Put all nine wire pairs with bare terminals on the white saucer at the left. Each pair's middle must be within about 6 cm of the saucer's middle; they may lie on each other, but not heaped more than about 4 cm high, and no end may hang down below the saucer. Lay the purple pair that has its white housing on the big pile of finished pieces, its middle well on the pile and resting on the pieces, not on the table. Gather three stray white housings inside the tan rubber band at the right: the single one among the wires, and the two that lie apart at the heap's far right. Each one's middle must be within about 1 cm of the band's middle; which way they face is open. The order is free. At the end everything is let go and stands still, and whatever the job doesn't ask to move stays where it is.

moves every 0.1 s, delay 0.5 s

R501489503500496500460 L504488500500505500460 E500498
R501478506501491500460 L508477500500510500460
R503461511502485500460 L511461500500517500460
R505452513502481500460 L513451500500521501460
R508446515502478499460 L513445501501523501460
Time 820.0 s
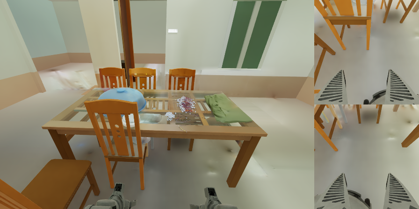C528 R566718344500588547600502496119e553611229 L454717350502586551600500496119e438611232 E500530

R508443518502478498473 L514443502501524501468
R509443518502478498489 L513444502501524501484
R509444518502478499500 L513445502502524501494
R511448516503478498500 L513450501501524502500
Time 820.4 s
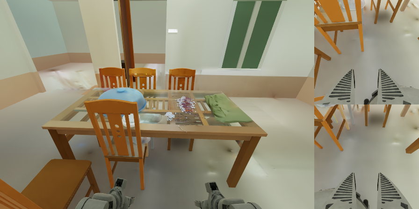C528 R565708347492587548599503511055e562612229 L459705350512586550598499479055e430609233 E500530

R511452515503478498500 L513454500500524504500
R512446516497482494500 L511458500498521508500
R516439518491488489500 L509461501496520511500
R520431524490492486500 L507461503495519513500
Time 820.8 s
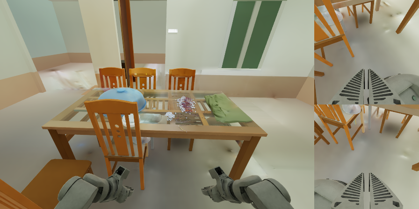C528 R566686352477586545591503541014e586609235 L466684349528585544585498448010e411601242 E500530

R523429528491493485500 L501459507496519517500e480386602
R531437527493495485500e538391578 L497454506495521520500e498379606
R536436528493497485500e525394568 L490446511495522522500e515372603
R535445526496501489500e517416547 L489442512495524522500e531369596
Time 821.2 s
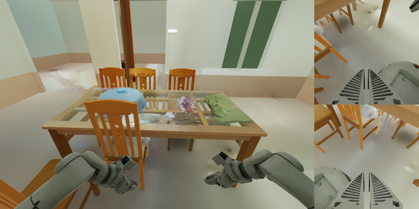C528 R568668354469589533577503564014e606597248 L475668345537588530564499424010e397587259 E500530

R530454523499502493500e512437529 L490440511495526523500e546369587
R523463523503503496500e509458514 L490442513496523522500e550381571
R511474522505502499500 L490446514497521520500e552394556
R502493507 L488456518500514515500e538421534
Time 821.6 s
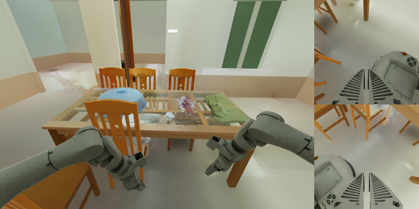C528 R567655356477596517568504573014e618575273 L485662340533593515545499411010e394565285 E500530

R500499502 L492468521503507508500e521452514
L500483515504502502500
L501496503
hold
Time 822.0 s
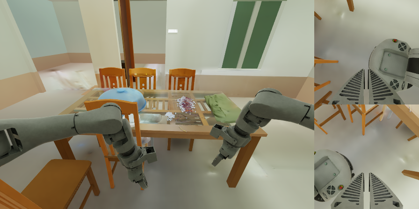C528 R575644361484598514569501572014e623557283 L487653337520598501523496403010e403541306 E500530

hold
hold
hold
hold
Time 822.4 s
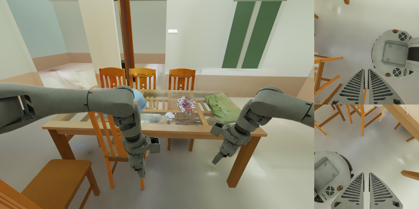C528 R575643362484598515569500572014e623556283 L484643342510599502514500401010e412524313 E500530

Le502492500
hold
L502497506
L500499502
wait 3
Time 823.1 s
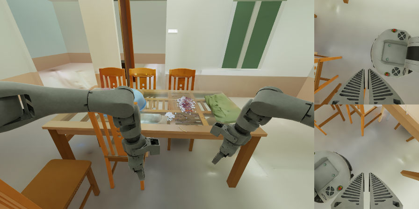C528 R575643362484598515569500572014e623556283 L484644341509600501514500401010e412523313 E500530

hold
hold
hold
hold
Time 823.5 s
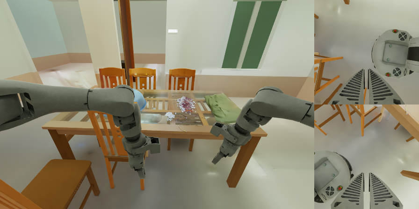C528 R575643362484598515569500572014e623556283 L484643342510600502514500401010e412522313 E500530

B504498501
B509496501
B514494501
B518493502
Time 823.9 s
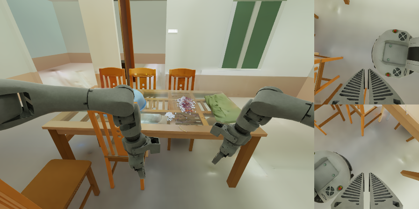C528 R575643362484598515569500572014e623556283 L484643342510600502514500401010e412522314 E500530

B520491502
B520491501
B520490501
B520490501
B521490501
B521490501
B521490501
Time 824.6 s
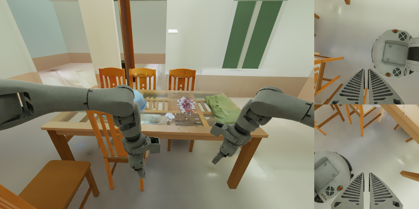C528 R575642361484598515569500572014e623555282 L484643340510600502514500401010e412521311 E500530

B521490501
B521491502
B521491502
B520491501
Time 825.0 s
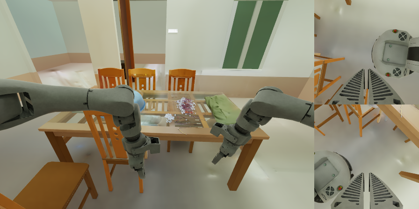C528 R577644366484598515569500572014e625557287 L486644345510600502515500401010e414523316 E500530

B520490501
B520490501
B521490501
B521490501
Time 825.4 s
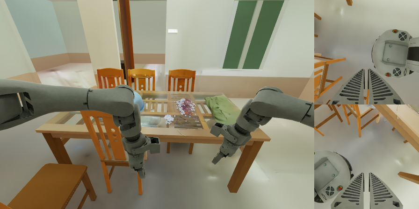C528 R571644361484598515569500572014e619557282 L480644340510600502514500401010e408523312 E500530

B521490502
B521490502
B521490501
B521490501
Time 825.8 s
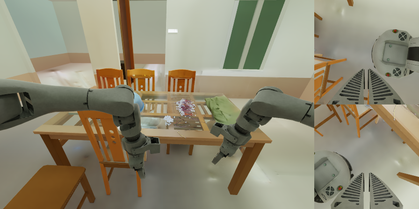C528 R575643365484598515568500573014e623555286 L484643343510600502515500401010e413522314 E500530

B521490501
B520491501
B520491501
B520491502
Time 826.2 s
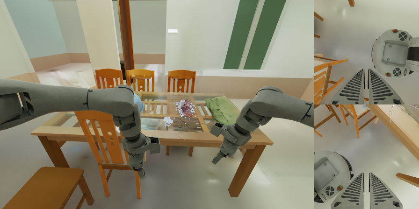C528 R571644363484598515569500572014e618556284 L479644343510600502514500401010e407523314 E500530

B520490502
B521490501
B521490501
B521490501
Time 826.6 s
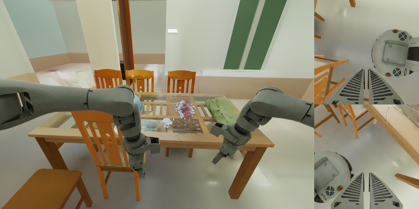C527 R575640362484598515569500572014e622553283 L484640342510600502514500401010e412519314 E500530

B521490501
B521490501
B521490502
B521490502
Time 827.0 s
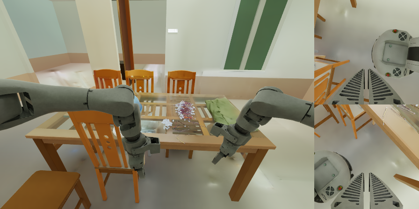C528 R576643363484598515569500572014e623556284 L485643342510600502514500401010e413522314 E500530

B520490501
B520490501
B520491501
B520491501
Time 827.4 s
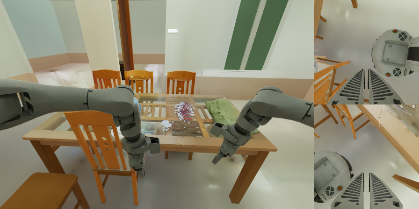C528 R576645362484598515569500572014e624558283 L485646342510600502514500401010e413524313 E500530

B521491501
B521490501
B521490502
B521490502
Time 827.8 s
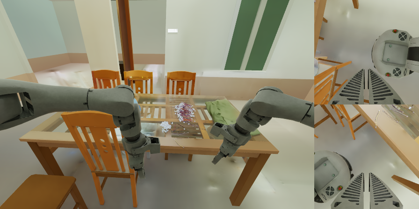C528 R575643364484598515568500573014e624555285 L484643342510600502515500401010e413522313 E500530

B521490501
B521490501
B521490501
B521490501
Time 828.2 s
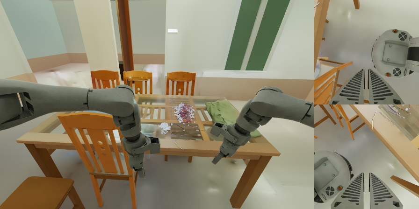C528 R576643358484598515570500572014e623556278 L485644338510600502514500401010e413522310 E500530

B520490501
B520490502
B520490502
B520491501
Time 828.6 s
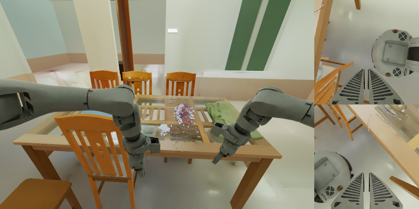C527 R573643360484598515568500573014e622556282 L482643339510600502515500401010e411522309 E500530

B521491501
B521491501
B521490501
B521490501
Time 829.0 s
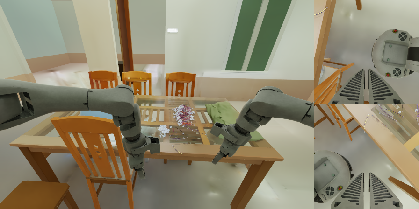C528 R576644360484598515569500572014e623557281 L484645340510600502514500401010e413523311 E500530

B521490501
B521490502
B520490502
B520490501
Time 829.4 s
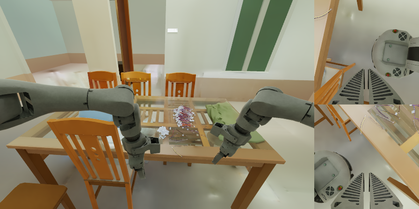C528 R575643361484598515569500572014e622556282 L483643340510600502514500401010e412522312 E500530

B520490501
B520490501
B521490501
B521490501
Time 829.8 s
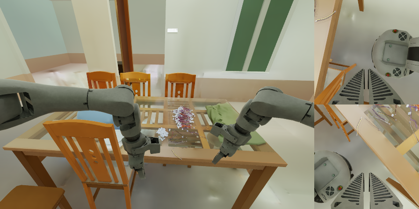C528 R579641363484598515569500572014e626554283 L488641342510600502514500401010e416520314 E500530

B521490501
B521490502
B521491502
B521491501
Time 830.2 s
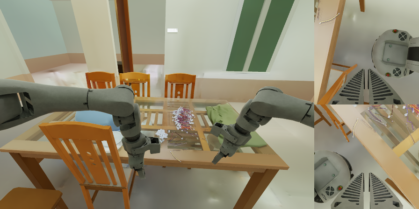C528 R574648360484598515569500573014e622560281 L483648339510600502515500401010e411527310 E500530

B521491501
B520490501
B520490501
B520490501
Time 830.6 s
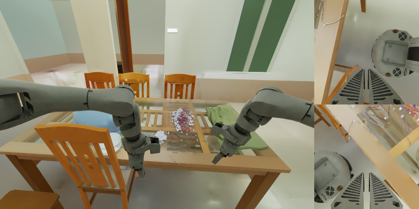C528 R573641365484598515569500573014e621554286 L482641343510600502515500401010e411520315 E500530

B520490501
B521490502
B521490502
B521490501
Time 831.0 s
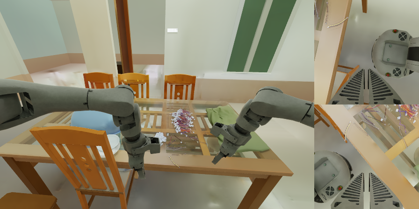C528 R570641361484598515569500572014e618554282 L479641340510600502514500401010e408520312 E500530

B521490501
B521490501
B521490501
B520490502
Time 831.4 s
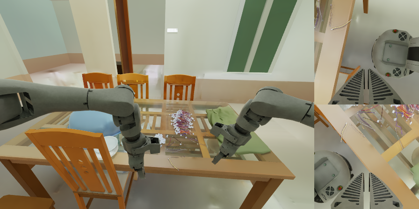C528 R575642363484598515569500572014e622555284 L484643343510600502514500401010e412521314 E500530

B520491502
B520491501
B520491501
B521490501
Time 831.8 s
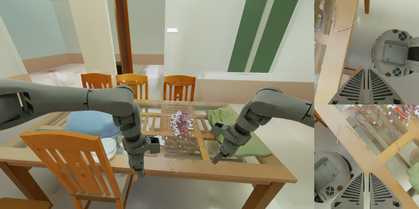C528 R576643361484598515568500573014e625556283 L485643339510600502516500401010e414522310 E500530

B521490501
B521490501
B521490501
B521490501
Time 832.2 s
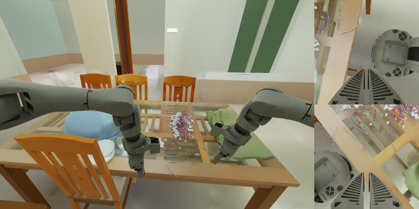C528 R575643362484598515569500572014e623555283 L484643341510600502515500401010e413522312 E500530

B521490502
B520490502
B520490502
B520490501
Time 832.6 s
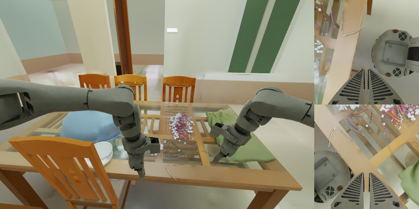C528 R575643362484598515569500573014e623556283 L484643340510600502515500401010e413522311 E500530

B520490501
B521490501
B521490501
B521491501
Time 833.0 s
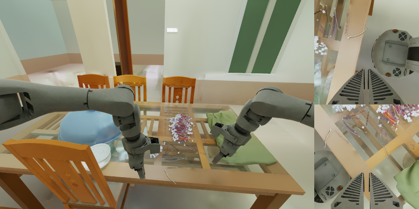C528 R576643361484598515568500573014e624556283 L485644340510600502515500401010e413523310 E500530

B521491501
B521491502
B521490502
B520490501
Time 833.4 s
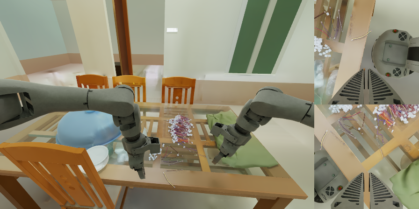C528 R577642364484598515569500573014e625554285 L486642343510600502515500401010e415521314 E500530

B520490501
B520490501
B520490501
B521490501
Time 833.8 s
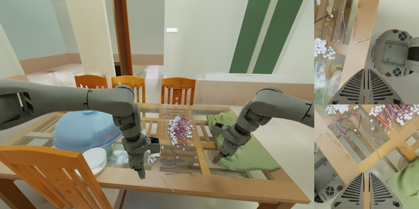C527 R575640362484598515568500573014e624553284 L484641340510600502515500401010e413519311 E500530

B521490502
B521490502
B521490502
B521490501
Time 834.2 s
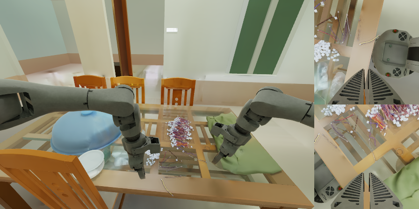C528 R574642362484598515569500572014e621555283 L483643342510600502514500401010e411521314 E500530

B520490501
B520490501
B520490501
B521490501
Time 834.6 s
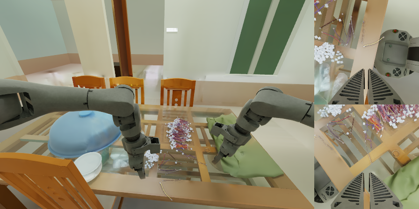C528 R576642362484598515569500572014e624555283 L485643341510600502514500401010e413522313 E500530

B521491501
B521491501
B521491502
B520490502
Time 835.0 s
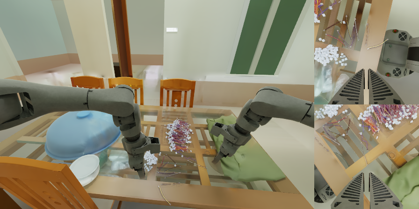C527 R574643361484598515570500572014e621556282 L483643341510600502513500401010e411522313 E500530

B520490501
B520490501
B521490501
B521490501
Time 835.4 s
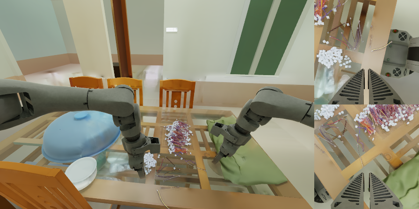C526 R576639365484598515569500573014e624552286 L485640343510600502515500401010e413518315 E500530

B521490501
B521490501
B521490502
B520490502
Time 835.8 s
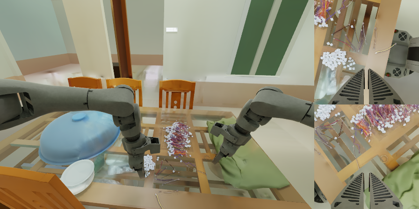C528 R577644361484598515570500572014e624557282 L486645341510600502514500401010e414524313 E500530

B520490502
B520490501
B520490501
B521490501
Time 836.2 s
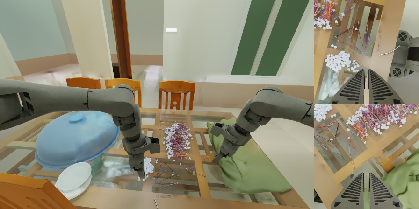C528 R575642365484598515569500573014e622555286 L483642344510600502515500401010e412521315 E500530

B521490501
B516492501
B511494501
B507496501
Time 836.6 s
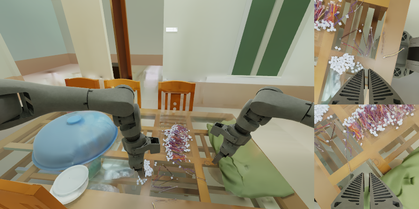C528 R576642365484598515569500573014e624555286 L485642344510600502515500401010e413521315 E500530

B504497501
hold
hold
hold
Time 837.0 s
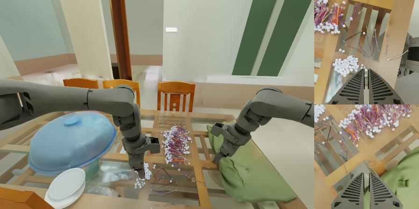C528 R576644362484598515569500573014e624556283 L485644341510600502515500401010e413523312 E500530

hold
L507505503499495500514
L513510507499490501514
L521520508497484504508
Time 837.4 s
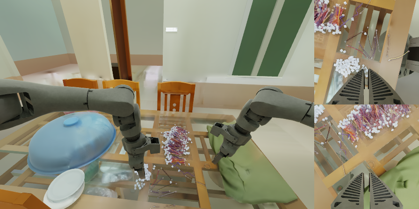C528 R576644362484598515569500573014e624556283 L484644341510600502515500401010e413523312 E500530

L529522513497479505500e552506524
L531522517498477505500
L533520519499476505500
L533519518499484504500e558496511
L533518518500491502500e556495506
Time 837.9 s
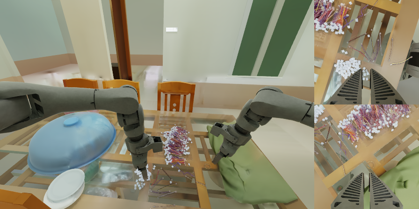C528 R576644362484598515569500573014e624556283 L488646342509600502525499403022e418525315 E500530

L528509515501497500500
L519506509
L509506503
L504507499e512493499
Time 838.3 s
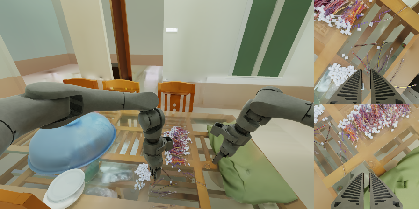C528 R576644362484598515569500573014e624556283 L499655347501600499554498416022e438528321 E500530

L502505498e510490499
L505498503
L503499501
hold
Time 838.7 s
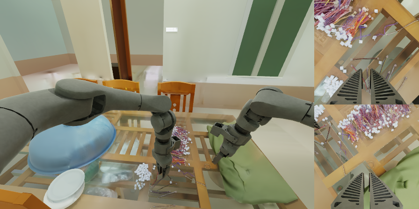C528 R576644362484598515569500573014e624556283 L508659352500600500558500419022e453527323 E500530

hold
hold
L501501499500500500489
L501501499500500500489
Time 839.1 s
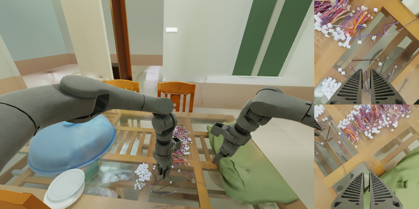C528 R576644362484598515569500573014e624556283 L508661352500600500558500419022e456525322 E500530

L500502499500500500494
L500502499
L500503499e506492499
L500503499e507491499
L504498502
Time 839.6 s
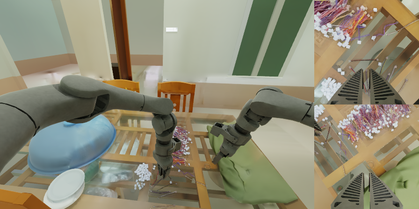C528 R576644362484598515569500573014e624556283 L508661352500600500558500419014e456525322 E500530

L502499500
L501501498
hold
L500501499e505494499
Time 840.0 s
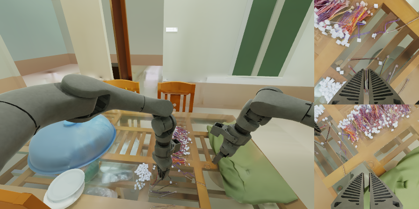C528 R576644362484598515569500573014e624556283 L508663352500600499558499419010e457525322 E500530

L500502499e506493499
L503499501
L501502499
L500502499
L499503499
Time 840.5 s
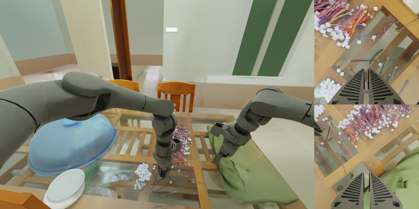C528 R576644362484598515569500573014e624556283 L508663352500600500558500419010e458524322 E500530

L499503499
L499503499
L498503499
L498503499e503496499
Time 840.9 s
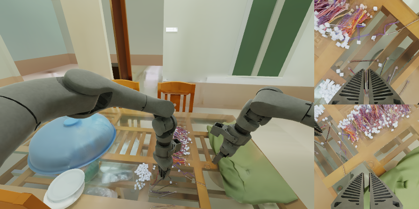C528 R576644362484598515569500573014e624556283 L509663352500600500558500419010e460523322 E500530

L499502499e503496499
L502498501
hold
hold
hold
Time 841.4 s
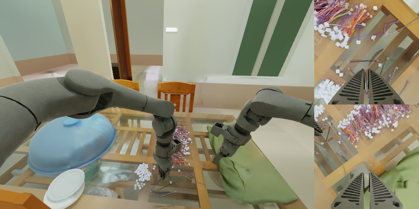C528 R576644362484598515569500573014e624556283 L508664352500600500558500419010e460523322 E500530

hold
hold
hold
hold
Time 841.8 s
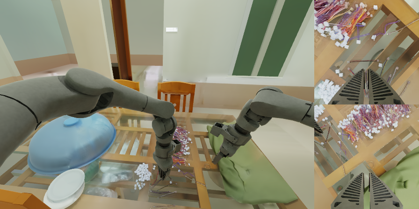C528 R576644362484598515569500573014e624556283 L508664352500600500558500419010e461522321 E500530

L500501500
hold
hold
hold
hold
L500501500
hold
hold
hold
hold
hold
L500501500
L500502500
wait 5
L500501501
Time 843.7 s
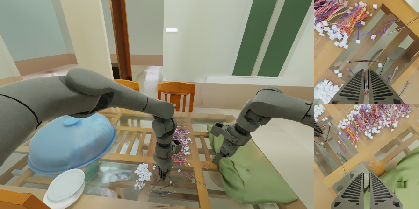C528 R576644362484598515569500573014e624556283 L508665351500600499558499419010e461522321 E500530

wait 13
L499500501
L499499501
hold
hold
hold
hold
hold
hold
L499500501
hold
L499501501
L500502501
hold
hold
L499501501501500500495
L499501501501500500495
L500501500500500499495
L501499499
hold
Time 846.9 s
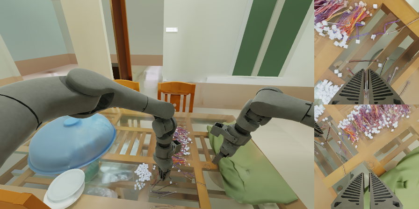C528 R576644362484598515569500573014e624556283 L509665351500600499558499419010e461523321 E500530

hold
L501499499500500500508
hold
hold
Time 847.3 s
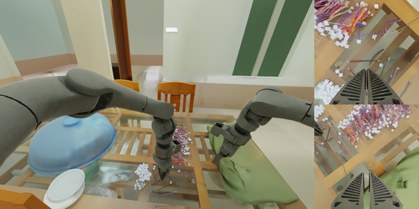C528 R576644362484598515569500573014e624556283 L508665352501600500558500419004e460522321 E500530

hold
hold
L498486500
L496472500
L470469499500502501500
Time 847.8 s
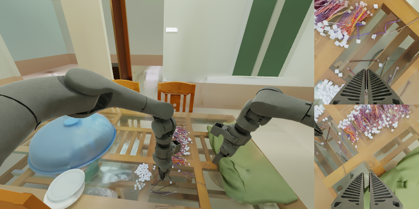C528 R576644362484598515569500573014e624556283 L508665352501600500558500419004e460522321 E500530

L446474497500503501500
L431479495500503500500
L429482495500503500500
L427485493e442479480
L428487493500502500500e445481475
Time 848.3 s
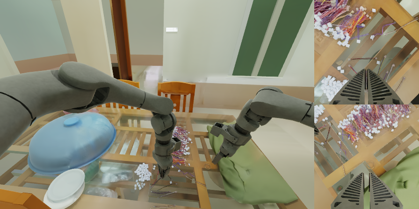C528 R576644362484598515569500573014e624556283 L507658351501600500558499418004e456518321 E500530

L431488495501503499500
L431491494500503499500
L430494492500503499500
L430495492500502499500
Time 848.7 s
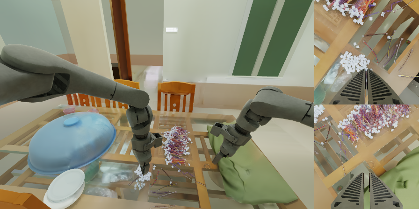C528 R576644362484598515569500573014e624556283 L481651349500600499553499415004e434509317 E500530

L433496493500502499500
L434496496501503499500
L439496497501503498500
L444495498502502498500
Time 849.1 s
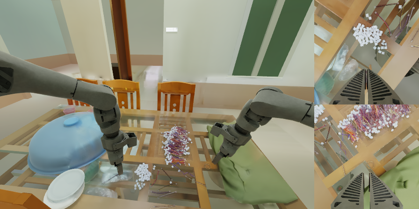C528 R576644362484598515569500573014e624556283 L452648347500600499548499413004e414504307 E500530

L457498502
L470501504502501499500
L477509502
L480514500e491516493
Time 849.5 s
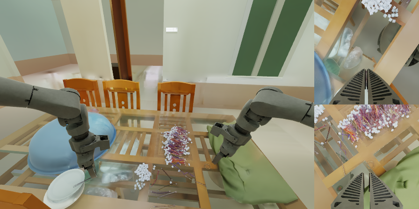C528 R576644362484598515569500573014e624556283 L423648343499600498544498410004e399504294 E500530

L488511498500500500520e492514495
L495507494499499500520
L497502497499500500513
L497502498
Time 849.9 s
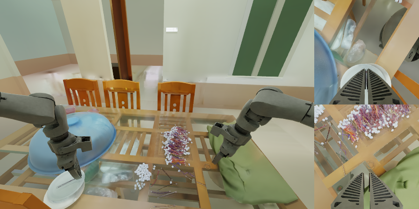C528 R576644362484598515569500573014e624556283 L407649343501600500542499409004e392505285 E500530

L497502499
L498502499
hold
hold
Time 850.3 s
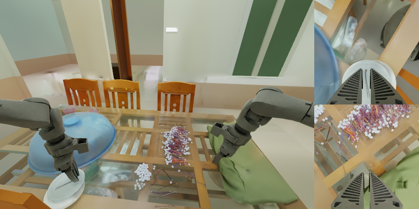C528 R576644362484598515569500573014e624556283 L404652343501600500542500409022e390508284 E500530

hold
hold
hold
L508490498
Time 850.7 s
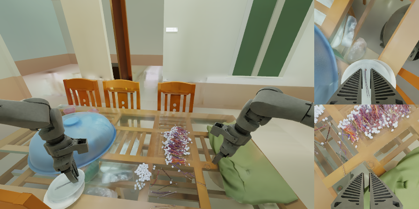C528 R576644362484598515569500573014e624556283 L403652342501600499542499409023e390508284 E500530

L515479497
L540486494500502500500
L560498492500504500500
L568508483499505501500
L568512479498505501500
L567513477497505501500
L567514477497505501500
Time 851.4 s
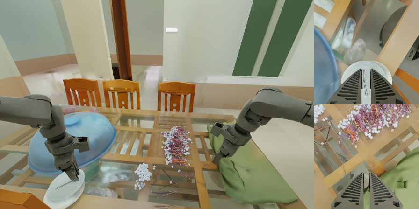C528 R576644362484598515569500573014e624556283 L408648342501600500541500409023e391506284 E500530

L566513478498505502500
L566513479498506502500
L566513480498506502500
L567511483499506501500
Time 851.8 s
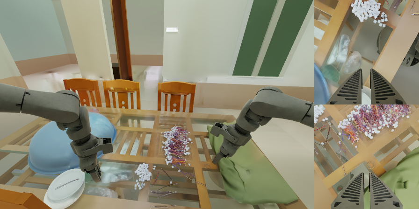C528 R576644362484598515569500573014e624556283 L436648340502600502536501407023e397506293 E500530

L568510484499506501500
L570510486499506501500e568503526
L571509487500506501500e572503520
L572508488501506500500
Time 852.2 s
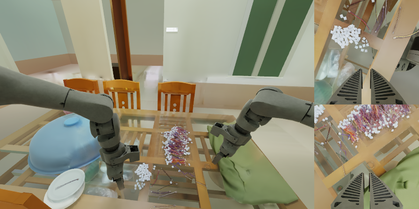C528 R576644362484598515569500573014e624556283 L464651333501600501531500405023e412509307 E500530

L566511488500505500500
L559514488499503501500
L539513491
L521511493
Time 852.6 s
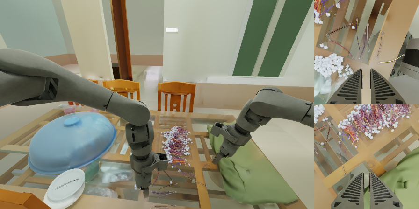C528 R576644362484598515569500573014e624556283 L491654327501600500524500403023e435512318 E500530

L507509495
L503507497
L500505498
L499504499
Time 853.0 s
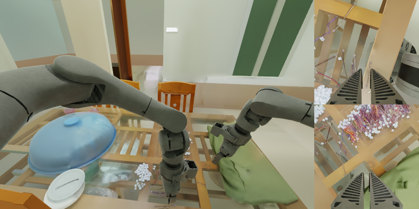C528 R576644362484598515569500573014e624556283 L516658323501600500520500402023e458515321 E500530

L498502500
L498501501e502496499
L498501501e502495499
hold
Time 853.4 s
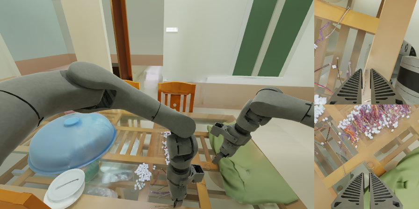C528 R576644362484598515569500573014e624556283 L520661322500600500519500402023e464518320 E500530

hold
hold
L498501499501501500495
L497503498500501500495
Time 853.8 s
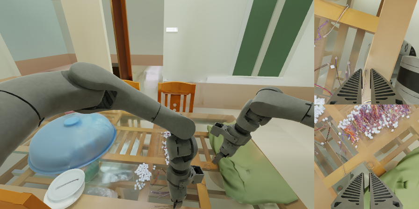C528 R576644362484598515569500573014e624556283 L520662321500600499519499402023e464519320 E500530

L498504499500500500495
L499505500500500500495
L500505500500500500495
L500504500500500500495
L500504500
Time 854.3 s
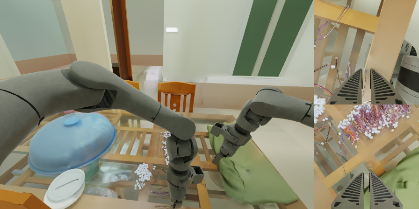C528 R576644362484598515569500573014e624556283 L520662321500600500518500402020e465518320 E500530

L500504500
L501503500
L501503500
L500503500
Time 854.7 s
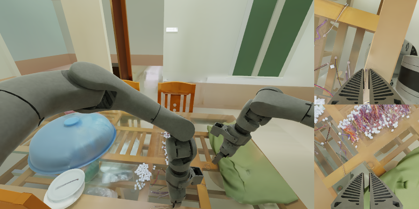C528 R576644362484598515569500573014e624556283 L519663321500600500518500402012e464519320 E500530

L500503499
L500503499
hold
L500501500500500500495
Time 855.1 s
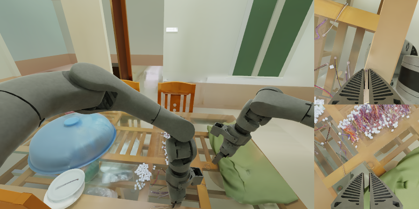C528 R576644362484598515569500573014e624556283 L519664321500600500518500402010e465519320 E500530

L500501500500500500495
L500501500500500500495
hold
hold
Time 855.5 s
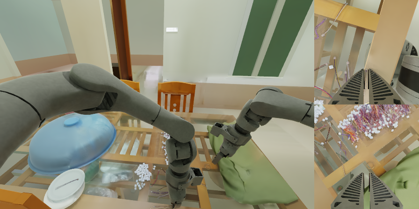C528 R576644362484598515569500573014e624556283 L519664321500600500518500402010e465519320 E500530

hold
L500501500500500500508
hold
hold
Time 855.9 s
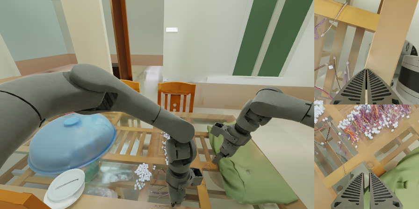C528 R576644362484598515569500573014e624556283 L519664321500600500518500402000e465520320 E500530

hold
L500500500500500500514
L500500500500500500512
L500501500500500500507
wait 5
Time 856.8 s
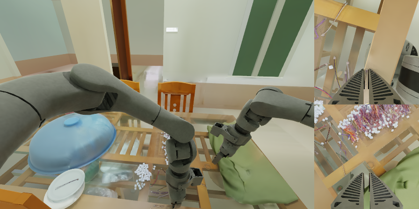C528 R576644362484598515569500573014e624556283 L519665321500600500518500402010e465520320 E500530

hold
L500501500
L500501500500500500495
L500501500500500500495
L500500500500500500495
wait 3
L500499500500500500508
hold
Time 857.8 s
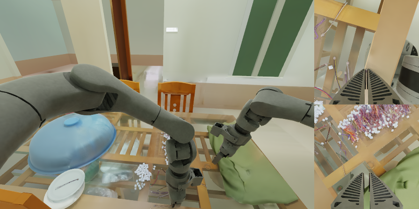C528 R576644362484598515569500573014e624556283 L519665321500600500518500402004e465520320 E500530

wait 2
L498485500
L497471500
L472470508500498500500
L447475513501497500500
L432480515501496500500
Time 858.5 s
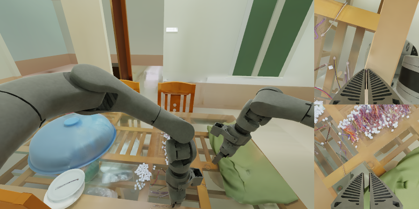C528 R576644362484598515569500573014e624556283 L519665321500600500518500402004e464519320 E500530

L431482515500495500500
L430485515500495500500
L430486515500495500500
L429488513500495500500
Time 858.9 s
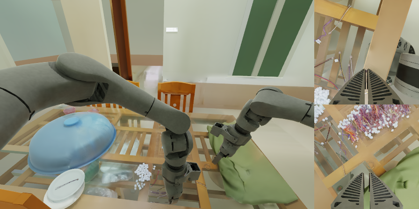C528 R576644362484598515569500573014e624556283 L513656322500600500519500402004e457513320 E500530

L429489513500494500500e447487469
L430492513500494499500e452488466
L435491517501494499500
L435493516501494499500
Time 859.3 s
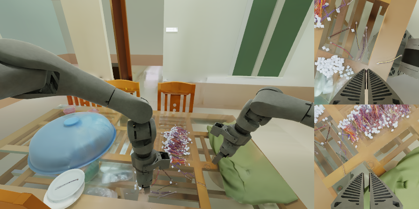C528 R576644362484598515569500573014e624556283 L486650328500600500524500403004e432507316 E500530

L434495516501494499500
L434496517502494498500
L435495519502495499500
L440494519502495499500
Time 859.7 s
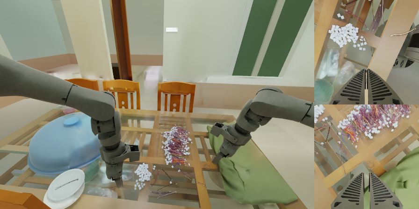C528 R576644362484598515569500573014e624556283 L456648333499600499530499405004e411503305 E500530

L442494519502495499500
L456499515501496499500
L468502512501497499500e490511491
L476510506e492514494
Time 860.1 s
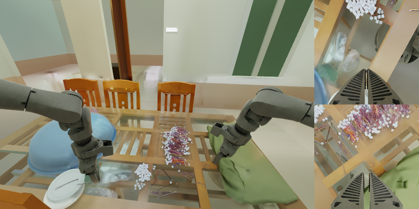C528 R576644362484598515569500573014e624556283 L429648338499600499536499407004e398503293 E500530

L481517500
L489512499500500500520
L495505499500500500520
L499502500500500500513
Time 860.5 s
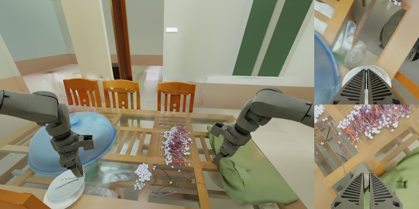C528 R576644362484598515569500573014e624556283 L408647344500600500541500409004e393504286 E500530

hold
hold
hold
hold
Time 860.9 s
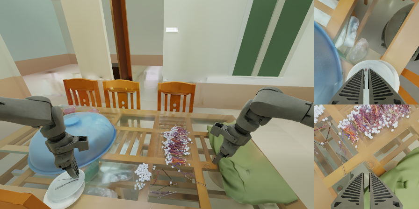C528 R576644362484598515569500573014e624556283 L402651346501600500542500409016e391508285 E500530

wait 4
L506490499
L512479499
L535485497500501500500
L555497496500503500500
L564508490498505501500
L564511486497504501500
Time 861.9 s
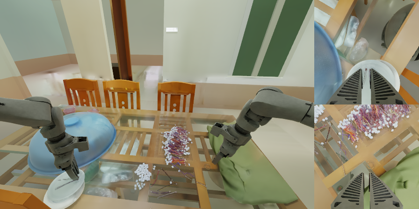C528 R576644362484598515569500573014e624556283 L402651346500600500541500409023e391508285 E500530

L563512485497504501500
L562513485498504501500
L563513486498505501500
L563512485497505501500
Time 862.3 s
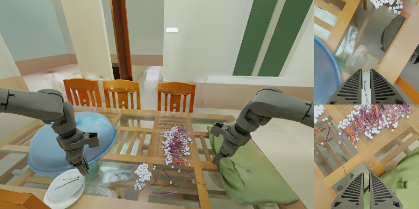C528 R576644362484598515569500573014e624556283 L419646347501600503539502408023e394505288 E500530

L563511487498505502500
L562511489499504502500
L563511489498505501500
L563511491498505501500e558504525
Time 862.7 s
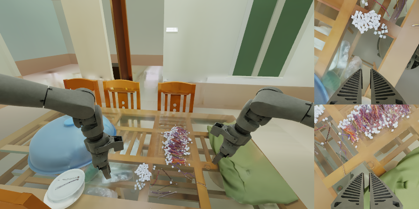C528 R576644362484598515569500573014e624556283 L446648344502600502535502406023e404506300 E500530

L564510492499504501500e563503521
L567507495500505501500
L568507494500505500500
L566509492500505501500
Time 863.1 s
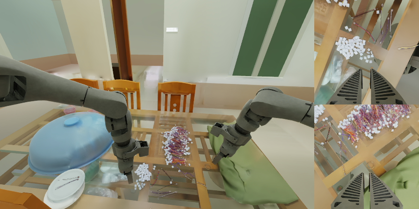C528 R576644362484598515569500573014e624556283 L472651341501600501530501405023e421510313 E500530

L556512492499504501500e560509500
L549514492e554509496
L532511495
L518510495
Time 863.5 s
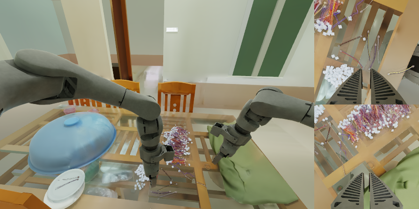C528 R576644362484598515569500573014e624556283 L498654338501600500525500403023e444512320 E500530

L506508496
L502507497
L499505498e507497498
L499504499e507495497
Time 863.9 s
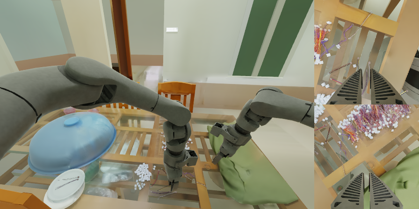C528 R576644362484598515569500573014e624556283 L520658336500600500522500402023e464516320 E500530

hold
hold
hold
hold
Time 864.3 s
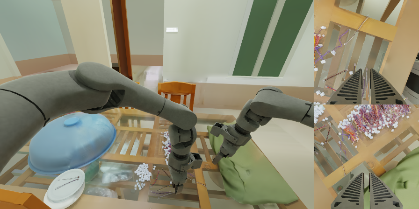C528 R576644362484598515569500573014e624556283 L523661335500600500522500402023e469518319 E500530

hold
hold
hold
L500501499500500500495
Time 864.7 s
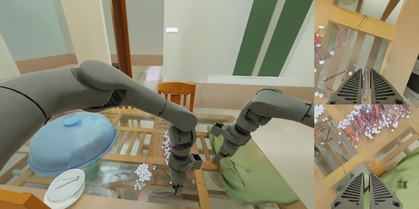C528 R576644362484598515569500573014e624556283 L523662335500600500521500402023e470518318 E500530

L500503499500500500495
L500504499501500500495
L500505499501500500495
L500505497500500500495
L500505498499500500495
L500504499
L499503500
L499503499
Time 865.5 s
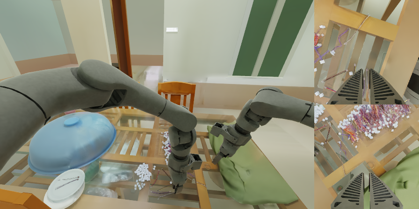C528 R576644362484598515569500573014e624556283 L523662336500600501522500402016e471518318 E500530

L499503499
L500503500e504499499
L500503500e504499498
hold
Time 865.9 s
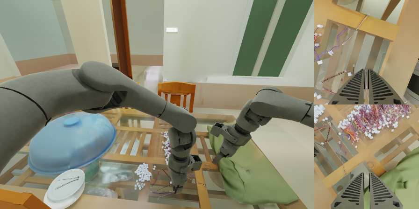C528 R576644362484598515569500573014e624556283 L523663335501600500522500402010e471518319 E500530

L500500500 B500500500
hold
hold
hold
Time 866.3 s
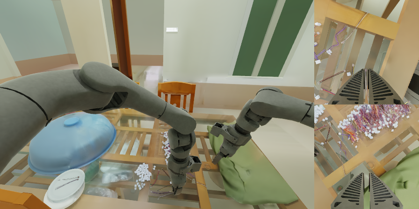C528 R576644362484598515569500573014e624556283 L522664335500600500522500402010e471519318 E500530

L500499500
L499497500
L500497500
L500496501
L500498501
hold
L500500500
L500501500
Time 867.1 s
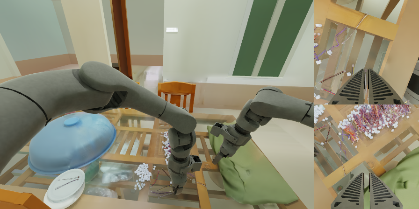C528 R576644362484598515569500573014e624556283 L523664335500600500522499402010e471518319 E500530

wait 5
L500502500
L500502500
L501502500
hold
L500502500
hold
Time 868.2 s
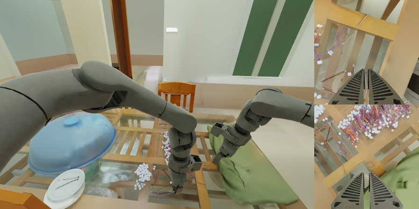C528 R576644362484598515569500573014e624556283 L523664335500600500522500402010e471518318 E500530

L500502501
hold
hold
hold
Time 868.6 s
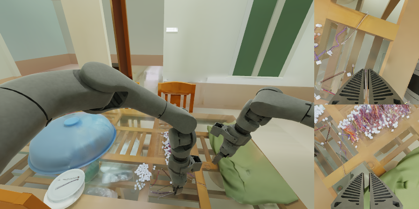C528 R576644362484598515569500573014e624556283 L523664335500600500522500402010e471519318 E500530

L500501500
L500501500500501500495
L501501500500501500495e504498498
L501501498500500500495
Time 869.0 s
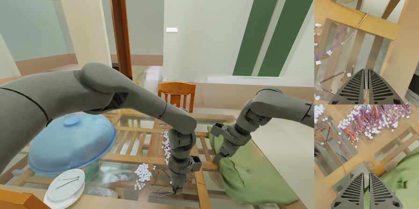C528 R576644362484598515569500573014e624556283 L523665335500600500522500402010e471519318 E500530

L501500498
L501501498
L501501498500500500508
L501501498
L501501498
L501501498
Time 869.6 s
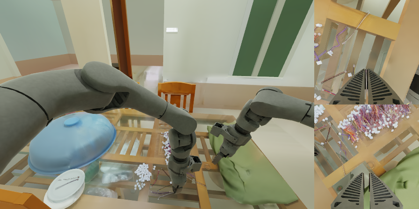C528 R576644362484598515569500573014e624556283 L523665336500600500521500402005e472519318 E500530

L501501498
L501501498
L501501498
hold
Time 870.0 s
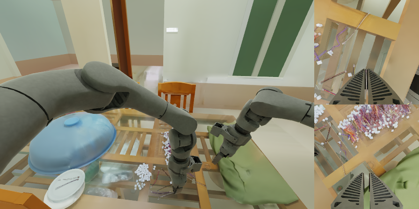C528 R576644362484598515569500573014e624556283 L523665336500600501521501402005e472519318 E500530

hold
hold
hold
hold
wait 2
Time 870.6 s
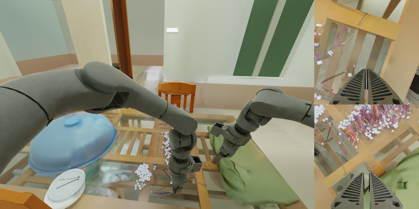C528 R576644362484598515569500573014e624556283 L523665336500600501521501402005e472519318 E500530

L498487498
L497473498
L472468502500499500500
L448473504500497500500
L434479504499496500500
L433481506500496499500
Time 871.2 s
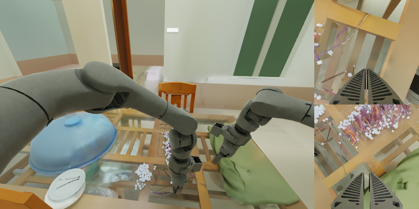C528 R576644362484598515569500573014e624556283 L523664335500600501521500402005e471518318 E500530

L432483504500496499500
L433484503499496499500
L433486502499495499500
L432488502500495499500
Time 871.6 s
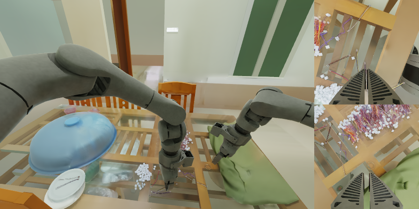C528 R576644362484598515569500573014e624556283 L509655334500600499523499403005e459509318 E500530

L432490502500495499500
L434492502499495498500
L435493503499495498500
L436494504500495498500
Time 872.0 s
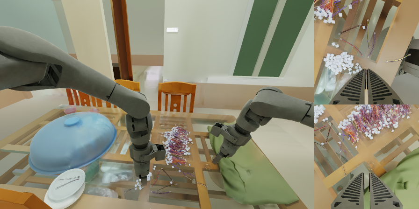C528 R576644362484598515569500573014e624556283 L482650336500600498527498404005e435502315 E500530

L436494505501495498500e459503463
L437494505501495498500e462505463
L441495505500495498500
L445495507500495498500
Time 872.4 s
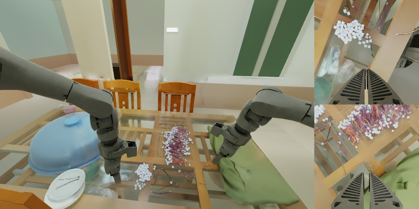C528 R576644362484598515569500573014e624556283 L453648336500600496533496406005e414500305 E500530

L459497508501497499500
L471500507e484513483
L479507504e485517487
L481515498
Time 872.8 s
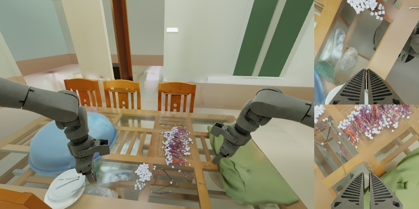C528 R576644362484598515569500573014e624556283 L426648336501600494538494408005e399501293 E500530

L490511498500498499519
L497504499500499499519
L500500500500500500513
hold
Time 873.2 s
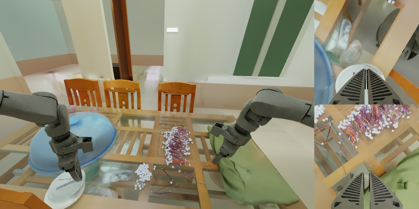C528 R576644362484598515569500573014e624556283 L410648339501600495540495409005e393503286 E500530

hold
hold
hold
hold
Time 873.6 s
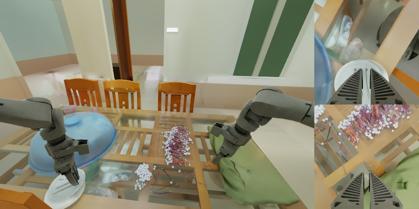C528 R576644362484598515569500573014e624556283 L406651339503600495542495409021e391507284 E500530

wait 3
L506490500
L513480500
L537486502501501500500
L557498502501503500500
L564510493499504500500
L564513490499504501500e519509532
L564514490499504501500
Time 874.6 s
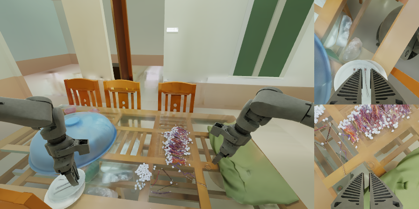C528 R576644362484598515569500573014e624556283 L407649338502600495542494409023e391506285 E500530

L563515488498504501500
L563514490499504502500
L564513493499504502500
L564513493499504501500
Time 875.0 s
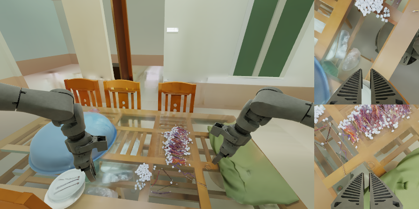C528 R576644362484598515569500573014e624556283 L430647341503600498539497408023e397505292 E500530

L565513495500504501500
L566512496500504501500e562503529
L567511497500505501500e567502524
L569507503502505501500
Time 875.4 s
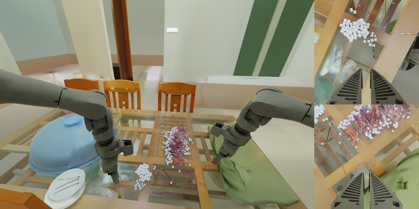C528 R576644362484598515569500573014e624556283 L457650339502600499534498406023e409508305 E500530

L570508500502504501500
L561513498501503500500
L552515498
L534513498e539507499
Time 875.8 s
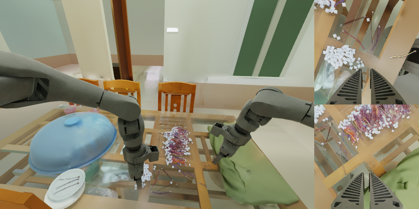C528 R576644362484598515569500573014e624556283 L483654336501600498530498405023e430512317 E500530

L520510498e528502498
L510506501
L505505502
L502504501
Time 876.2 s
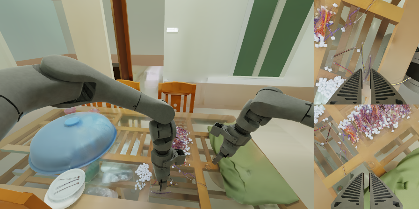C528 R576644362484598515569500573014e624556283 L508657336500600500525500403023e452515321 E500530

L501503501
L500502501
hold
hold
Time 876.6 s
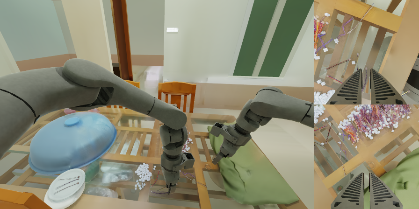C528 R576644362484598515569500573014e624556283 L515661336500600500525500403023e462517320 E500530

hold
L500502501500501500495
L501503501500501501495
L501503500500501500495
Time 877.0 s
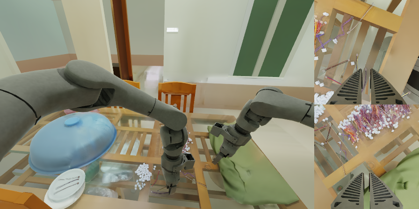C528 R576644362484598515569500573014e624556283 L516662335501600500525500403023e463518320 E500530

L500504499500501500495
L500504499499500500495
L500503500499500500495
L500502501
L499502500e505497499
Le505497499
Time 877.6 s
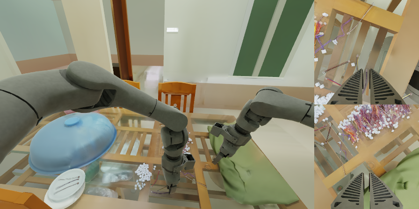C528 R576644362484598515569500573014e624556283 L516663336500600500524500403017e463518320 E500530

hold
L500500500
hold
hold
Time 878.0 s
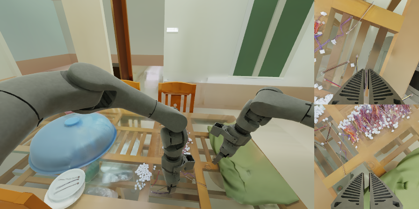C528 R576644362484598515569500573014e624556283 L516664336500600500524500403010e464519320 E500530

hold
hold
L500498500
L500497500
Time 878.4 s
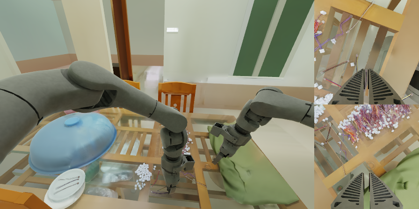C528 R576644362484598515569500573014e624556283 L516664336500600500524500403010e464518320 E500530

L501496501
L502496501
L502497500
L501499500
hold
L500500499
hold
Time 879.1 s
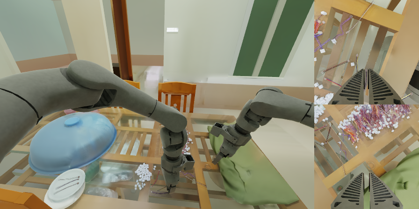C528 R576644362484598515569500573014e624556283 L516664336500600500524500403010e464518320 E500530

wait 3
L500501500
L500502500
L500503500
L500503500
L500503500
L499503501
L499503501
L499503502
L500503502
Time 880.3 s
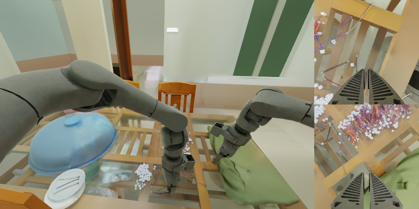C528 R576644362484598515569500573014e624556283 L516664335500600499524499403010e464518320 E500530

L500503502
L500502501
L500502501
L500502501501500500495
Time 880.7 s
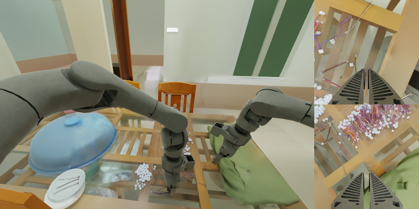C528 R576644362484598515569500573014e624556283 L516664335500600499524499403010e465518320 E500530

L500502501501500500495
L500501499500500500495
hold
hold
hold
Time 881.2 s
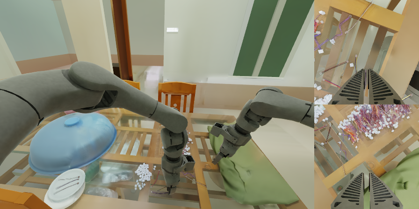C528 R576644362484598515569500573014e624556283 L516665336500600500524500403008e465519320 E500530

L500500499500500500508
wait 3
L499487499
L498474499
L474469505501499500500
L451473507501497501500
L436478509501496501500
L433480510502497500500
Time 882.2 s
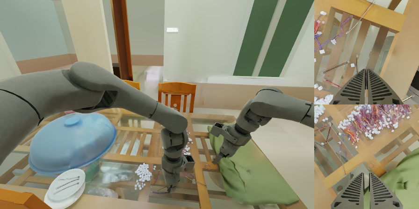C528 R576644362484598515569500573014e624556283 L516664335500600500524500403003e463518320 E500530

L432483508501496499500
L434484507501496499500
L434486507501496500500
L433487507501496500500
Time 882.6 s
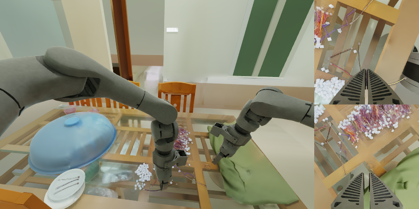C528 R576644362484598515569500573014e624556283 L504655335500600499526499403003e452510319 E500530

L433490507501495500500
L434491507501495499500
L435493507502496499500
L437494509502496499500
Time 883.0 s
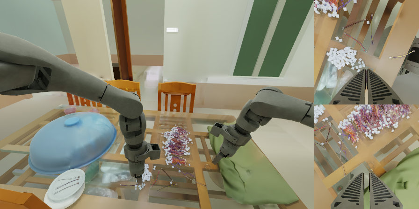C528 R576644362484598515569500573014e624556283 L477650337500600499529499404003e429504314 E500530

L438494509502495499500
L437493511502495499500
L442493512502496499500
L447493513503496499500
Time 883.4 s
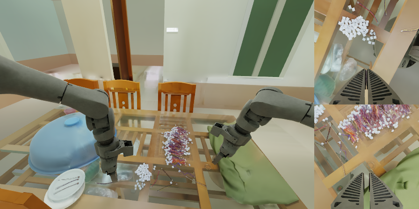C528 R576644362484598515569500573014e624556283 L449649338499600499534499406003e410502304 E500530

L460497512503497499500e481511477
L471500511502498499500e484514483
L478509504
L481514502
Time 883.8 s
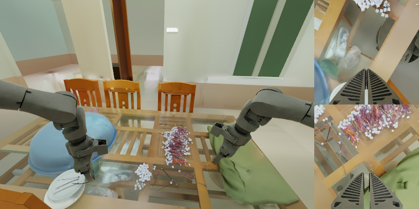C528 R576644362484598515569500573014e624556283 L423649339499600498539499408003e398502292 E500530

L488509501501500500521
L495503500501500500521e497505497
L499499503501500500513
L500498504
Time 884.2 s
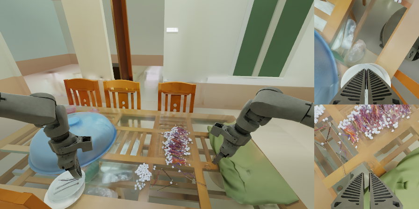C528 R576644362484598515569500573014e624556283 L408649343500600500541500409003e392505285 E500530

L499499502
L499499502
L499499502
L499499502
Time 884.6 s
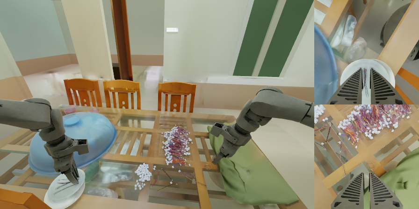C528 R576644362484598515569500573014e624556283 L404652342500600500542500409022e390507284 E500530

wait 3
L506490501
L512479501
L537486502500502500500
L557498503500504500500
L564511494498505500500
L564514490497505500500
L564514491497505501500
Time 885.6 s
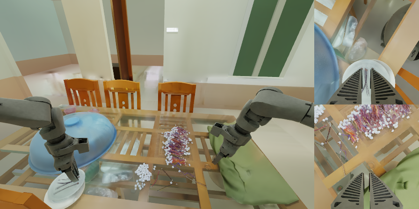C528 R576644362484598515569500573014e624556283 L405649343500600501542501409022e391506284 E500530

L564514491497505501500
L564515491497505501500
L564514493497505501500
L564513495498505501500
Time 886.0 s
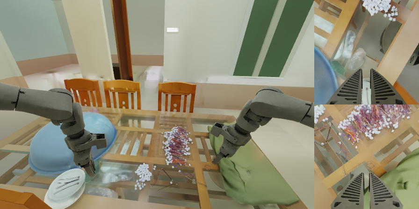C528 R576644362484598515569500573014e624556283 L427646346501600503538503407022e397504292 E500530

L565513496498505501500
L565512496498505501500
L566512496499505501500
L567511497499505501500
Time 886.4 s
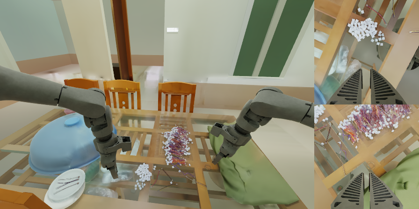C528 R576644362484598515569500573014e624556283 L454649346501600502532502405022e410507305 E500530

L568511497498505500500e566507513
L568511497499506500500e569506507
L570509499500506500500
L563511497499504500500
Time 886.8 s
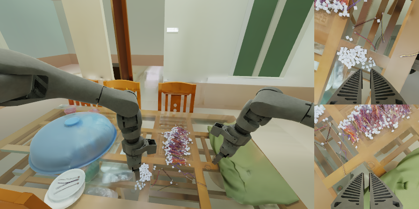C528 R576644362484598515569500573014e624556283 L480652346501600501527501404022e430510316 E500530

L553515495
L533514496
L519512495e525505494
L508509496e515501495
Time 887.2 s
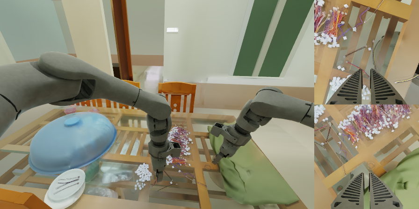C528 R576644362484598515569500573014e624556283 L506655346500600501520501402022e453514320 E500530

L508505499
L503504499
L502504498
L501503498
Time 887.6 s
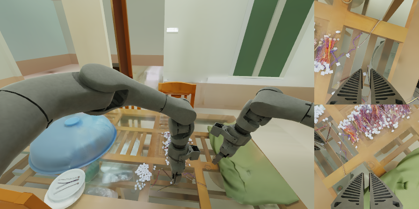C528 R576644362484598515569500573014e624556283 L523660345500600501518501402022e471519319 E500530

L501502498
L501502498
L501502498
L501502498
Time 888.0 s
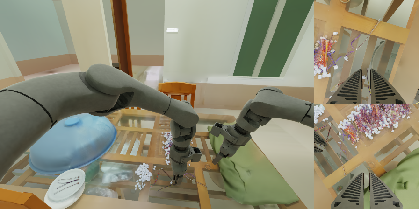C528 R576644362484598515569500573015e624556283 L524662345500600501518501402022e474520318 E500530

L501501498
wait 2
L501502499500501500495
L501503499500501500495
L501503499500500500495
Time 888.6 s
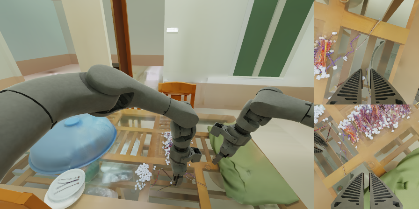C528 R576644362484598515569500573015e624556283 L525662345500600500518500402022e475520318 E500530

L501503500500500500495
L500502500500500500495
L500502500500500500495
L500502501
L500502501
L500502501
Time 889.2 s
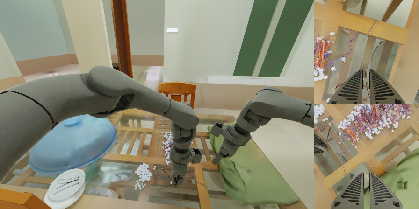C528 R576644362484598515569500573015e624556283 L525663344500600500517500402016e475521318 E500530

L499502501
L500502501e504497498
Le504497498
L501500501
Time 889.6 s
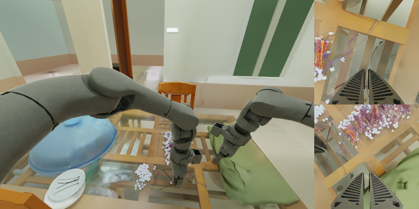C528 R576644362484598515569500573015e624556283 L525664344500600500517500402010e475521317 E500530

L500501501
hold
hold
L499501501500500500495
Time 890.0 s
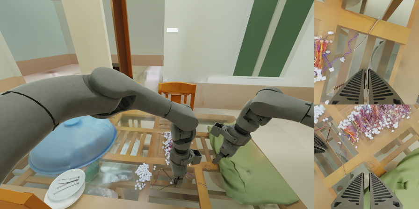C528 R576644362484598515569500573015e624556283 L525665344500600500517500402010e476521317 E500530

L499501501500500500495
L499501499500500500496
hold
hold
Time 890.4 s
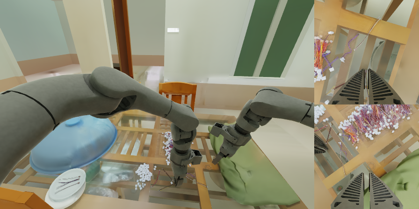C528 R576644362484598515569500573015e624556283 L526665344500600500517500401010e476521317 E500530

hold
L500501499500500500508
hold
hold
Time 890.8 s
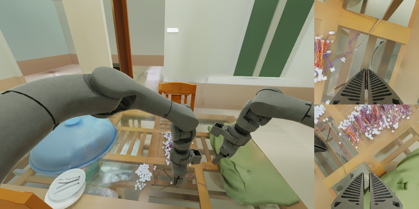C528 R576644362484598515569500573015e624556283 L525665345500600500517500401003e476521317 E500530

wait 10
L499486498
L497472498
L471468502501498500500
L446474503501496500500
L432479502500495500500
L430481501500495500500
L430483502501495500500
L431484502501496499500
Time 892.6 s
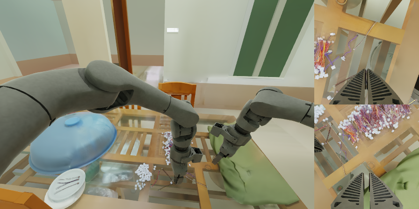C528 R576644362484598515569500573015e624556283 L524659343500600500517500401003e472517317 E500530

L431486502501496499500
L432487500501495499500
L432490500501494499500
L433491500501494499500
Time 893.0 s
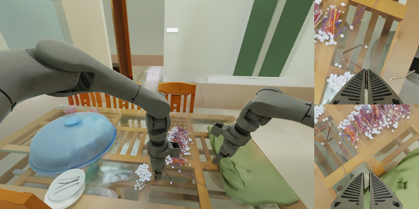C528 R576644362484598515569500573015e624556283 L498652343499600499523499403003e450507318 E500530

L434493501501494499500
L434494501501495499500
L434495501501495499500
L436494502501495498500e459503462
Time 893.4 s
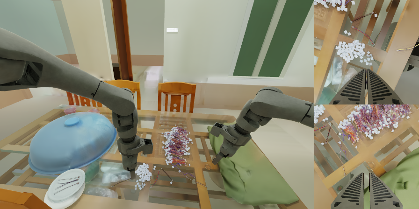C528 R576644362484598515569500573015e624556283 L469649343499600499528499404003e427501312 E500530

L440493504502495498500e463506463
L442495503502494498500
L457497505502495499500
L469499507502497499500
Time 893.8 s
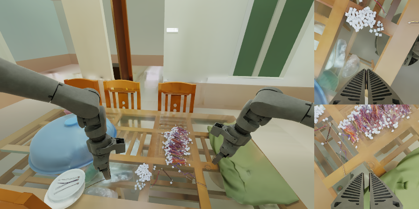C528 R576644362484598515569500573015e624556283 L440649342499600498534499406003e409500301 E500530

L477507504e486515488
L480511504e487519490
L489511497500498500521
L497504498500499500521
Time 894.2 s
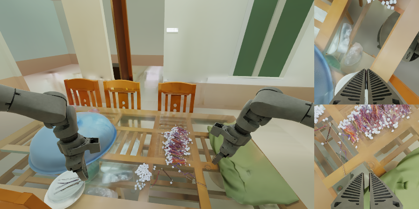C528 R576644362484598515569500573015e624556283 L415648341500600498540499408003e396502289 E500530

L500500501500500500513
hold
hold
hold
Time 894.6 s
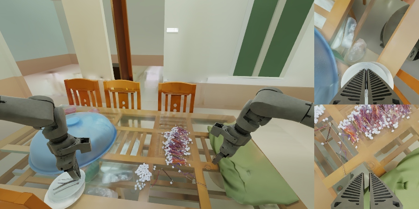C528 R576644362484598515569500573015e624556283 L406651343500600500541500409007e392506285 E500530

hold
hold
hold
hold
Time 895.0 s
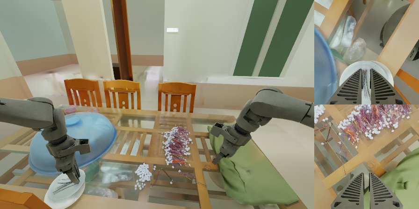C528 R576644362484598515569500573015e624556283 L405652342500600500542499409022e391506285 E500530

hold
L506490502
L511480503
L519485505500511500500
L523495506500521500500
L531502506500526500500e506501510
L536504505500526500500e507504513
L539509501498525499500
L538508503498526499500
L537507505499526500500
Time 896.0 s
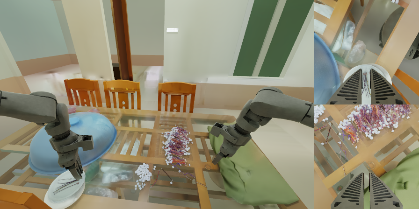C528 R576644362484598515569500573015e624556283 L410647344500600500533500406022e393504286 E500530

L537507505500526500500
L537507505499526500500
L537506505499526500500
L536507506499526501500
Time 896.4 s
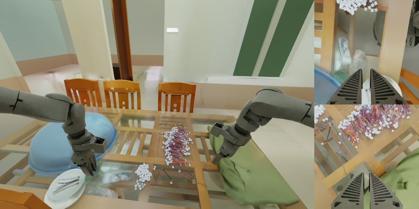C528 R576644362484598515569500573015e624556283 L424648347500600500497500400022e397503292 E500530

L537507505499527501500
L537507505499527500500
L537507505499526500500
L536507506499526500500
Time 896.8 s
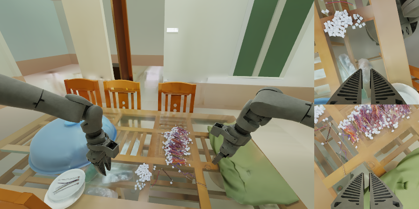C528 R576644362484598515569500573015e624556283 L440649350501600500462501408022e406502300 E500530

L536507505499526501500
L536507505500526501500
L537507505500526500500
L538507506499526500500
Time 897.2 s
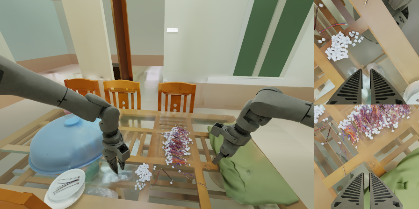C528 R576644362484598515569500573015e624556283 L455651354501600500431501428022e417503308 E500530

L537507506499526500500
L538507506499526500500
L538507505499526500500
L532507504500526500500
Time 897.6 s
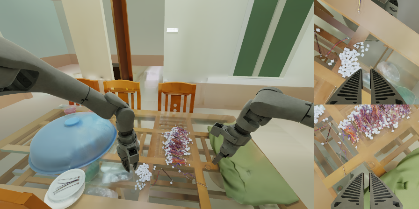C528 R576644362484598515569500573015e624556283 L469653357500600501409500458022e429505315 E500530

L525506502499526500500
L530509503499517500500
L537513505499508500500
L530514503500504500500
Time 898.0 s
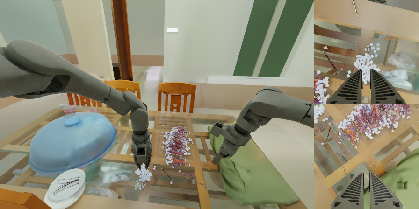C528 R576644362484598515569500573015e624556283 L484655360500600500400500493022e442510319 E500530

L519512500
L509509499
L504507499
L501505499
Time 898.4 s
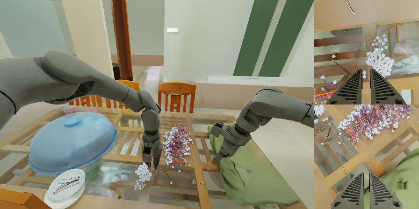C528 R576644362484598515569500573015e624556283 L496657363500600500402500521022e454515321 E500530

L501503500
hold
hold
hold
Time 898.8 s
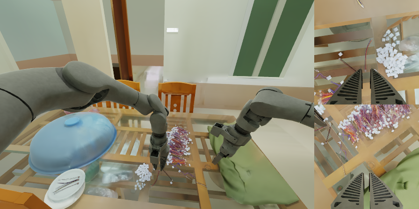C528 R576644362484598515569500573015e624556283 L503661363500600500403500524022e461520321 E500530

hold
L500503499499500500495
L499504499499500500495
L500505499500500500495
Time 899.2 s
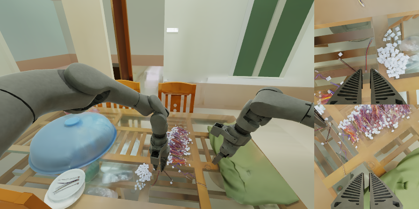C528 R576644362484598515569500573015e624556283 L503662363500600500403500524022e461521321 E500530

L500504500500500500495
L500504500500500500495
L499503500500500501495
L499503500
L499503500
L499502499
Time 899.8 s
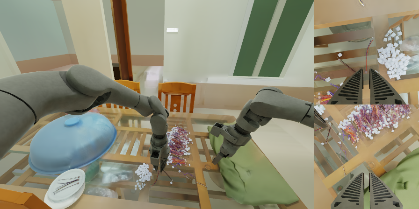C528 R576644362484598515569500573015e624556283 L504663363500600500403500524016e462522321 E500530

L499502499
L499502499
L499502500
hold
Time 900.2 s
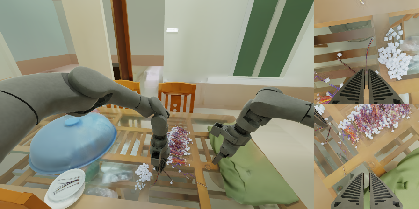C528 R576644362484598515569500573015e624556283 L504664363500600500403500524010e463523321 E500530

hold
L499501500500500500495
L499501500500500500495
hold
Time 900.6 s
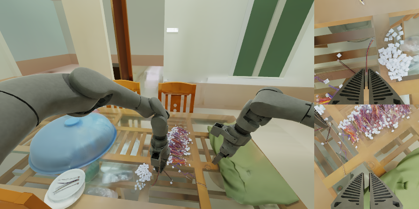C528 R576644362484598515569500573015e624556283 L504665363500600500403500524010e463523321 E500530

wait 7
L498487500
L497474500
L476469499500494500500
L455472496501488499500
L439477496501484500500
L436478496501483499500
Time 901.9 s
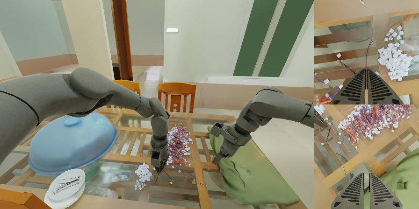C528 R576644362484598515569500573015e624556283 L503664363500600499403500524003e462522321 E500530

L435481496501484499500
L436482495501484499500
L436484495501484499500
L435486495501483499500
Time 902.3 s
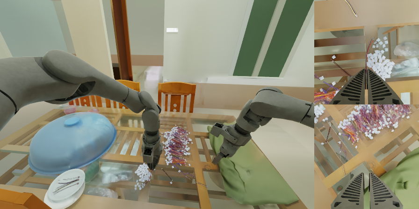C528 R576644362484598515569500573015e624556283 L491656361499600499401499514003e450513320 E500530

L435489495501482499500
L435492496501481500500
L434494496501482500500
L435494495502482499500
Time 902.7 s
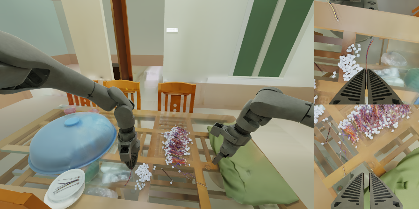C528 R576644362484598515569500573015e624556283 L464651358499600499400499493003e430505314 E500530

L434495495502482499500e460509467
L435495496501483499500e463514467
L439497494500483499500
L443498494501483500500
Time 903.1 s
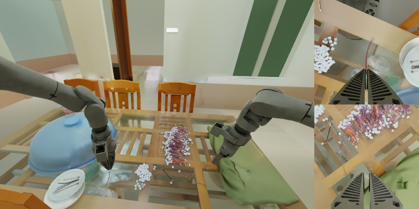C528 R576644362484598515569500573015e624556283 L437649355499600498405499468003e412502305 E500530

L459500496501488500500
L473501499501493499500e489512489
L481507499e492513495
L480515494
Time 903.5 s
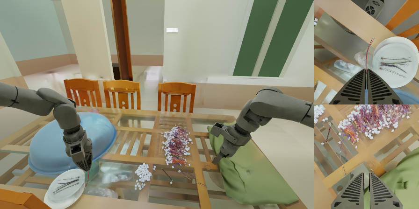C528 R576644362484598515569500573015e624556283 L410648352500600499415499447003e398506294 E500530

L490511496499500500521
L497503498499500500521
L502499501500500499514
L502499501
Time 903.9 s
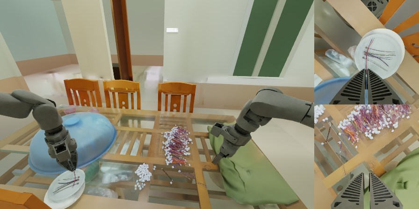C528 R576644362484598515569500573015e624556283 L395648352500600501424500435003e393509289 E500530

L503499501
L503499501
L502499501
hold
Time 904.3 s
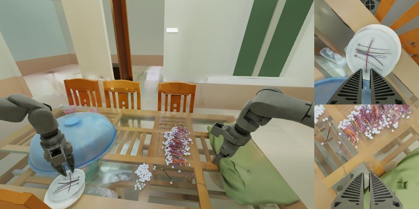C528 R576644362484598515569500573015e624556283 L390652350499600499424499435022e392512289 E500530

hold
hold
hold
L507490498
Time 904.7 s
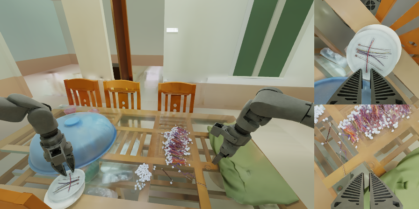C528 R576644362484598515569500573015e624556283 L390651351500600500424500435022e392512289 E500530

L513479495
L535486487501499500500
L554497481501498500500
L565503477501498500500
L565503476501498500500
L565504474501498500500
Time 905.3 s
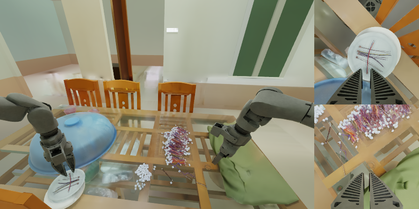C528 R576644362484598515569500573015e624556283 L392649349500600499424500435022e391511287 E500530

L564505472500498500500
L564507469499498500500
L563509469499498501500
L563510467
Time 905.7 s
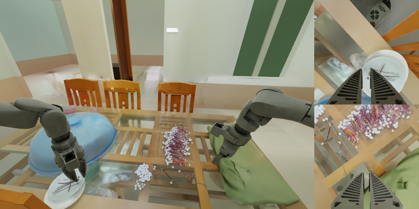C528 R576644362484598515569500573015e624556283 L413648341500600500426500433022e388510281 E500530

L562511465498499501500
L562511463498499501500
L561512463498499501500
L560513461498499501500
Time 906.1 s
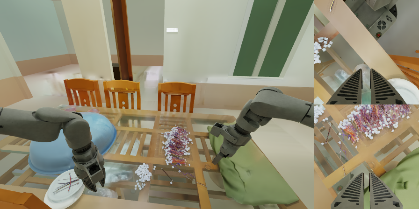C528 R576644362484598515569500573015e624556283 L439650331501600501428501430022e390510285 E500530

L560514461498499502500
L560514461498499502500
L561514461
L554517464498500501500
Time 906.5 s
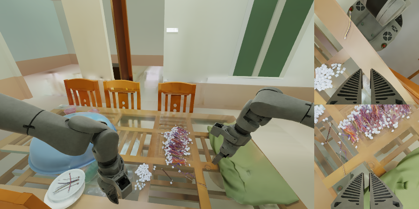C528 R576644362484598515569500573015e624557283 L465651320501600501431502428022e403511301 E500530

L548519468
L531516478e541524508
L517513486e527510503
L507508496
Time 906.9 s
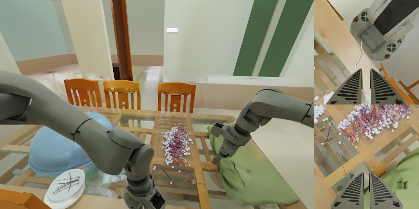C528 R576644362484598515569500573015e624557283 L490654308501600501433502426022e424523317 E500530

L502507498
L499506499
L499504499
L500502499e505495501
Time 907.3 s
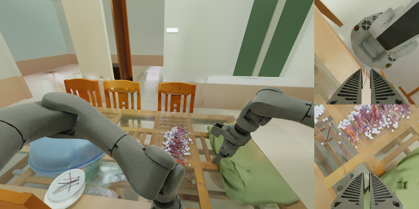C528 R576644362484598515569500573015e624557283 L506660298500600500433500425022e442536322 E500530

Le505495501
L501499503
hold
hold
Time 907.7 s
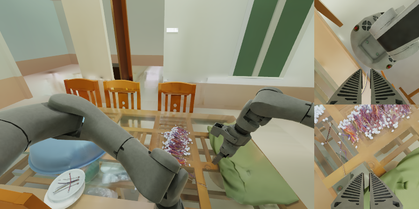C528 R576644362484598515569500573015e624557283 L507662298500600500433500425022e445537322 E500530

hold
L500501501500500500495
L499502501500500500495
L499502501500500500495
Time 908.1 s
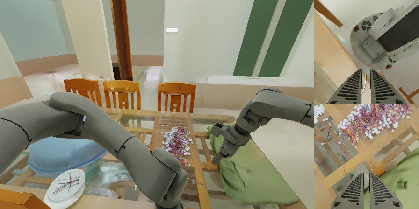C528 R576644362484598515569500573015e624557283 L508663297500600499433500425022e446536323 E500530

L499502502501500500495e504492501
L500501502501500500495e505490501
L500500502500501500495
L499501501
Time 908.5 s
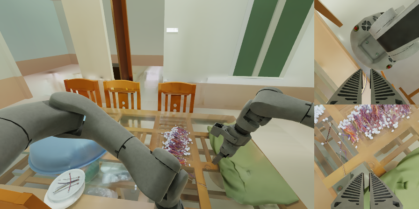C528 R576644362484598515569500573015e624557283 L507663297500600499433500426020e446535323 E500530

L499501500
L499501500
L499502500e506490500
L499502500e508488500
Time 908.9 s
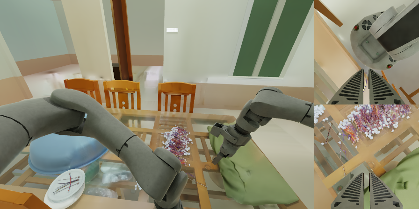C528 R576644362484598515569500573015e624557283 L507663298500600500433500426012e447534323 E500530

L502501503
hold
L500502499
L500502499e507490500
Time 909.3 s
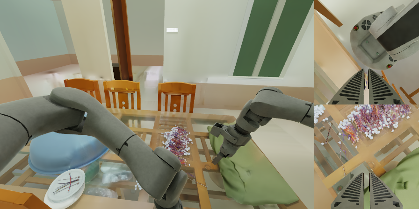C528 R576644362484598515569500573015e624557283 L507664298500600499433499426010e448532323 E500530

L500502499e509487500
L502500502
hold
hold
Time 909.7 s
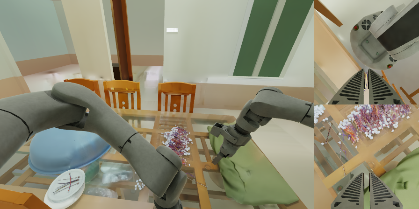C528 R576644362484598515569500573015e624557283 L507664298500600500433500426010e450530323 E500530

Le504494500
L499501499500499500495e504494500
L501499502501500500495
L499500500500500500496
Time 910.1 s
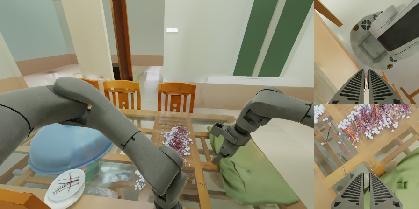C528 R576644362484598515569500573015e624557283 L507665298500600500433500426010e452527323 E500530

hold
hold
hold
L500500499500500500508
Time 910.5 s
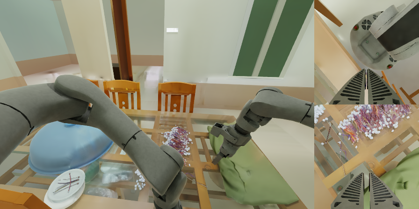C528 R576644362484598515569500573015e624557283 L507665298500600500433500426004e453526322 E500530

hold
hold
hold
L499487500
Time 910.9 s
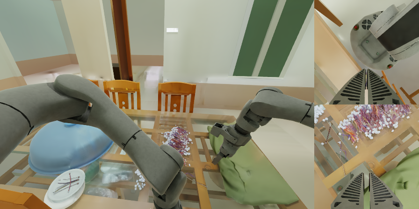C528 R576644362484598515569500573015e624557283 L507665298500600500433500426003e453525322 E500530

L498474500
L480472513500493500500
L462476524500487501500e460463491
L449480533499482501500e450461485
L450481540501482499500
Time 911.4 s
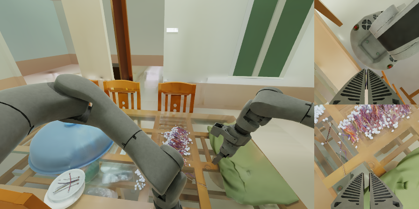C528 R576644362484598515569500573015e624557283 L507664298500600500433500426003e452524322 E500530

L446483539501481499500
L445484536500481499500
L444486534500480499500
L444487534500480499500
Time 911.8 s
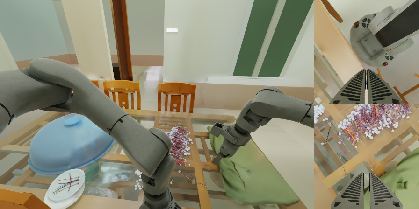C528 R576644362484598515569500573015e624557283 L496656302499600498442498419003e441515320 E500530

L442489531500478499500
L440491529501476499500
L439494526501476499500
L438495523500476500500
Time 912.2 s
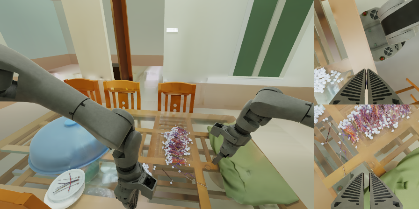C528 R576644362484598515569500573015e624557283 L474651315499600496464496407003e420505311 E500530

L437496523500477500500
L436497522501477500500
L443497520501478500500
L450498518500479500500
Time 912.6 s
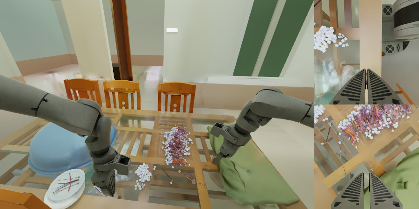C528 R576644362484598515569500573015e624557283 L450648325500600495494495400003e403503298 E500530

L463501512500486500500
L474504506500492500500
L480508506
L481512507
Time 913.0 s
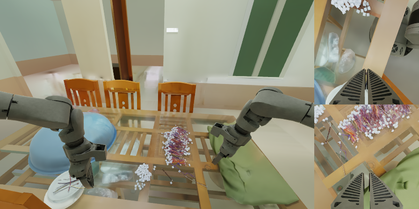C528 R576644362484598515569500573015e624557283 L425648332502600494525494403003e393505287 E500530

L488510502499500500521
L495505498499500500521
L498502499499501500513
L498501499
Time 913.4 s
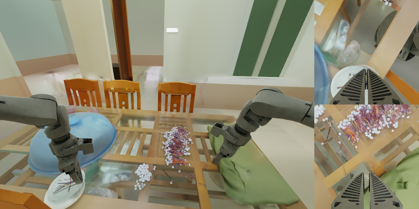C528 R576644362484598515569500573015e624557283 L412648337503600495541494409003e390507283 E500530

L498501499
L498501499
L499501499
hold
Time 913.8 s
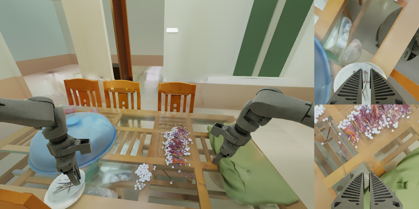C528 R576644362484598515569500573015e624557283 L408651339503600494542493409022e390509284 E500530

hold
hold
hold
hold
L505490501
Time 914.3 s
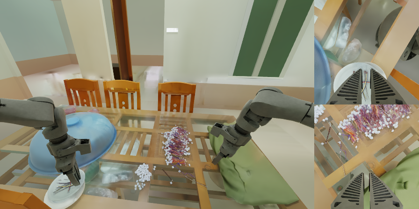C528 R576644362484598515569500573015e624557283 L408651339503600494541493409022e390509284 E500530

L512479502
L534485507501506500500
L552496509502513500500
L562507504500516500500
L565510502500516500500
L566511502500516501500
L566511501499516501500
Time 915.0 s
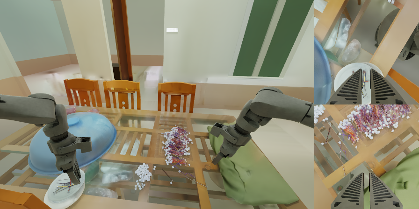C528 R576644362484598515569500573015e624557283 L412647339503600494540493409022e391507285 E500530

L566511502499516501500
L565511503499516500500
L566511504500516500500
L568510504500515500500
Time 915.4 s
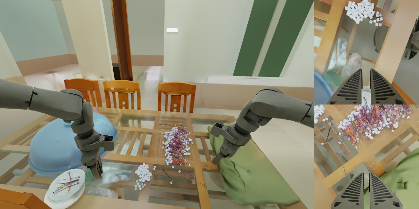C528 R576644362484598515569500573015e624557283 L436647344502600497521497402022e401505296 E500530

L568510504500515501500
L567510504500516501500
L568509504500516500500
L569509506500516500500
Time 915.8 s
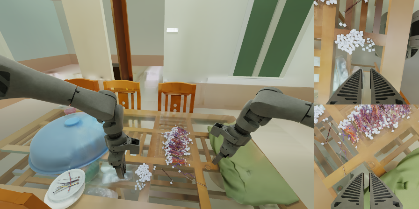C528 R576644362484598515569500573015e624557283 L463649346501600497499497400022e417506310 E500530

L569509506501516500500
L570508506501516500500
L568508505501517500500
L567508505501518499500
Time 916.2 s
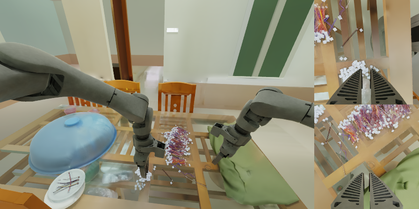C528 R576644362484598515569500573015e624557283 L489652349500600498479498402022e438509318 E500530

L559510503500512499500
L551513502500506500500
L535513500
L521511497
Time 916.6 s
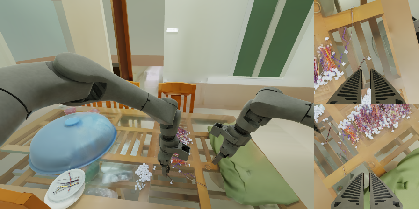C528 R576644362484598515569500573015e624557283 L516655352500600500458499409022e461515320 E500530

L509508498e504514499
L503507499e499512501
L499507498
L499504499
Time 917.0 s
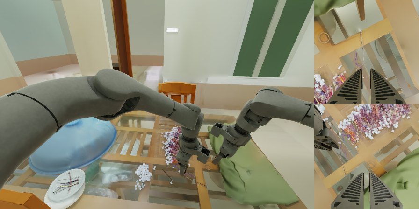C528 R576644362484598515569500573015e624557283 L536659355500600501446500416022e479523316 E500530

hold
hold
hold
hold
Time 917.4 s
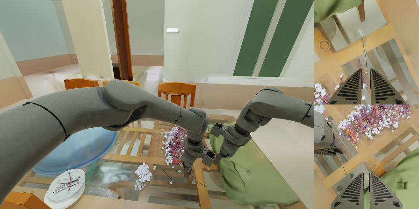C528 R576644362484598515569500573015e624557283 L540662354500600501445500416022e483528315 E500530

L501502500500500500495
L503504499499500500495
L502504498499500500495
L501504498500500500495
L500504499500500500495
L500504499500500500495
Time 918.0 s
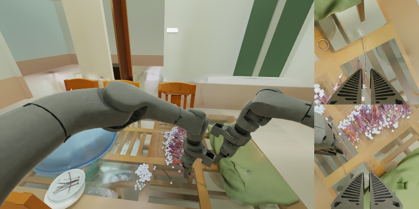C528 R576644362484598515569500573015e624557283 L540662354500600500446500416022e483528315 E500530

L500503500e495506502
Le495506503
L498503497
L499502498
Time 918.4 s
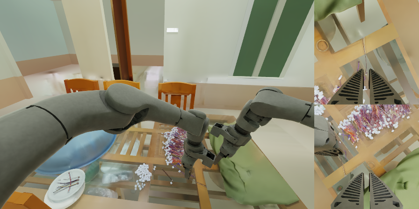C528 R576644362484598515569500573015e624557283 L541663354500600500446500416014e483530315 E500530

L500502499
L501502499
L500501499
L500501499
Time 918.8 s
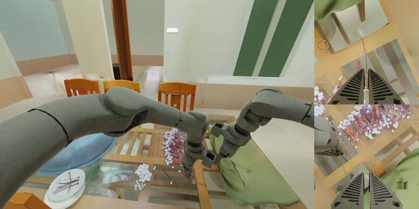C528 R576644362484598515569500573015e624557283 L541664354500600500446500416010e483531315 E500530

L500501499500500500495
L500501499500500500495
L500501499500500500496
hold
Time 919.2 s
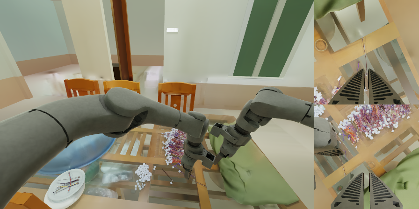C528 R576644362484598515569500573015e624557283 L541665354500600500446500416010e483532315 E500530

hold
L500500500500500500508
hold
hold
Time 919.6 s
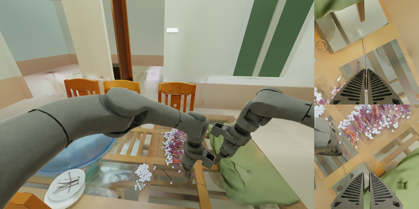C528 R576644362484598515569500573015e624557283 L541665354500600500446500416004e482532315 E500530

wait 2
L499487500
L498474499
L474470501500501500500
L451475501500503500500
L435480503501503500500
L432483502501502499500
L432484500500502499500
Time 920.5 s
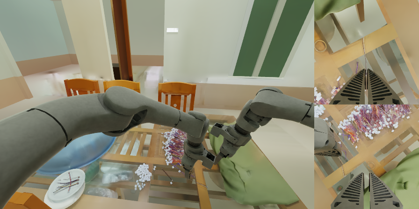C528 R576644362484598515569500573015e624557283 L541663353500600500446500416004e480530316 E500530

L433484501501503500500
L434485502501503499500
L435486501501503499500
L435487501501503499500
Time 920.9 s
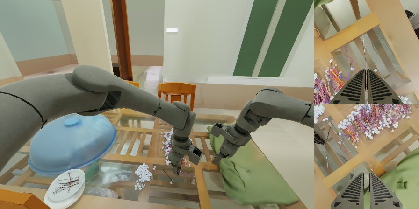C528 R576644362484598515569500573015e624557283 L522655352500600499442499419004e463519320 E500530

L436487500501503499500
L435489500501503499500
L435491500501503499500
L436492500501503499500
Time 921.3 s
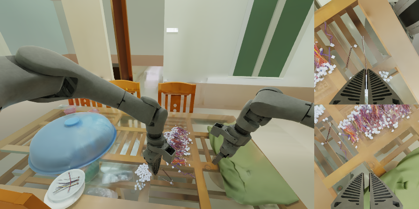C528 R576644362484598515569500573015e624557283 L494651351499600499438499421004e440510319 E500530

L436493500500503499500
L436493500500503499500
L435494501501503499500
L435494501501503499500
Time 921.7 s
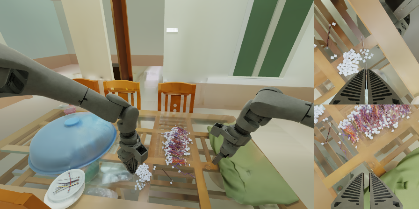C528 R576644362484598515569500573015e624557283 L467649350499600499434499425004e420505311 E500530

L434494501501503499500
L434495501501503499500e472513468
L434495500501503499500e475515471
L438498496501502499500
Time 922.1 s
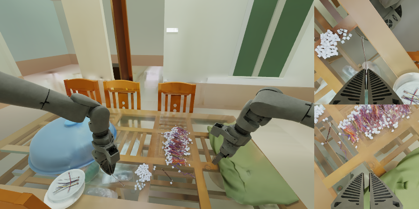C528 R576644362484598515569500573015e624557283 L440648348499600499430498428004e405504300 E500530

L442498497501502499500
L457500500
L468503499500501500500
L476509498
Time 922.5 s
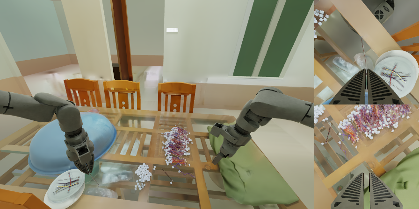C528 R576644362484598515569500573015e624557283 L414647349499600499426499432004e394507289 E500530

L479512498
L487508499500500500520
L495502499500500500520
L499499501500501500513
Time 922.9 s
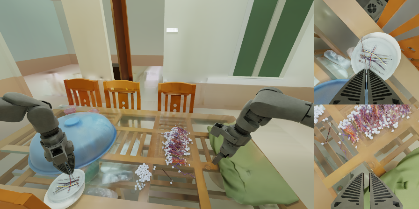C528 R576644362484598515569500573015e624557283 L394648348500600500425500434004e389511284 E500530

hold
hold
hold
hold
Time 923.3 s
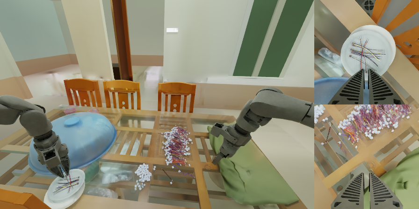C528 R576644362484598515569500573015e624557283 L387651347500600500424500434016e390512285 E500530

hold
hold
hold
hold
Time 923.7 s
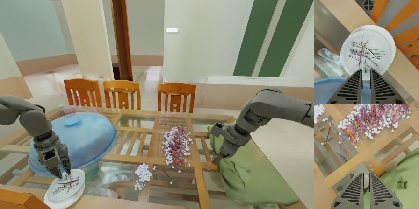C528 R576644362484598515569500573015e624557283 L387651347500600500424500435022e390512285 E500530

L507490501
L514479501
L539486505
L559498508
L569505507
L569508504
L569510502499501500500
L569510501
L570511501498502501500
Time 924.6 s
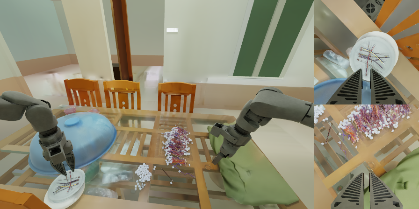C528 R576644362484598515569500573015e624557283 L397646349500600500424500435022e390510285 E500530

L569511501
L568512500
L568512500
L568512500499501500500
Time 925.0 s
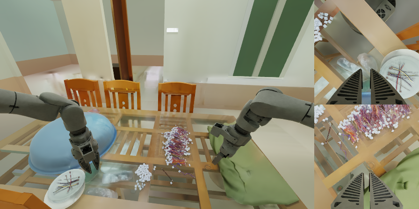C528 R576644362484598515569500573015e624557283 L425648352501600501424502435022e397507293 E500530

L568513500
L567512501499501501500
L567512501
L567512501498501501500
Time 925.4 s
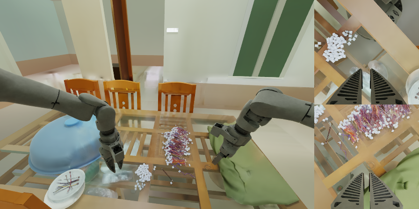C528 R576644362484598515569500573015e624557283 L453650355501600501423501436022e411507306 E500530

L567512501
L560515500499501501500
L553518499
L534516497
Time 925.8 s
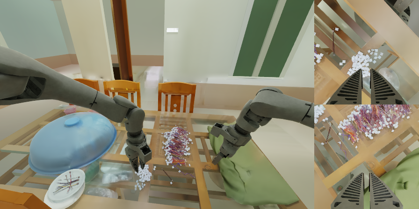C528 R576644362484598515569500573015e624557283 L481653357501600501422502437022e429511316 E500530

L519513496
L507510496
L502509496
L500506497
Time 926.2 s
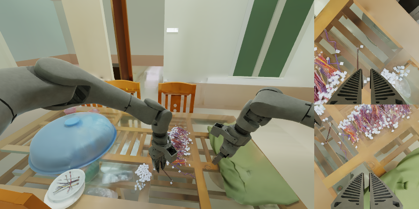C528 R576644362484598515569500573015e624557283 L507657359501600501421501438022e449517321 E500530

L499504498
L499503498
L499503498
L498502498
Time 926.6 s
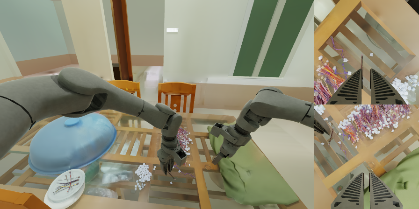C528 R576644362484598515569500573015e624557283 L514661358500600501421501439022e457522322 E500530

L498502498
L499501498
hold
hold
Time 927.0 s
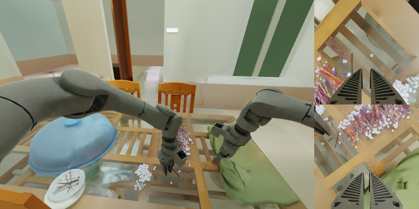C528 R576644362484598515569500573015e624557283 L515662358500600500421501438022e458523322 E500530

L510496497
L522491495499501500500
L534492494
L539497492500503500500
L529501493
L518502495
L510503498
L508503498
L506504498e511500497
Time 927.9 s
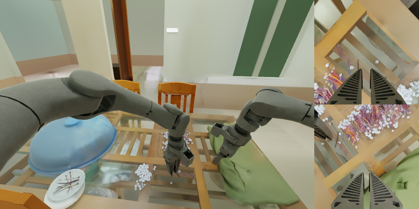C528 R576644362484598515569500573015e624557283 L523660356500600500421500439022e463523321 E500530

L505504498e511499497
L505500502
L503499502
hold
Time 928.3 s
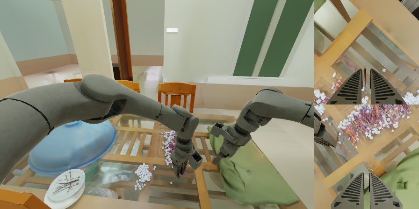C528 R576644362484598515569500573015e624557283 L530661355500600500420500441022e469525320 E500530

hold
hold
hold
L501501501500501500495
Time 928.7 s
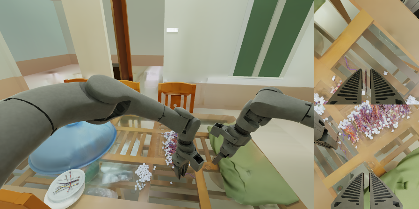C528 R576644362484598515569500573015e624557283 L531662354500600500420500440022e472526319 E500530

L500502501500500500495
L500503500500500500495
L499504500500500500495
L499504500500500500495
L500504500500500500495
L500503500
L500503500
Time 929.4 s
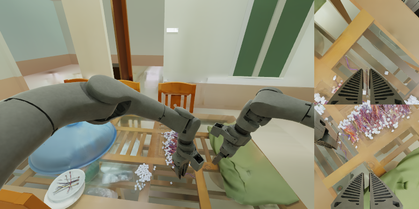C528 R576644362484598515569500573015e624557283 L532663354500600500419500441017e472526319 E500530

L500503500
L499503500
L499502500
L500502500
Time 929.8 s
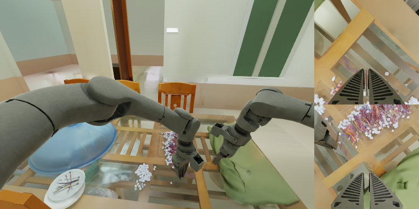C528 R576644362484598515569500573015e624557283 L532664354500600500420500440010e473527319 E500530

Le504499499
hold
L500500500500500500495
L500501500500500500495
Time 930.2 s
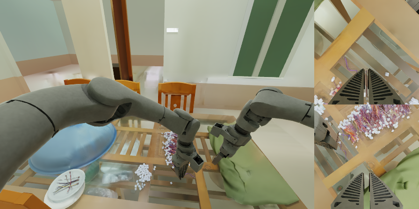C528 R576644362484598515569500573015e624557283 L532664354500600500420500440009e473527319 E500530

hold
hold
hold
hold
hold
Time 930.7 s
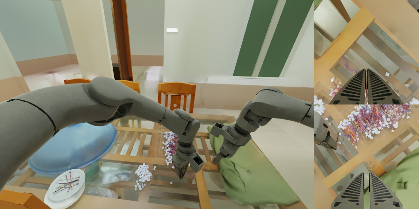C528 R576644362484598515569500573015e624557283 L532665354500600500420500441004e473526319 E500530

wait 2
L498486500
L497472499
L475469500500493500500
L453475499501485500500
L437480499501480501500
L431483498501479501500
L429484497501479500500
L429484496501479500500
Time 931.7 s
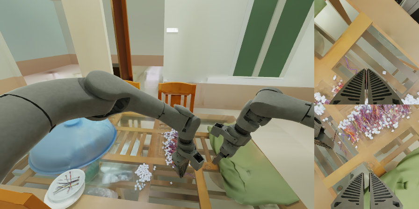C528 R576644362484598515569500573015e624557283 L530659353500600499420500440004e470522319 E500530

L429486496501480500500
L430488496501480500500
L430490496500478500500
L431491496500476500500
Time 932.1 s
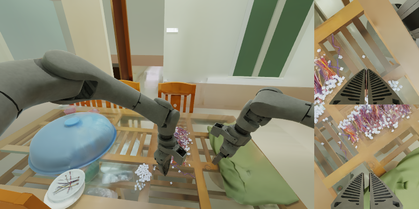C528 R576644362484598515569500573015e624557283 L506653351500600499438499422004e450512320 E500530

L431494496501476499500
L431495495501476499500
L431496495501476500500
L432496496501477500500
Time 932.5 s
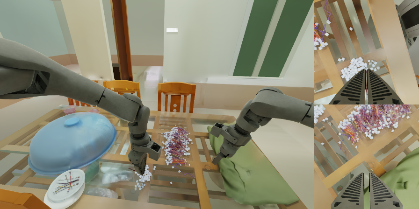C528 R576644362484598515569500573015e624557283 L478649348500600499462499408004e428506314 E500530

L432496496501477500500
L431495497501477500500
L436495498501478500500
L442496499502479499500
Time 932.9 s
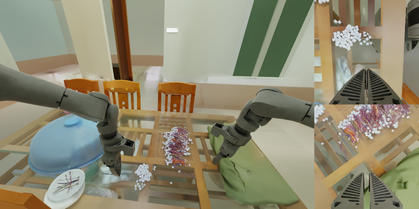C528 R576644362484598515569500573015e624557283 L450648346500600498494498400004e408506303 E500530

L458499500502485500500
L472500501501491500500
L478506500500497500500
L478510500
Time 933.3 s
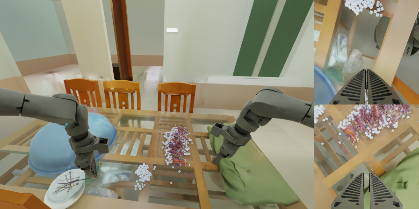C528 R576644362484598515569500573015e624557283 L423648343500600498525498403004e394508290 E500530

L487507500501500500521e500499499
L496502500501499500521e502496501
L500495507501500500514
L500497504
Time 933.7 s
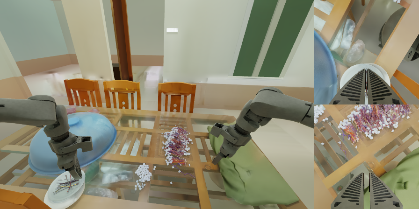C528 R576644362484598515569500573015e624557283 L408649342501600498541498409004e388511282 E500530

hold
hold
hold
hold
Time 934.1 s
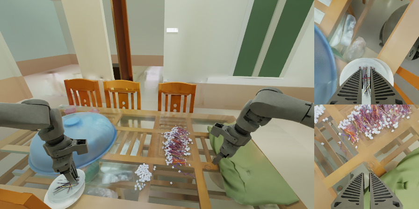C528 R576644362484598515569500573015e624557283 L403651342501600499542499409022e388511281 E500530

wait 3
R487504499499495498500 L500489501
R474509499498490495500 L501478501
R453513500496483493500 L504463512501500501517
R439515502496478492500 L508454520502500501517
R432511508497476491500 L508459520502500501510
R430512507497475491500 L506468515
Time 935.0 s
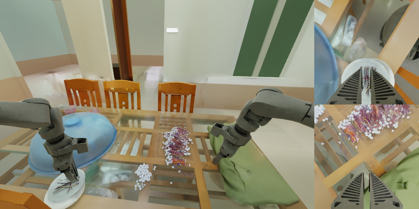C528 R575644362484598514568500573015e622557285 L404650342501600498542498409023e388510282 E500530

R438511507498481494500 L502482508
R446509507499487496500e450491526 L499492505
R465510503499494498500e466494516 L498498502
R475505505 L498499502
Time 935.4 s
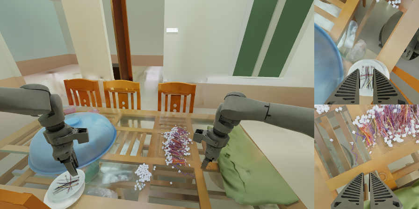C528 R558652360493600504549500587015e610557298 L406637345501600498542498409038e389505280 E500530

R489505503 L498499502
R495507499 L498499502
R498506499 L499499501
R499504500e500493502
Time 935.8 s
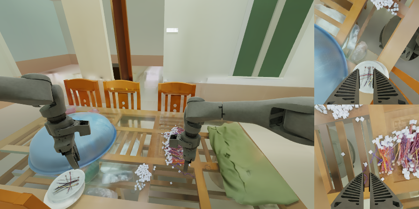C528 R537658361501600499528501596015e591555311 L408631348501600499541499409038e391501281 E500530

R499502500e500491502
R499496505
R500498503
hold
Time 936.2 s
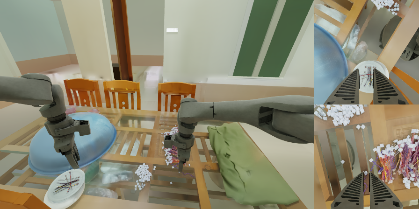C528 R532660362501600500527500596015e586555313 L408631348500600499542499409038e391501281 E500530

hold
hold
hold
hold
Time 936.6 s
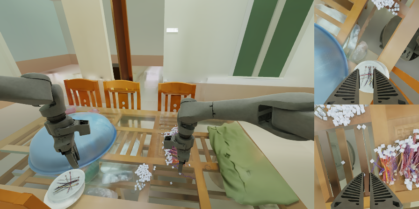C528 R532661362501600499527500596015e586553314 L407631348500600499542499409038e391501281 E500530

hold
hold
R503488500
R505477499
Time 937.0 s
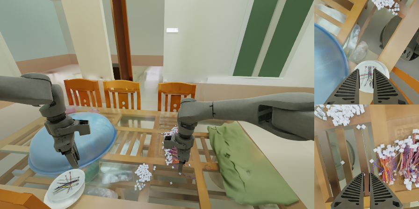C528 R532661362501600499527500596015e586553314 L407631348500600499542499409038e391501281 E500530

R526478494
R545485490
R547492489e541479485
R536494493e531480487
R517493501
R505496502
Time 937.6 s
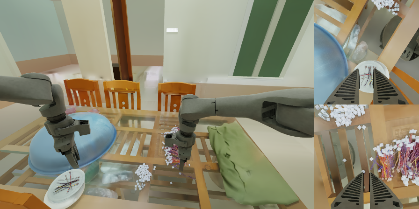C528 R534656362501600500526500596015e589550313 L407631348500600499542499409038e391501281 E500530

hold
hold
hold
R487503501500502500500
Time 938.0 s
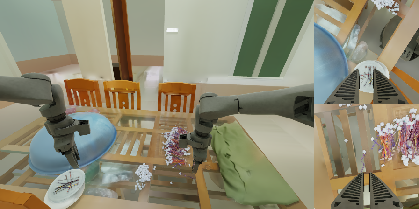C528 R550653357501600499527501596015e602543309 L407631348500600499542499409038e391501281 E500530

R474507502500504500500
R464515500500505500500
R460520498499504500500
R471518495e472507510
R482513496e482497507
R491504505
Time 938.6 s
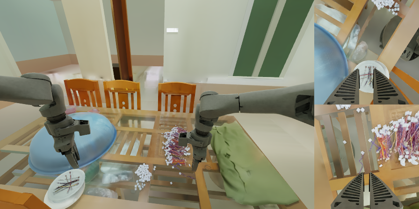C528 R547653359501600500529499596015e600544309 L407631348500600499542499409038e391501281 E500530

R496504504
R499505500
R500505499e497489503
R500503499e498489503
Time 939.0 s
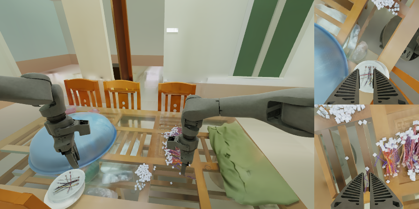C528 R535659358500600499533501594015e590549313 L407631348500600499542499409038e391501281 E500530

R497495508
R499498503
R499499502
R501501498
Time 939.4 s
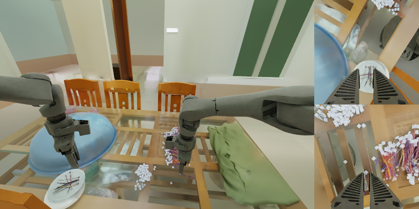C528 R533661358501600499533501594015e588548314 L407631348500600499542499409038e391501281 E500530

R501501498
R501501499
hold
hold
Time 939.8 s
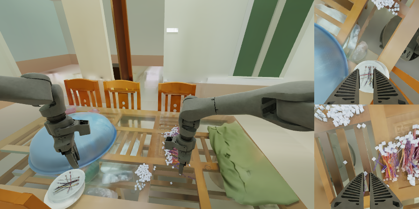C528 R533661360500600500533500595015e587546315 L407631348500600499542499409038e391501281 E500530

hold
hold
R499501499
R499502499
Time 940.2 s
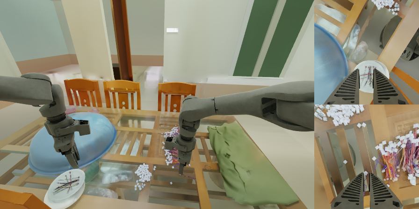C528 R533661359500600500533500594015e587546315 L407631348500600499542499409038e391501281 E500530

R499503500
R499504500e497492502
R499504500e497490503
R497498507
R498499505
R500501503
R500502502
R499502502e497491502
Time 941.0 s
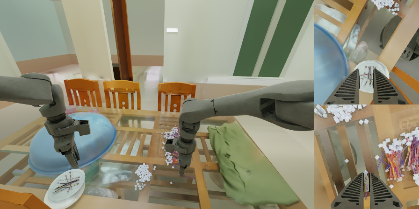C528 R533663357501600498533501594015e587546315 L407631348500600499542499409038e391501281 E500530

R499502501e496490502
R497497507
R499499505
R500500503
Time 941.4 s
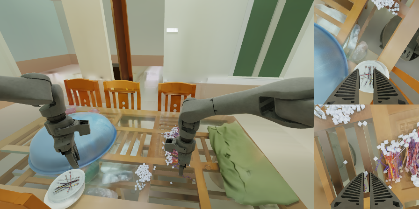C528 R533663359500600499533500594015e586544315 L407631348500600499542499409038e391501281 E500530

R499500503501500500495
R499500503501500500495
R499500502501500500495e498495501
R499500501500500500495e498495501
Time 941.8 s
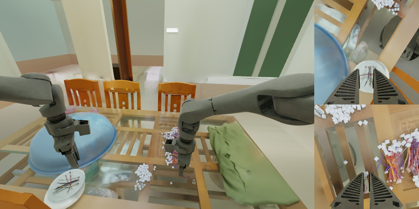C528 R533664358500600499533501594015e586542316 L407631348500600499542499409038e391501281 E500530

R499499502500500500495
R500499502501500500495
R500499501501500500508
hold
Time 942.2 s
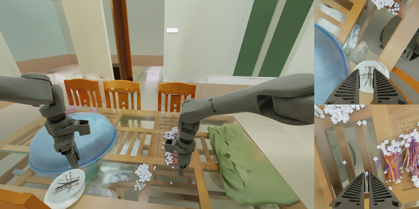C528 R533664359501600500533500594009e586542316 L407631348500600499542499409038e391501281 E500530

hold
hold
hold
hold
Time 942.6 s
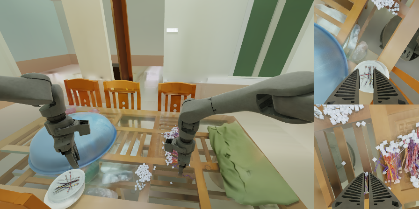C528 R533664359501600500533499594009e585541316 L407631348500600499542499409038e391501281 E500530

hold
hold
hold
hold
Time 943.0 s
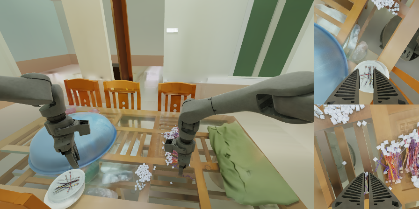C528 R533664359501600500533500594009e585540316 L407631348500600499542499409038e391501281 E500530

R499486501
R499472503
R497458520502499500500
R494452536504498500500
R491468557509496500500
R489488569512495499500
R486498570511494499500
R485501568510494500500
R485503564510495500500
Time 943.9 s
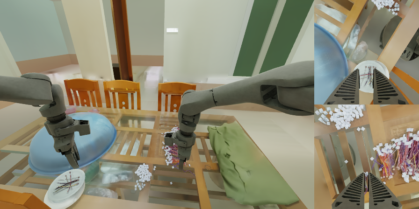C528 R532653363501600501532499595009e584535317 L407631348500600499542499409038e391501281 E500530

R487504559510495500500
R489506541507496500500
R492508525505497500500e484524497
R494512515
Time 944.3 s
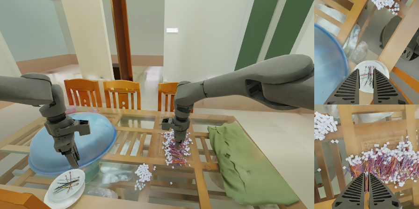C528 R530646390502599516526484595009e575533319 L407631348500600499542499409038e391501281 E500530

R497517509
R497518507
R497519505
R498514501499499500514
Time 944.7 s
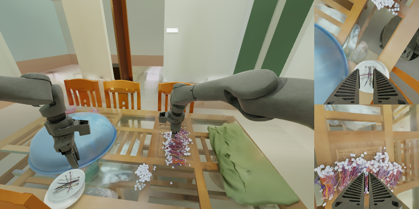C528 R526646412501596529520471594009e565541319 L407631348500600499542499409038e391501281 E500530

R498509498499499500509
R499504498
R500503498
R500503498
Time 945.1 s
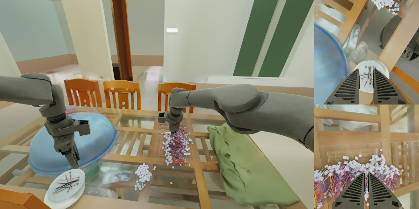C528 R525650417501595531519470593009e558549317 L407631348500600499542499409038e391501281 E500530

R501503498
R501503498
hold
hold
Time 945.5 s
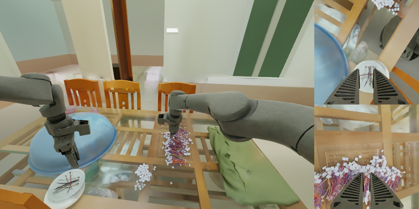C528 R525652418501595530519470594018e554553316 L407631348500600499542499409038e391501281 E500530

hold
hold
hold
hold
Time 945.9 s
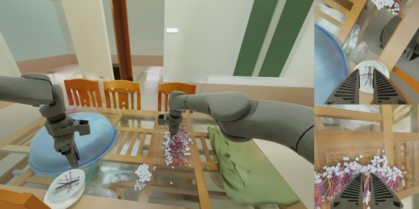C528 R525653417501595530518470594018e555553316 L407631348500600499542499409038e391501281 E500530

hold
R498489496
R495478492
R489478483497491499500
R484487473494482497500
R479495463493477496500
R475497458493476497500
R476499458492476497500
R478501461492477497500
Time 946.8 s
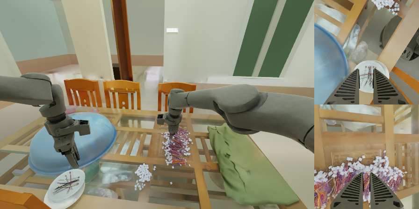C528 R523650413501596528516472595018e559548318 L407631348500600499542499409038e391501281 E500530

R477504462493477497500
R477507461493476496500e493505499
R480509466492476496500e488512498
R482514466491477497500
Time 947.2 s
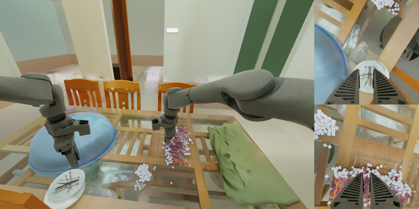C528 R514650398498598518485482597018e564540319 L407631348500600499542499409038e391501281 E500530

R483518470495486498500
R482523469498494499500
R489519478
R495512487
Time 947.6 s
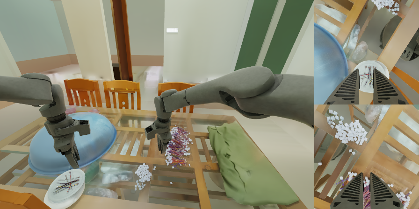C528 R506652383499600507454493588018e562538319 L407631348500600499542499409038e391501281 E500530

R498507496
R499507497
R500505499
R500503500
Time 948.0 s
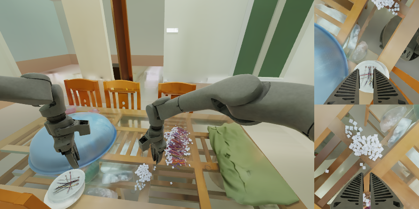C528 R499659372501600501439500579018e558542319 L407631348500600499542499409038e391501281 E500530

hold
hold
hold
hold
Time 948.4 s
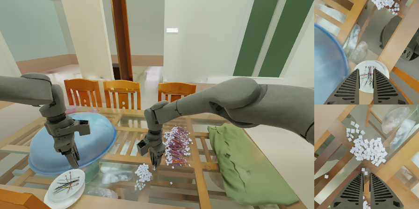C528 R498662370501600501439500579018e558544318 L407631348500600499542499409038e391501281 E500530

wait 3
R501500500
R502501500500498501500
R502501501
hold
R500500501
R501501501
R501501501
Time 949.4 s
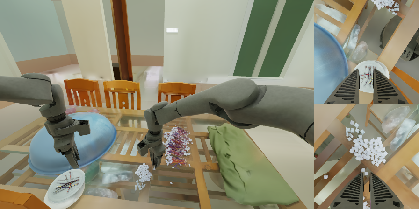C528 R498663370501600501439500579018e558544318 L407631348500600499542499409038e391501281 E500530

R501502500
R500502500
R500502500
R500502500
hold
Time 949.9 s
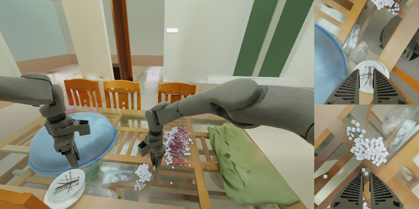C528 R498663370500600501438499578018e558544318 L407631348500600499542499409038e391501281 E500530

R500501500500500500495
R500501500500500500495
R500501500500500500495
R500500500500500500495
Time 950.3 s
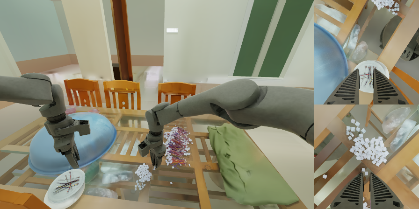C528 R498663370500600501438499578018e558545318 L407631348500600499542499409038e391501281 E500530

R500500500500500500495
R500500500500500500495
R500500500500500500495
R500500500500500500495
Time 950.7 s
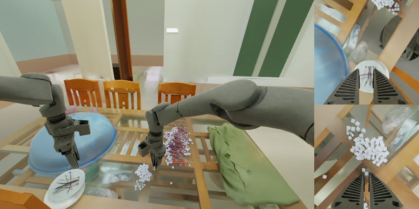C528 R498664370500600501438500578012e558545318 L407631348500600499542499409038e391501281 E500530

R500500500500500500509
hold
hold
hold
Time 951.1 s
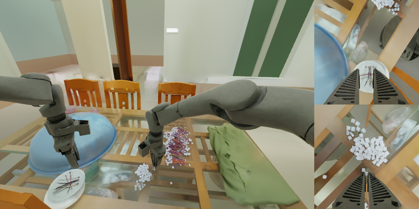C528 R498664370500600501438500578007e558545318 L407631348500600499542499409038e391501281 E500530

hold
R505487498
R511474496
R522475495500511500500
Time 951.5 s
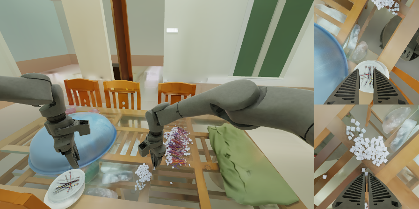C528 R498664370500600501438500578007e559544318 L407631348500600499542499409038e391501281 E500530

R530484493501521500500
R540492491501526499500
R545494490500527499500
R547496492500527500500
R548496495500527500500e541504493
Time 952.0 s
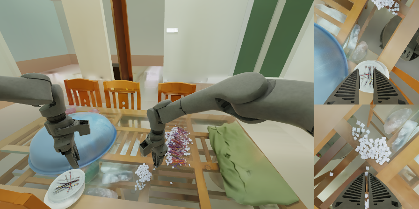C528 R501659367500600500439500579007e563540319 L407631348500600499542499409038e391501281 E500530

R549496499500527500500e540508491
R552501498499527500500
R552501500499527500500
R551500503500527500500
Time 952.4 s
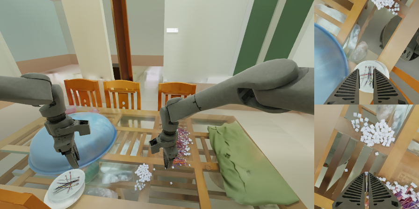C528 R516657363501600500470500595007e575534319 L407631348500600499542499409038e391501281 E500530

R548501504500527500500
R545501504499527500500
R546501505499527500500
R547501506499527499500
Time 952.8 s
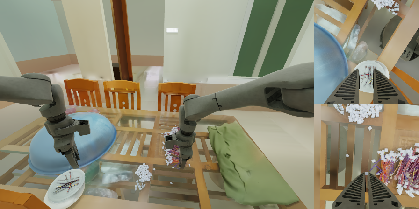C528 R535656363500600500506500600007e589536315 L407631348500600499542499409038e391501281 E500530

R544502505499527499500
R539502504499527500500
R534508502499517500500
R531514502499508500500e508498495
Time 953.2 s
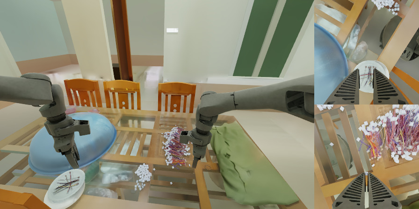C528 R553656365500600501542499591007e599540310 L407631348500600499542499409038e391501281 E500530

R517513501e503494499
R503504507
R497501504
R498500501
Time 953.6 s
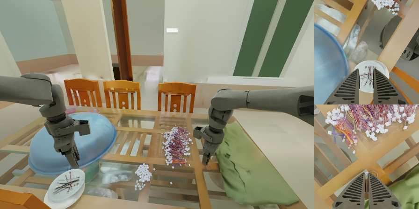C528 R569656368501600501571499571007e604544307 L407631348500600499542499409038e391501281 E500530

hold
hold
R499500501
R499500502
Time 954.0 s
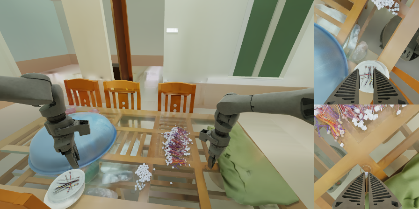C528 R576661368501600500574499567007e606544306 L407631348500600499542499409038e391501281 E500530

R499501503
R498502503
R498503502e495494504
R499504501e496493504
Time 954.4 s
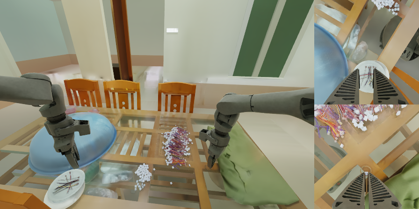C528 R576661369500600500574500567007e605544306 L407631348500600499542499409038e391501281 E500530

R497498507
R497498504
R498499501
hold
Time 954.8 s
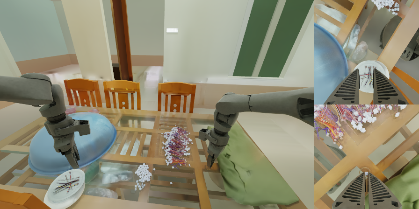C528 R576663369501600499574500567007e604544307 L407631348500600499542499409038e391501281 E500530

hold
hold
hold
hold
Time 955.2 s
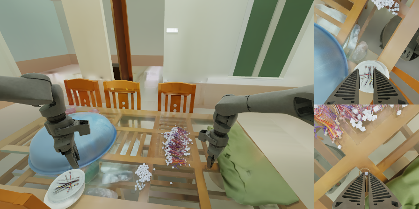C528 R576663370501600500574500567007e604543307 L407631348500600499542499409038e391501281 E500530

R499499501500500500514
R500499501500500500510
R500499500500500500505
hold
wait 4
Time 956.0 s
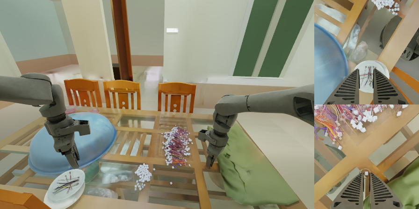C528 R575663370500600500574500567017e603542308 L407631348500600499542499409038e391501281 E500530

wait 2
R499487500
R498473500
R473474499500501500500
R448483498500503500500
R435495494500502500500
R434503491499502499500
R432505490499503500500e457503516
R430504491499503500500e454501514
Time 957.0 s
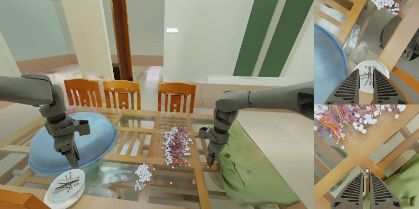C528 R573657370500600500574500567017e603540308 L407631348500600499542499409038e391501281 E500530

R430499499501502499500
R429500498501502500500
R427503494501503500500
R428504494500504500500
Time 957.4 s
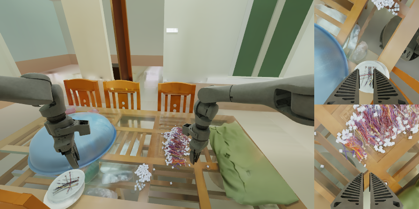C528 R548654368500600499578500563017e591541314 L407631348500600499542499409038e391501281 E500530

R439513494
R452521492
R470520492e463517488
R483515493
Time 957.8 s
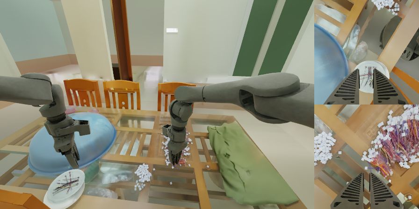C528 R521654367500600499581500559017e571543318 L407631348500600499542499409038e391501281 E500530

R491508497e492506496
R497508497e499506498
R499507498
R498505499
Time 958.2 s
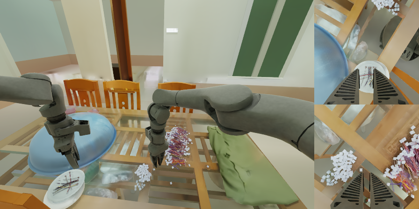C528 R500658366501600500582500557017e550549316 L407631348500600499542499409038e391501281 E500530

R499504499
R500503499
R500502500
R500502500
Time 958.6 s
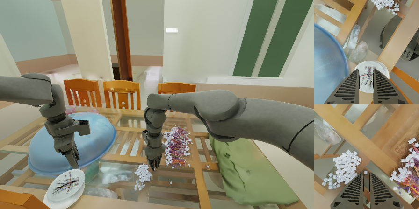C528 R497661365501600499582500557017e544551314 L407631348500600499542499409038e391501281 E500530

R500502500
R500502499e504501501
Re504500502
R497499501e504500502
R499498502e505500502
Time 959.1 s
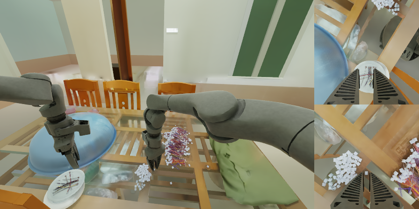C528 R497662365500600499582500557017e544552314 L407631348500600499542499409038e391501281 E500530

Re505500502
hold
hold
hold
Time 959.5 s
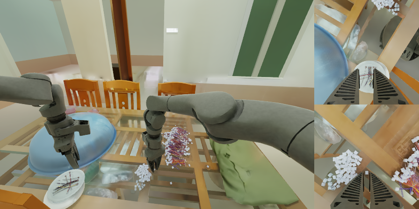C528 R497663365501600499582500557017e544552314 L407631348500600499542499409038e391501281 E500530

hold
hold
hold
Re504498502
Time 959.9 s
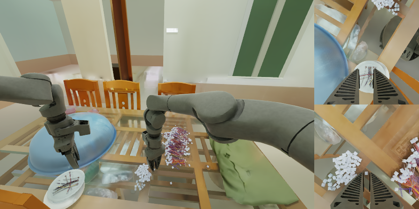C528 R497662365501600499582500557017e544552314 L407631348500600499542499409038e391501281 E500530

R500501501501499500500e503498501
R498500502
R502502501
R501503498
R500503498
R500503498
R499503499
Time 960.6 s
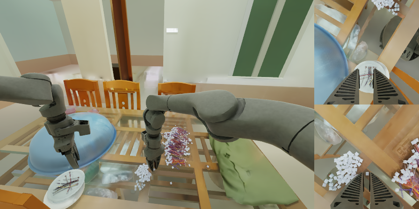C528 R497662366500600500582500558017e544551314 L407631348500600499542499409038e391501281 E500530

R500503499
R501503499
R502503499
R501503500
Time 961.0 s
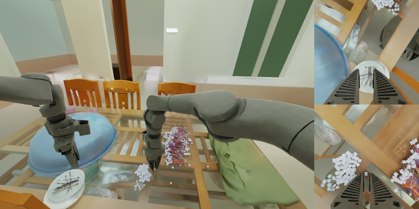C528 R497662366500600500582500558017e545552314 L407631348500600499542499409038e391501281 E500530

R501502500
R501502500
R502502500499500500495
R502502499499500500495
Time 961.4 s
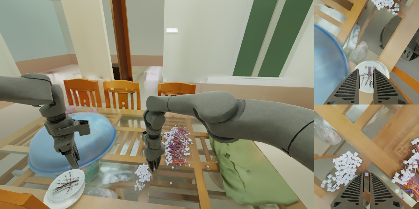C528 R497663365500600500582500558017e544552314 L407631348500600499542499409038e391501281 E500530

R500501498500500500495
R500500499500500500495
R500498502500500500495
R501499502500500500495
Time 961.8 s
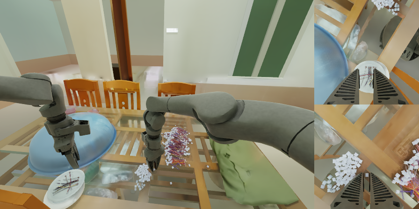C528 R497664366500600500582500558015e544553314 L407631348500600499542499409038e391501281 E500530

R500501499500500500495
R501501499500500500495
R499500500500500500509
R498499501
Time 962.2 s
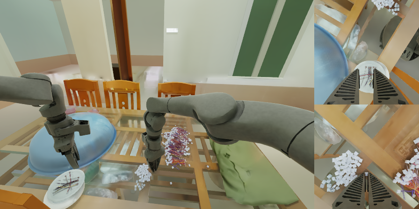C528 R497664365500600500582500558007e544553314 L407631348500600499542499409038e391501281 E500530

hold
R501501499
R502501499
hold
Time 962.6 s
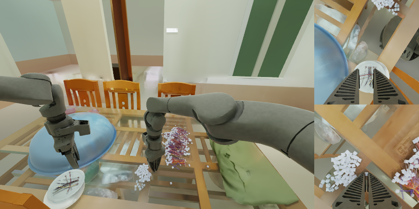C528 R497664365500600500582500558006e544553314 L407631348500600499542499409038e391501281 E500530

hold
hold
hold
R506487499
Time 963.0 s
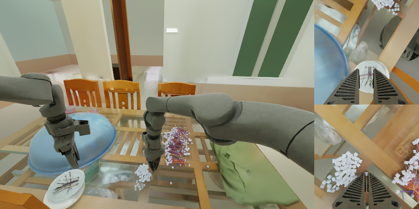C528 R497664366500600500582500558007e543553313 L407631348500600499542499409038e391501281 E500530

R511474499
R536475502501499501500
R557484500501498501500
R570491500501498501500
R572494503502498500500
R571495504501498501500
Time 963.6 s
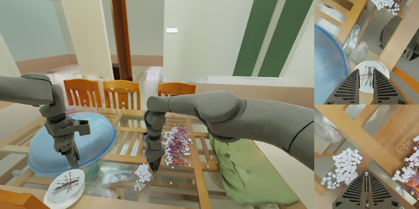C528 R498662363501600498581500558007e548550315 L407631348500600499542499409038e391501281 E500530

R570495507500498501500
R571496509500498501500
R570497510500498500500
R569497511500498500500
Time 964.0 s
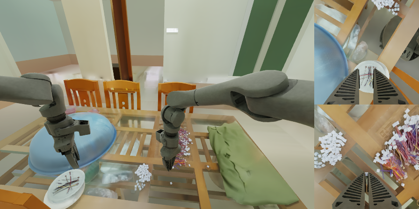C528 R520658362501600499579500561007e573540319 L407631348500600499542499409038e391501281 E500530

R567496513500497501500
R551502511
R535507510
R517509507
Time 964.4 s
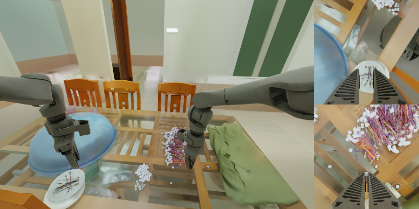C528 R549657363501600499576500565007e593537314 L407631348500600499542499409038e391501281 E500530

R506509504
R500506501
R499503501
R499500501
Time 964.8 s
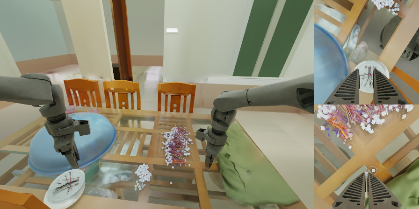C528 R573659366501600499574500568007e604536308 L407631348500600499542499409038e391501281 E500530

hold
hold
R498500502
R499500501
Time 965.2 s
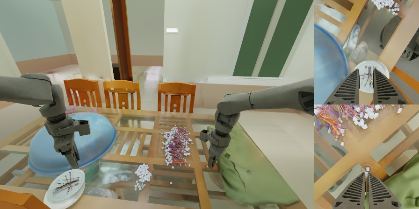C528 R576661367500600499574500567007e605537307 L407631348500600499542499409038e391501281 E500530

hold
hold
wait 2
R497500501
R494500502
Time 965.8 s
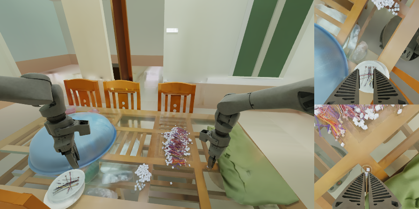C528 R576662368500600499574500567007e605537307 L407631348500600499542499409038e391501281 E500530

R493501502
R493501502
R495502501
R497502501
R498502501
R498501501
R498501500
R498500500
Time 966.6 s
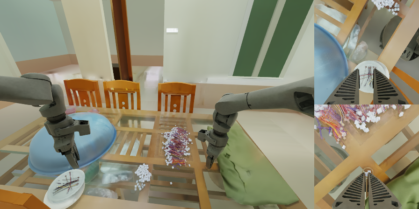C528 R574662368500600500574500568007e603537308 L407631348500600499542499409038e391501281 E500530

R498500501
R498500501
R498499501
hold
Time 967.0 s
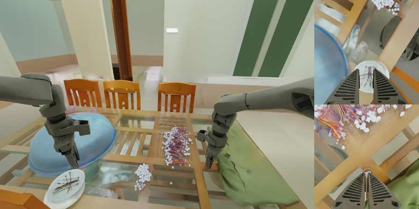C528 R574663369500600499574500568007e603538309 L407631348500600499542499409038e391501281 E500530

hold
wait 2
R500500500500500500514
R500500500500500500510
R500500500500500500505
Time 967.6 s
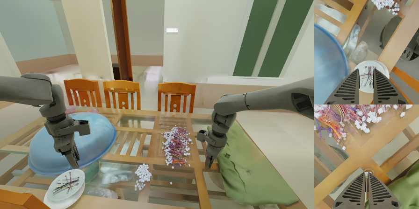C528 R573663369500600499574500567007e602538309 L407631348500600499542499409038e391501281 E500530

hold
hold
hold
hold
hold
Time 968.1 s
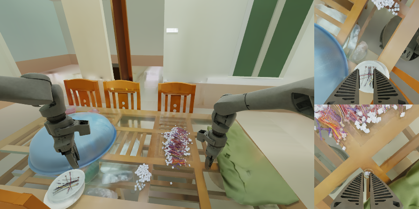C528 R573663369500600499574500567016e603538309 L407631348500600499542499409038e391501281 E500530

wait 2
R499488499
R498475499
R478474492501504500500
R458482484501507500500
R448493475500508499500
R446500472499509499500
R443502472499509499500
R441502475500509500500
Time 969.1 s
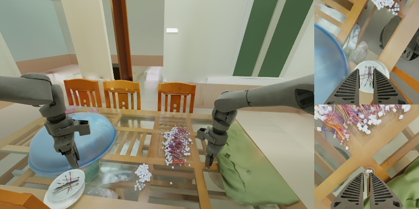C528 R571658368500600499575501566016e603536309 L407631348500600499542499409038e391501281 E500530

R442504474501509500500
R443505475501510499500
R455512479500505499500
R466520484
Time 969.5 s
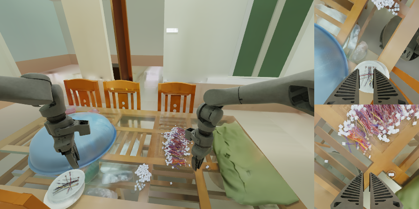C528 R550654359500600499583500555016e598535311 L407631348500600499542499409038e391501281 E500530

R480517489
R490511494
R496507498
R498507500e496496501
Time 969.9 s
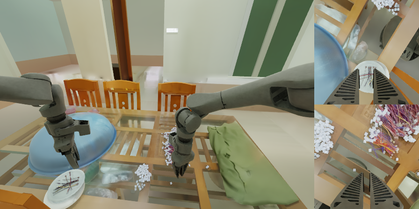C528 R527655350500600500590500543016e590536315 L407631348500600499542499409038e391501281 E500530

R500505501e496493501
R500501503
R500499503
hold
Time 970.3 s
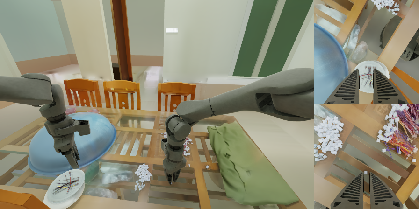C528 R519660346500600499590500544016e585539317 L407631348500600499542499409038e391501281 E500530

hold
hold
hold
hold
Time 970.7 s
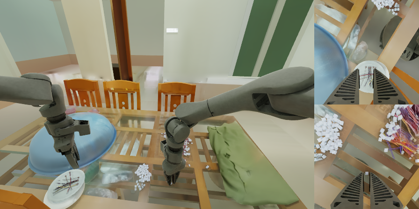C528 R519662346501600499590500544016e583538317 L407631348500600499542499409038e391501281 E500530

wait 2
R500501500
R499502500500501500500
R499503500
R500504499
R501504498
R501504498
R501504498
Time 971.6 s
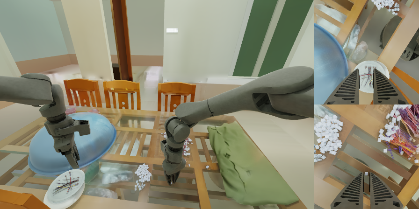C528 R519662347500600500590500543016e583538317 L407631348500600499542499409038e391501281 E500530

R501504498e498496501
R500504498e498496501
R498500501
R499500501500500500495
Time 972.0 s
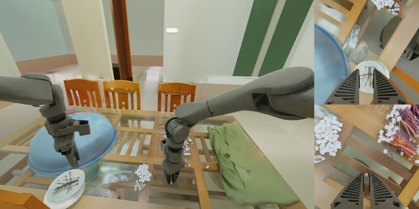C528 R519663347500600500590500543016e583538317 L407631348500600499542499409038e391501281 E500530

R500500500500500500495
R500500499500500500495
R500500499500500500495
R500500500500500500495
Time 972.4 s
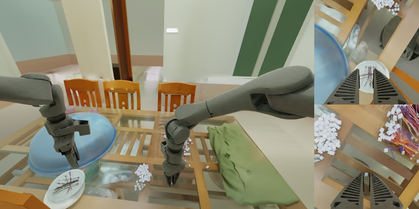C528 R519664346501600499590500543016e582537317 L407631348500600499542499409038e391501281 E500530

R500500500500500500495
R500500500500500500495
R500500500500500500495
R500500500500500500509
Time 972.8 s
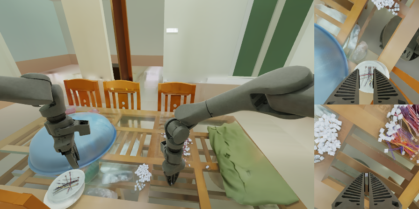C528 R519664347501600500590500543008e582537317 L407631348500600499542499409038e391501281 E500530

hold
hold
hold
R505488502
R510475503
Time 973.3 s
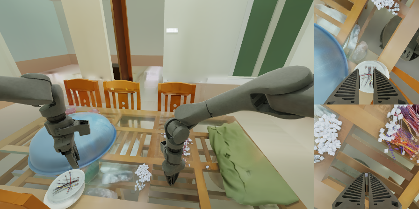C528 R519664347500600500590500543007e582537317 L407631348500600499542499409038e391501281 E500530

R531477513500496500500
R549486522501491500500
R562494525500490500500
R564497524500491500500
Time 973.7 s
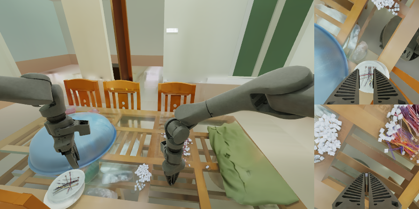C528 R519663347500600499590500543007e583537317 L407631348500600499542499409038e391501281 E500530

R566499524500492500500e529510487
R565499524499492500500e525511487
R564503519498491500500
R561503518499490500500
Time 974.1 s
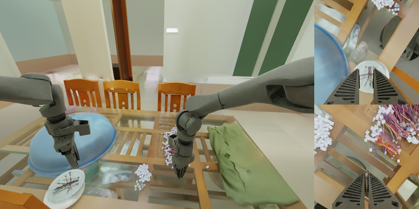C528 R533657352500600500586500551007e591532315 L407631348500600499542499409038e391501281 E500530

R545508514499495500500
R531511513
R515513507
R506513501
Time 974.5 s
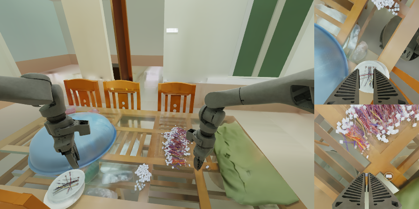C528 R558656362500600501578500562007e601534310 L407631348500600499542499409038e391501281 E500530

R501508499
R501504499
R501502499
R501502499
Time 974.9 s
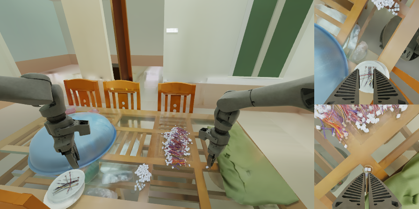C528 R575659368500600500574500567007e605535307 L407631348500600499542499409038e391501281 E500530

R501502499
R501502499
R500502499
hold
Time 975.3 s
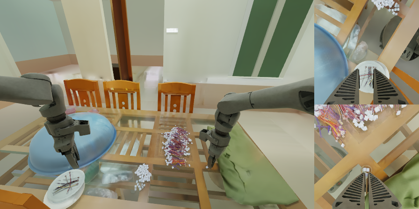C528 R576661368500600500574500567007e605537307 L407631348500600499542499409038e391501281 E500530

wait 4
R500500501
R499501501
R499502500
R499502500
R499502501
R499502501
R499502500
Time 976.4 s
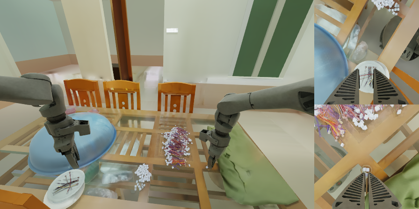C528 R576661368500600500574500567007e605537307 L407631348500600499542499409038e391501281 E500530

hold
hold
hold
hold
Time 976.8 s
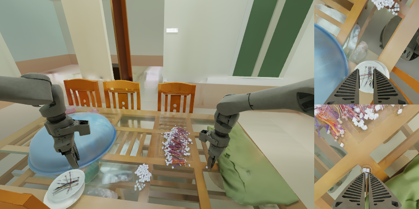C528 R576662368500600500574500567007e604538307 L407631348500600499542499409038e391501281 E500530

hold
hold
R500500501500500500514
R500500501500500500509
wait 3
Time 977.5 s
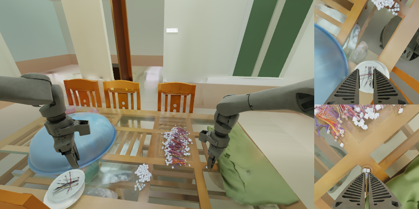C528 R575663368500600500574500567007e604538308 L407631348500600499542499409038e391501281 E500530

hold
hold
hold
hold
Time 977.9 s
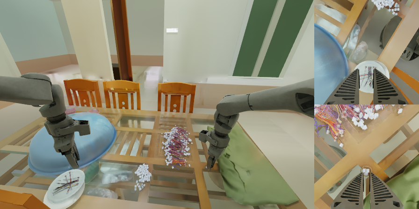C528 R576663368500600500574500567017e605537307 L407631348500600499542499409038e391501281 E500530

hold
R501486498
R501471497
R511457482500500500524
R521451467501500500524
R523458467501500500514
R518466474
R510482487
R504492496e503491496
R501498499e499494500
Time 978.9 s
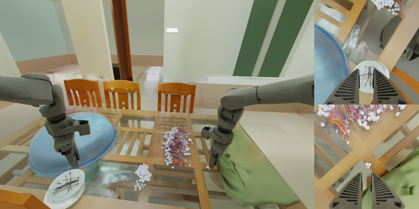C528 R578652362500600499573501568032e609531304 L407631348500600499542499409039e391501281 E500530

R499496503
R500498501
R500498501
hold
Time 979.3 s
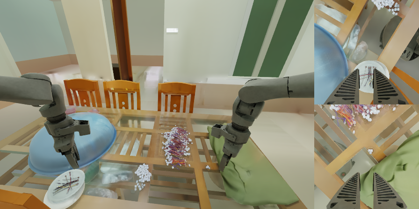C528 R583642353500600499573500568039e618525295 L407631348500600499542499409039e391501281 E500530

hold
hold
hold
hold
hold
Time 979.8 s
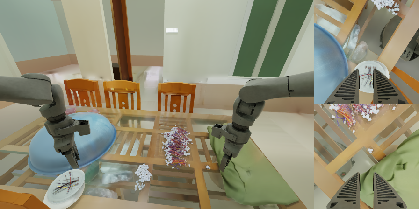C528 R583642354500600500573500568039e618524295 L407631348500600499542499409039e391501281 E500530

hold
hold
hold
hold
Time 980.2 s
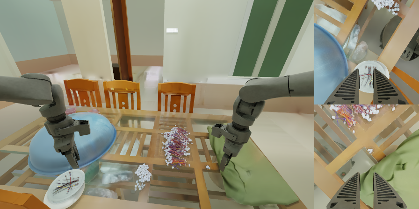C528 R583642354500600500573500568039e618524295 L407631348500600499542499409039e391501281 E500530

hold
hold
hold
hold
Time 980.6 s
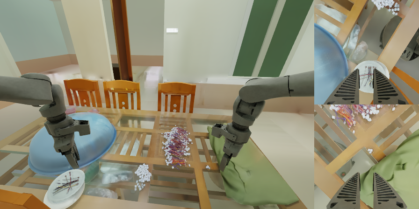C528 R583642354500600500573500568039e618523295 L407631348500600499542499409039e391501281 E500530

hold
hold
hold
hold
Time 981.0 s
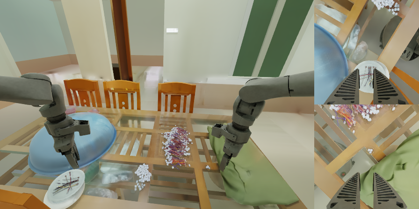C528 R583642354500600500573500568039e618523295 L407631348500600499542499409039e391501281 E500530

done
